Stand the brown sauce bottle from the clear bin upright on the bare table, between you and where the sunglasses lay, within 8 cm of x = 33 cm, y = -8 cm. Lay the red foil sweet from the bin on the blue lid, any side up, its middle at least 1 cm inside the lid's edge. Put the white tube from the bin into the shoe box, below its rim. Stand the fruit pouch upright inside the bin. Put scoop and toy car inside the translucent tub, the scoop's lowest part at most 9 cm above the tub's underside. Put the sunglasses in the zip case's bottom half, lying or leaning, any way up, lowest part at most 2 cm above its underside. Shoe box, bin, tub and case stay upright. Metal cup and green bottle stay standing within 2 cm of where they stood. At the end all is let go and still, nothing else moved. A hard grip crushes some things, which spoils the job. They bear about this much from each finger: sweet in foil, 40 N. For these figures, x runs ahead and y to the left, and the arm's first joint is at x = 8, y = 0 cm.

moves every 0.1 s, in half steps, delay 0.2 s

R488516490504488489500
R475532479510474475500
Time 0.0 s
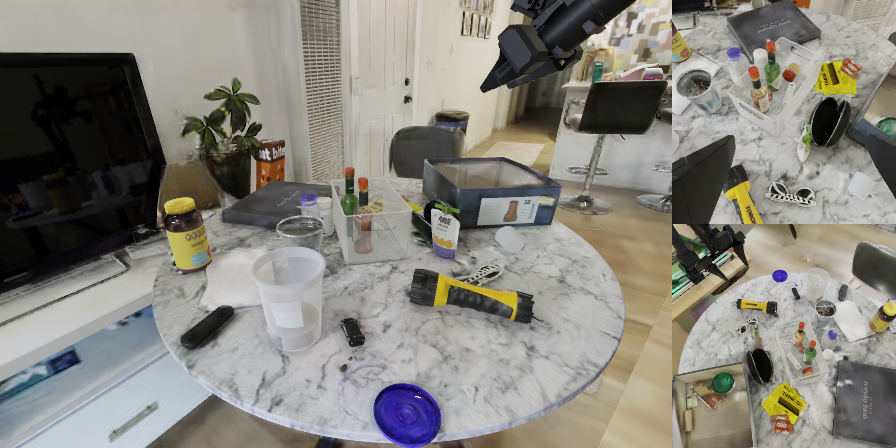C525 R566513402451567556576500565087

R459554466517456460491
R451564459521446451491
R441574453524440447492
R440578451526438446500
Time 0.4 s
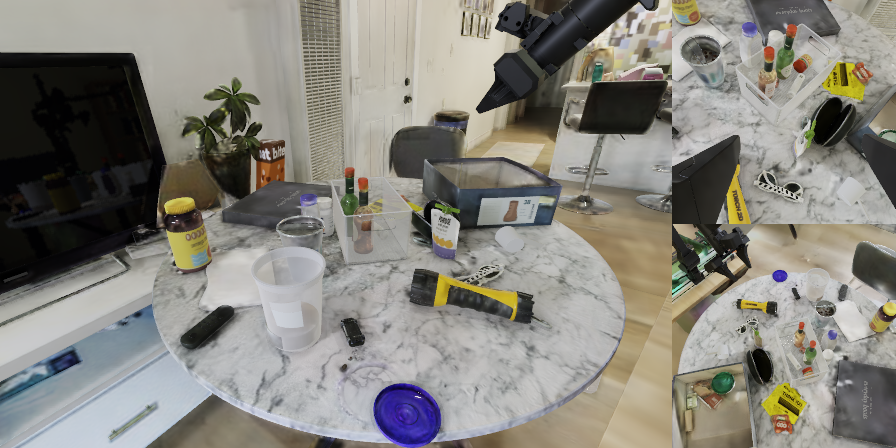C525 R559522395453573549552478582074

R437582446525434450490
R433584445525432452500
R429588443525430454490
R427590440525430454500
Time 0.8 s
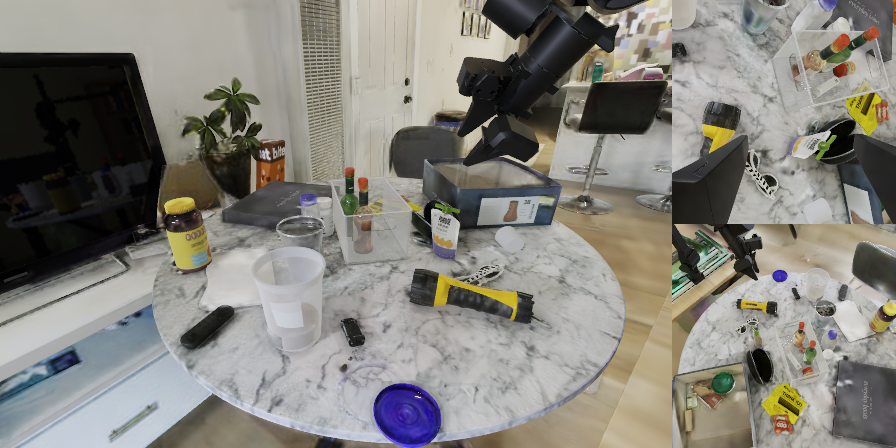C525 R547539385459581541499454589061

R429588441526430456491
R429586443526428458500
R427586440526428458492
R429584443526428458500
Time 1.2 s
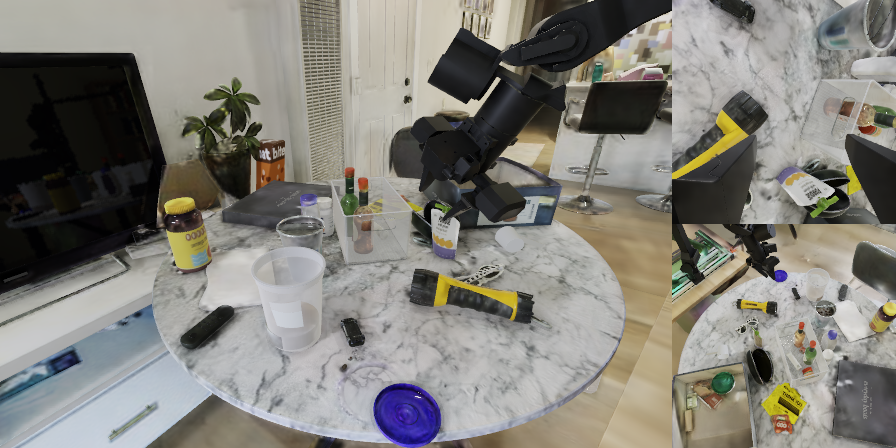C525 R535555374464586536449450570054

R433580445525428460495
R436574448525426460500
R440570451525426460500
R441568453526426458500
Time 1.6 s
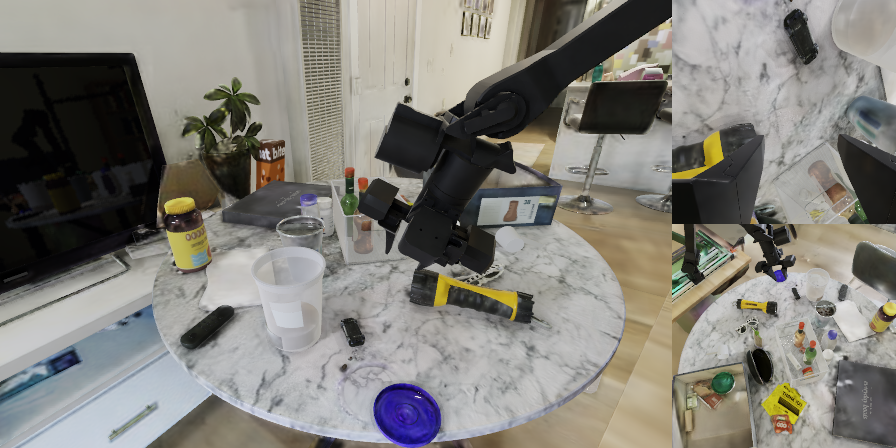C525 R520574361472590534408465518048

R451560459523434461500
R456550464522440467500
R468536474516456477500
R475526481511470484500
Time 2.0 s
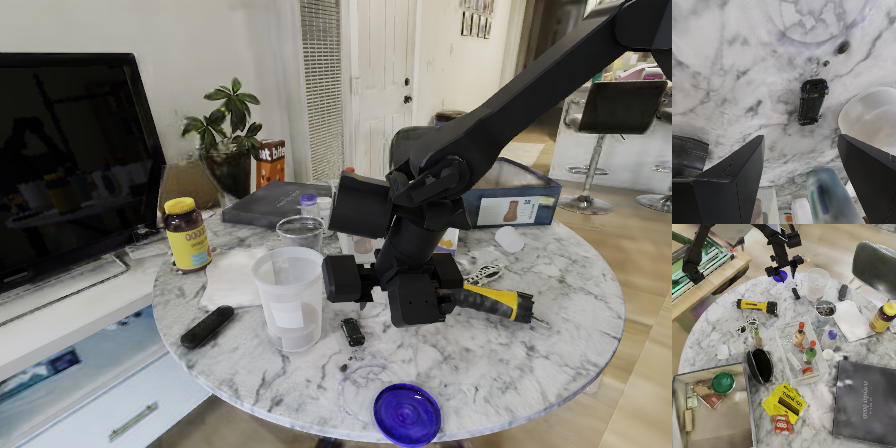C525 R512585354479591535404488474048

R487512492506486491500
R496502497
hold
hold
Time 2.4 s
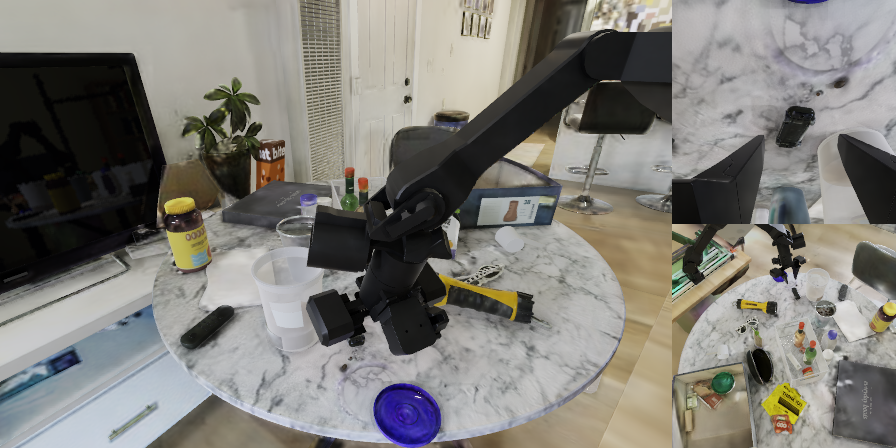C525 R508590351482591537410500456048

hold
R491514504500510502500
R486532512500520502500
R485540514500518502500
R489540514500512500500
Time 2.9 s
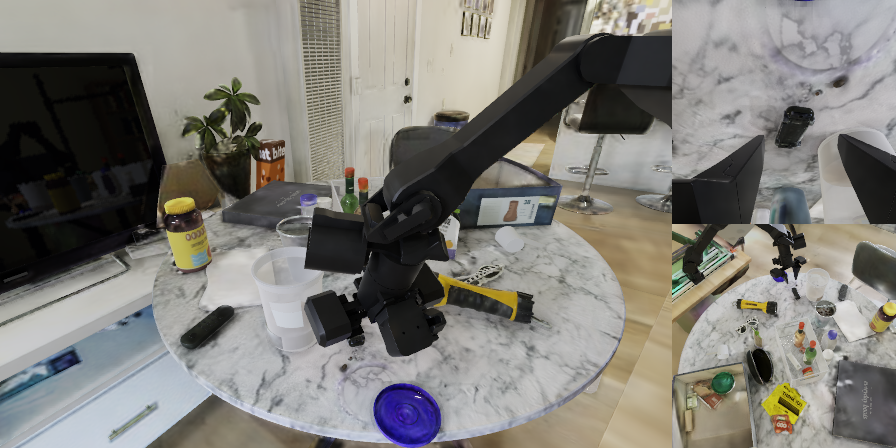C525 R507592351483591538409500459048

R489536514
R491536515
R494530513
R494526513
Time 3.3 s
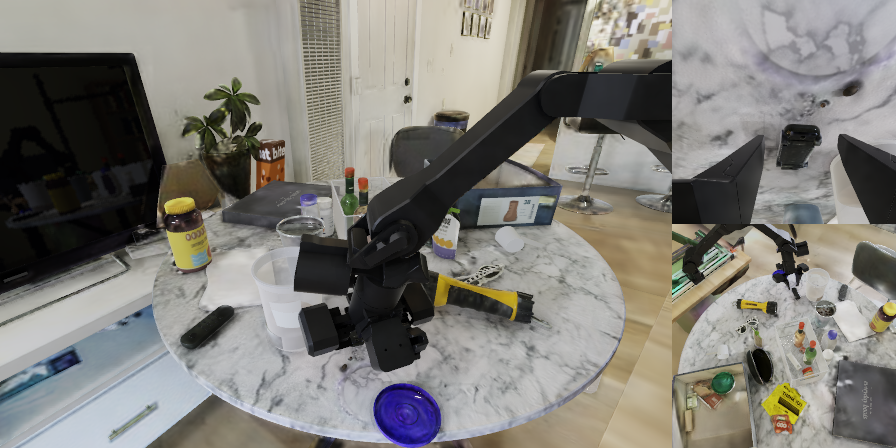C525 R505601354486591540406500467048

R497516508
R498506502
hold
hold
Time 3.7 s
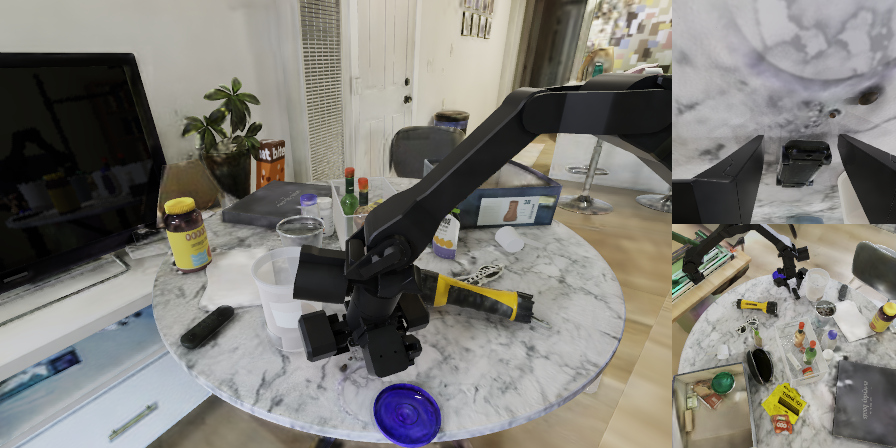C525 R505604356486591540406500467048

hold
hold
R500500500500500500469
R500500500500500500469
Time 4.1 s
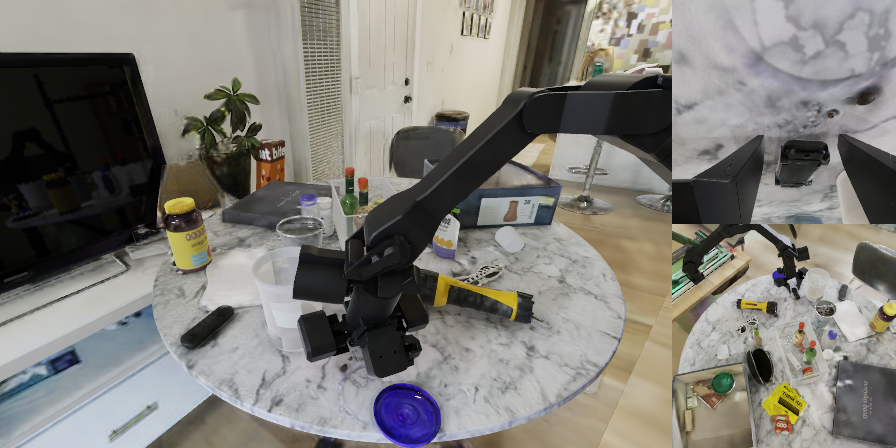C525 R504604356486591540406500467048

R500500500500500502483
R500500500500500500492
R500500500500500500492
R500500500500500500492
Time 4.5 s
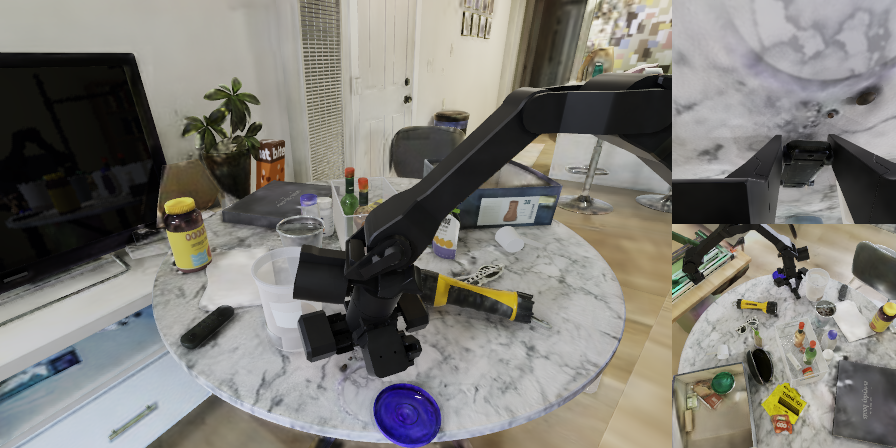C525 R504604356485591540406499467025

hold
hold
hold
hold
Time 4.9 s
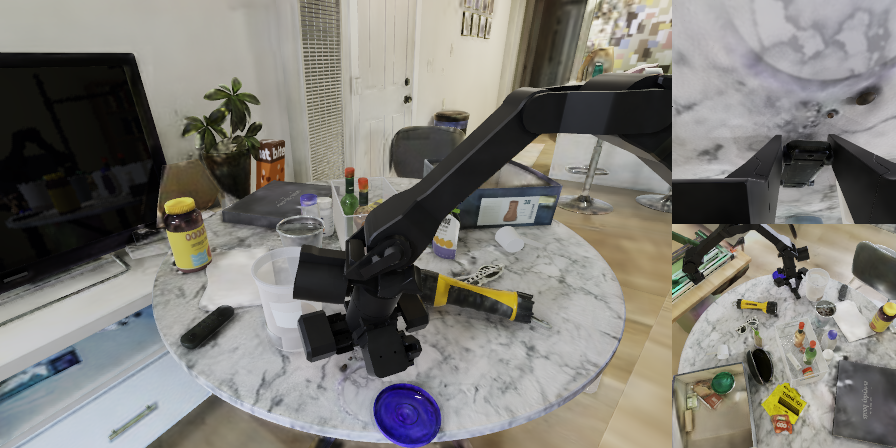C525 R504604356485591540406499467025

R509476497
R513448494
R513420496495510505490
R507404497492518513490
R491388504483540525490
R478378510475558536490
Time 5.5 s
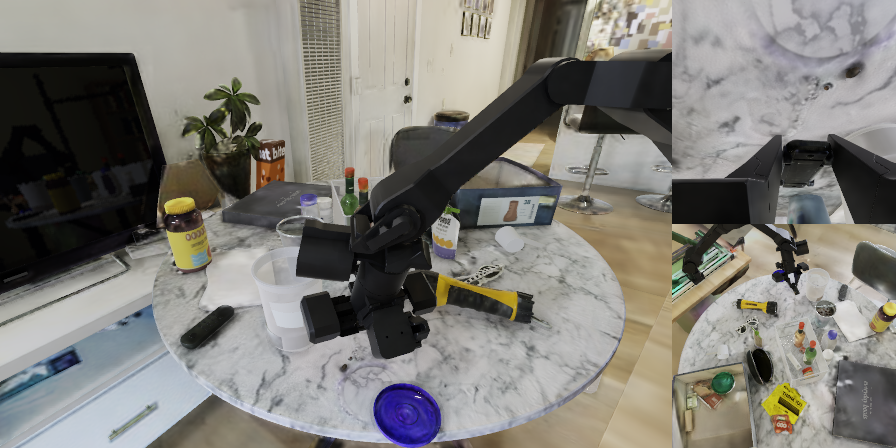C525 R506593355485591539405497470025

R471384513468566541490
R469394513468568541490
R467418514469566537490
R461432515467566537490
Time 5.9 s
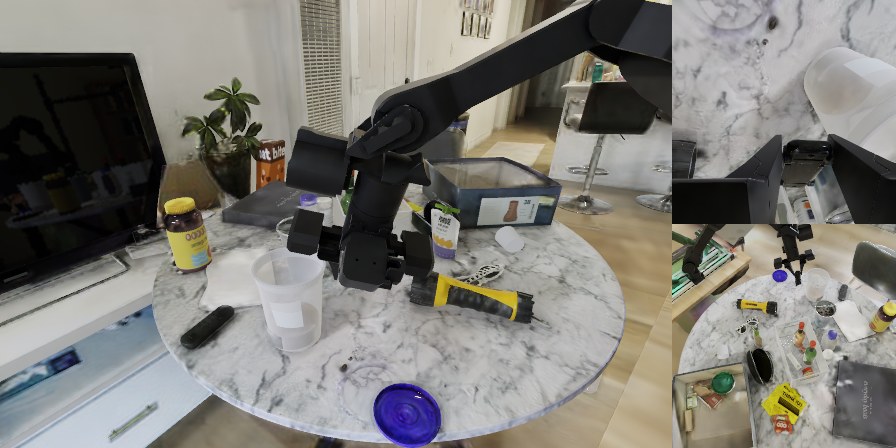C525 R501571357478592531404473511025

R458446517463566536490
R458454517463566534490
R459462515461566534490
R457464515459566533490
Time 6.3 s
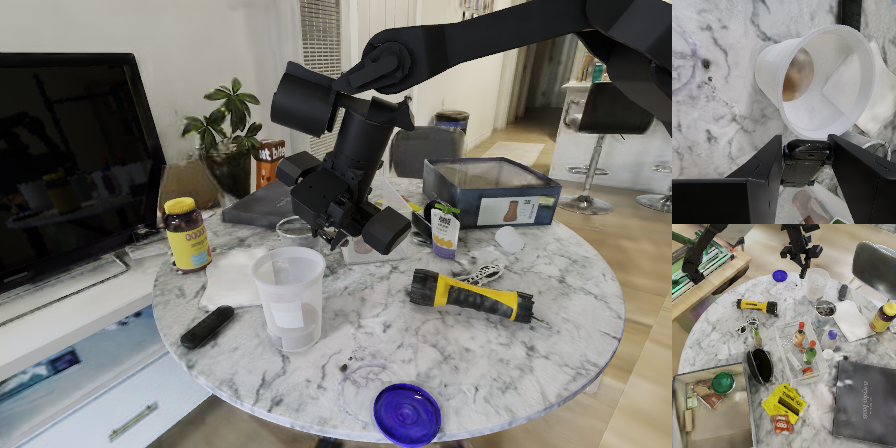C525 R493558360468592524430460560025

R459476515458564533490
R461486515457562535490
R463498514456560531490
R465506514453560526490
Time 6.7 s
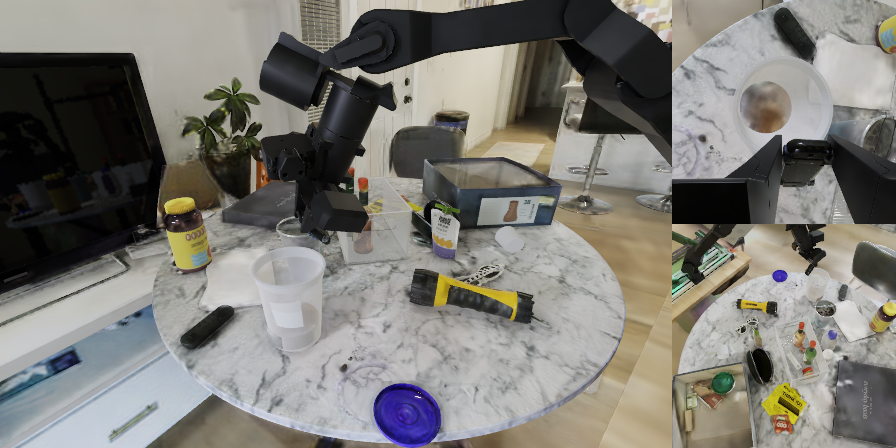C525 R484553363456588517481473594025

R472526511460548519490
R474544508469536515490
R483564505485518503490
R487570502494506497490
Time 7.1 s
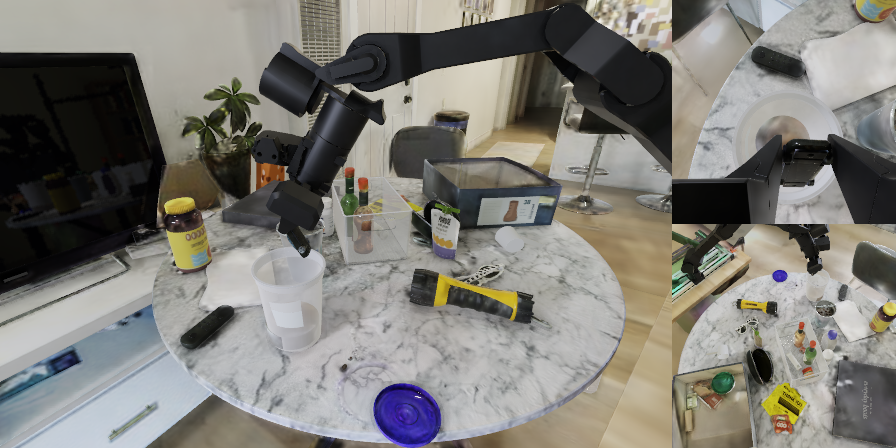C525 R479557366449585512516496599025

R492562501499500494490
R494552501499500494490
R493542503499500494490
R493544503
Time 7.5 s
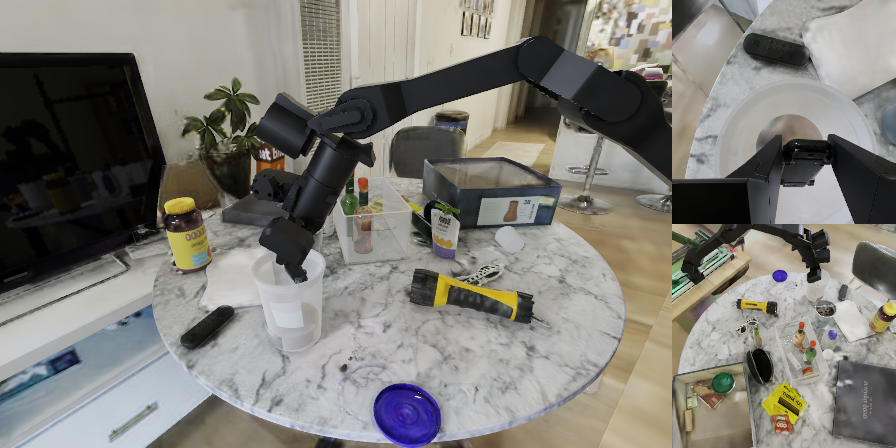C525 R477570366452587510521500598025

R491540503499500496490
R494538501499500494490
R496520501
R498504502
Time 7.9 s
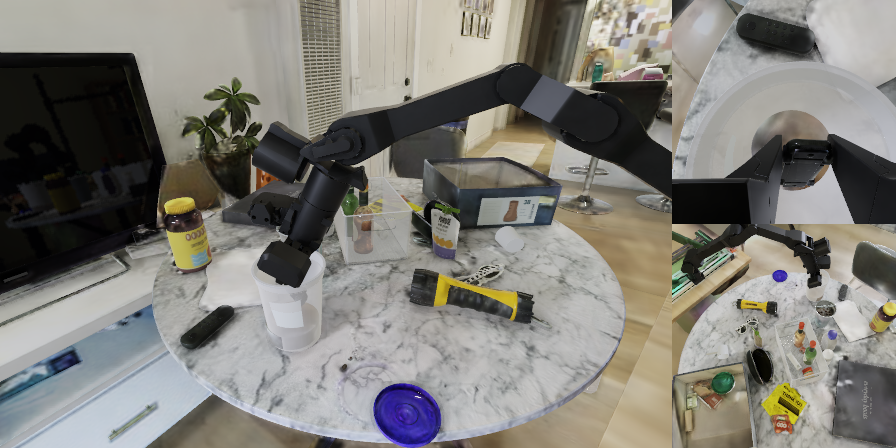C525 R476579366455589510521500598025

R498496500
hold
R500500502500500500515
R500498502500500500515
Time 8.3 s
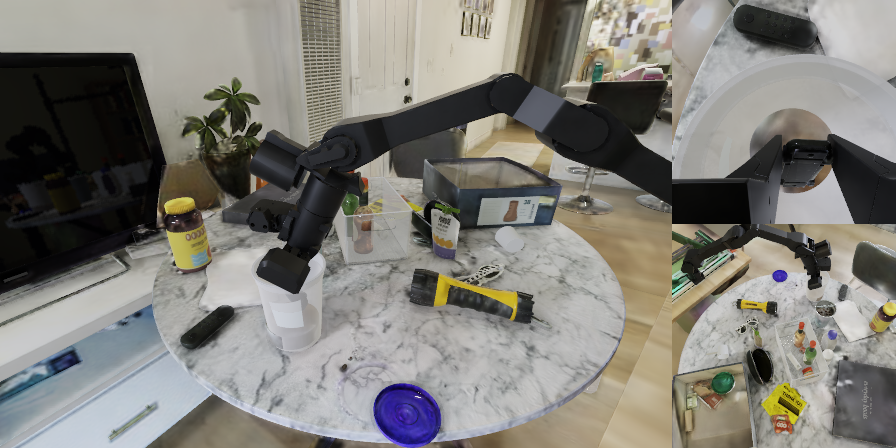C525 R476581366456590509521500598025

R498498500500500502511
hold
hold
hold
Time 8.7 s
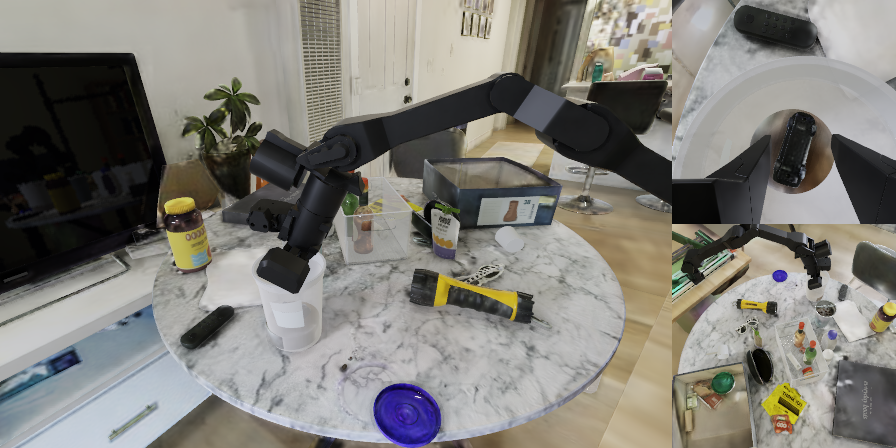C525 R476581366456589509521500598039

hold
hold
hold
hold
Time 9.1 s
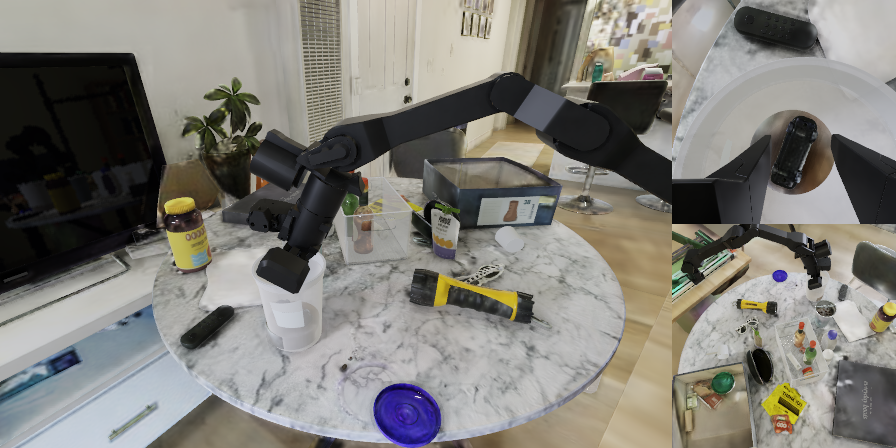C525 R476581366456589509521500598039

hold
R506474499
R511450498
R524428500500508500500
R532418502498514502500
R564442516489540496500
R591464526481562491500
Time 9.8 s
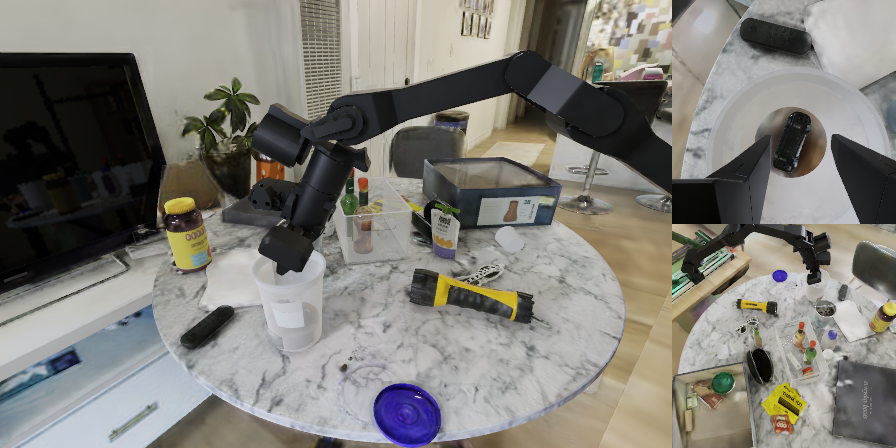C525 R478570366456589510523501597039

R608490534477576490500
R611502536479578492500
R611524536483572493500
R613542537485570493500
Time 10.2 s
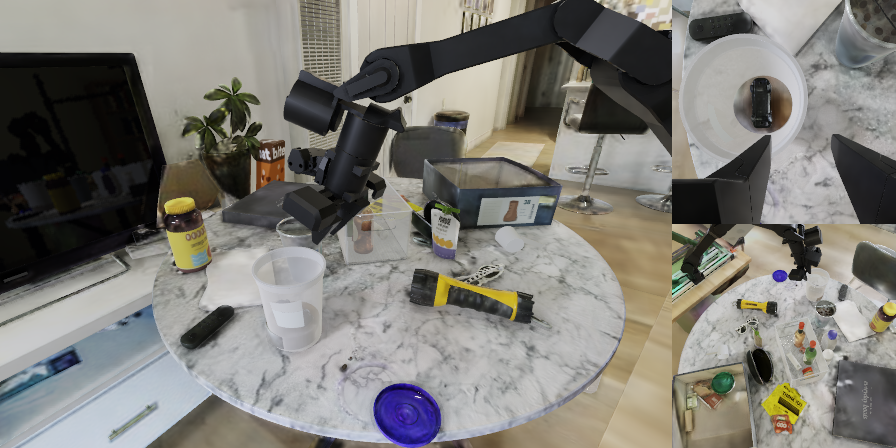C525 R499563372469593518567508574039

R613552537489568494500
R612554534489566494500
R610556534491566496505
R611556536492566497505
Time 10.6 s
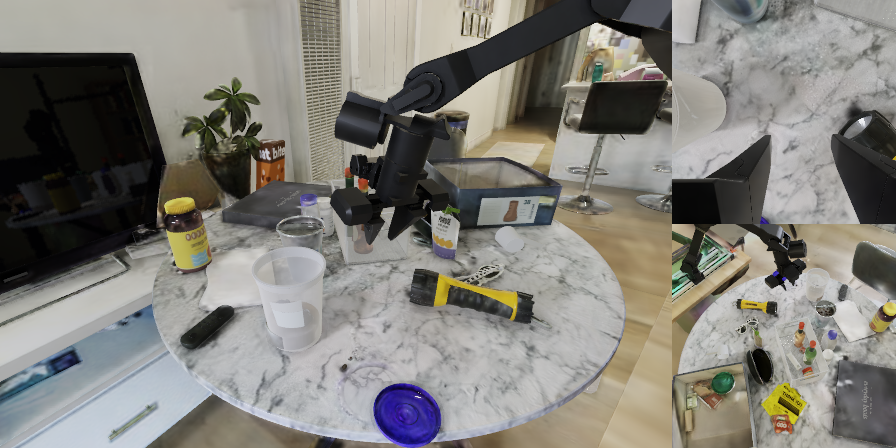C525 R522572379484596523594508533039

R611554536495568495500
R611552536495570495500
R613546537497574493500
R614540535499576494500
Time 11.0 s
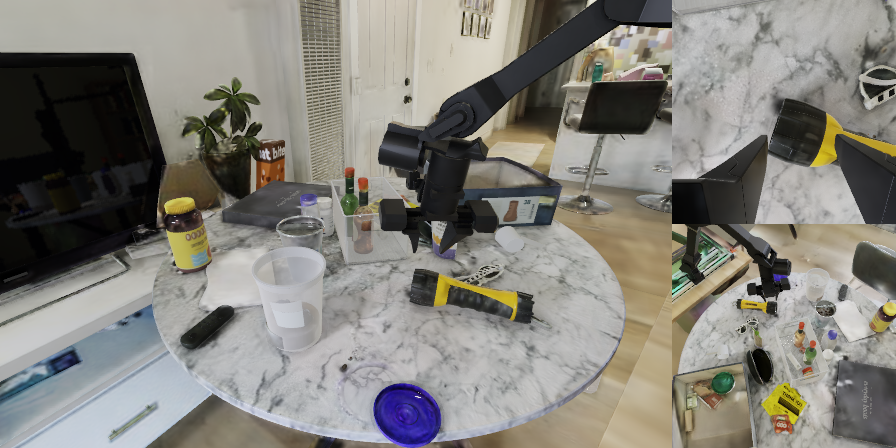C525 R545582387499597523599504486044

R598530530501568494500
R581524525503560496500
R558516518503544496500
R542512514501532496500
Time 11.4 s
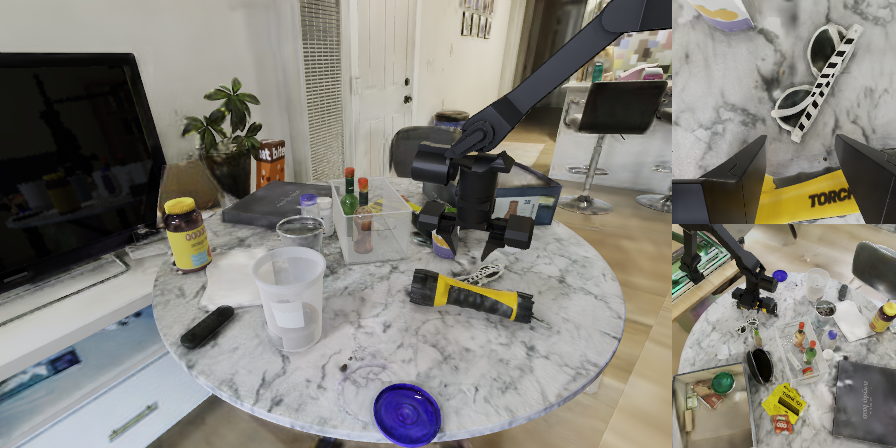C525 R563588392513597522584501446044

R519504507500514498500
R506500501
hold
hold
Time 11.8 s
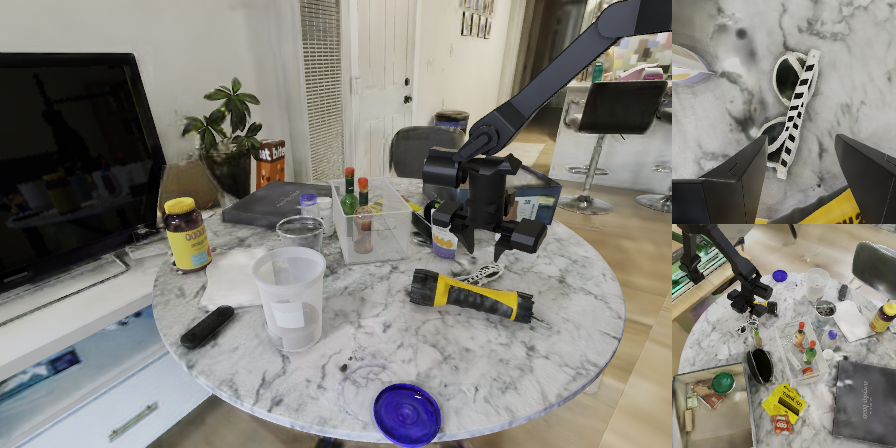C525 R570589395519596520572500431044

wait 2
R506516503
R509536508
R509542508500500500494
R509540508500500500494
R507538507
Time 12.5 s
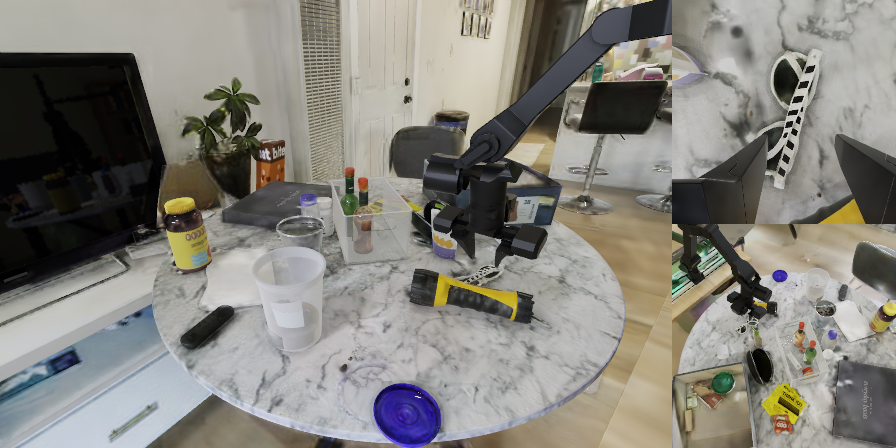C525 R571593395519596520573500431042

R507538507
R504532509
R505530507
R504516503
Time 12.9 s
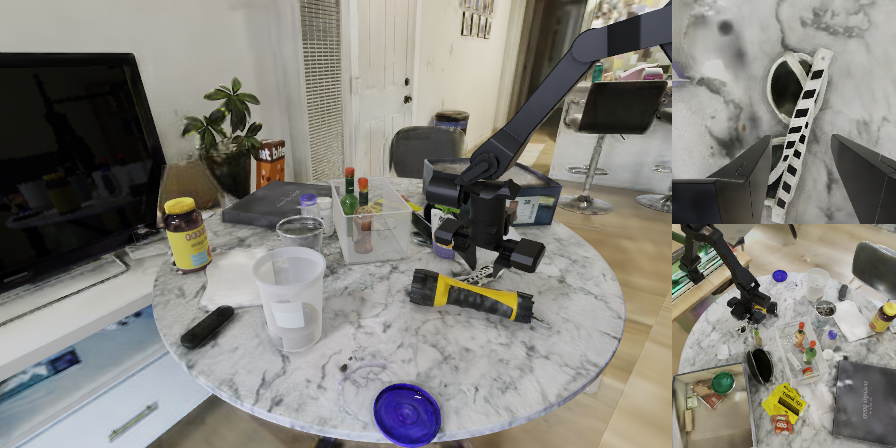C525 R572602397519596520573500431039

R502506500
hold
hold
R500500500500500500468
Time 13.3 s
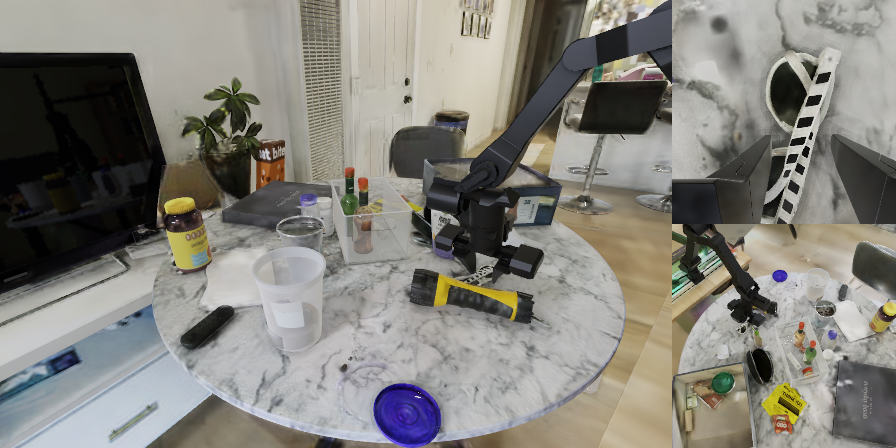C525 R573604397519596520573500431039

R500500500500500500469
R500500500500500500483
hold
hold
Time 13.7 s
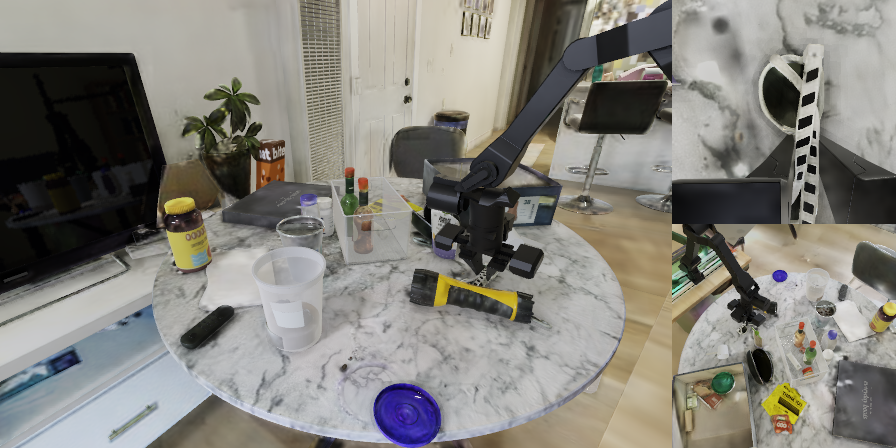C525 R573604397519596520573500431011

hold
R500500500500500500505
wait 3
R499474506
R499448514
R499414518500496500500
R499396518500492502500
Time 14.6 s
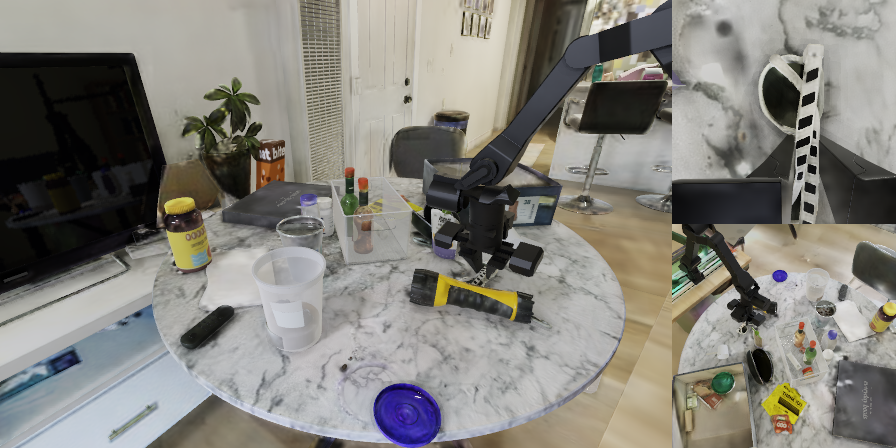C525 R573599398519596520573500431011

R497380518500486502500
R497374518498480502500
R489388551495468503500
R483406582495460503500
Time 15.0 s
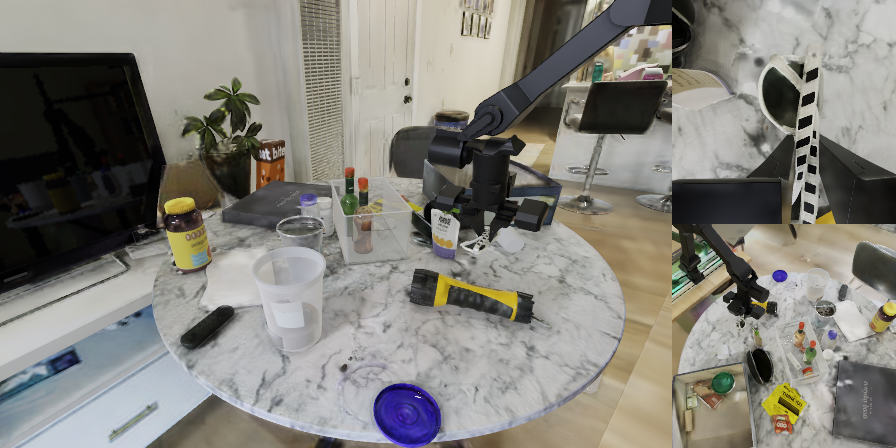C525 R572580402517596520577499437011

R479434608495454503500
R475454617495450503500
R472472625499448506500
R471476627505448507500
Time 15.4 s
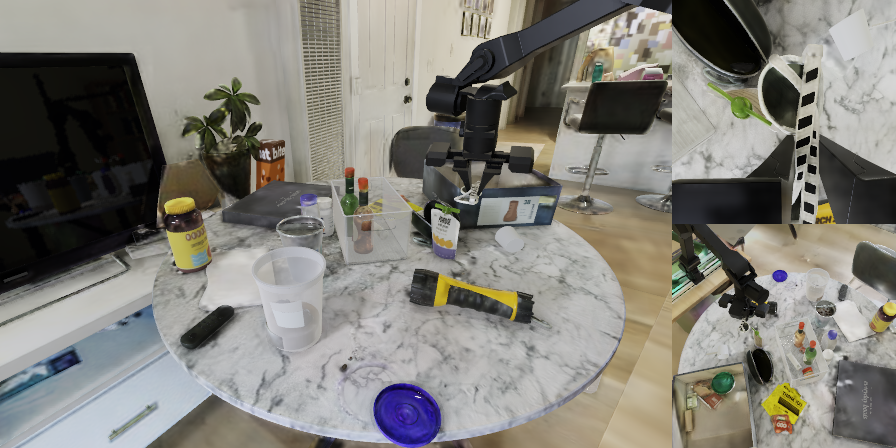C525 R567563422508598519594500465011

R472496625509448506500
R472512621511444506500
R481554582506456503500
R488586545498468498500
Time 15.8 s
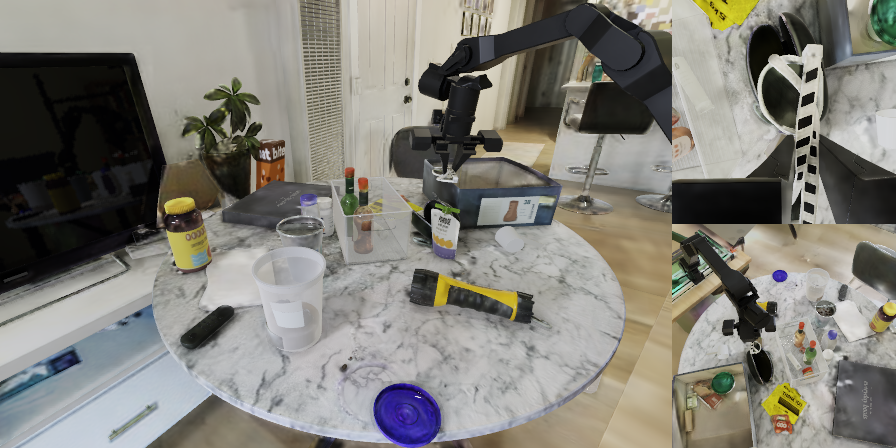C525 R562563447494597522600505501011

R493588519497482495500
R494570511498490498500
R497550508498496500500
R497546506496500499500
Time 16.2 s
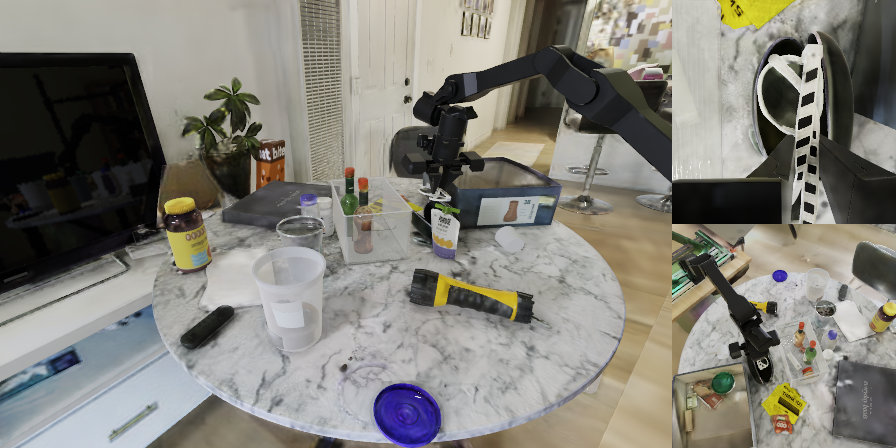C525 R560578452492598519598505517011

R497538504
R497528506498500500500
R497524504496500497500
R497524504
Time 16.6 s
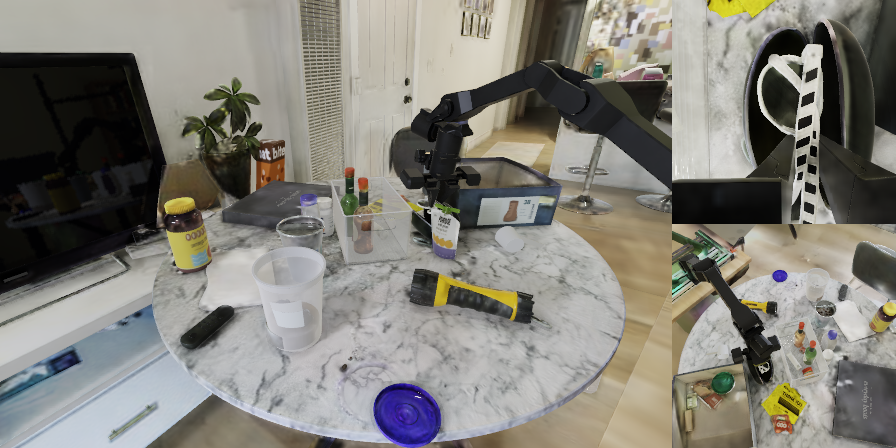C525 R560587453493598517598504518011

R497514504
R500504502
hold
hold
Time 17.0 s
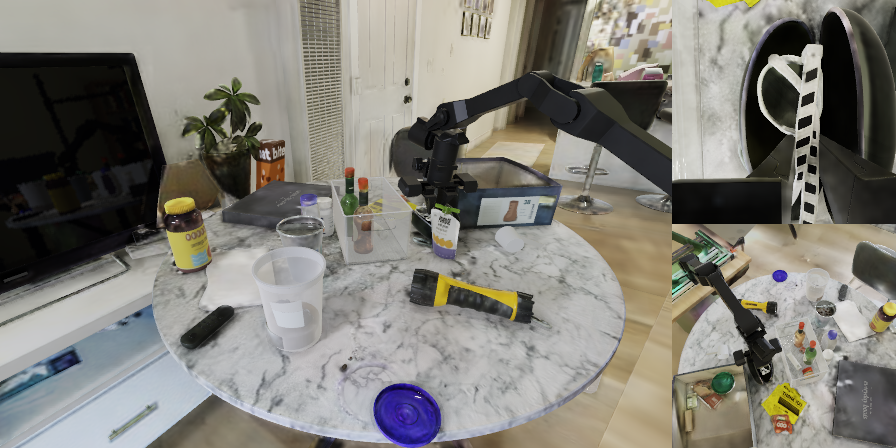C525 R559591453493599515598504518011

R500498502500500500517
R500498502500500500517
R500498502500500500511
hold
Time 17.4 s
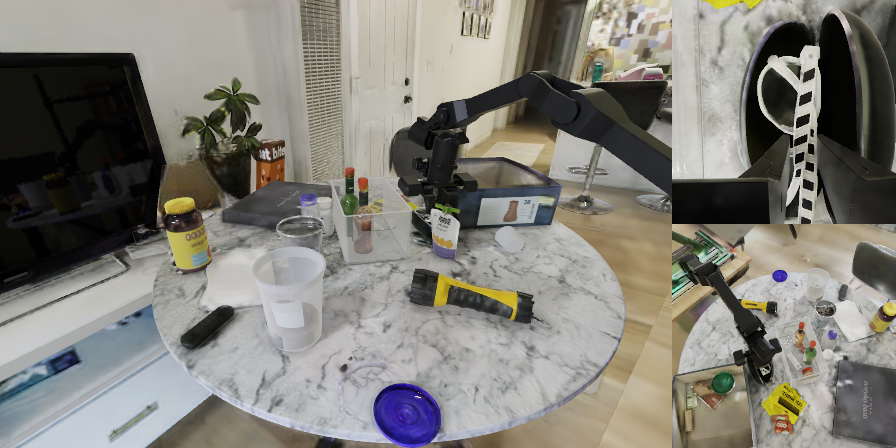C525 R559591453493599515598504518023

hold
hold
hold
hold
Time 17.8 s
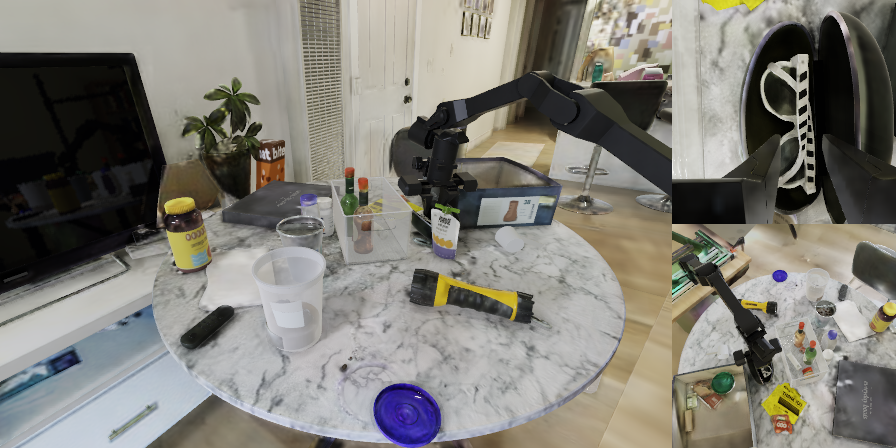C525 R559591453493599515598504518028

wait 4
R502472498504500503500
R505444495507500505500
R523430486500518510500
R540428479493534515500
R564456471482556519506
R577484467478568522506
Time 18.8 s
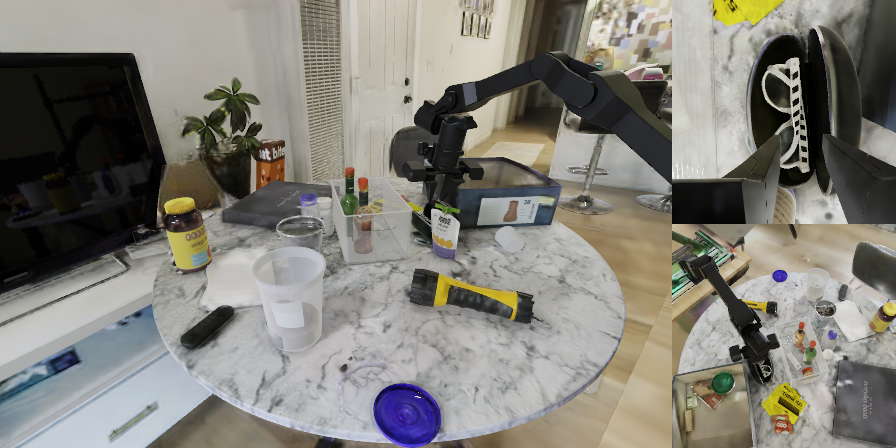C525 R562580452490598517599508511028

R590508461473574524508
R596514462474576522500
R596520460474576522507
R599522459476576522500
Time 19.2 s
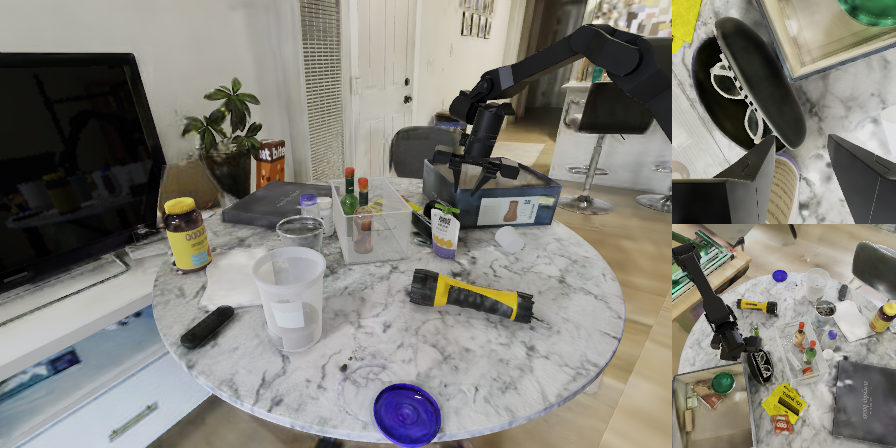C525 R578576445483598509591519462036

R599528459476576522505
R601530459476574522500
R594534462474574522500
R590538463473574524500
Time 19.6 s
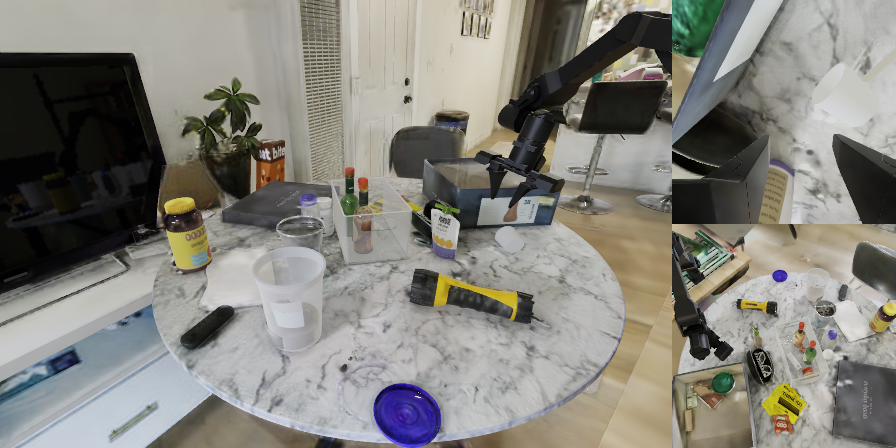C525 R601581436472596504549518415042

R574538471476566522500
R562536472476556520500
R544526481483540515500
R531520487488530510500
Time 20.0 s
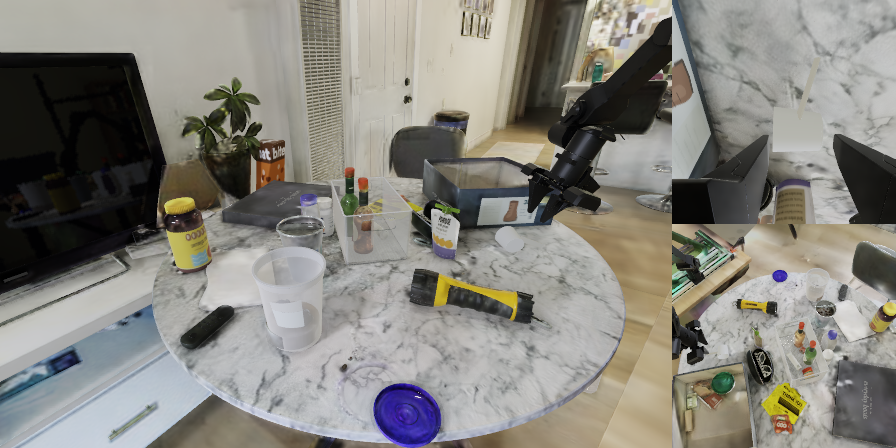C525 R616588430461592504503506400042

R516512493495514505500
R505504497
hold
hold
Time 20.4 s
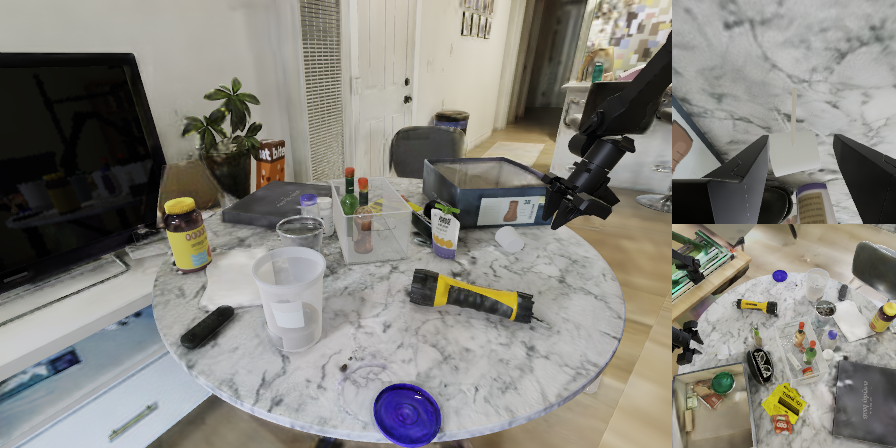C525 R620590429458591505489500401042

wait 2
R492518501500502500492
R485534503498502500492
R483540505498502500491
R483536505
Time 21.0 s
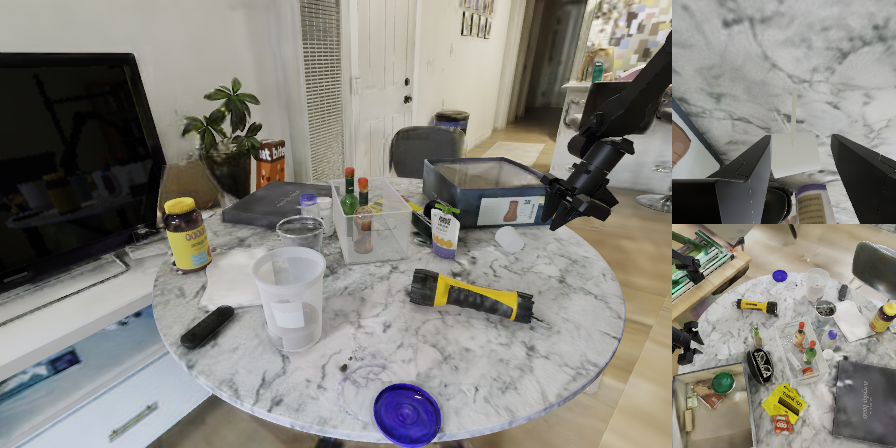C525 R619593429458590505489500401029

R485536503
R483536503
R485530503
R486528501
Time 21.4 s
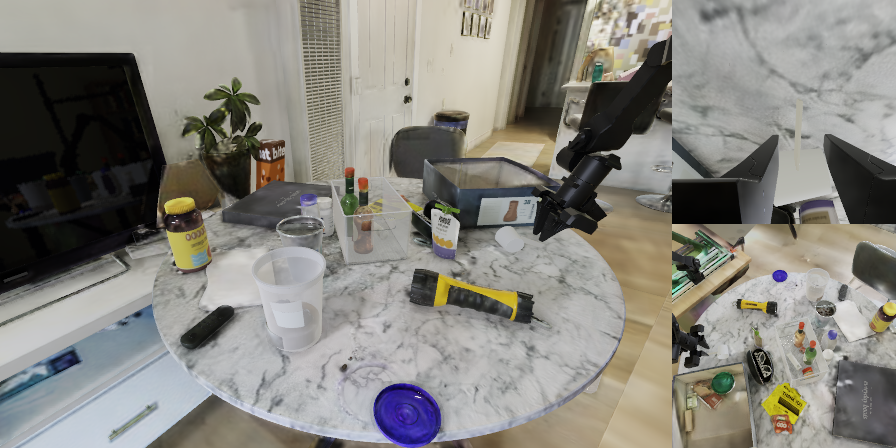C525 R616599430458591505489500401029

R494516501
R498504500
hold
hold
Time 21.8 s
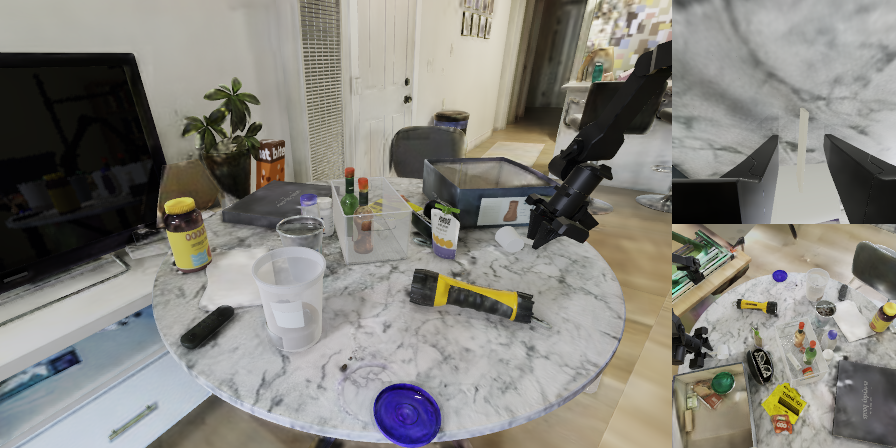C525 R614604430458591505489500401029

hold
R500502498500500500470
R500500500500500500470
R500500500500500500485
hold
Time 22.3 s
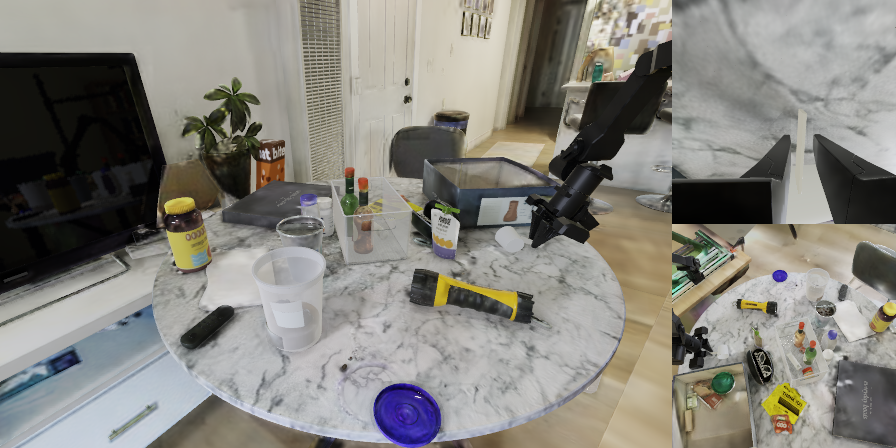C525 R614604429458591505489500401000

hold
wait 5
R497472493
R494446487
R483422479509488496500
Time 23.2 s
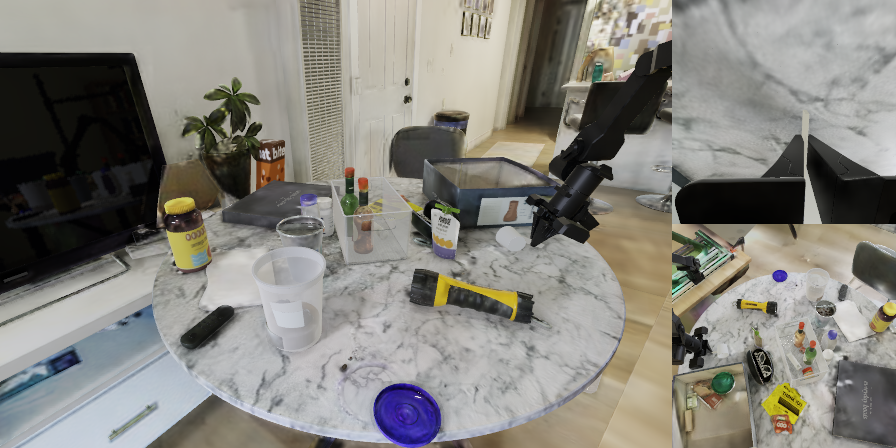C525 R614602430458591505489501401000

R470416472516476493500
R437424466528452489500
R412436460537434484500
R391448452539426487500
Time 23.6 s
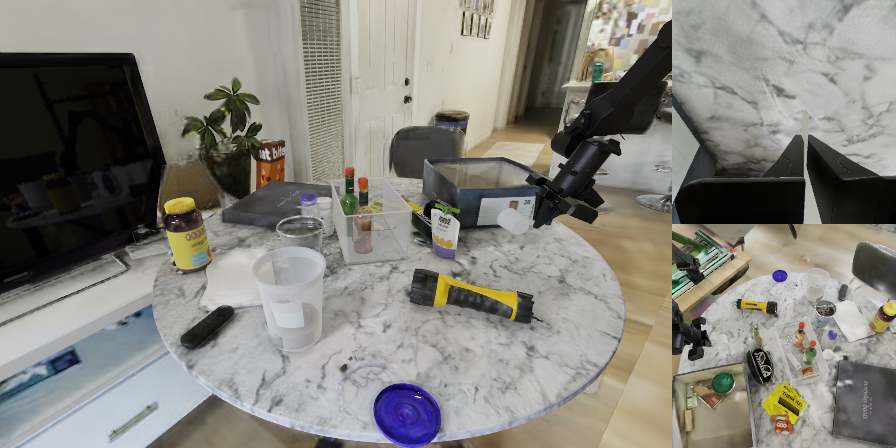C525 R608586425461592508505510401000

R383454451537426488500
R379456448535428488500
R377456448537426488500
R381454448536428490500
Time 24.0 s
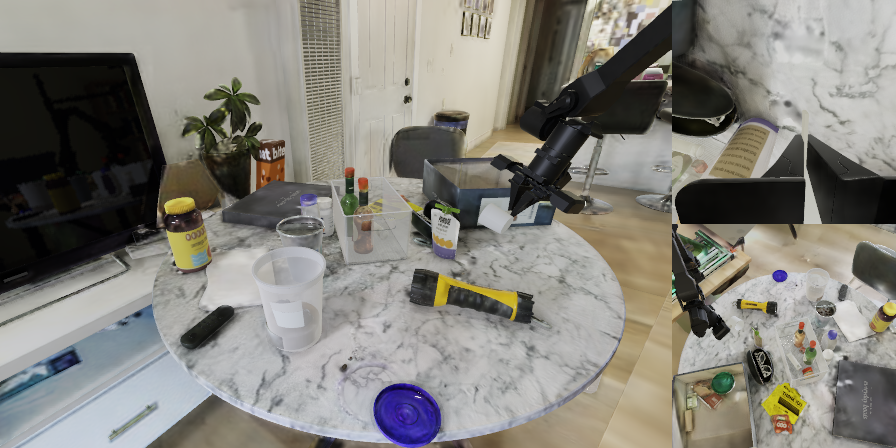C525 R588577416462592512549530418000

R381456448534428490500
R379454448534432492500
R381454450532438493500
R381454448529444495500
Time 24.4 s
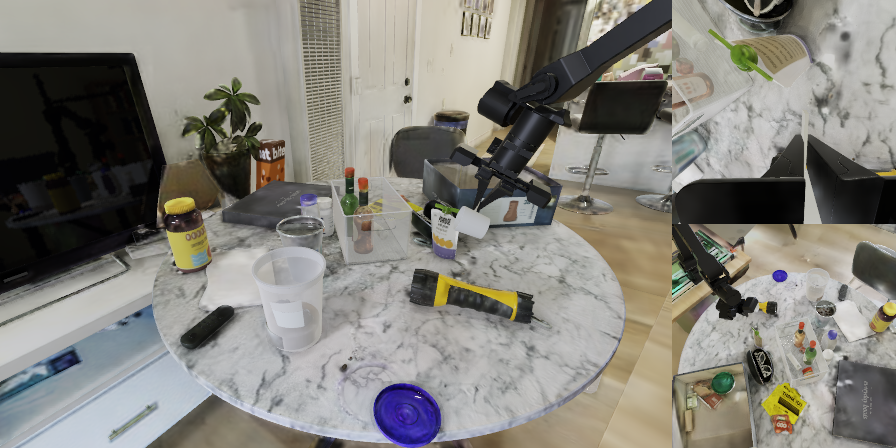C525 R561568405461591515585542468000

R381454448527448497500
R381458448525454496500
R381456448525456498500
R382456446524456500500
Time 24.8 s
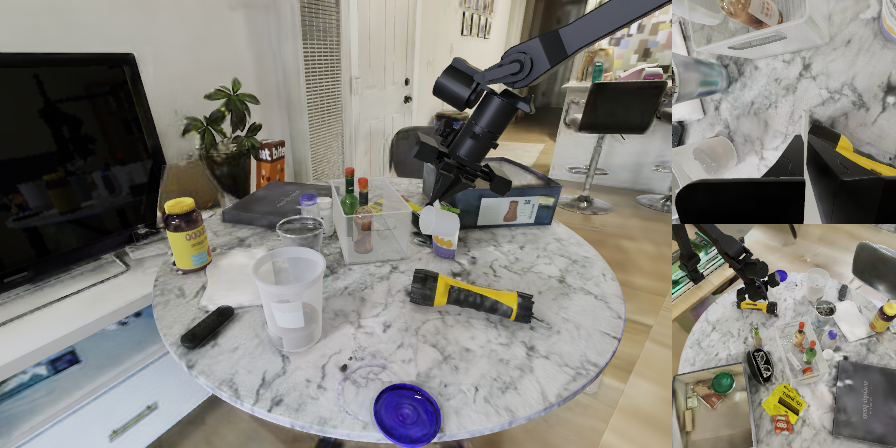C525 R537559395457589516590542510000

R381454448524458500500
R379460448526456501500
R379464450528454501500
R377476448532448502500
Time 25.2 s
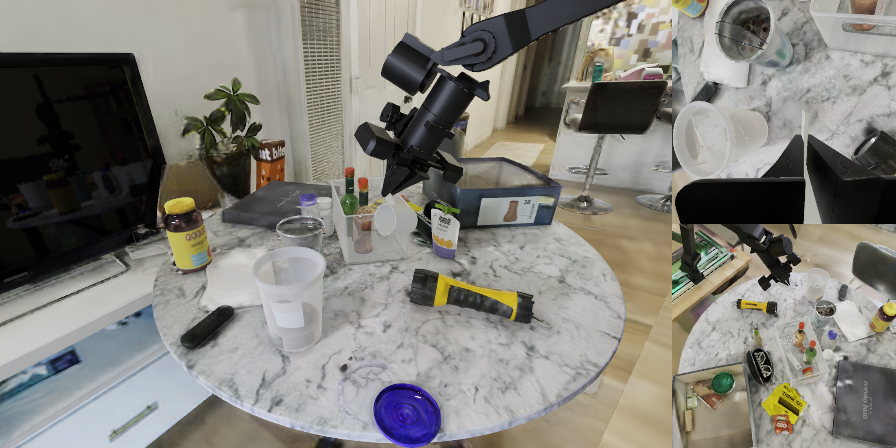C525 R513551385451586517582538543000

R377482448538446505500
R375492447543442508500
R375498449545440508500
R396516457537450507500
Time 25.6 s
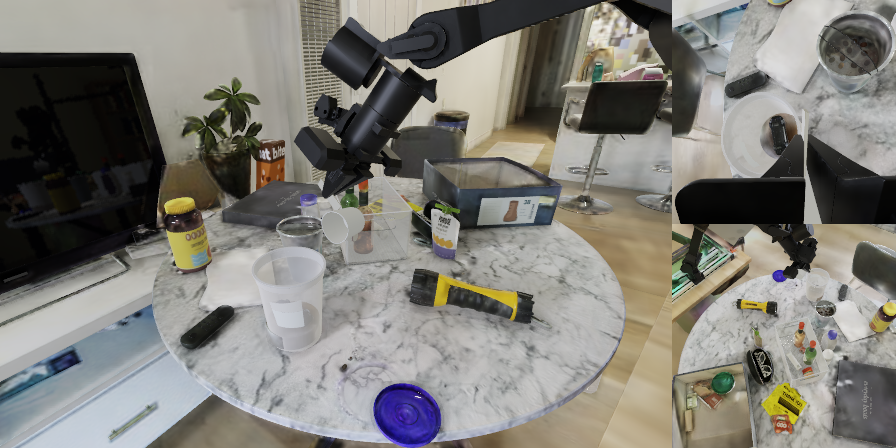C525 R491548375443581517561527574000

R417530465532460504500
R454558484516480503500
R482576497506492501500
R497574504
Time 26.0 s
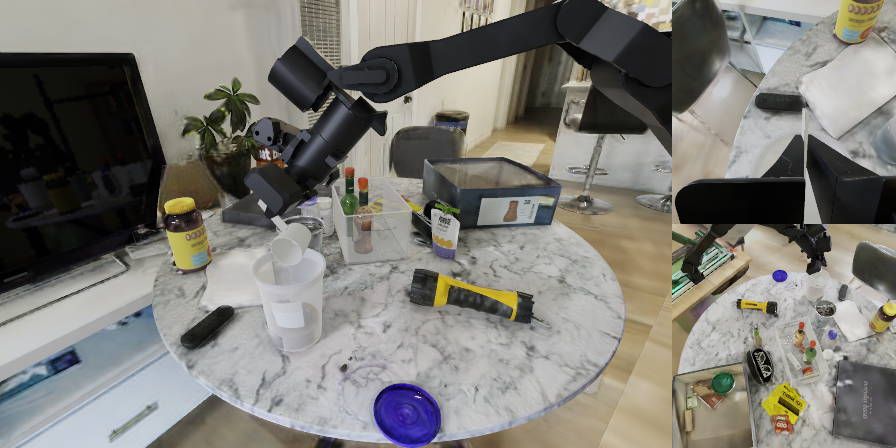C525 R472553367435574514531510594000

R498558502
R498548500
R498550500
R498548500
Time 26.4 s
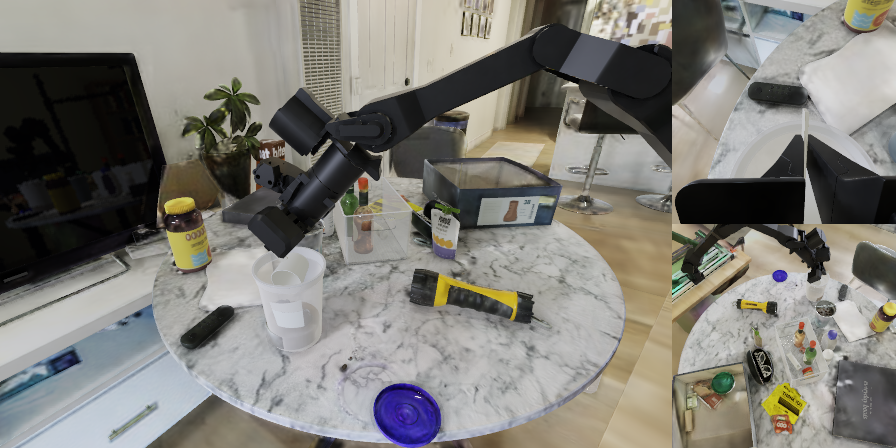C525 R471567367434574514530508595000

R498544500
R498524500
R500510500
hold
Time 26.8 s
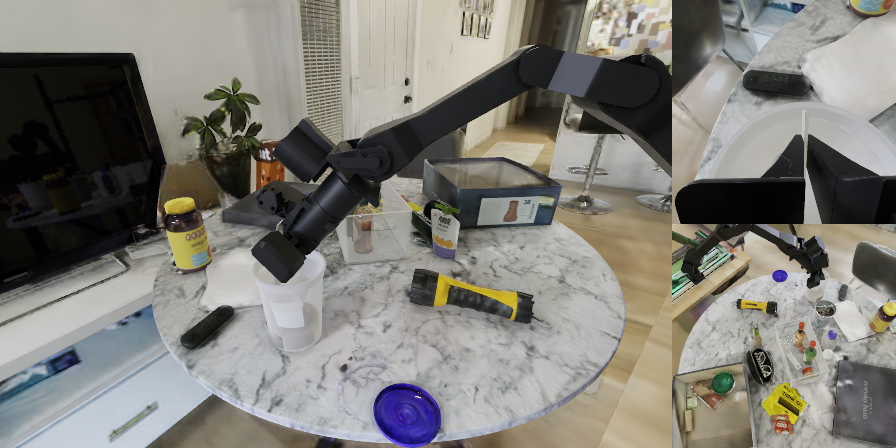C525 R471575367434574514530508595000

hold
R500500500498500500520
R500500500498500500520
R500500498500500500516
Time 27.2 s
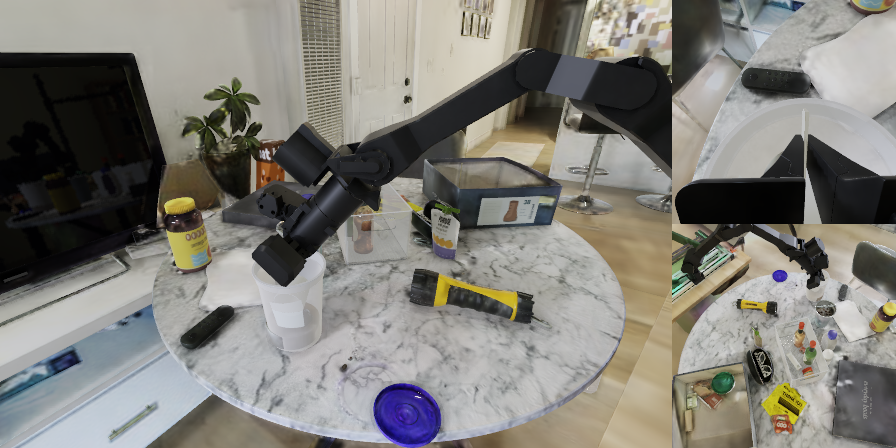C525 R471575367434574514530508595004

hold
hold
hold
hold
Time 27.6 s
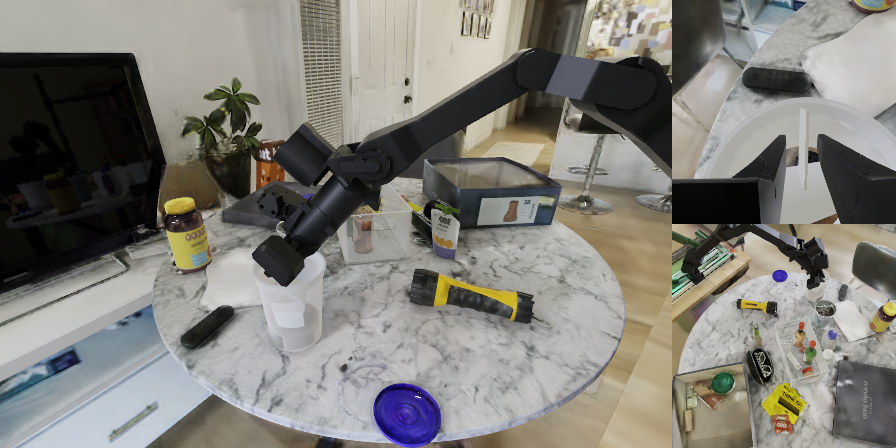C525 R471575367434574514530509595021

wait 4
R504476499
R511452498
R518426499
R522416500
R543430532502508500506
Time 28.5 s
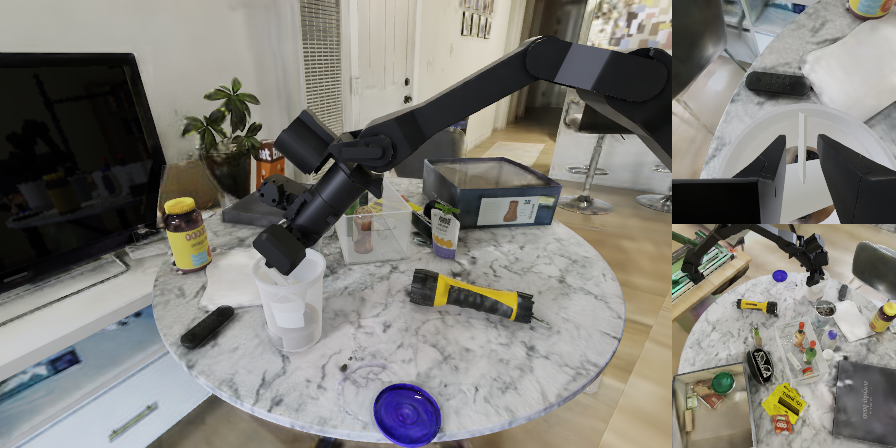C525 R473569367434574514530509595021

R559446565504514501506
R571472590504518501511
R576488599504520501507
R579504602504520499512
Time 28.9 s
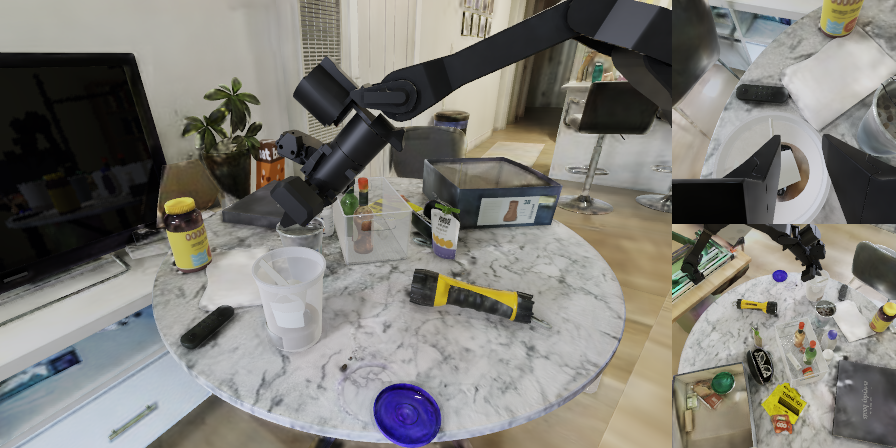C525 R481556375435573519536508593028

R579512602504520499507
R577516601504520501510
R577516601504522501500
R577514601506522501506
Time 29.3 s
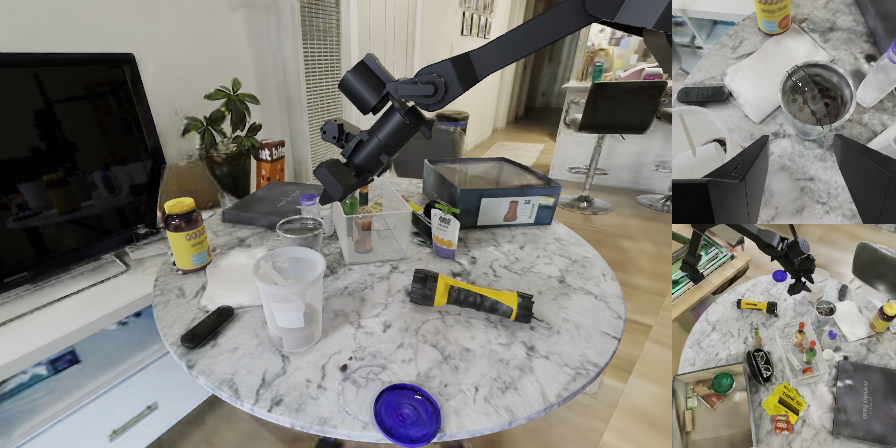C525 R497556395438573530548505587042

R577512601506520499500
R569508590504518499500
R563504578504516499500
R547500557504512499500
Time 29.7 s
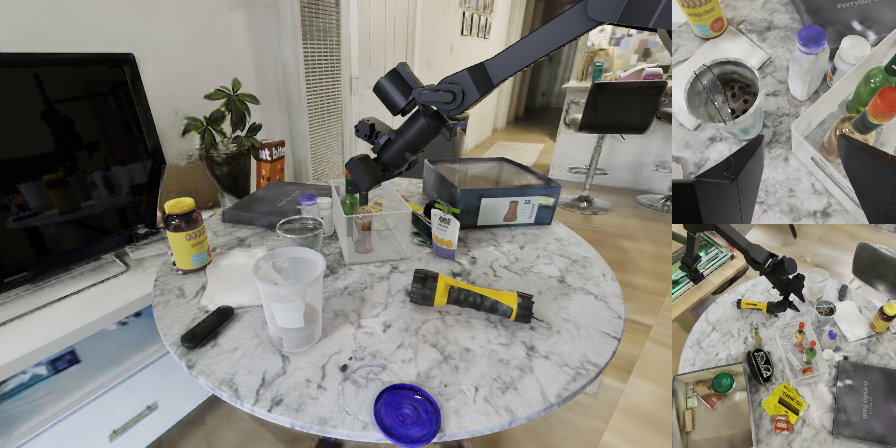C525 R512559415443571541560502580047

R533500542502508500500
R515500521
R503500507
hold
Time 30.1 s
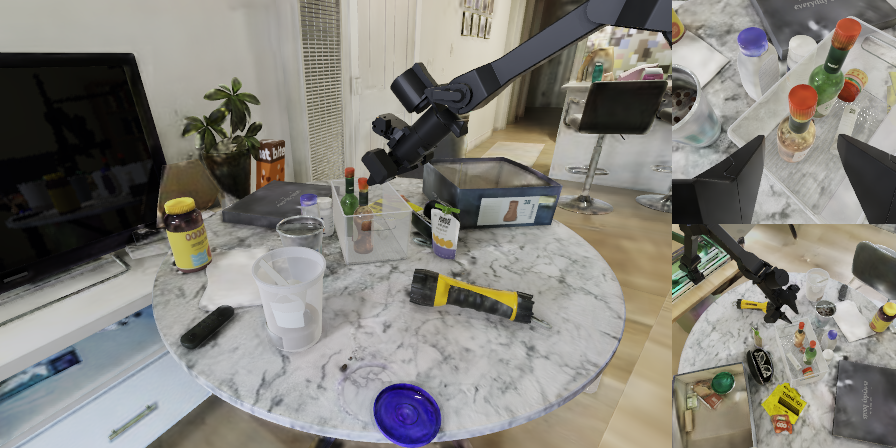C525 R521559427447571547567501574047

hold
hold
hold
hold
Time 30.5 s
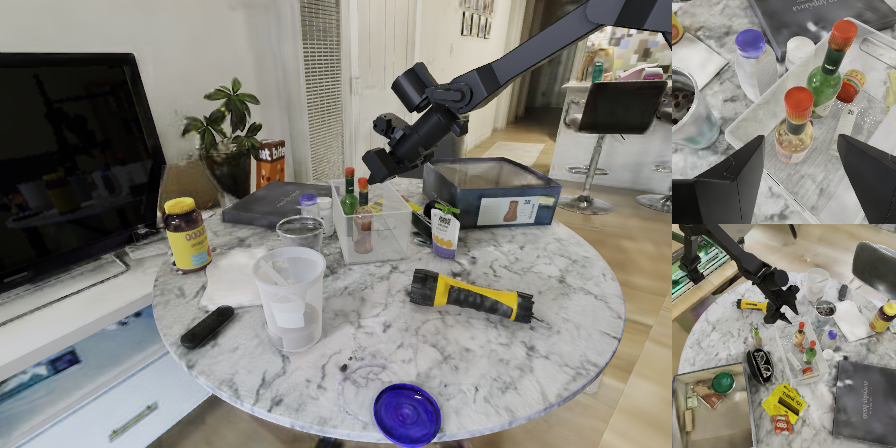C525 R520559427447571547566501575047

hold
R490512508
R481524515
R478528520
R478528520
R480526521
R479526517
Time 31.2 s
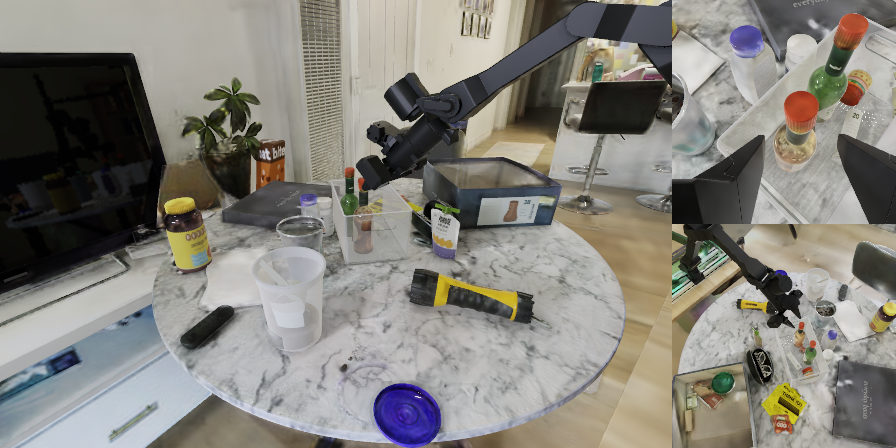C525 R517563429447571547566501575047

R481522515
R485520516
R492510509
R497502504
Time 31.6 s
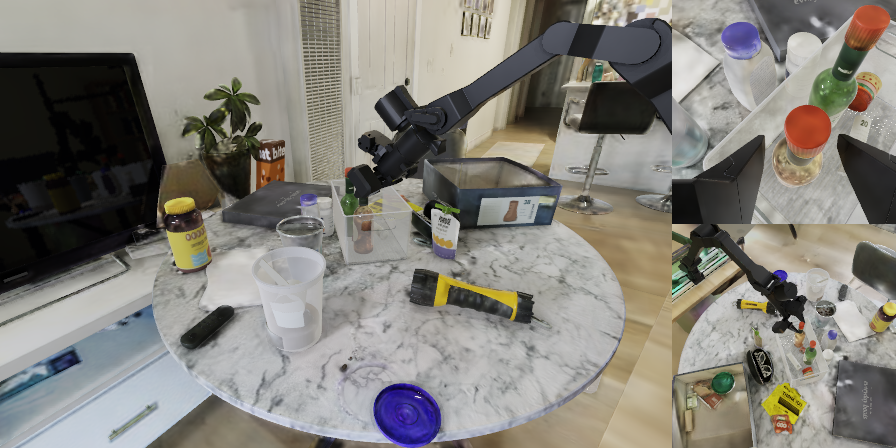C525 R513568433447571547566501575047

hold
hold
R500500500502500500460
R500500500502500500460
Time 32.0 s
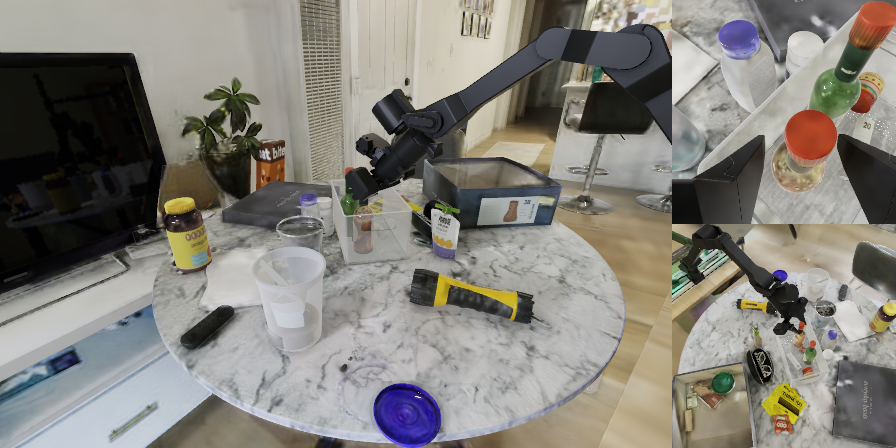C525 R512569433447571547566501575048

R500500500500500498466
R502500500500500498483
R500498502500500500484
R502500500500500500484
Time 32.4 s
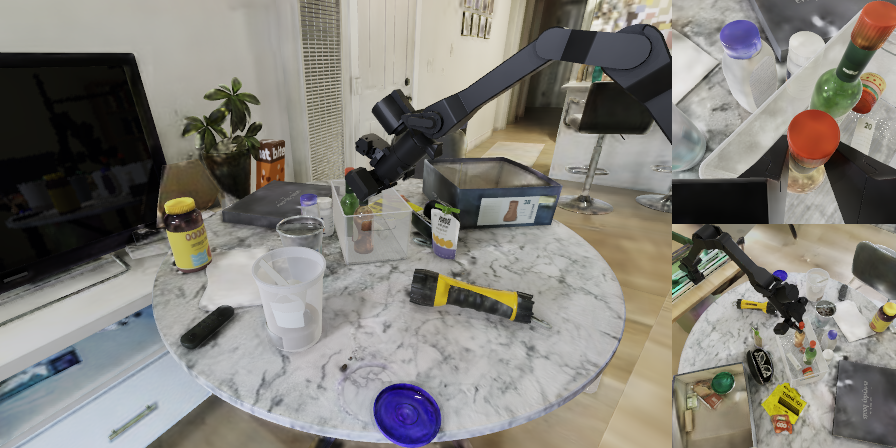C525 R512570433447571546566500575017

hold
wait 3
R490492498
R482482499502500502490
R475482506
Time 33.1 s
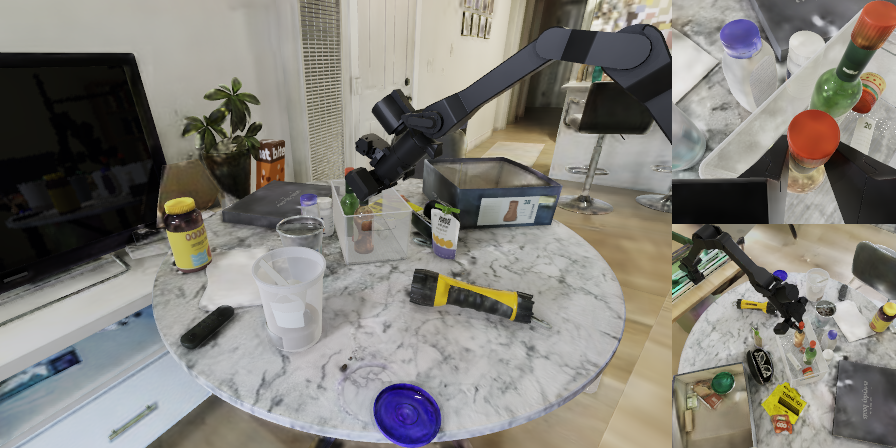C525 R512570433447571546566500575017

R472488509
R478492518
R491494529
R496492534
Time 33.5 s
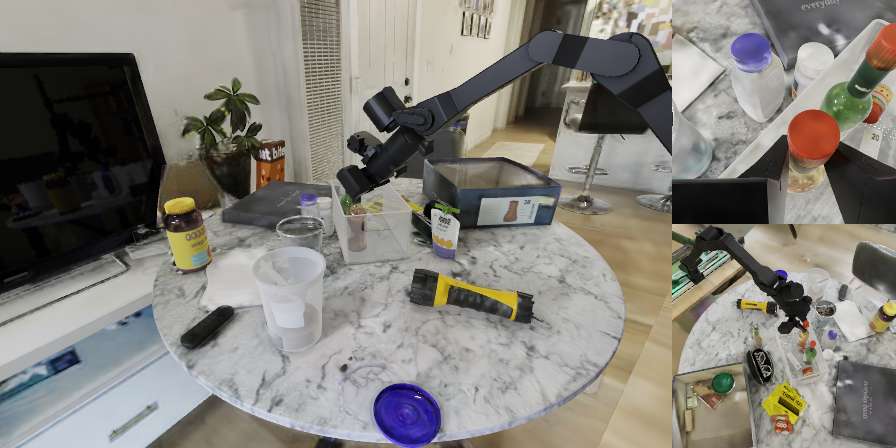C525 R507568434447571546566500575017

R500494535
R512494524
R524498514
R529498507
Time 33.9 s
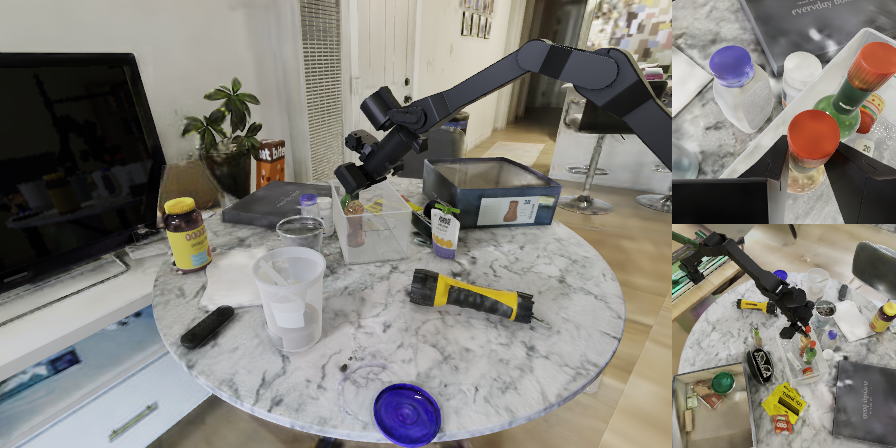C525 R508569440447571547566500575017

R531494510
R528492511
R524492512
R514494511
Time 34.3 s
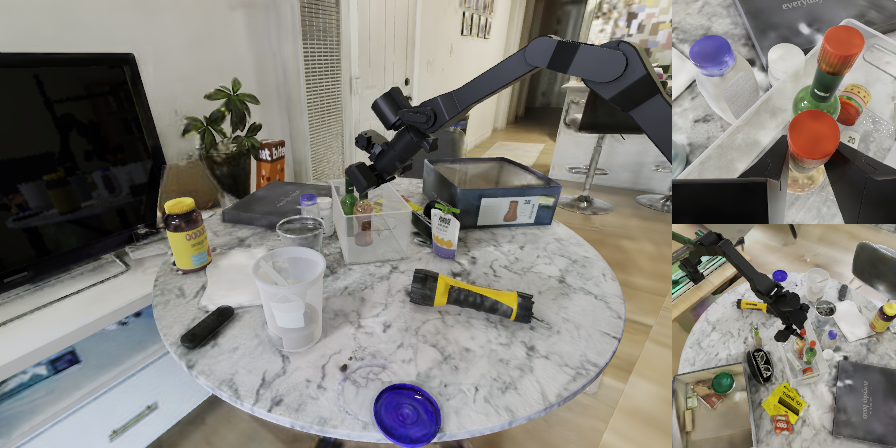C525 R513569442447571546566501575017

R503494505
R498492502
R498492500
R498492502
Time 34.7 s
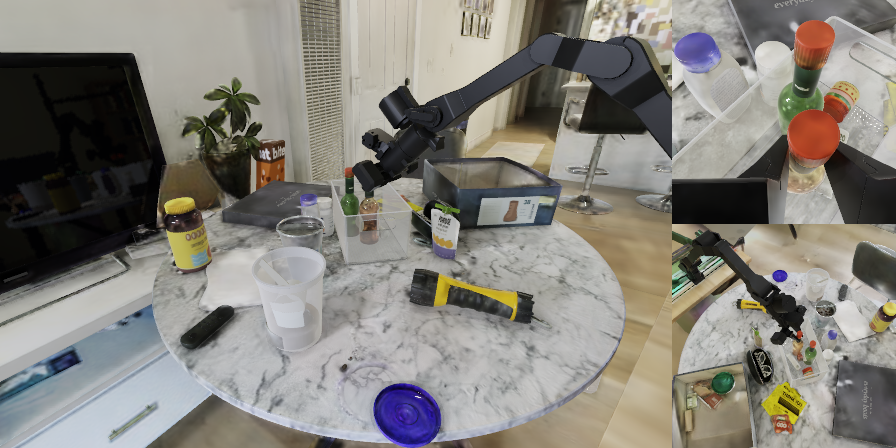C525 R516569443447571546567501575017

R500494502
R500494502
hold
hold
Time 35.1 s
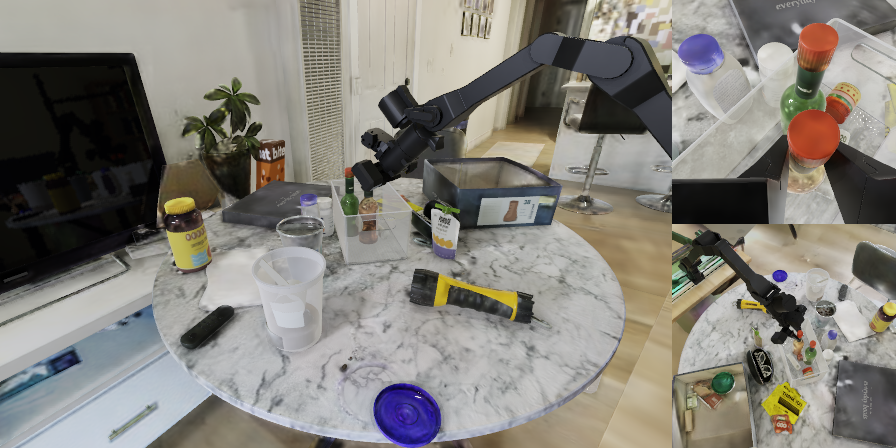C525 R516568443447571546566501575017

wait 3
R500472498
R501444496
R503408496
R503386496
R510374492
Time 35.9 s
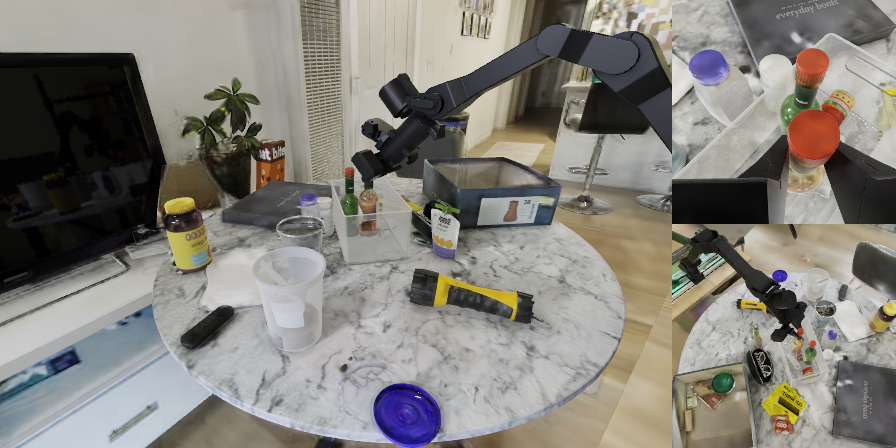C525 R516558443447570547566501575017

R514368488
R558420470500502498490
R600468451
R622504441498506498490
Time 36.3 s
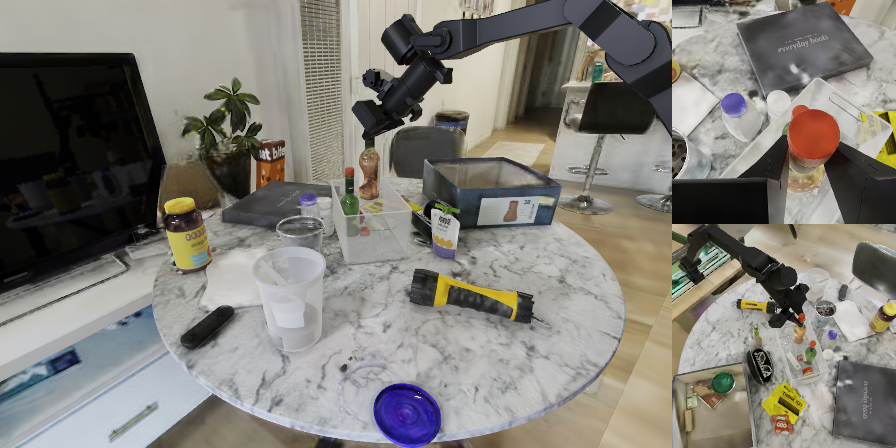C525 R520533441446570547566501575017

R623508439498508498490
R619500436500508498490
R621502438500508498490
R623508439498508500490
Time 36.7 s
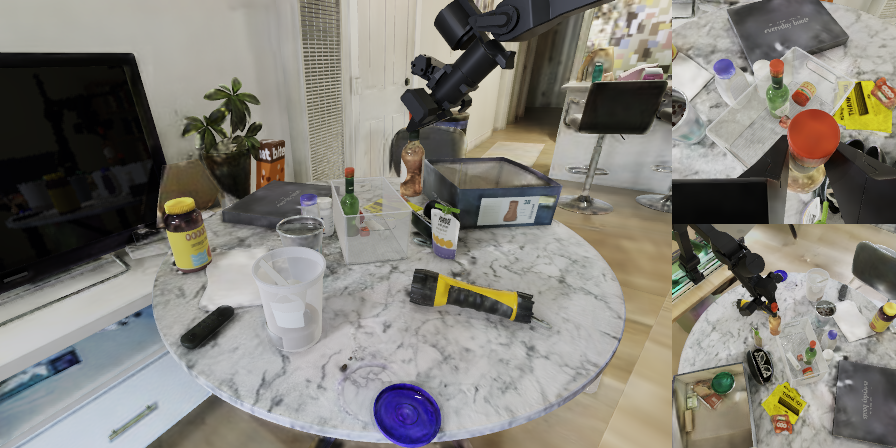C525 R544533429449571549570500572017

R623510439498510500490
R618528442500508500490
R612546443500508498490
R598578451
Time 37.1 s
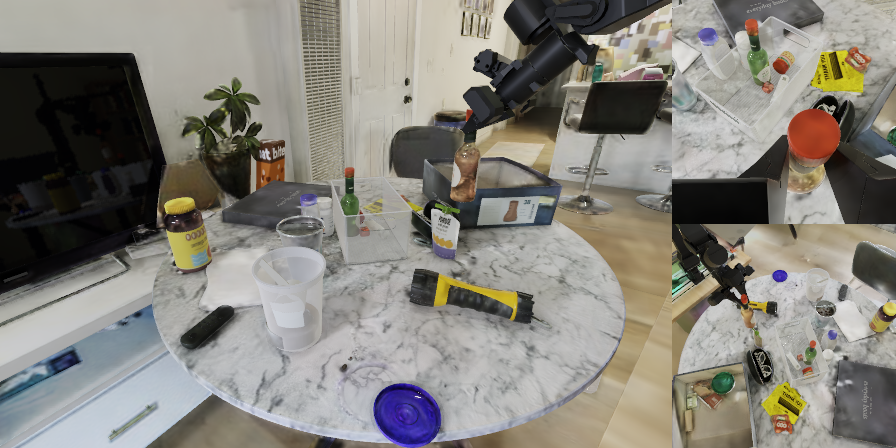C525 R569534417452571553574500567017

R587596457
R569602468500502500490
R556598473
R531590487
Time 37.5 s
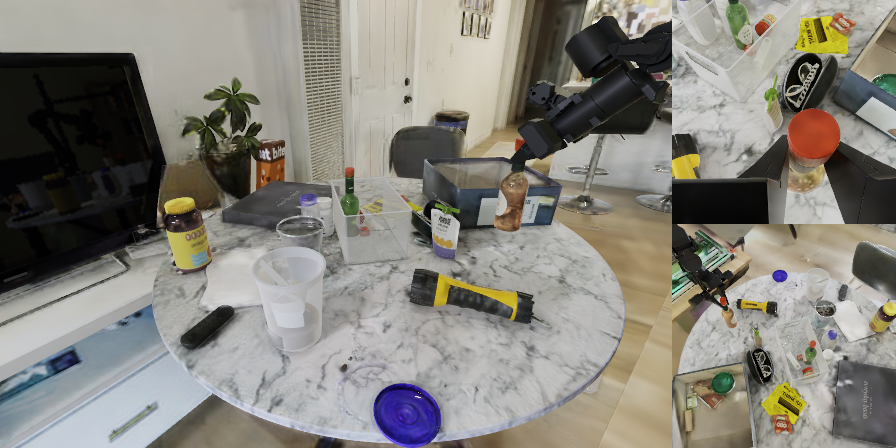C525 R587551408454571554576500565017

R513584496
R502562500
R500546500
R500530500
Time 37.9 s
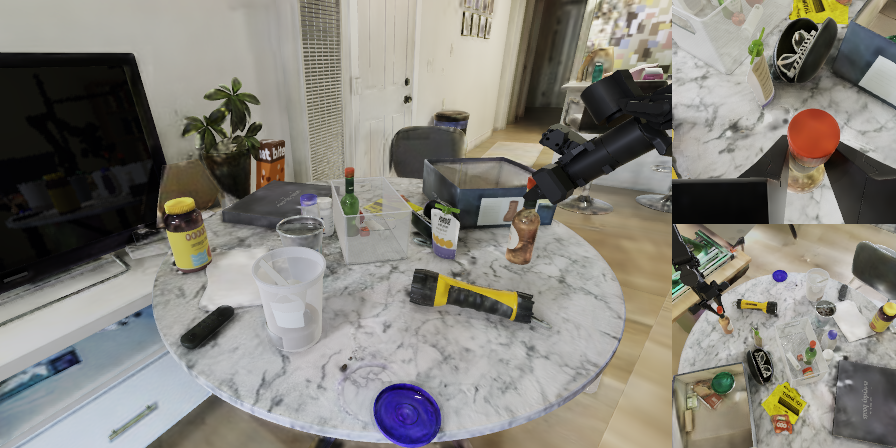C525 R591565406454570554576500565017

R500524498
R500516498
R500506498
R502502500
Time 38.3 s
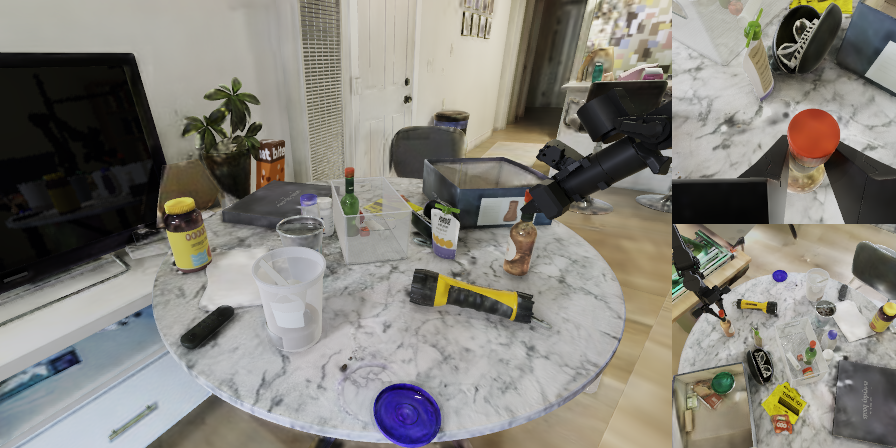C525 R591570406454570554576500565017

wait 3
R500502498500500500539
R498502498500500500539
R500500500500500500534
R500502498498500500512
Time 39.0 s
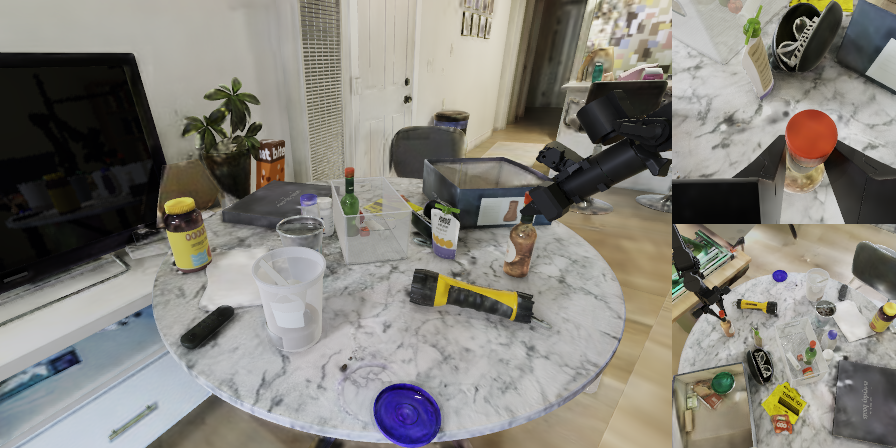C525 R591571406454570554576500565031

hold
hold
hold
hold
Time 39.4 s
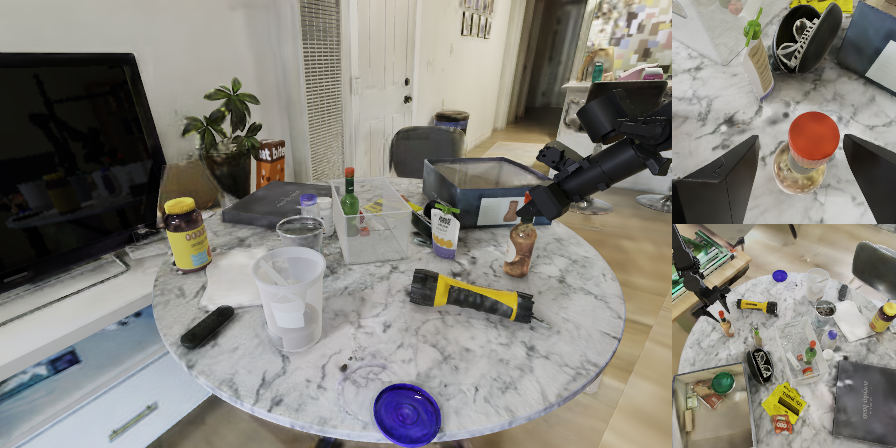C525 R591571406454570554576500565055

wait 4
R500474498
R500446498
R477428512503494494500
R455426526506488489500
R422458549509478483500
R401494566510472479500
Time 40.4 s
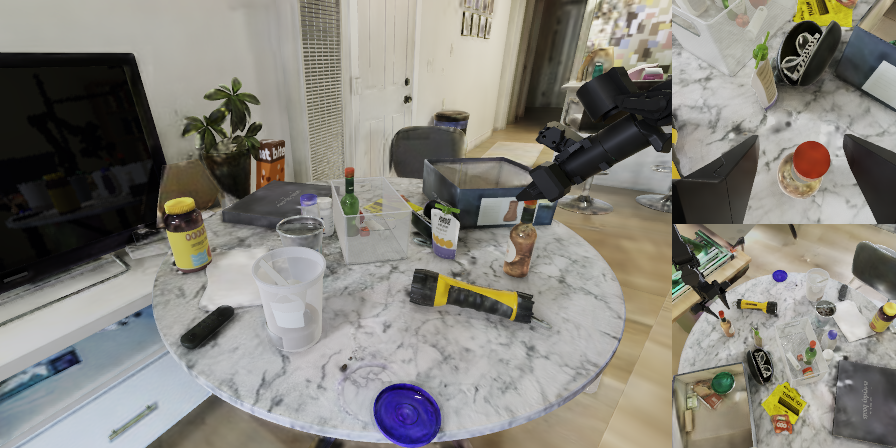C525 R587559408454571553573497568055

R390512572510470477500
R389510574512472480500
R390508572511472482494
R390508572511472484494
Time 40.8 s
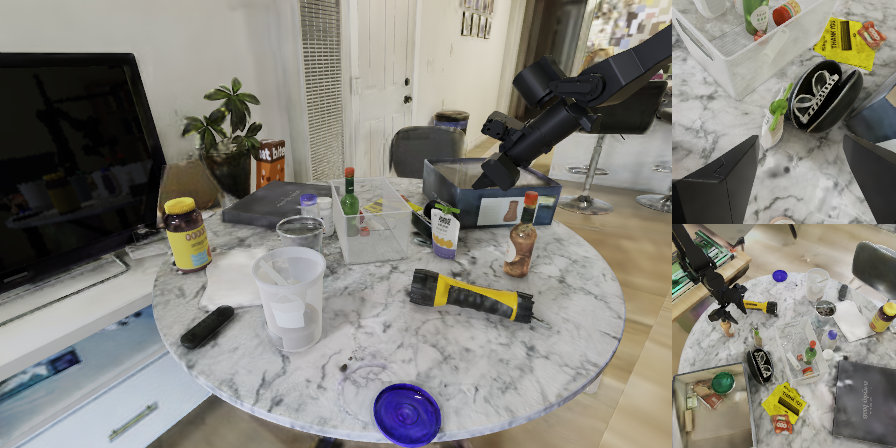C525 R569559420454574549559484579055

R390508572511472484500
R390510572509472483500
R390508572511470482500
R390508572513470482500
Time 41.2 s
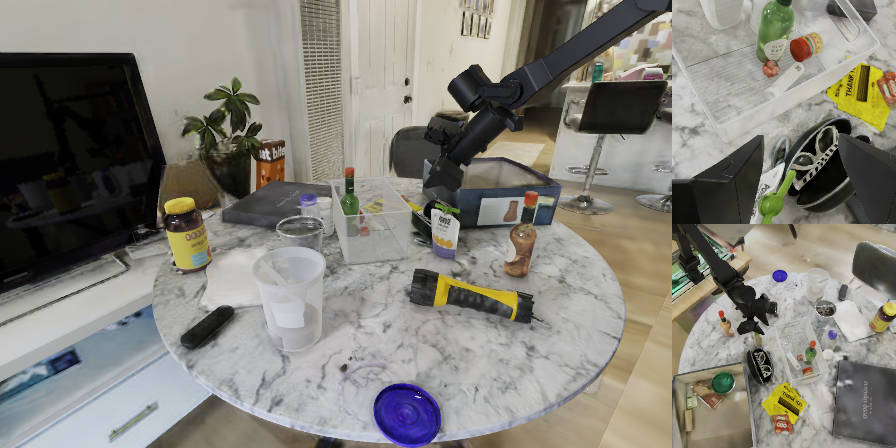C525 R547562434453576545540473587049

R397510567514470480500
R399510565514470478500
R429534546509478483500
R454558528502486488500
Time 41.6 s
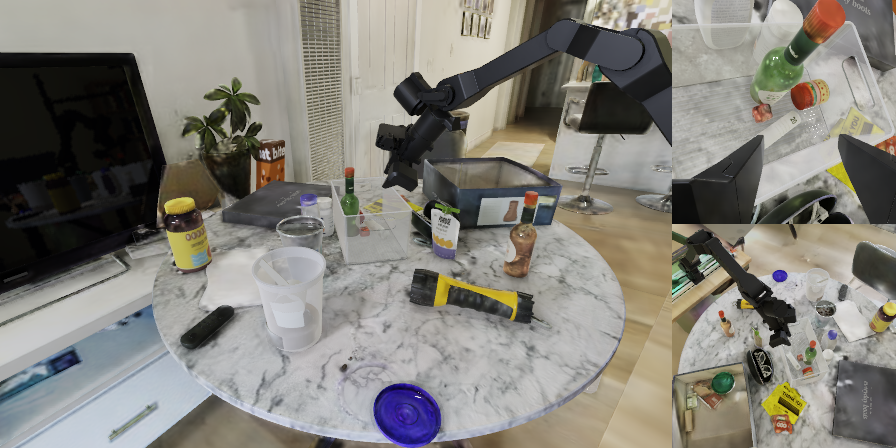C525 R523566449454579541513461591049

R479572515497496491500
R491570506497498493500
R496562501
R496558499498500498500
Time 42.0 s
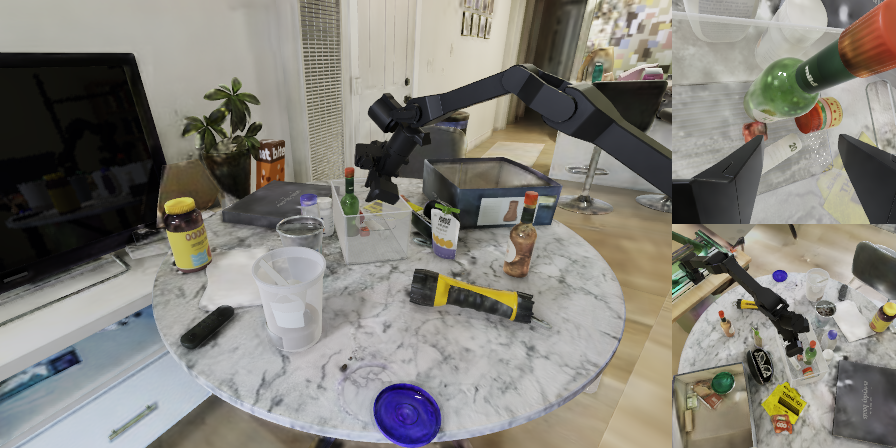C525 R518577453457582538505460592049

R498554498
R498548500498502498500
R496542497
R496536497
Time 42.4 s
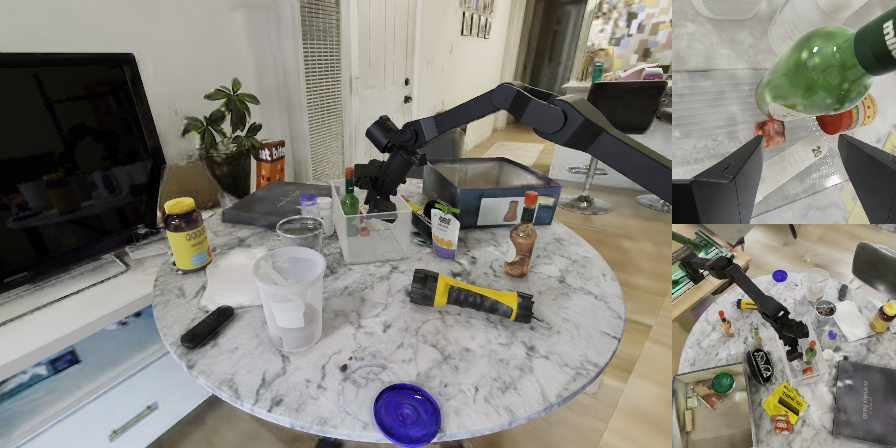C525 R517589452458583537504461592049

R498520498
R498506500
hold
hold
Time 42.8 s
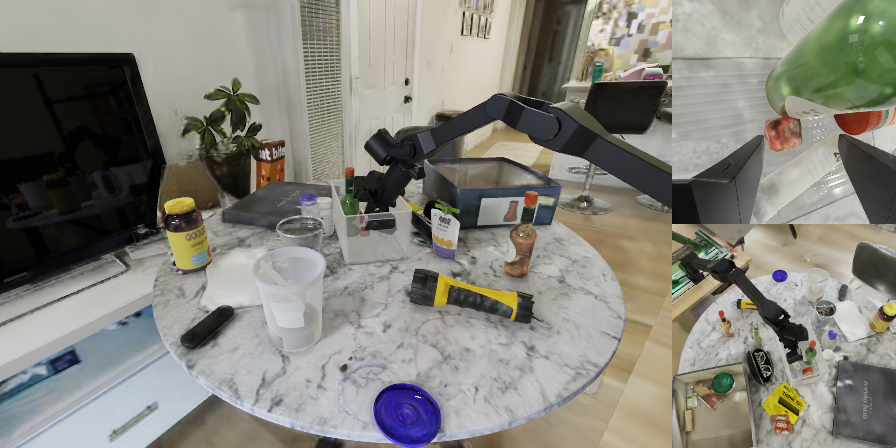C525 R517595452459584537504461592049

hold
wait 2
R498514500499500496500
R496526499497498493500
R494530499497498495500
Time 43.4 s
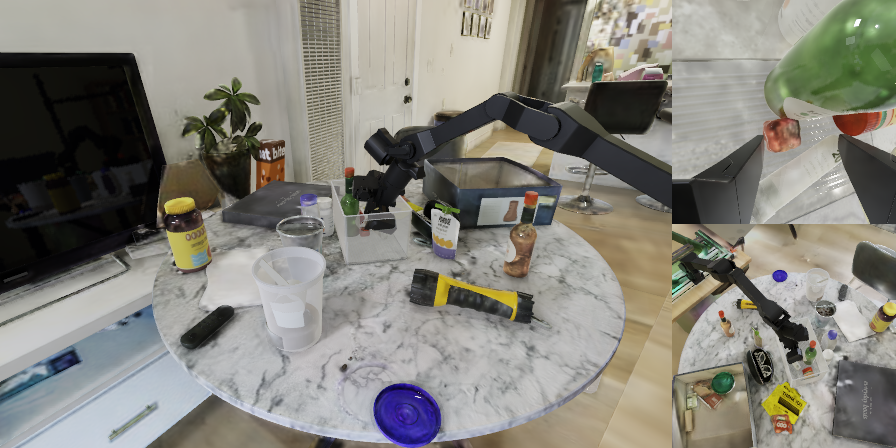C525 R517595452459584537504461592049

R494528499499498496500
R496520501
R500512502
R500506500500500500495
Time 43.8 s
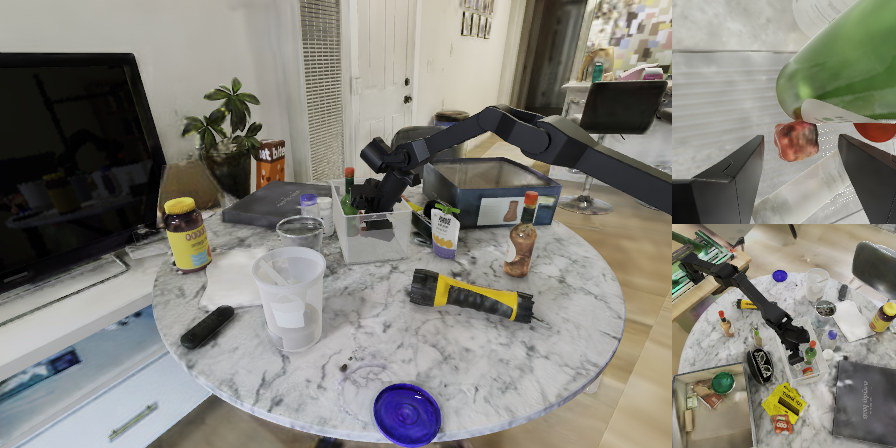C525 R516600452462586535502463593049

R500506498500500500495
R500504500500500500494
hold
hold
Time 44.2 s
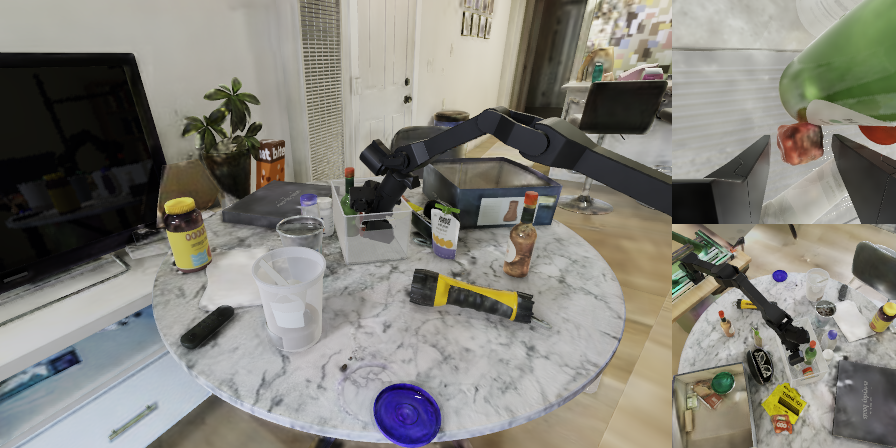C525 R516601452462585536502462593041

hold
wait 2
R500500500500500500496
hold
hold
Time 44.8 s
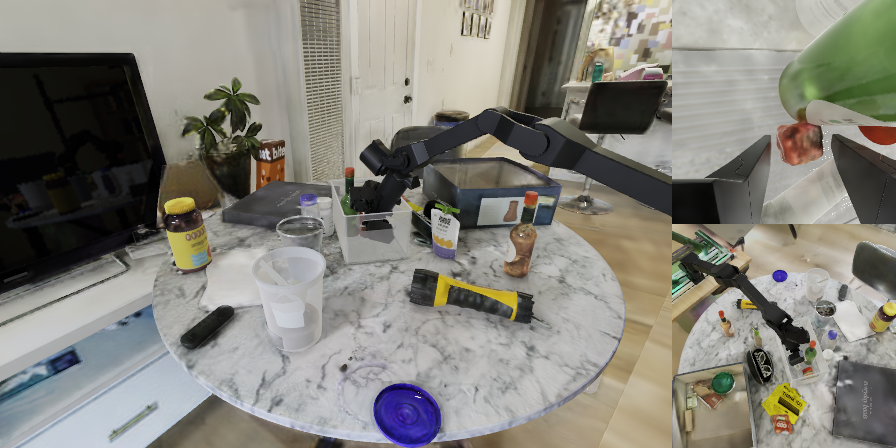C525 R516601452462585536502462593039

hold
hold
hold
hold
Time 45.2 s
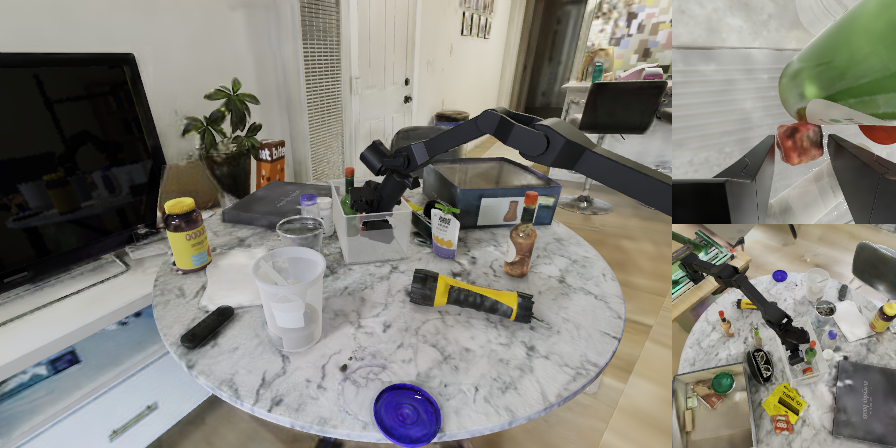C525 R516601452462585536502462593034

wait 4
R500500500500500500495
R500500500500500500495
R500500500500500500492
R500500500500500500492
R500500500500500500492
R500500500500500500492
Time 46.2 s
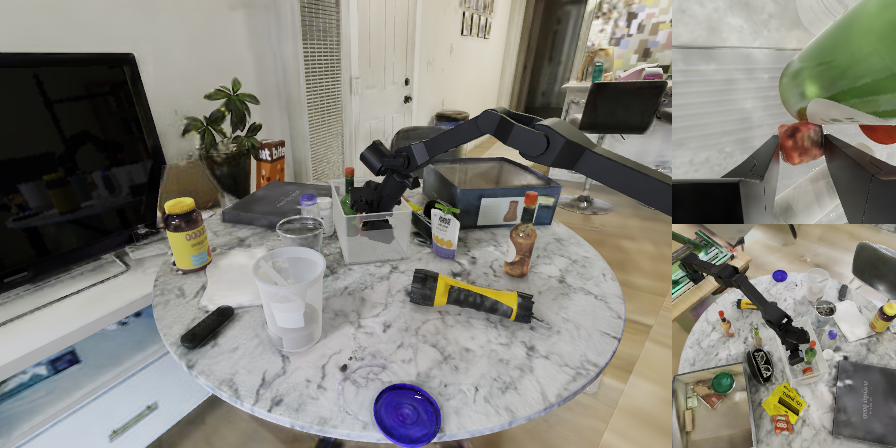C525 R516601452462585536502462593024

R500500500500500500495
R500500500500500500495
R500500500500500500506
hold
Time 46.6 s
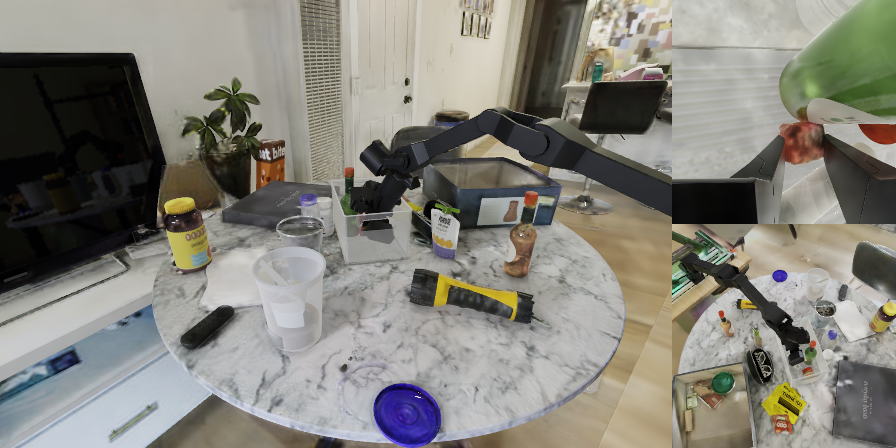C525 R516601452462585536502462593022

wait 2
R508484501503500496500
R516468503505502495500
R517452505507502495500
R517444507507502497500
R515432509
R514420513504502501500
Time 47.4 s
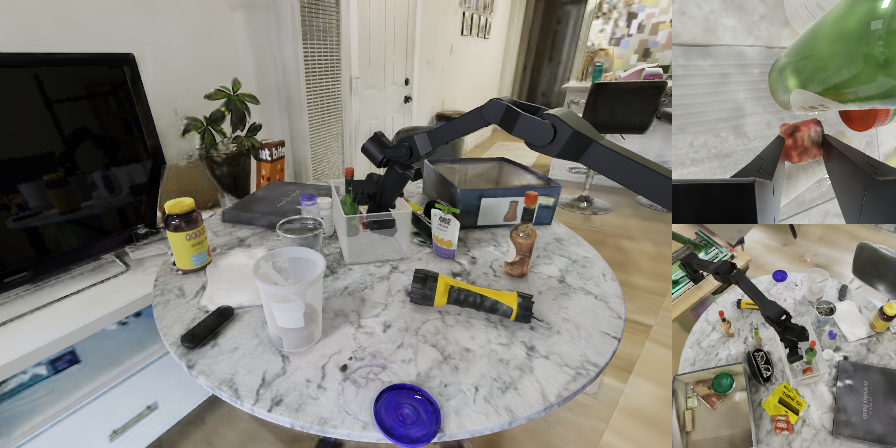C525 R518595452465585538502460591022

R513398508507502505500
R513384506509502508500
R509400461505492507500
R503422417503484505500
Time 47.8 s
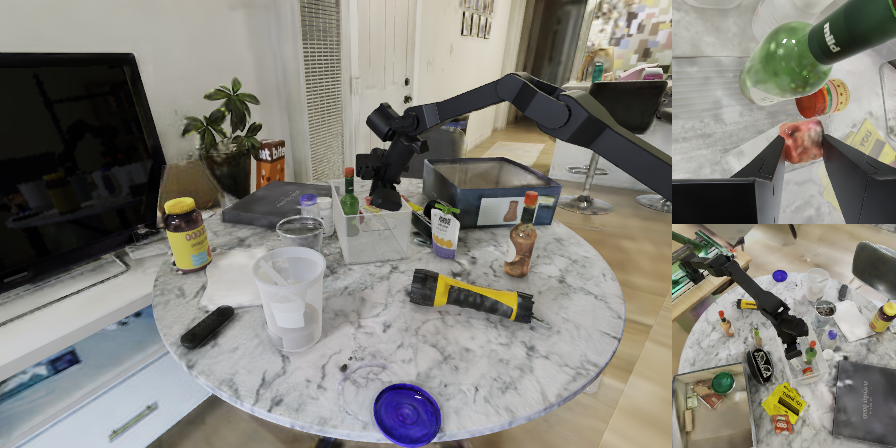C525 R521578455464583542503457590022

R496454384500476502500
R495474369498472498500
R495492367498472498500
R497506367498474500500
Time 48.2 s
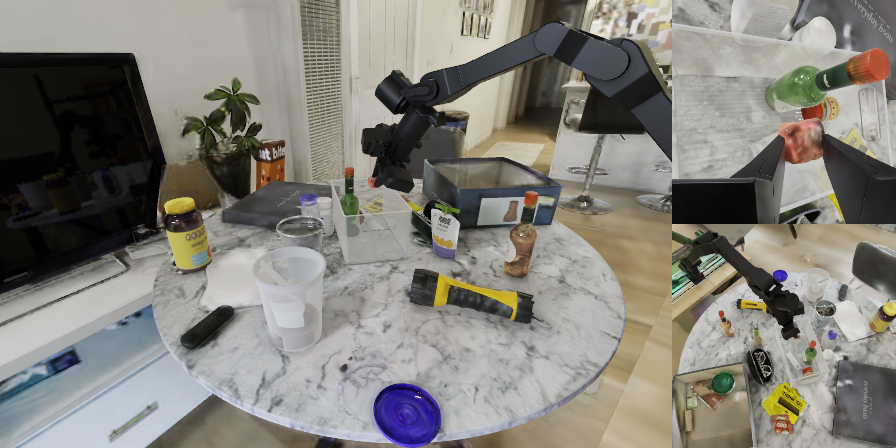C525 R521564438457582538494456589022

R495522369498474500500
R495534371498472498500
R494538373498472498500
R495540371498474500500
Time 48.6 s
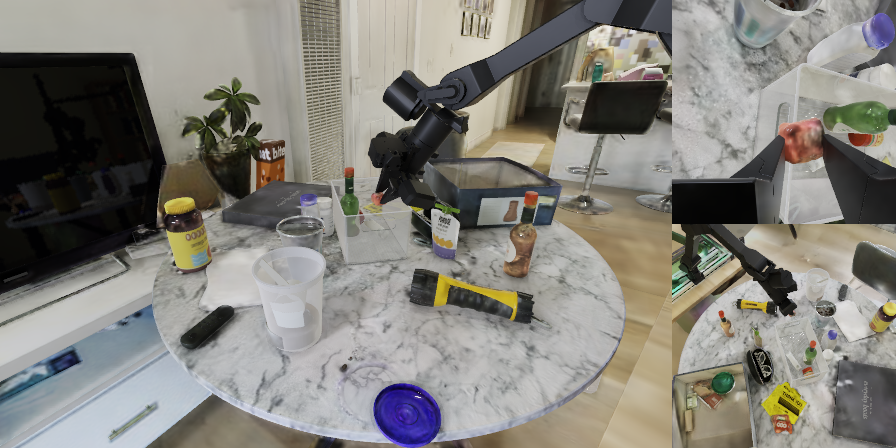C525 R521566408451583527475457587022

R495540371498474500500
R493538371498474500500
R493538371498474498500
R495540371498474498500
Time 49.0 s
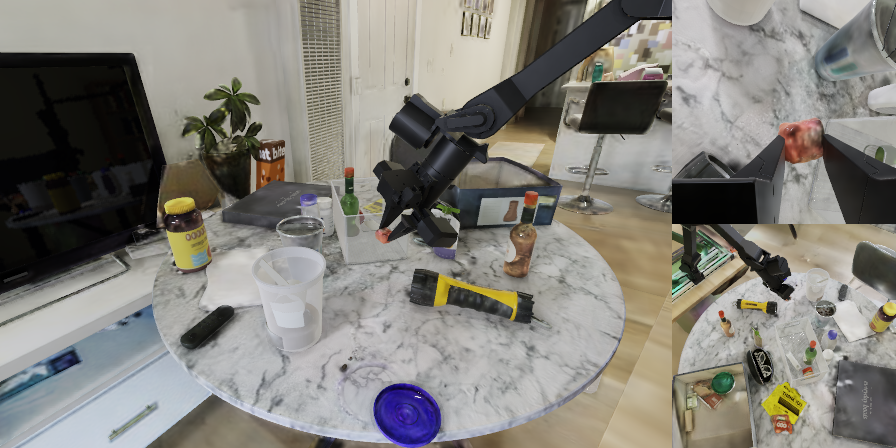C525 R520573386448584517460459582022

R497536371498474500500
R497534371498474500500
R495526369498474500500
R495524367498474498500
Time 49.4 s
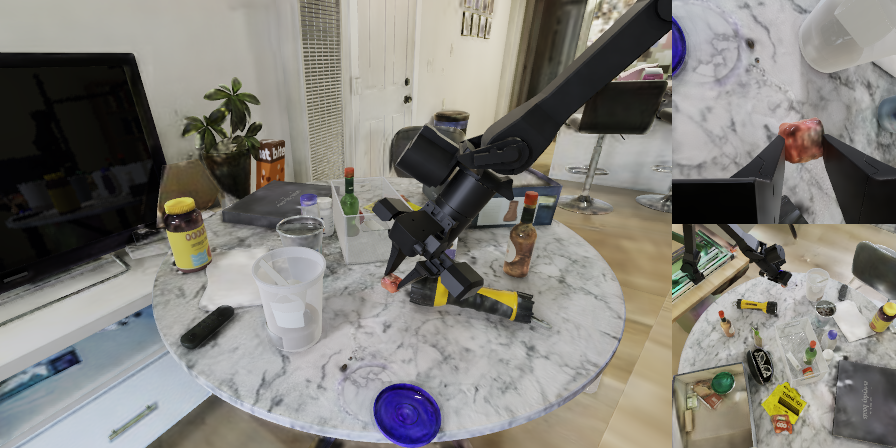C525 R520581356447585505444461573022

R495522371498474498500
R496522375498474498500
R496544418498484498500
R498566457500492500500
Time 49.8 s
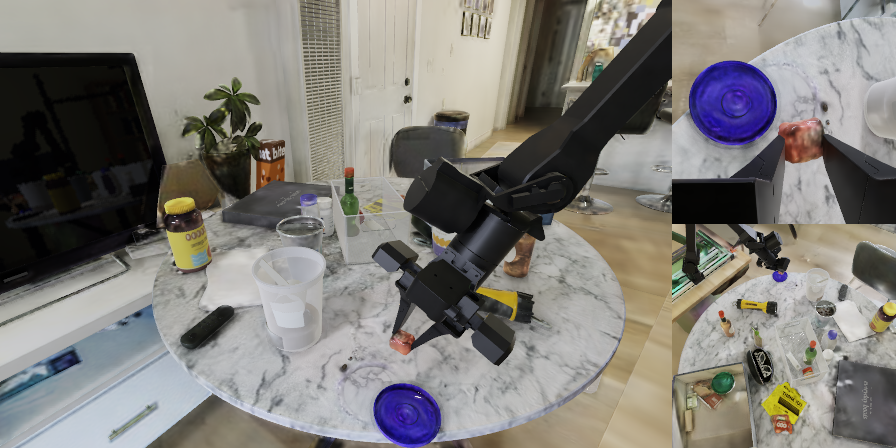C525 R519585334448585495432462563022

R498566487
R497552495
R496536499
R500528500
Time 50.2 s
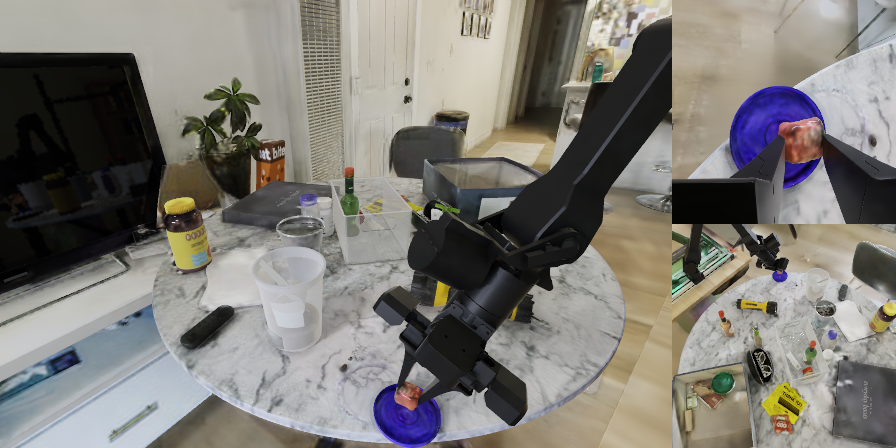C525 R519598325449586493428462559022

R500514498
hold
hold
hold
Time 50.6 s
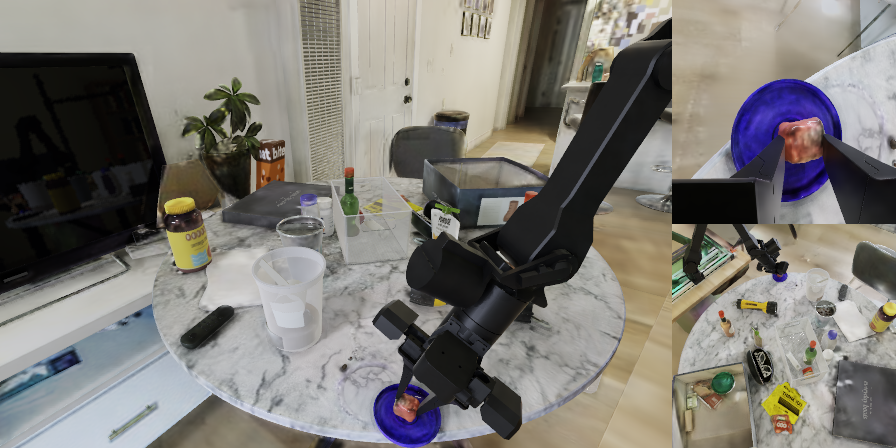C525 R519601325449586493428462559022

hold
R498498500500500500518
R500500500500500500518
R500500502500500500511
hold
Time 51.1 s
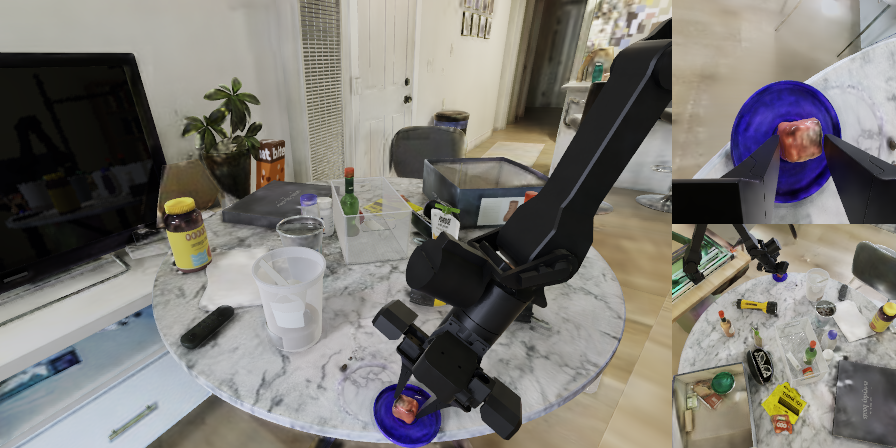C525 R519601325449586493428462559043

hold
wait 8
R500470500
R502446500
R504430535504508501500
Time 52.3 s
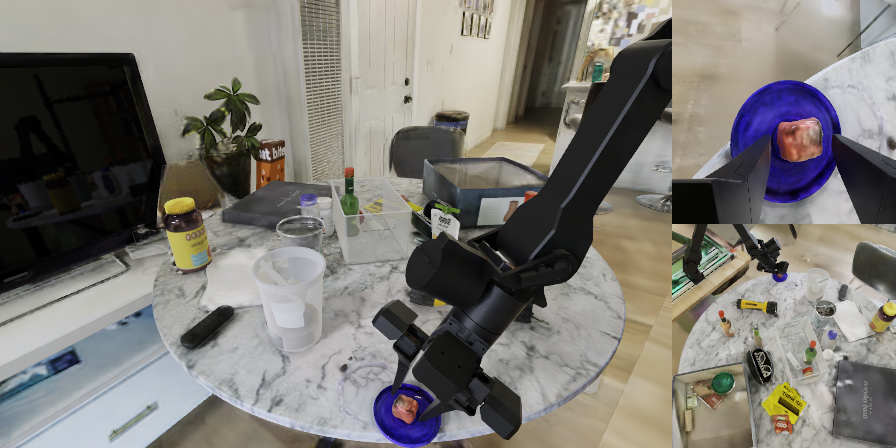C525 R519600325449586493428463559040

R503426572506516501500
R505446609510524502500
R506464625514526502500
R507470631514528502506
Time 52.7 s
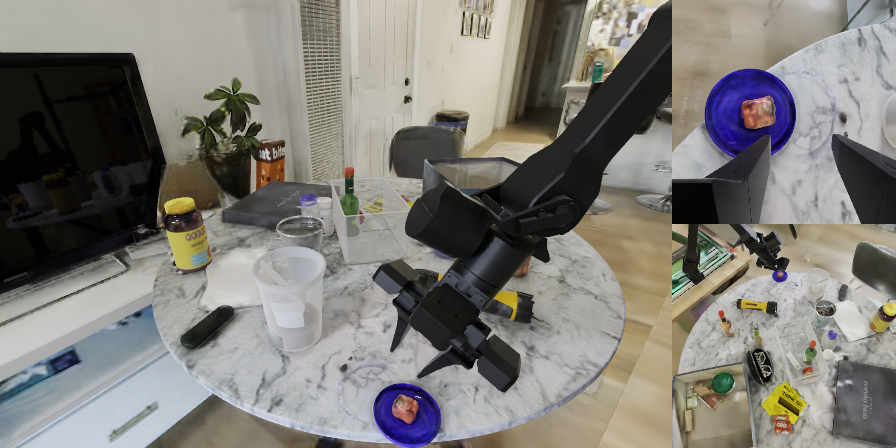C525 R519588334448586498433461563040

R507466633512528500506
R507460631510528500507
R507458629510528500500
R508456627510526500500
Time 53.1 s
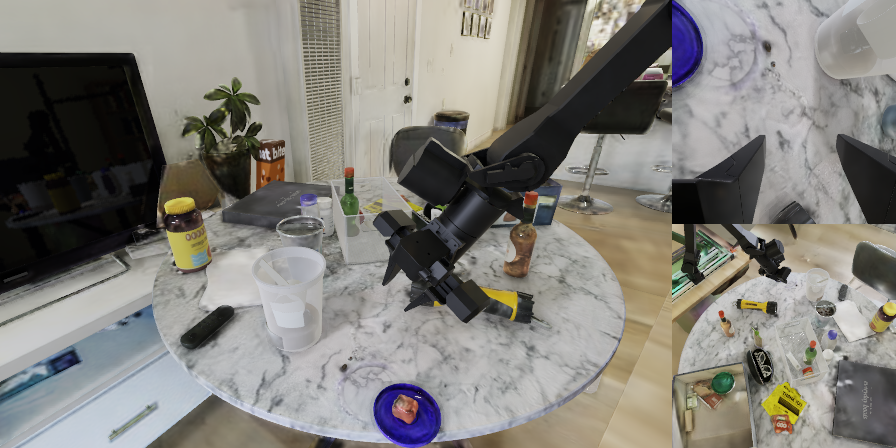C525 R520581360449585515446455571046

R508454627510526500500
R508456625511526498505
R508454627511528498505
R508454625509528497500
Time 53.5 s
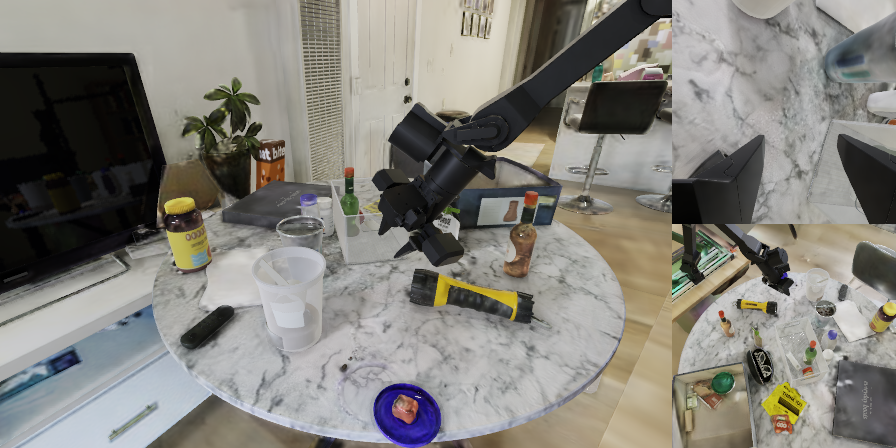C525 R521572389454583532461449577050

R508454625509526497500
R510458628509526497500
R510462628511528498500
R509478630511530496500
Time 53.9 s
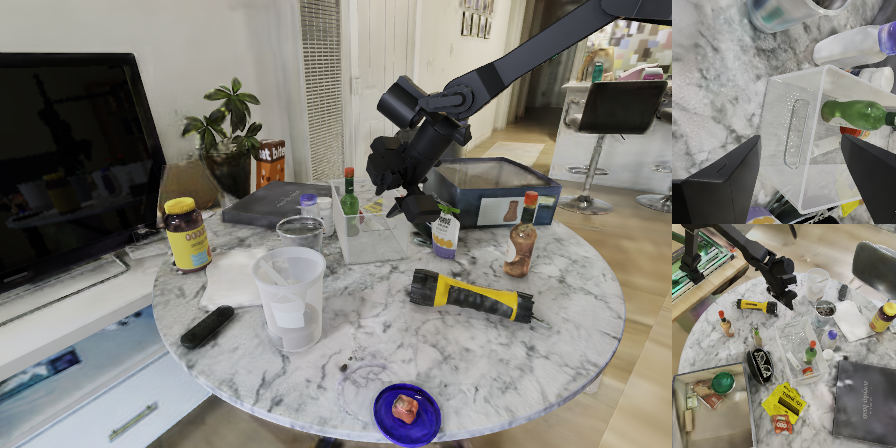C525 R522565411462582543473445579053

R509490632511530494500
R507508629509528494500
R508516627509528494500
R507538599507522495500
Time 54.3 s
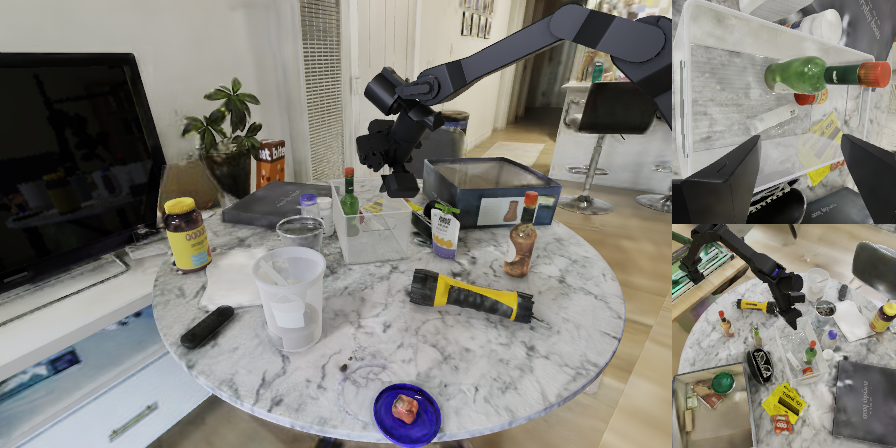C525 R523562437475579556486440579053

R504554570505516495500
R502566535499508496500
R499570514
R501564506496500497500
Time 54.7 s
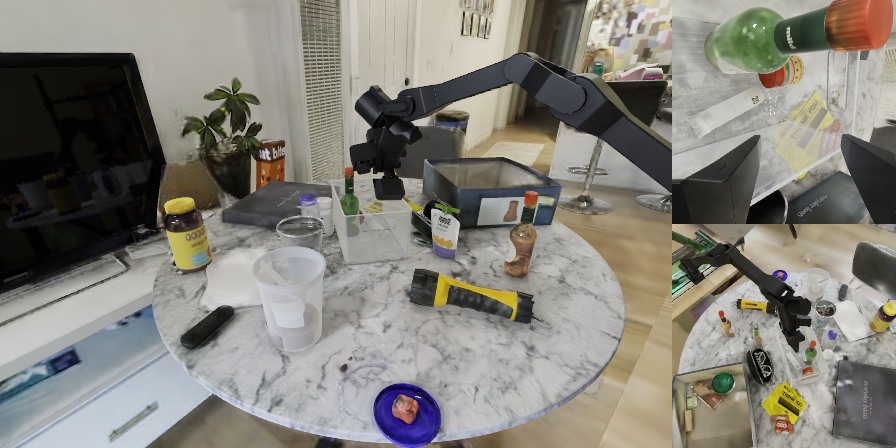C525 R524571455486578562494437578053

R501560504496498497500
R503552505495498495500
R505548507493498495500
R505540507493498495500
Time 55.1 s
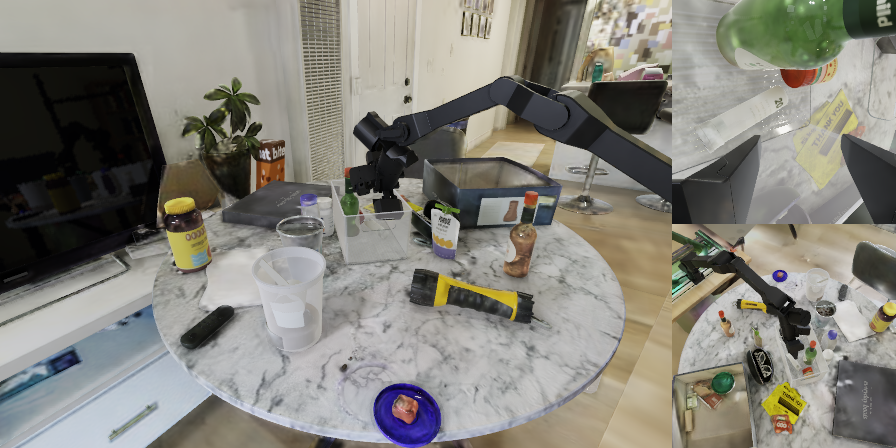C525 R525585456488580559493440580053

R503534507494500497500
R499520504
R502506502
hold
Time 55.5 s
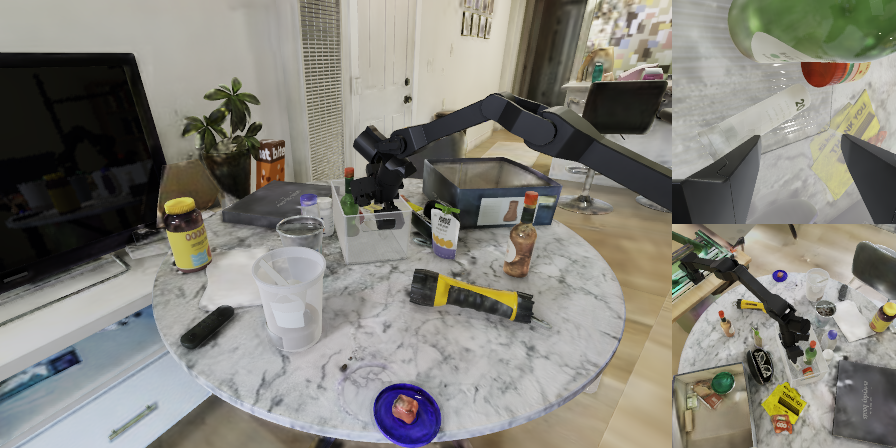C525 R526591457490582556491443582053

hold
hold
R499508504
R501518506499504504500
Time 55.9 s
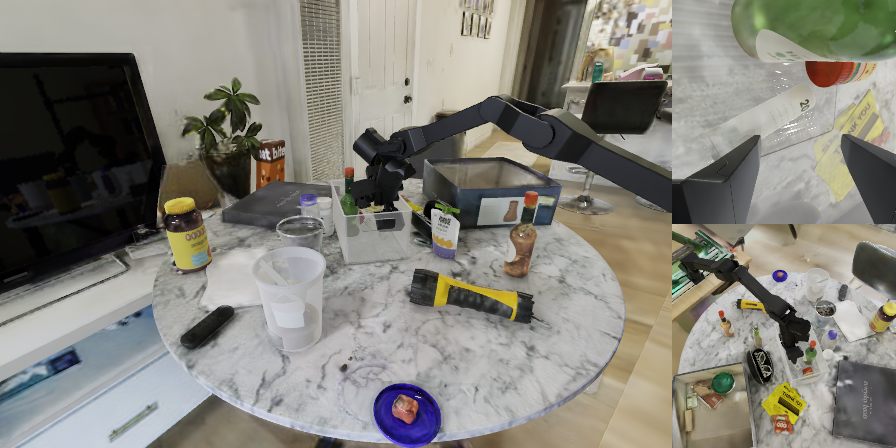C525 R526592457490583556491444582053

R501514504
R502506502
R489500496500494502500
R479498494499488504500
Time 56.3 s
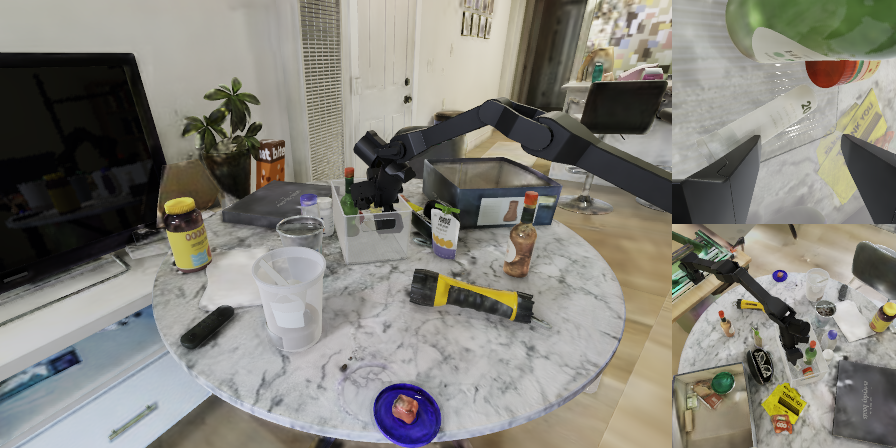C525 R526594458489582556494443582053

R473498491501486504505
R471498491501486506505
R485500495499492504506
R494502497
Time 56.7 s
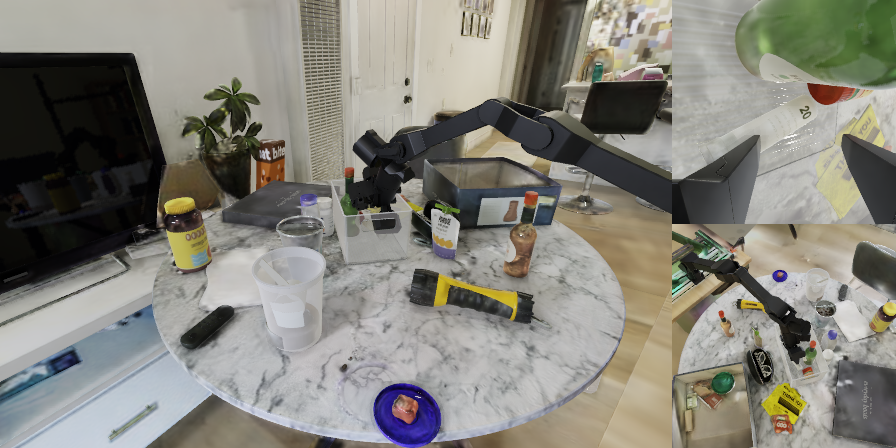C525 R522593457483582555490443581055

hold
hold
hold
hold
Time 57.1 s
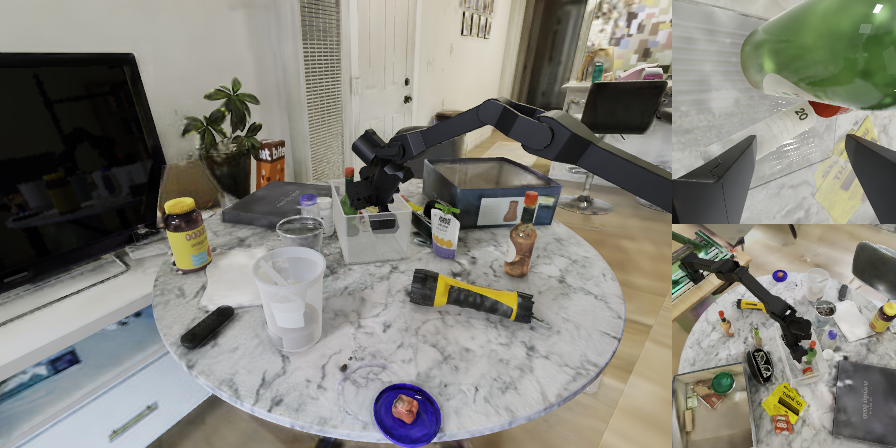C525 R520593456480582554489443581058

R500492498
R498484498498496500500
R527484507503516494500
R554484516508534489500
R541490511506528491513
R515496505503510496513
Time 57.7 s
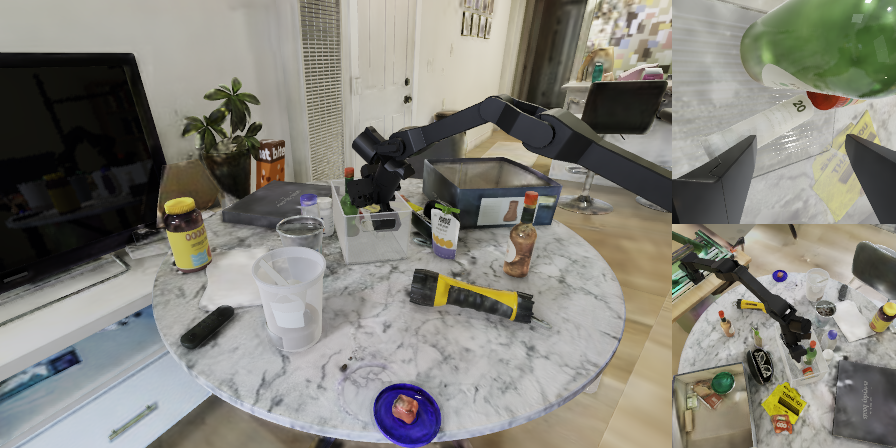C525 R525591457490581558494442581058

R500496500500500502505
hold
R498496502
R498496502
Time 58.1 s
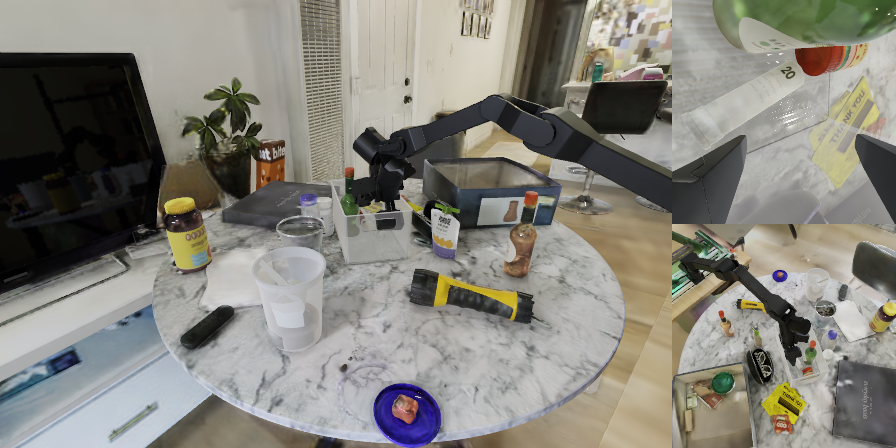C525 R527591458494581558496441581071

hold
R500500500500500500510
R500502500500500500510
R500500500500500500506
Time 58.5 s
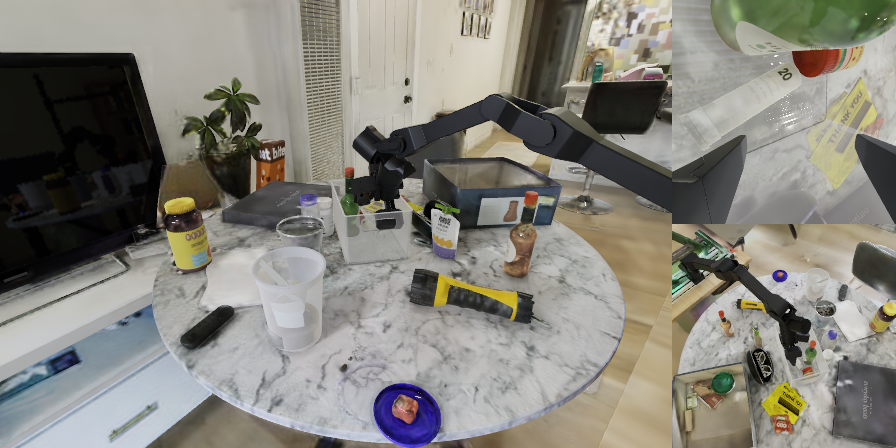C525 R527590458493581558497441581076

hold
hold
hold
hold
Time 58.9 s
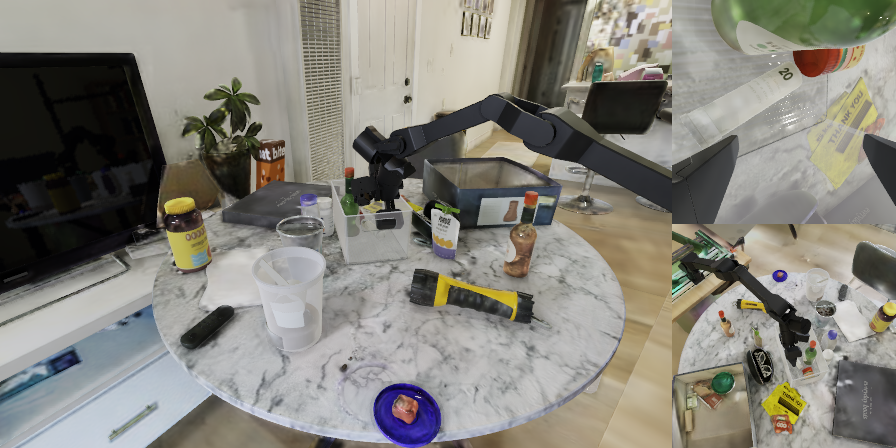C525 R527590458493581558497441581082

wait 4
R503506505507502495500
R506510509512504490500
R505520505508504491500
R500528500
R493524495497496504500
R488524488495492505500
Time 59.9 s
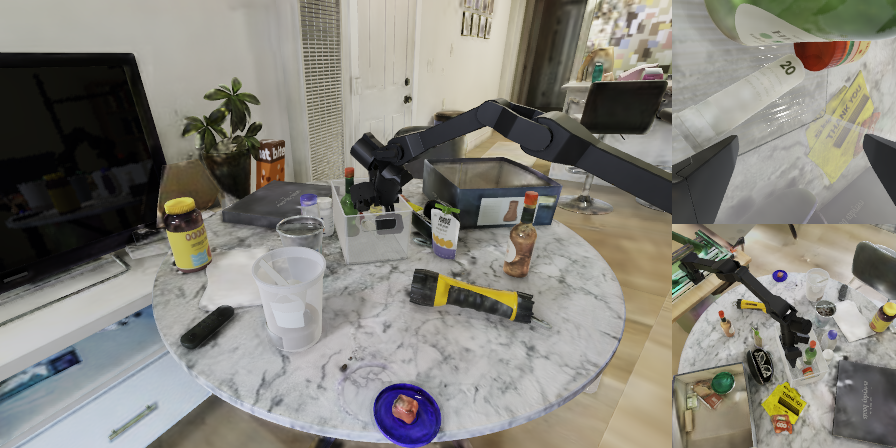C525 R528592459498577563495437577082

R485522481484488509500
R482522476476484512500
R480506484477484514505
R481500491483484517505
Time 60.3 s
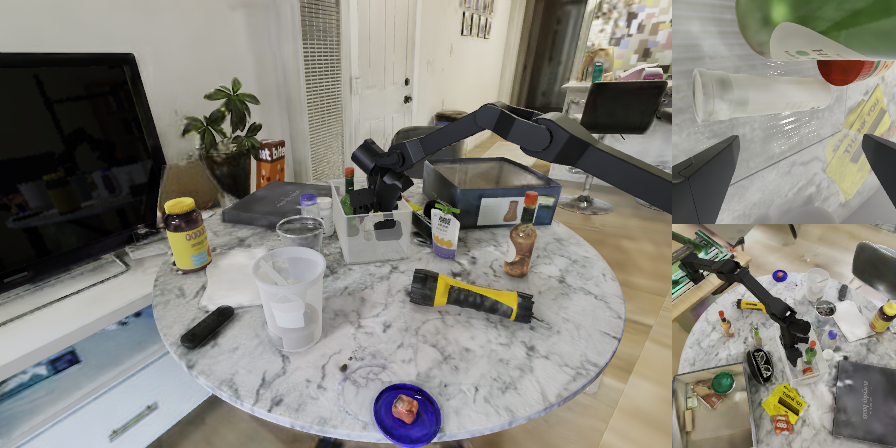C525 R526597456491582557494443582081

R477502492485482518500
R475504491487480518500
R471498493491478519500
R469498492495476519500
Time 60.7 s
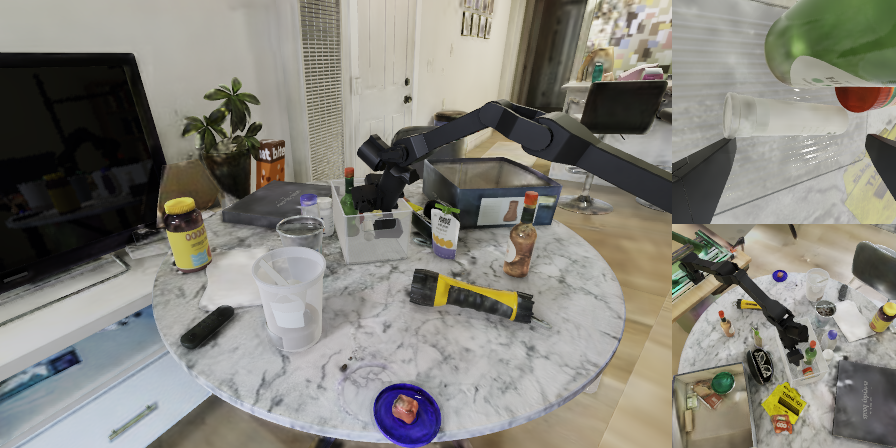C525 R522598454475587544491453588085

R470500495493488519500
R476502498491500519500
R484500497489512518500
R492502499489520516500
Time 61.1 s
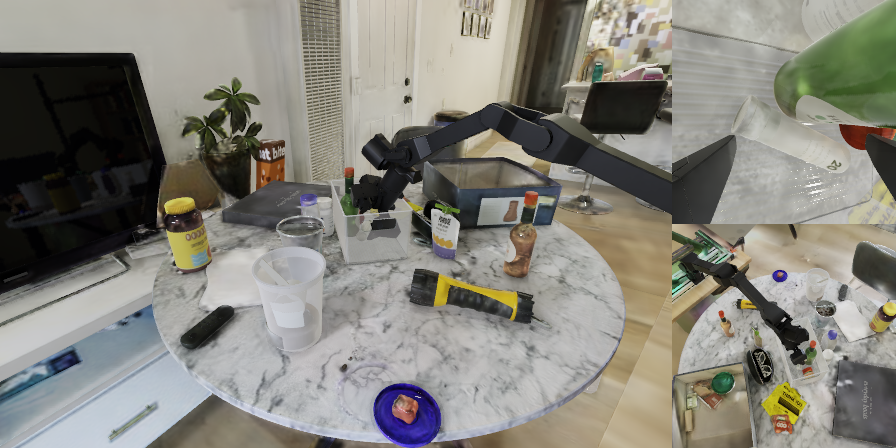C525 R516598453460585535488457589085

R498502500489522514500
R500500500492520511500
R500500500495510505500
hold
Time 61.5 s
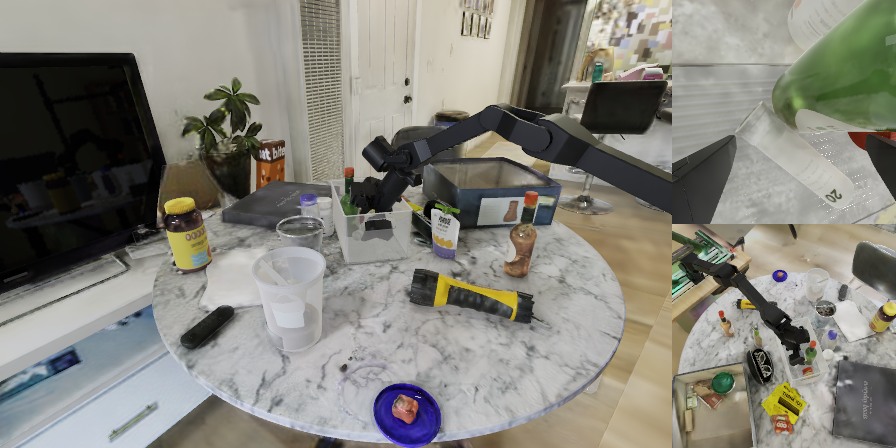C525 R515599452456583535504463593085

hold
hold
hold
R496474499500472510500
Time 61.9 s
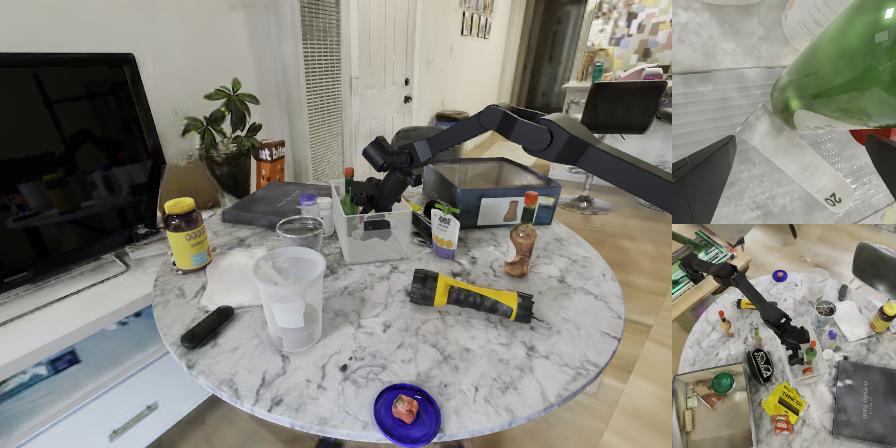C525 R515599452456583535508465593085

R491448494501444518500
R496456509517466497500
R502476523535502474500
R505492529546522461495
R511494530546522461495
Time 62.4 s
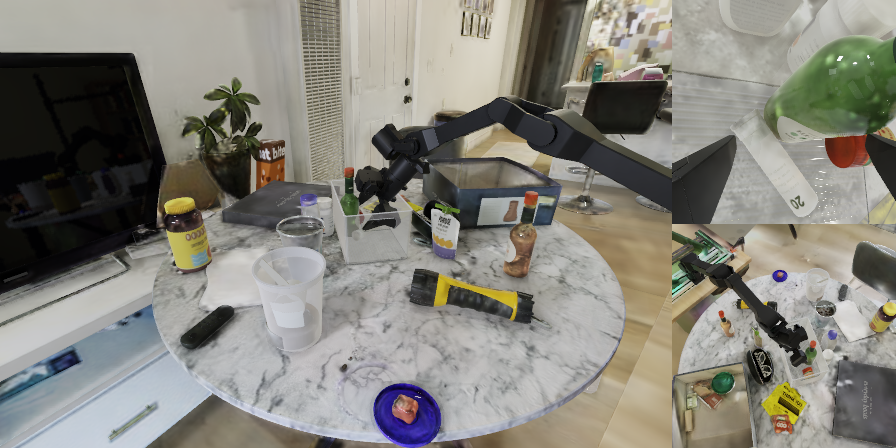C525 R514592454452581534489456589085

R510498522528512479492
R503506509507504495492
R500512502495498505492
R500510502495498503493
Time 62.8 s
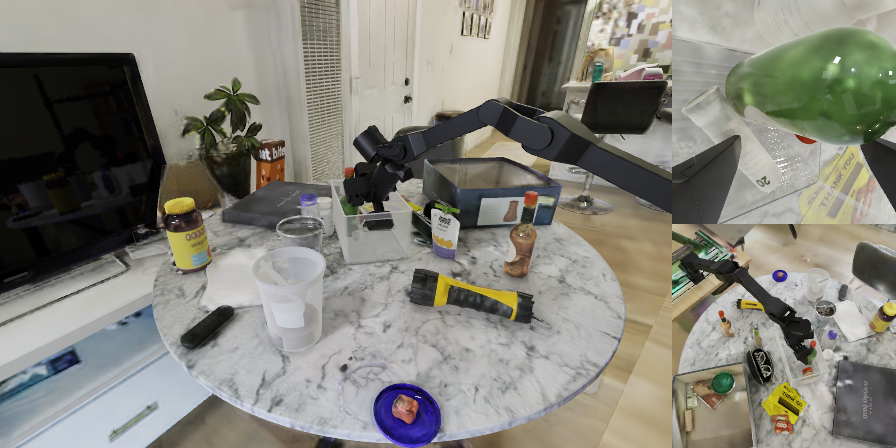C525 R515592458467578553486441579066

R500508500498498502492
R500506500
R515500509500500500505
R530504515
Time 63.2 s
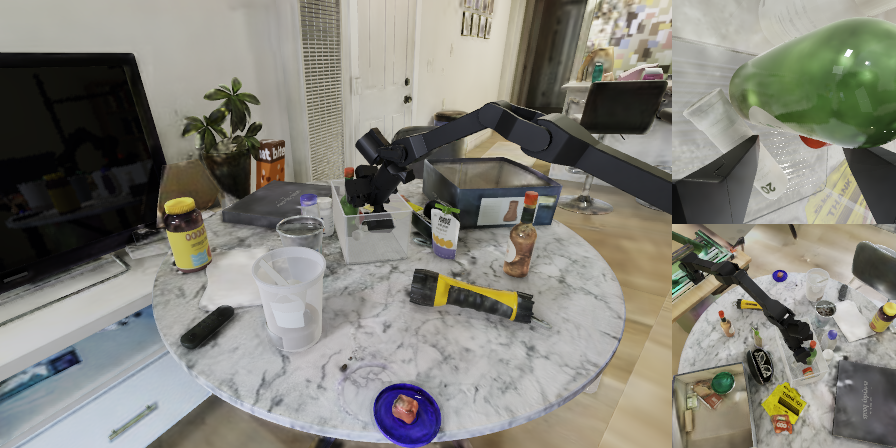C525 R515592459465578552487441580059

R539504521501516496500
R540502524505532493500
R524502512505526493500
R508502503502510498500
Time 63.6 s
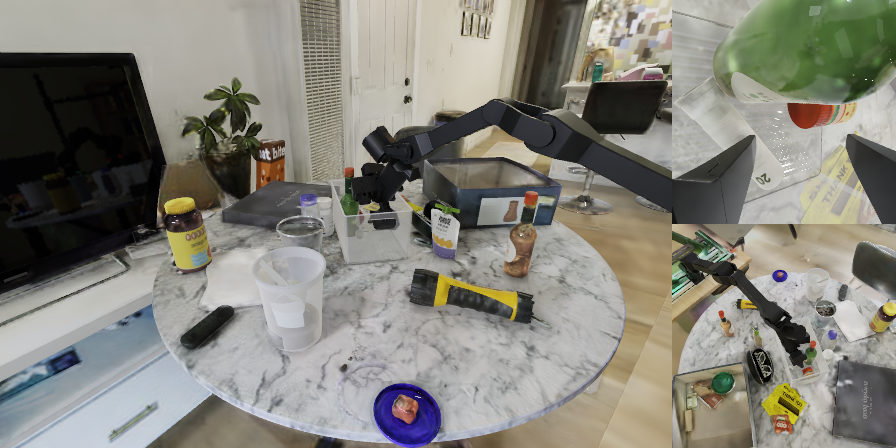C525 R520592462470578554491441580059

R500492500500498500500
R502486500
R501494474482490501500
R497504447465482502500
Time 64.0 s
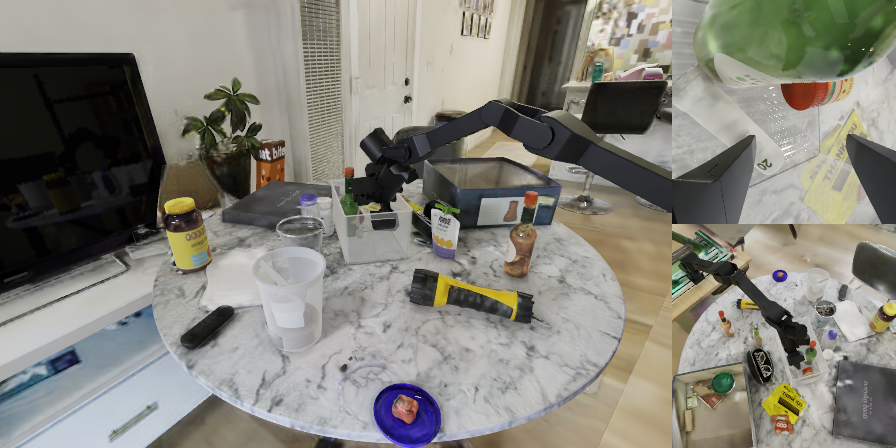C525 R522592462476578557496440580059

R497506459475486502500
R499502486492496501500
hold
R499496504
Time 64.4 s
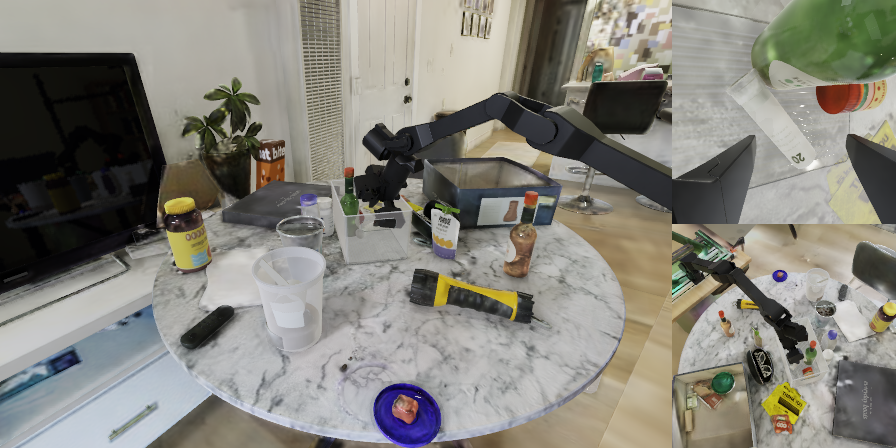C525 R522592455471586543490453588059

hold
R500500502500500500506
R500500500500500500506
hold
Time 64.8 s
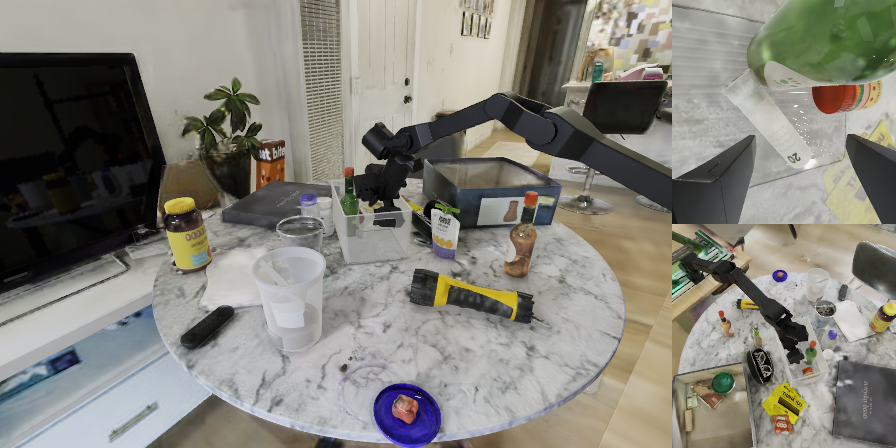C525 R522592456472586543490453587060

hold
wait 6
R489496506510496500500
R477492512521490498500
R471494515523488496500
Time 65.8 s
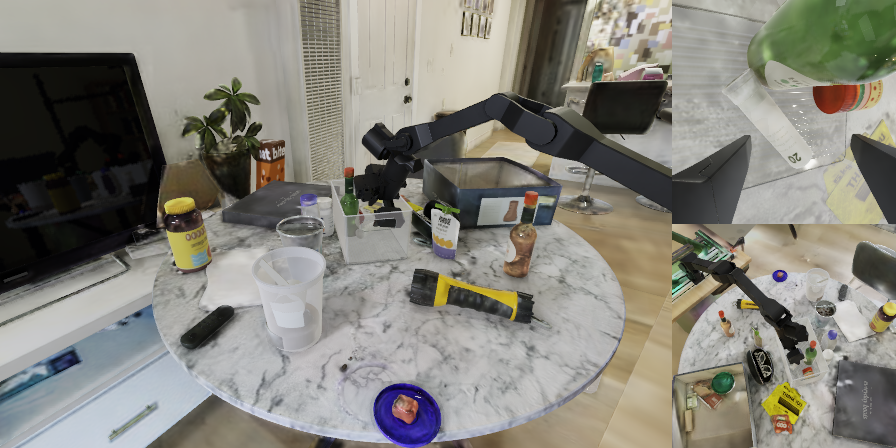C525 R521592456471585544490451587066

R471492517523488496500
R484500511514494499500
R495508505
R500514500500500500495
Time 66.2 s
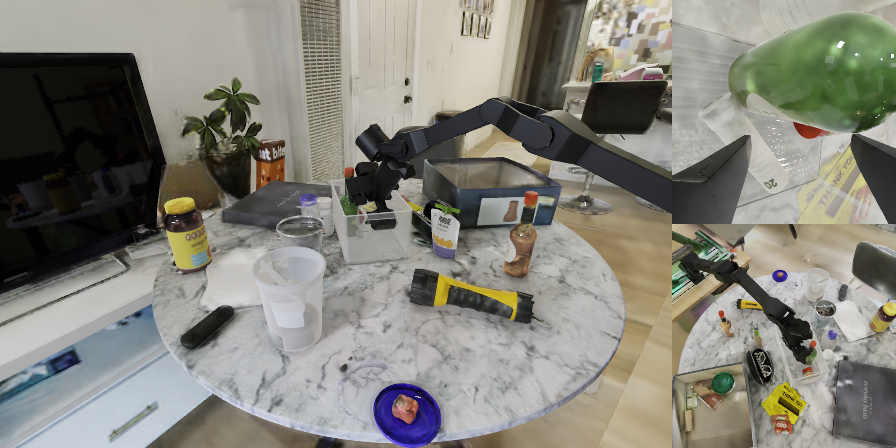C525 R515591459468578554481439577066

R500512500500500500495
R500508500
R500504500
R510506502
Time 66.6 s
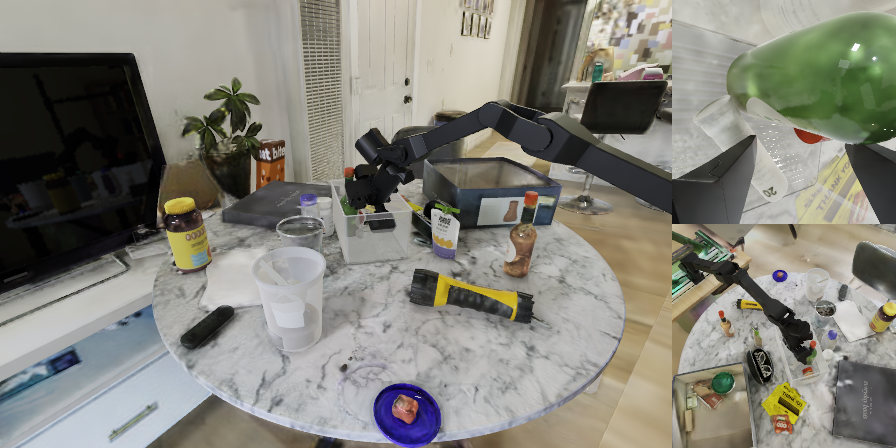C525 R515592459468577555482439577060

R518504503
R523504506496504499500
R523506508492508497500
R513506506494506497500
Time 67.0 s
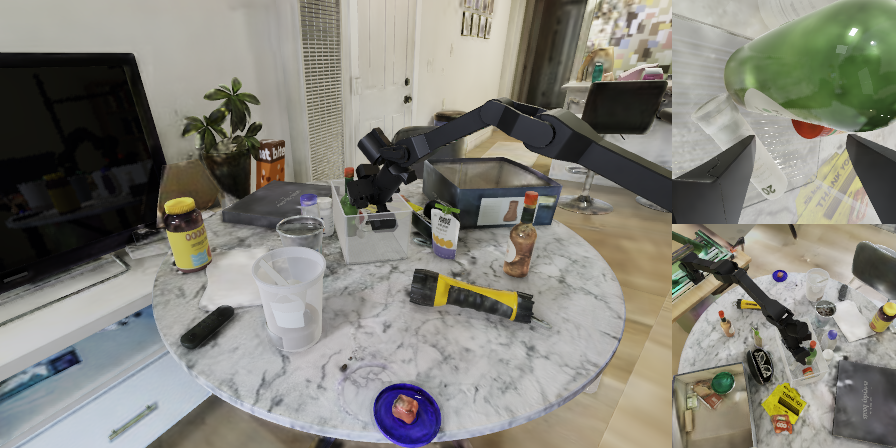C525 R518592460468578554483439577060

R504504503
R502492500
R502484498
R503492474503498482500
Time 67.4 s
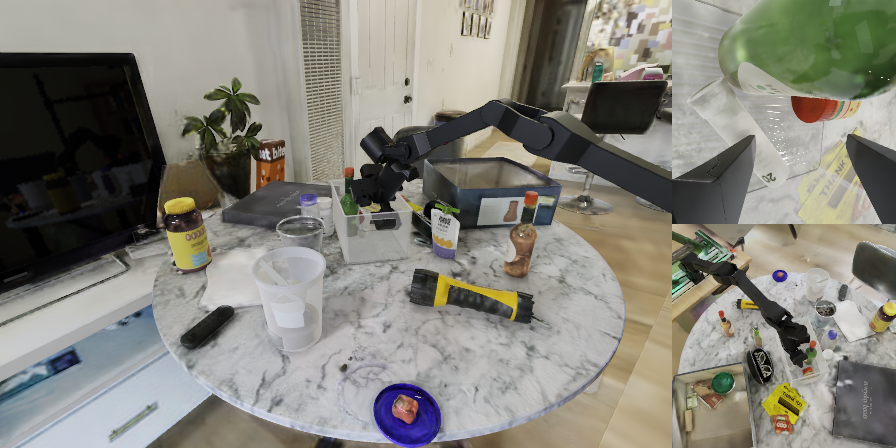C525 R520593461471580553484441579060

R506502454505496462500
R502504464503496472500
R502502488502498490500
R504502503
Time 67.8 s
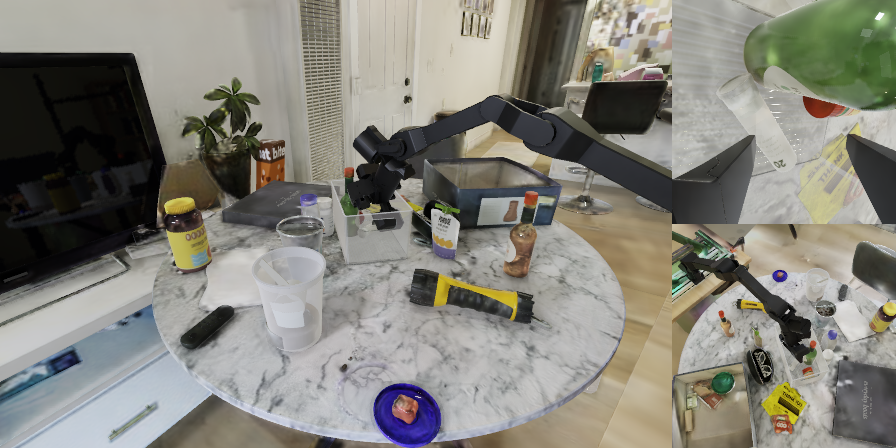C525 R520591455481582555474442577060

hold
hold
R500500500500500500506
R500502500500500500506
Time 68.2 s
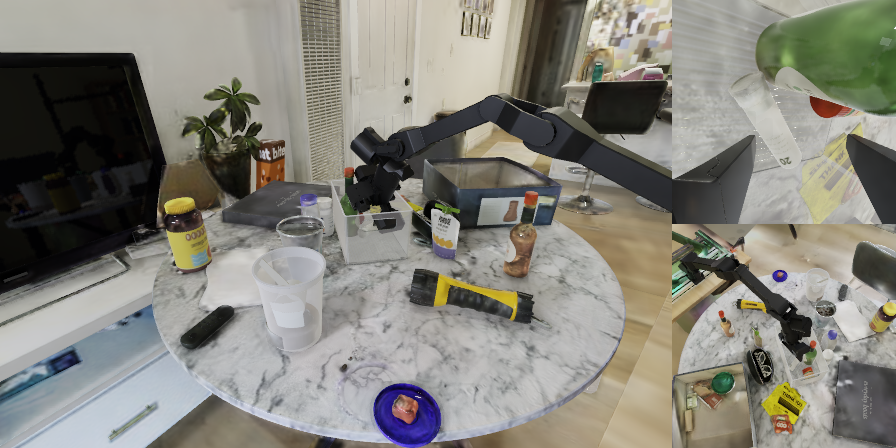C525 R521591455482582555472443577060

R500500500
hold
hold
hold
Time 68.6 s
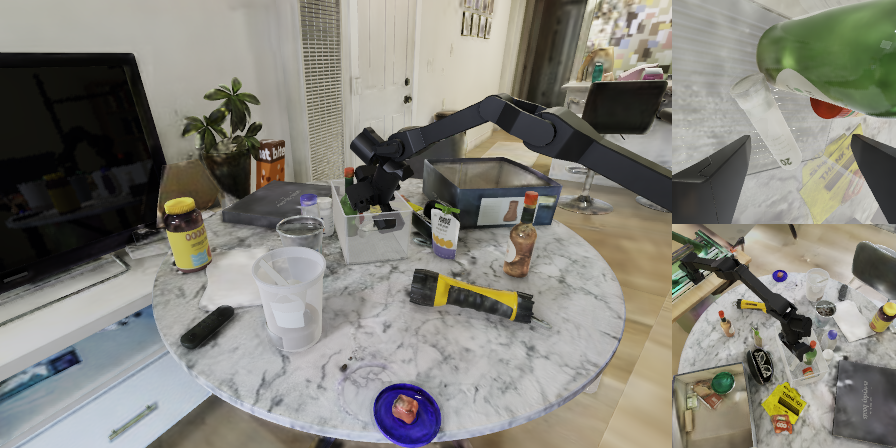C525 R520592455482582555472443577066

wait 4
R498514502493498505500
R496530501488498512500
R496540501485498516500
R496542501485496516500
R497534495488496510492
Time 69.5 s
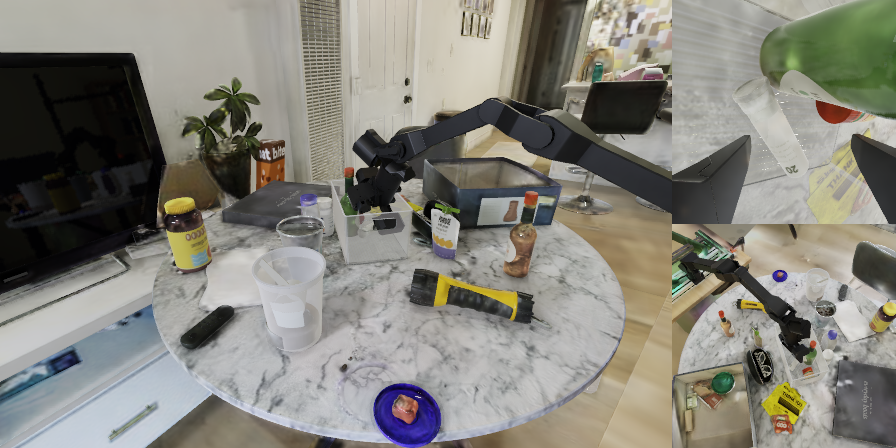C525 R520596455477584549476446581066

R497528491489498502492
R500520490492500501488
R499512492493500503492
R502514490493498503483
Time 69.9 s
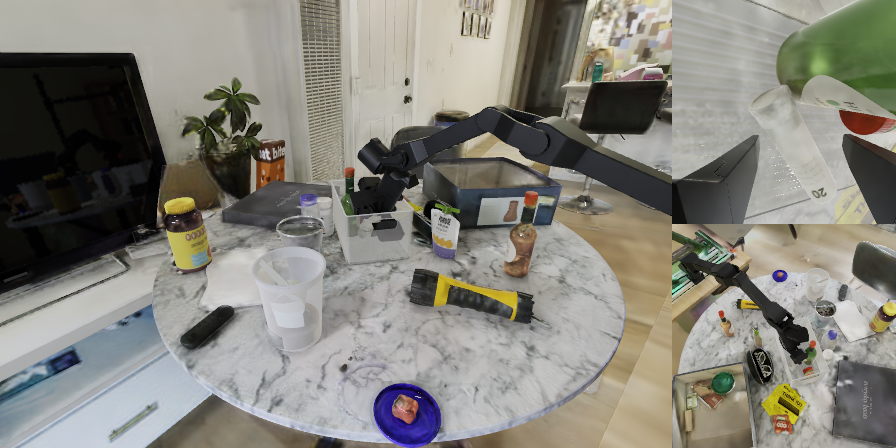C525 R520600454473586543478450584052

R499506496493498503494
R501512492494498501488
R501506496
R501508494498500498491
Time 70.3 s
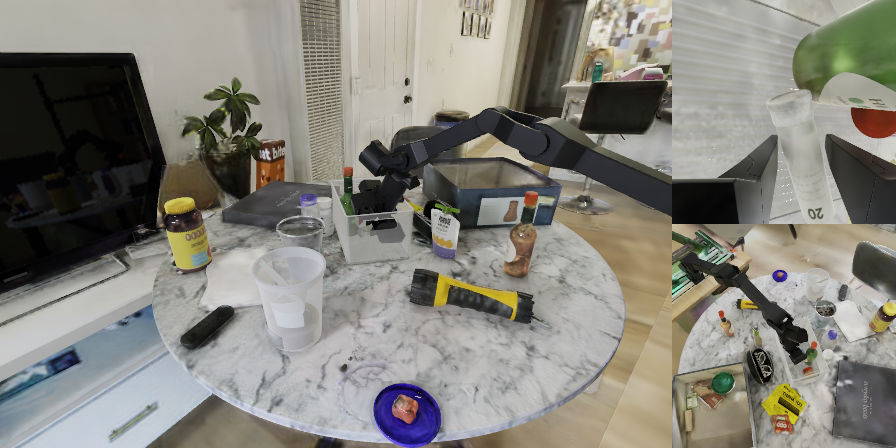C525 R520601453470587540478453586033

R502506498
hold
hold
hold
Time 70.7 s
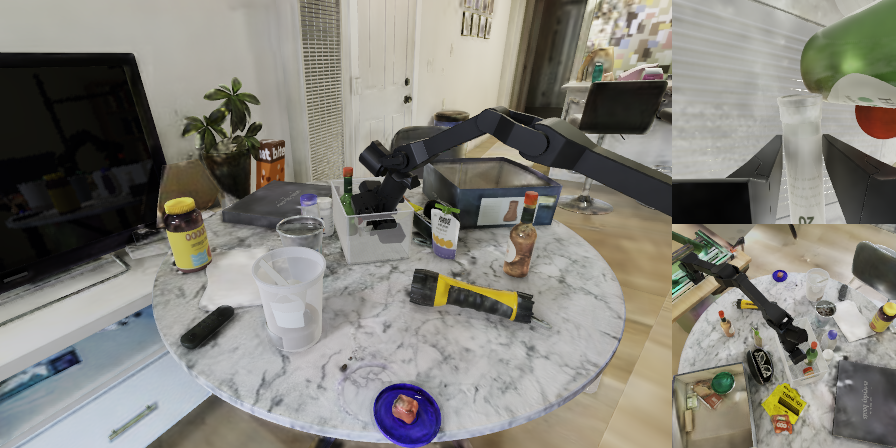C525 R520602453471587539478454586024

hold
R498502498
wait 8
R500500498500498502492
R502500500500500502492
R500500500500500500493
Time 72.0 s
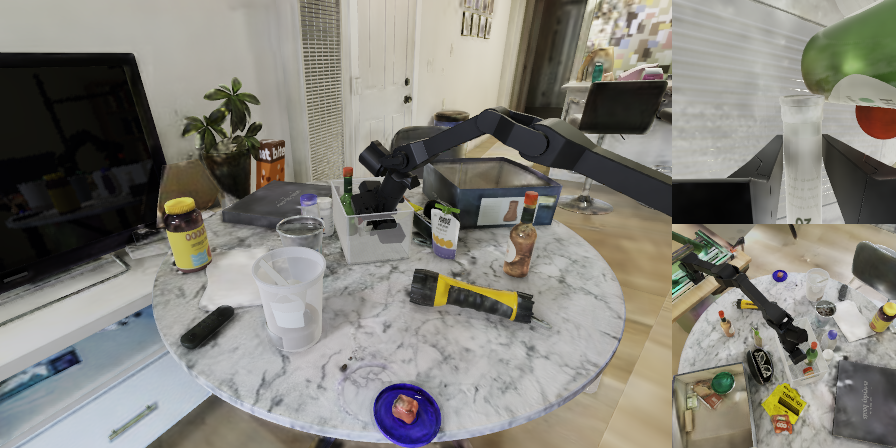C525 R520602453471587539478454586024

R500500500498500500494
R500500500500500500494
R500500500500500500494
R500500500500500500504
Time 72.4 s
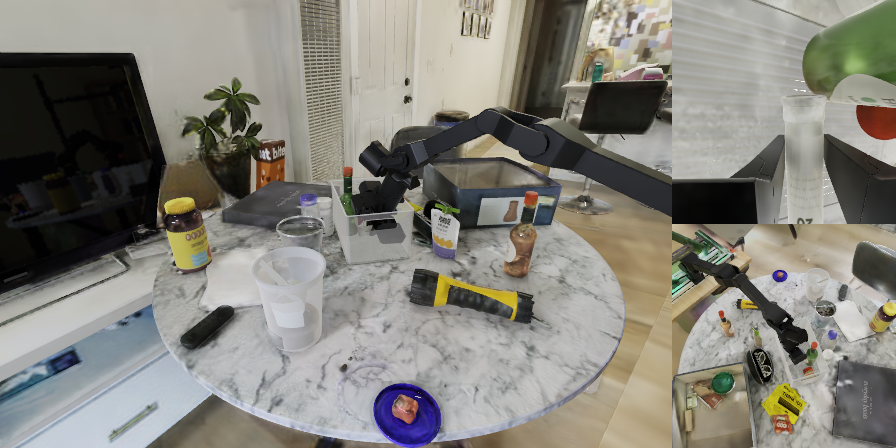C525 R520602453471587539478454586022

hold
hold
hold
hold
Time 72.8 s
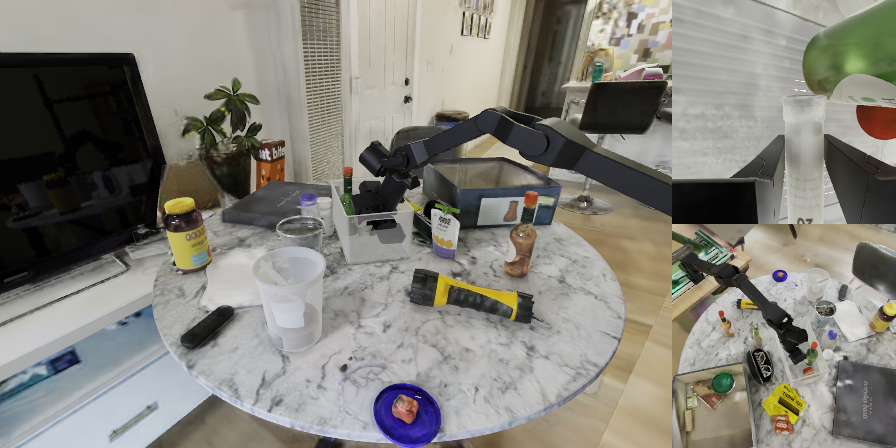C525 R520602453471587539478454586022

hold
R500482498495502505500
R501462496492502513500
R501444494489502518500
R499434494486502520500
R498422489487502518500
R497412485487502518500
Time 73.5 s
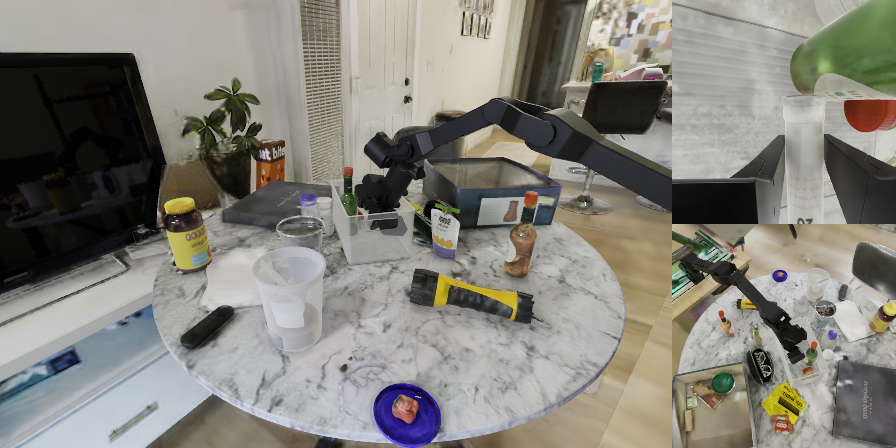C525 R520596452464587533483459589022

R494390487509498504500
R490374490532494490500
R536398517535496484500
R582428541526498488500
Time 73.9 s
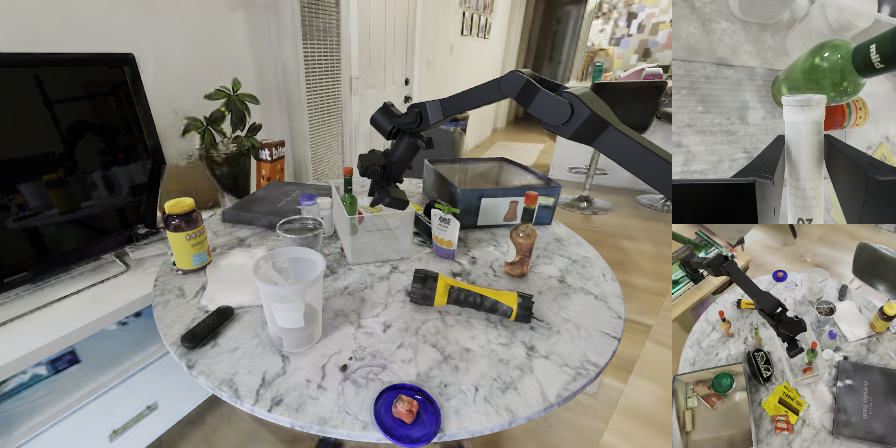C525 R519574450460584536484455588022

R617462560515502495500
R623474563513502496500
R617486560511504496500
R621496562509506496500
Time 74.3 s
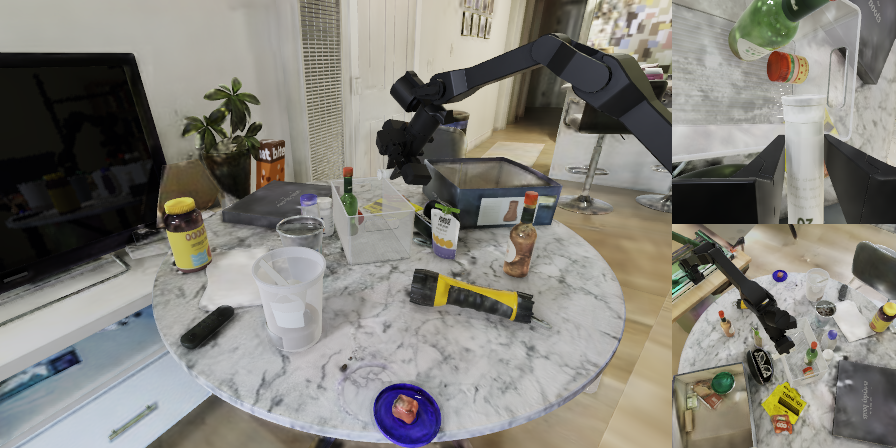C525 R535565458464581546481446582022

R623502565509508496500
R621504562509508496500
R621502562509508496500
R621502562509508496500
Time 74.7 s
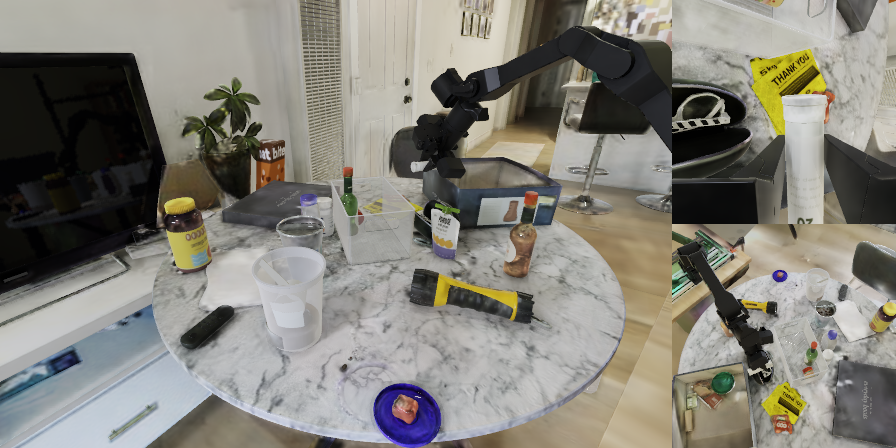C525 R562565472469579552484441579022

R621500562509506496500
R623500563509506494500
R621498562511506494500
R623498563512506492500
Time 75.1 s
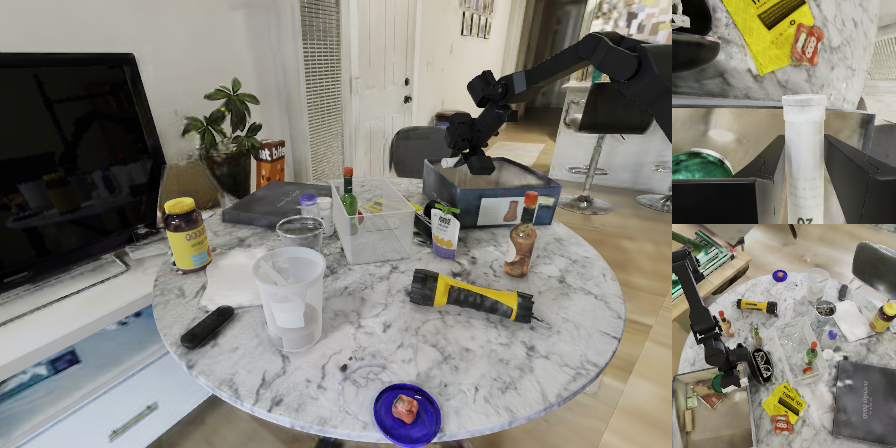C525 R586567484474577558485438577022

R612494557510504492500
R600492553510502492500
R573492537507500493500
R550492527507500495500
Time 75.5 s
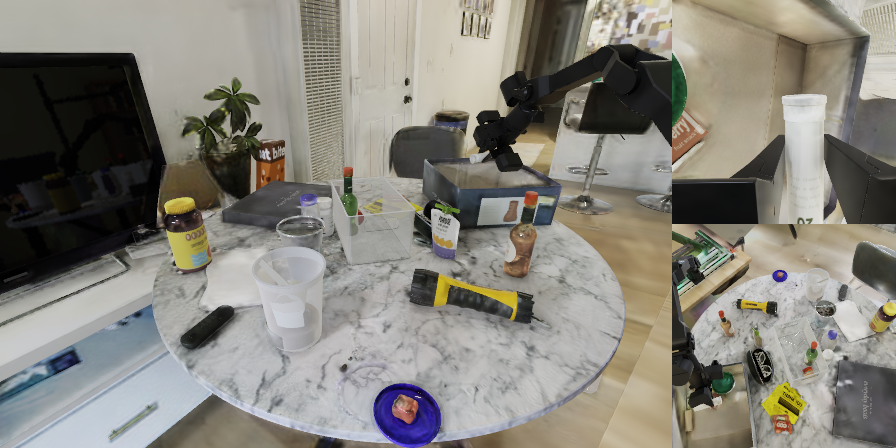C525 R609567496479575563485434573022

R524494514
R507494505
R500494502
R500496500
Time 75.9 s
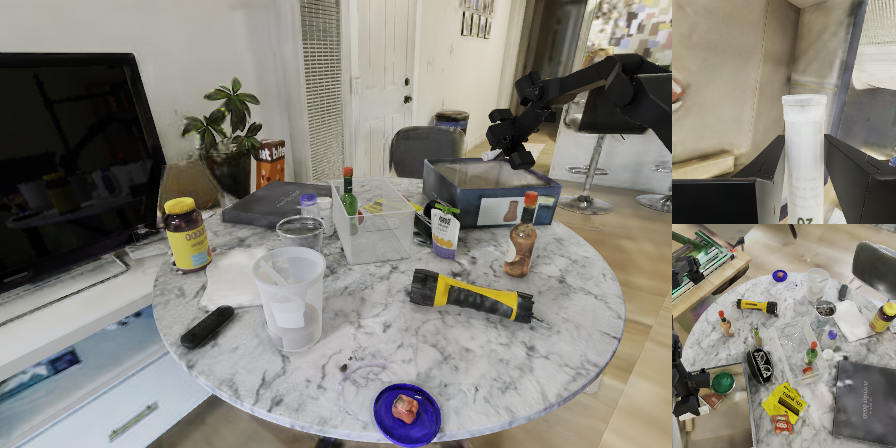C525 R615567499481574565483432572022

R500494500
R500496500
R500494502
R500496502
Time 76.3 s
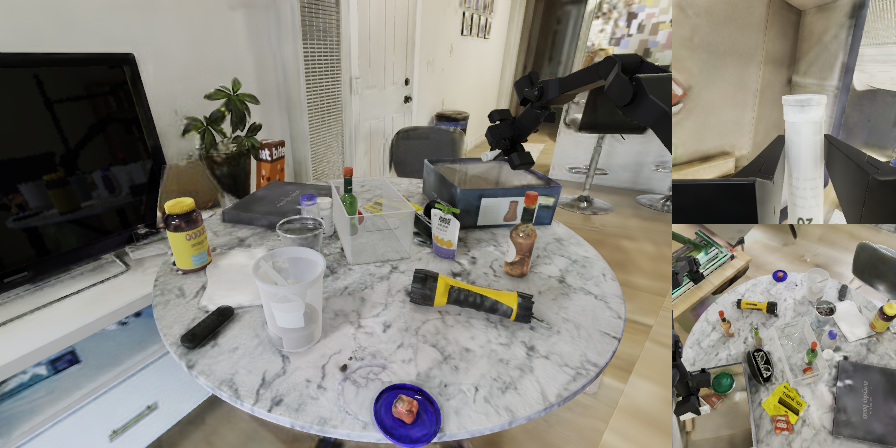C525 R615567499481574565483432572022

hold
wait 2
R500526500498500500500
R500552500496500501500
R498580498492498501500
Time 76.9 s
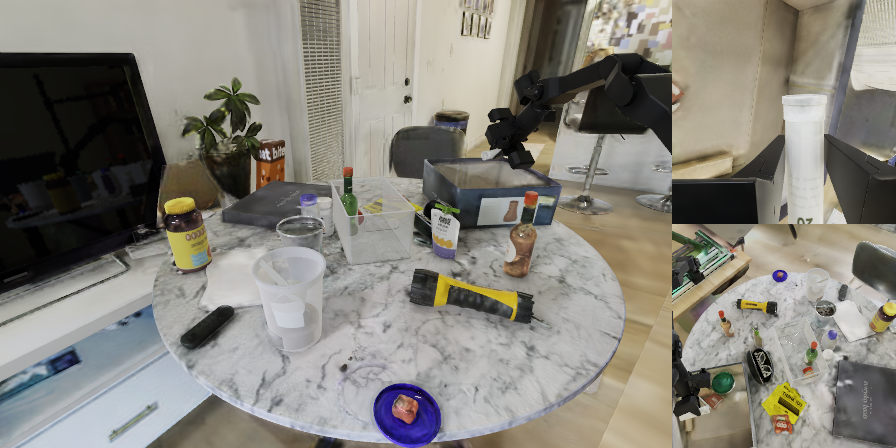C525 R615567499481573565483432571022

R500590498490498500500
R502582498492498499500
R500566500494500499500
R498560500492500501500
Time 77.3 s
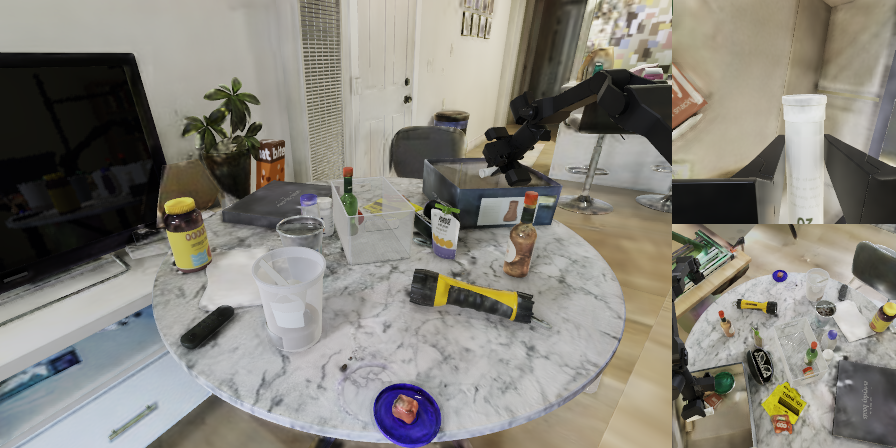C525 R615582499480577561483436575022

R500558500492500501500
R500550498494498499500
R500546498494498499500
R498524500
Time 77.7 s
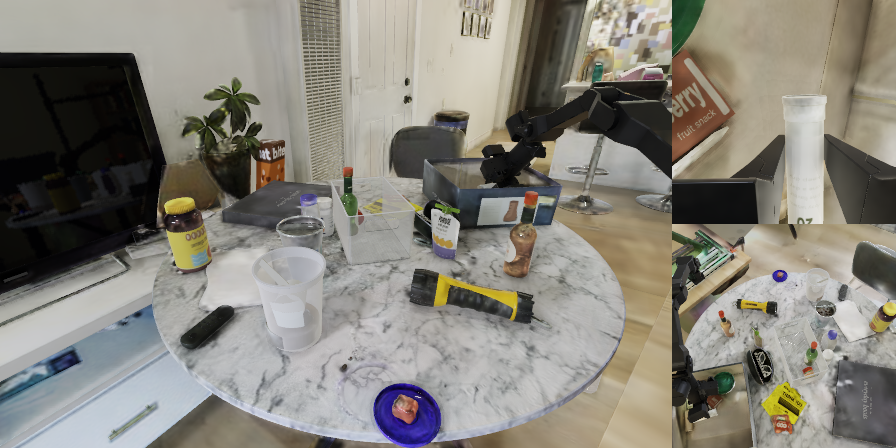C525 R615594498480579557482440578022

R500506500
hold
hold
R500500500500500500518
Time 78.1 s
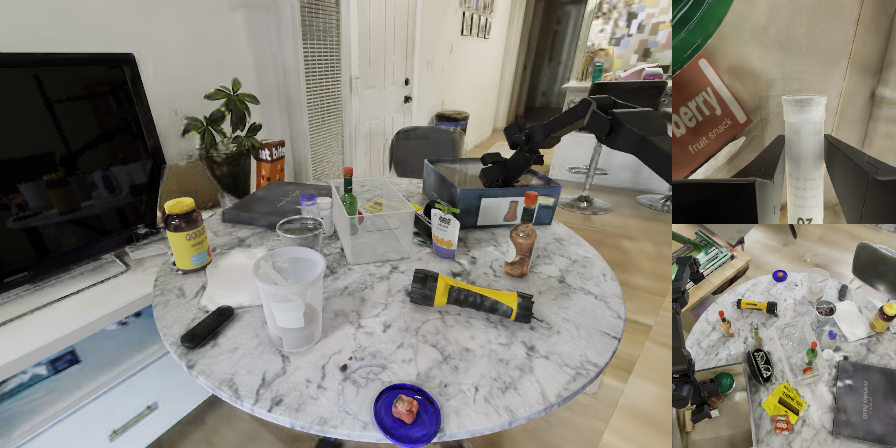C525 R615598498479581555481441579022

R500500500500500500518
R500500500500500500513
hold
hold
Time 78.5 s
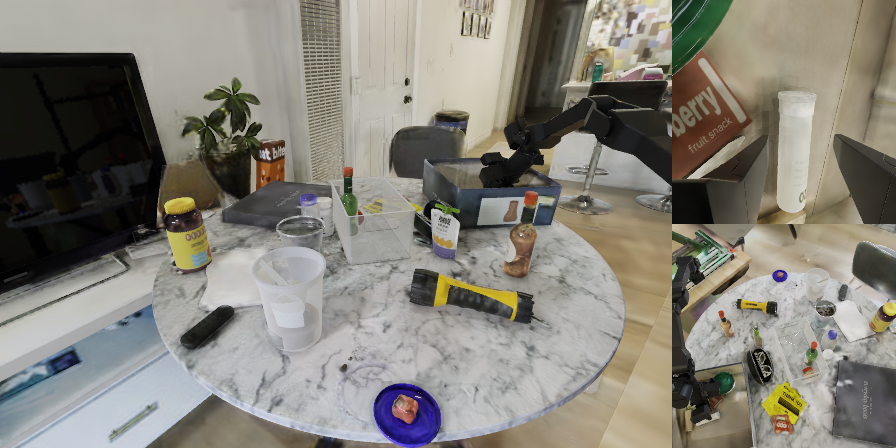C525 R615598498479581556481441579040

hold
hold
hold
hold
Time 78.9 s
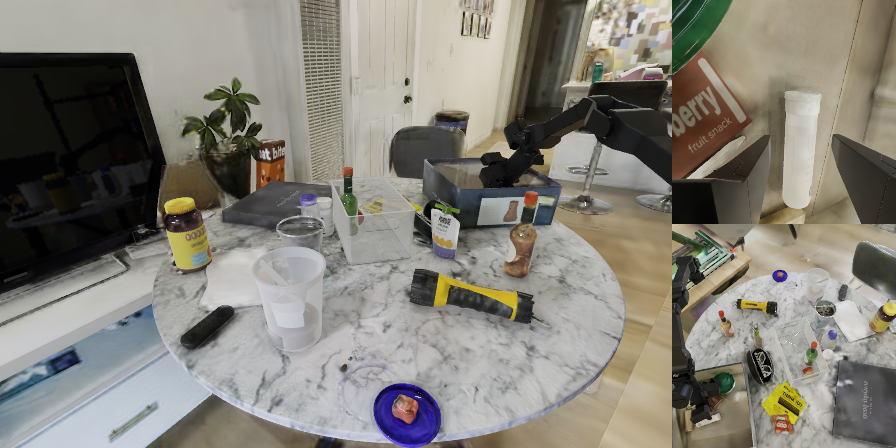C525 R615598498479581556481441579040

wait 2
R500474500504502501500
R500446502506502501500
R500420502510502500500
R500406502512502500500
R499390496510504502500
R495376493509504504500
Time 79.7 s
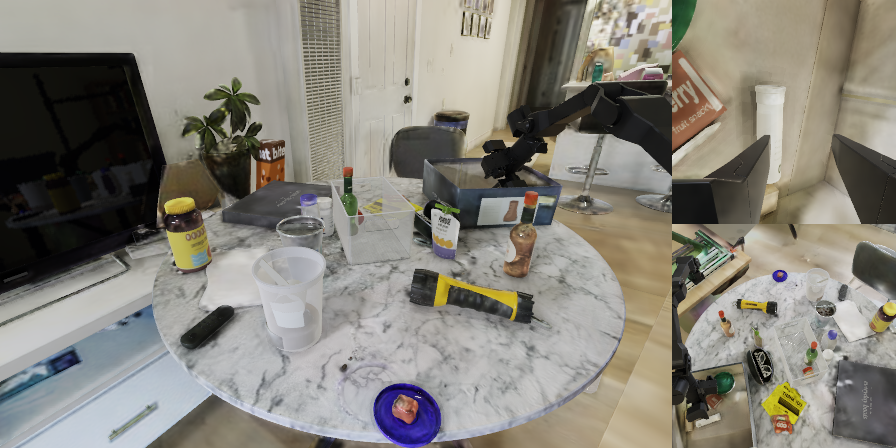C525 R615586498480578560482437576040

R470406454498520522500
R444440417489534537500
R428474394482540544500
R426490389480536543500
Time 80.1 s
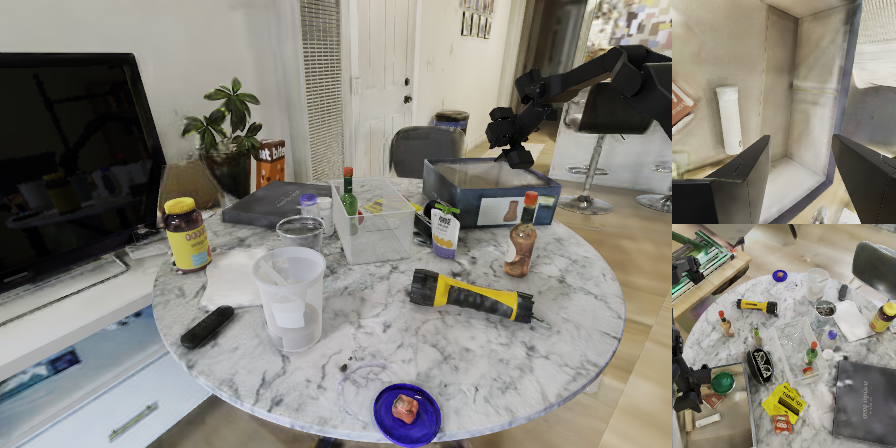C525 R610565491479574564501435576040

R428502390481532539500
R428512390483528536500
R429518388482528531500
R426518389482526531500
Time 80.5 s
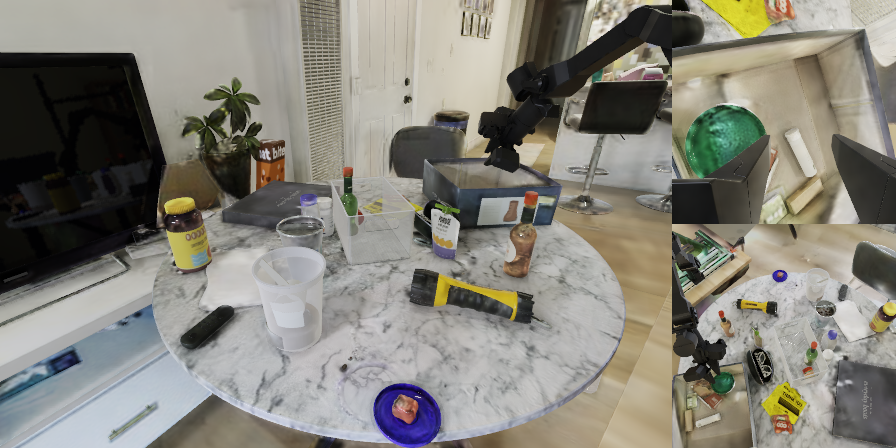C525 R595563468474576559534449579040

R428516390482528531500
R428516390482528531500
R426510389480532533504
R426510389480536535505
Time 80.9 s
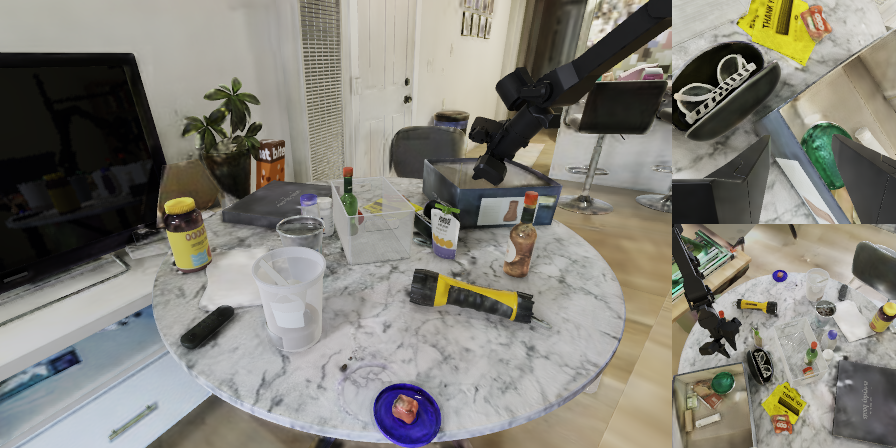C525 R583565449471577556555466576040

R435508399480536533500
R441506408478536531500
R457502433484528523500
R470500454489522516500
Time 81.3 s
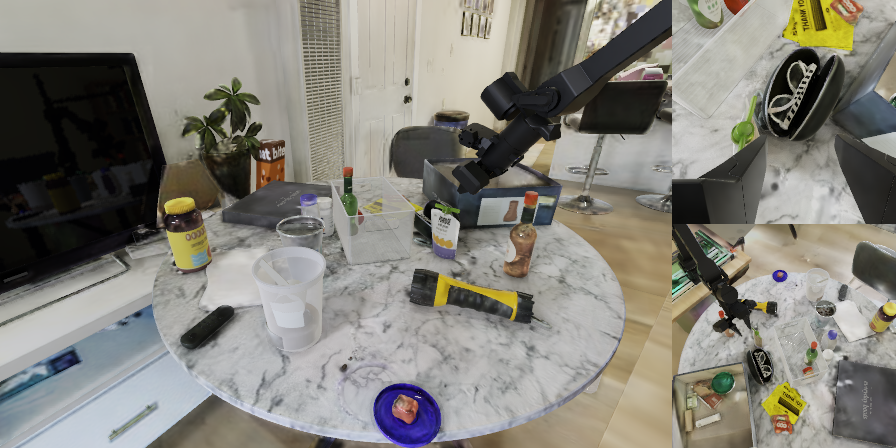C525 R567566425468578553579492560044

R488502477495512507500
R497500491
hold
hold
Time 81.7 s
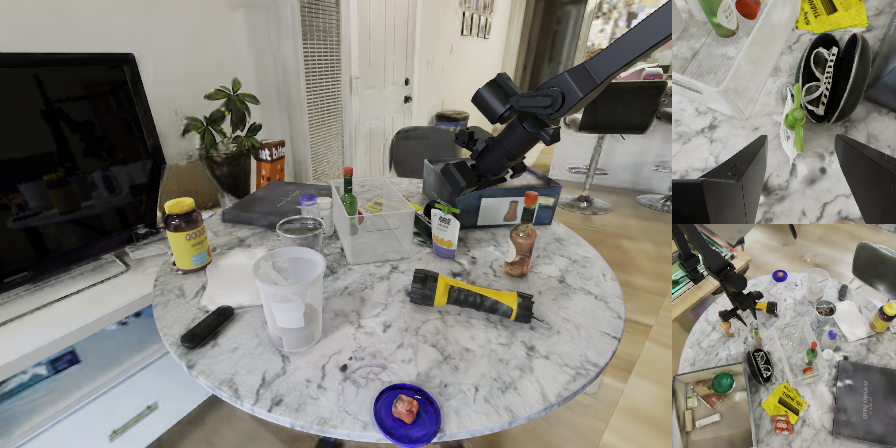C525 R564566419468579553586500552044

hold
hold
R494516511500500500487
R488530520500500502487
R488534524500502502490
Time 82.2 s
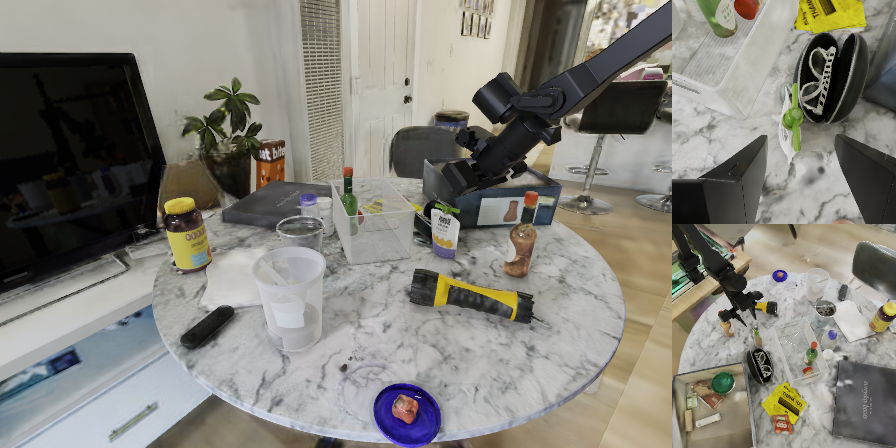C525 R564567420468579553586500551036

R486530522
R486528522500500500495
R486528522
R489526518
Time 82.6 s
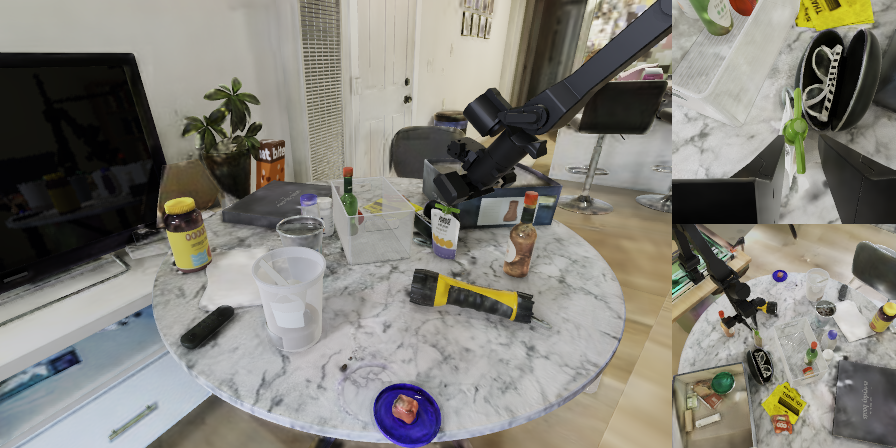C525 R561574424468579553586501551027

R491522517
R494512509
R497504506
hold
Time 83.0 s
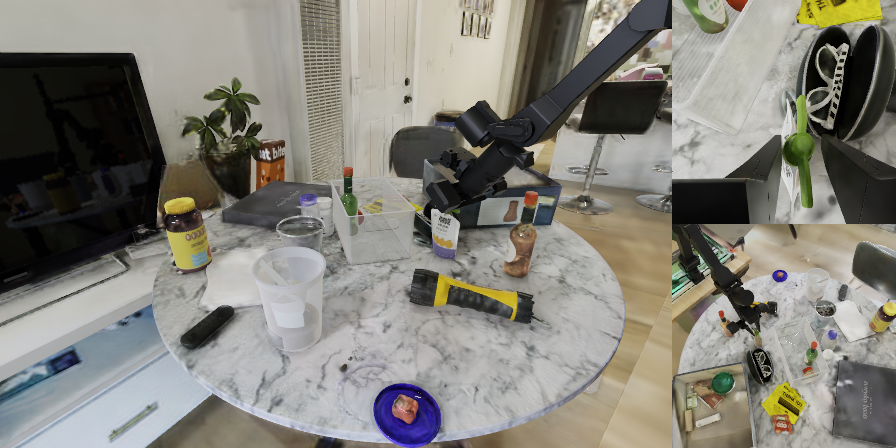C525 R559578427468579553586500551026

hold
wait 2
R500498500500500500480
R500498500500500500480
R500500500500500500492
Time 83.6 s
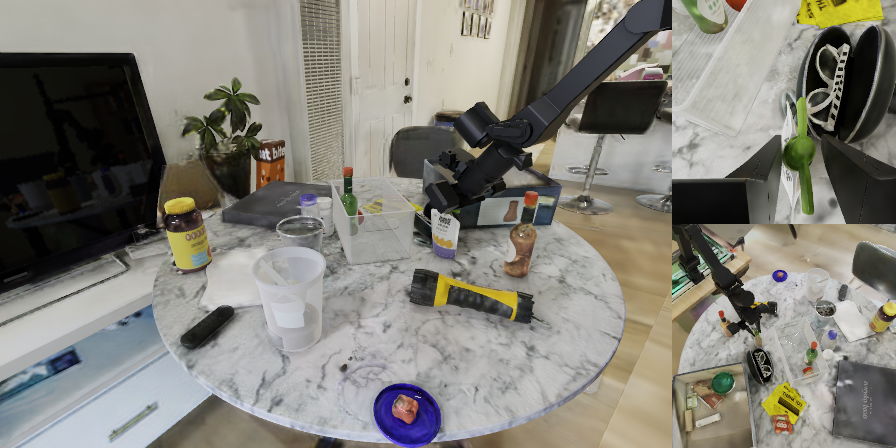C525 R559578427468579553586500551020

R500500500500500500495
R500498500500500500495
R500500500500500500495
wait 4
R498474489
R494450479
R488426474
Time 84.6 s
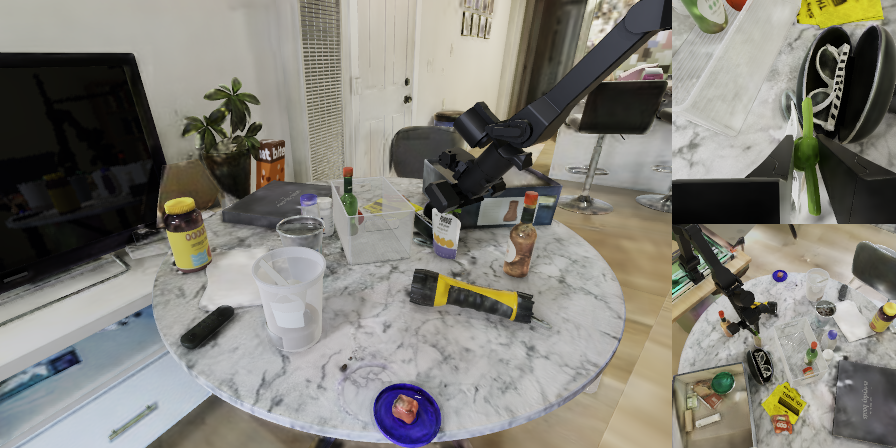C525 R559577426468579552586500551012

R488418474
R480398488
R469386501
R452384516
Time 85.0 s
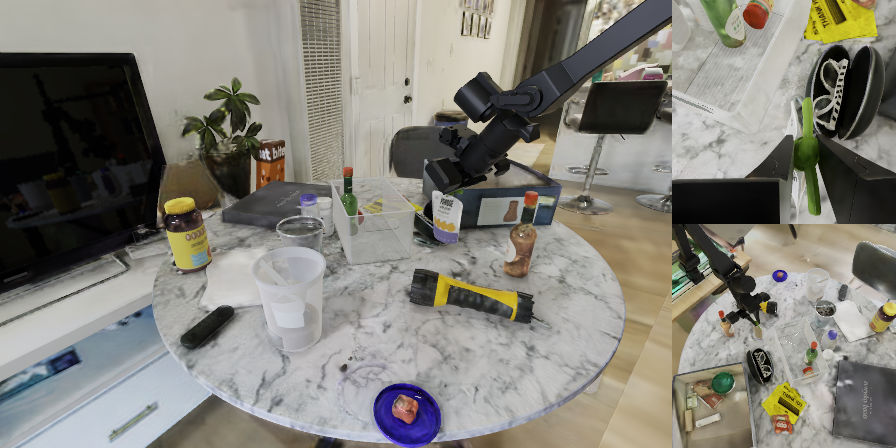C525 R556561422468579552585500552012

R441392524500502502490
R414438537
R394480550
R385510554
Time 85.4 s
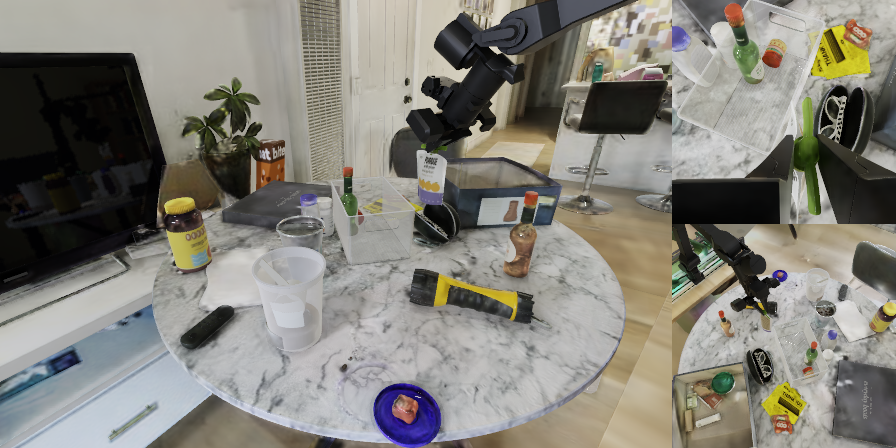C525 R545542426468579553586500551012

R387516553
R429558534
R469604515
R493614507
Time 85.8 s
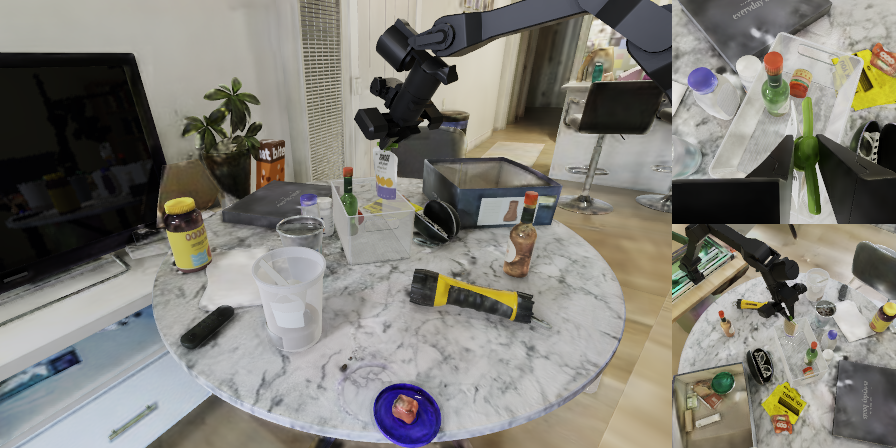C525 R522546436468579553586500552012

R497596506
R499574504
R500572502
R500556500
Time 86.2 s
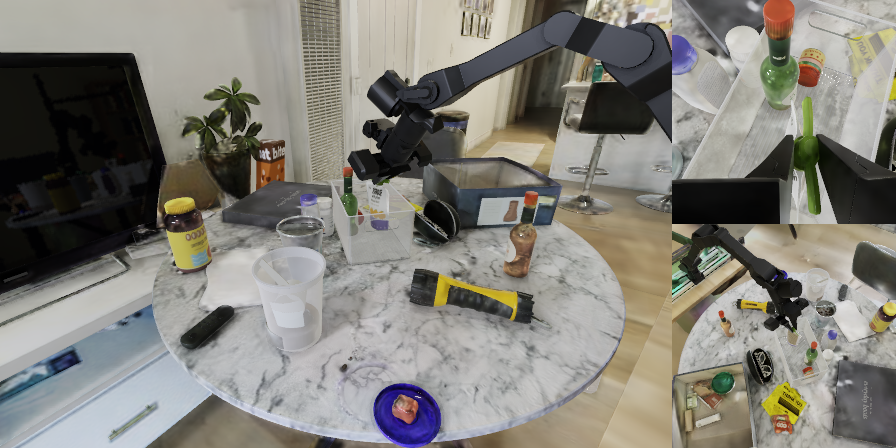C525 R522567437469579552586500551012

R500538502
R500524502
R500520502
R502512502
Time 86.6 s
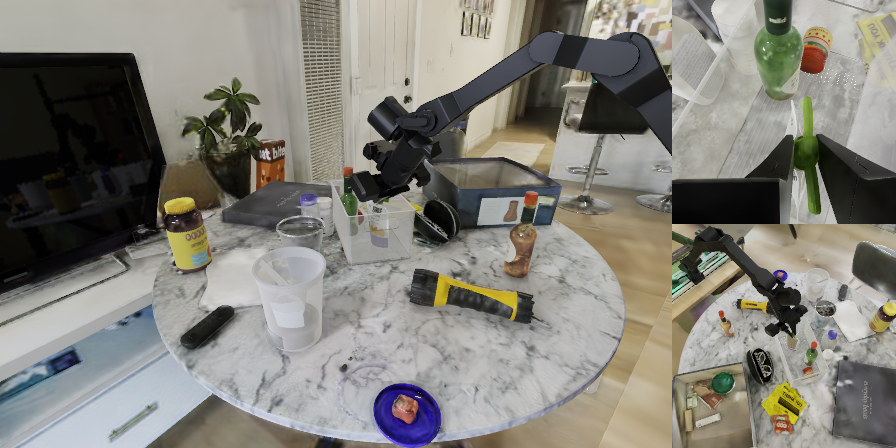C525 R522575437469579552586500551012

R502504502
hold
hold
R500504498500500500529
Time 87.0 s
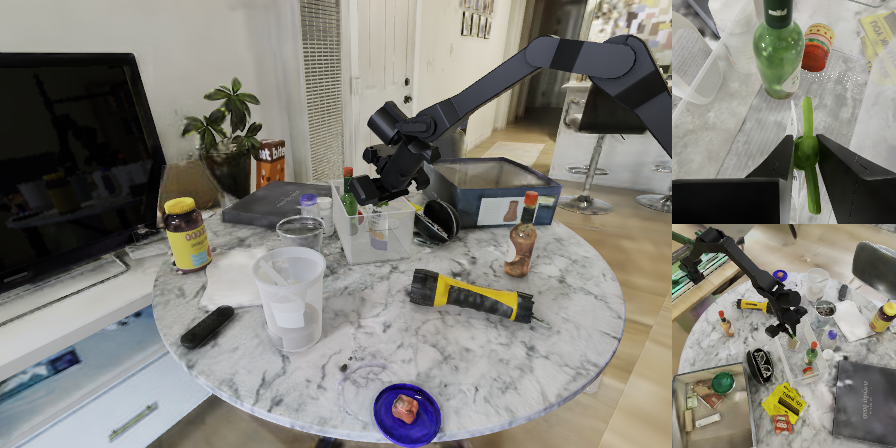C525 R522577437468579553586500551012

R500502500500500500529
R500500500500500500524
hold
hold
hold
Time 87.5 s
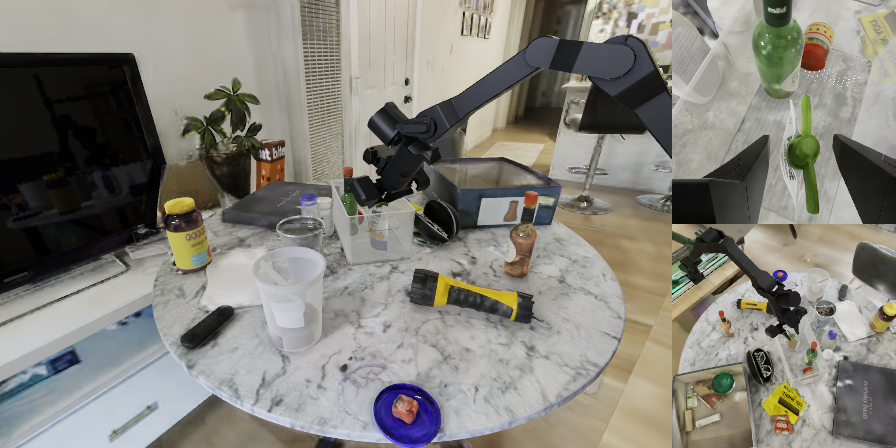C525 R522577437469579553586500551041

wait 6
R508484487
R515468474
R525446460500500500516
R533434451500500500516
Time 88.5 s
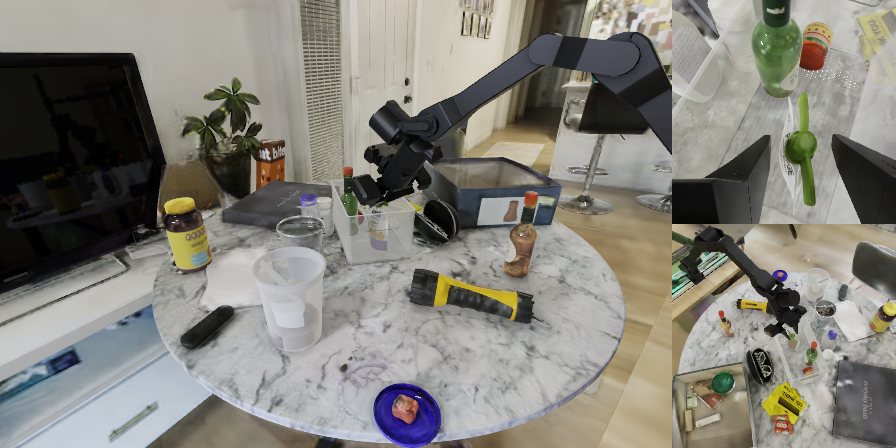C525 R523574435468579553586500551040

R535434453500500500528
R531442461500500500518
R525460472500500500520
R518472479500500500507
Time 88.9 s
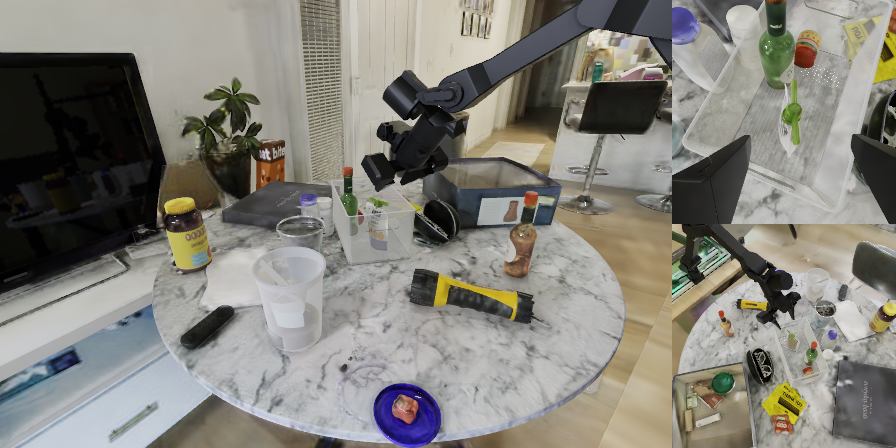C525 R529562427468579553586500551073

R508484489500500500505
R505494497
hold
hold
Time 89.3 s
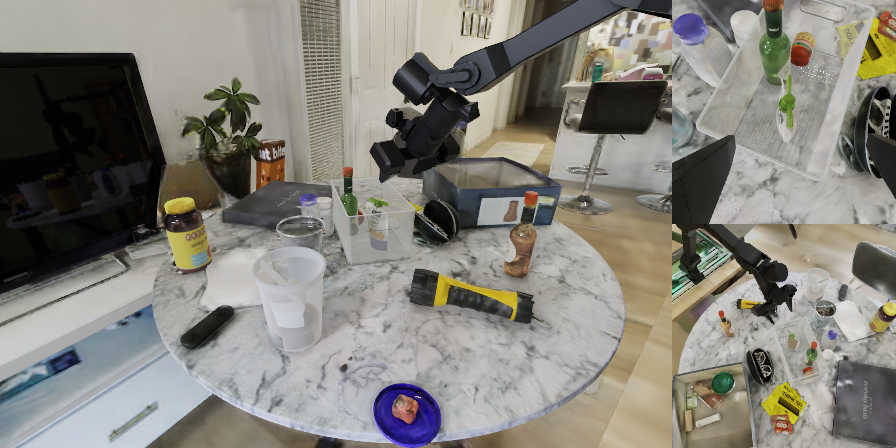C525 R532557424468579553586500551086

hold
hold
hold
hold
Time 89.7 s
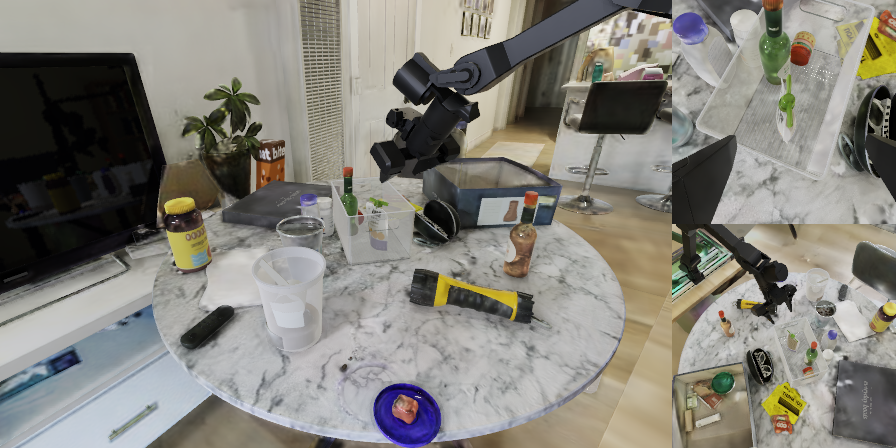C525 R532557424468579553586500551085

hold
hold
hold
hold
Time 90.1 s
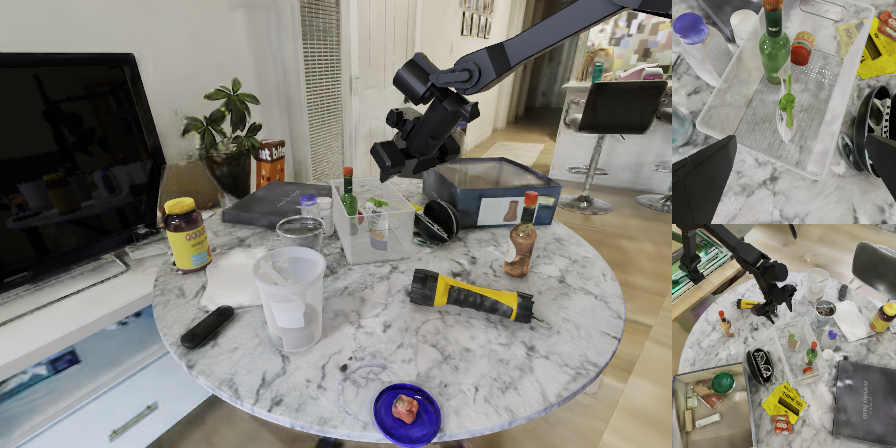C525 R532557424468579553586500551085

hold
hold
hold
hold
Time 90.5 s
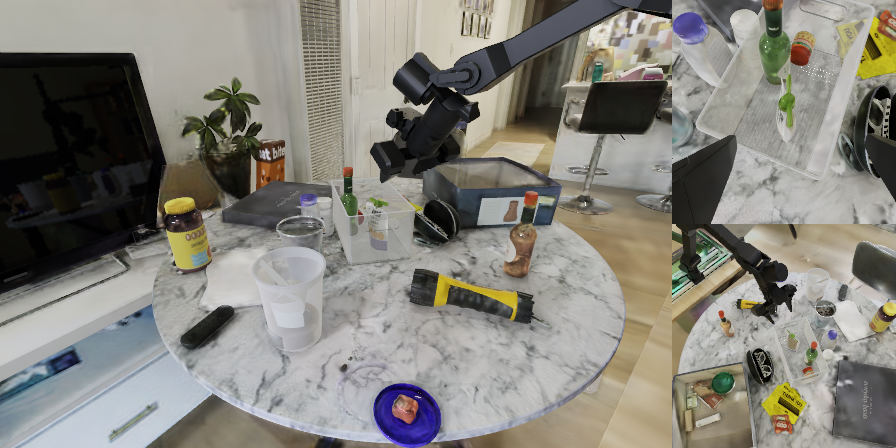C525 R532557424468579553586500551085

done
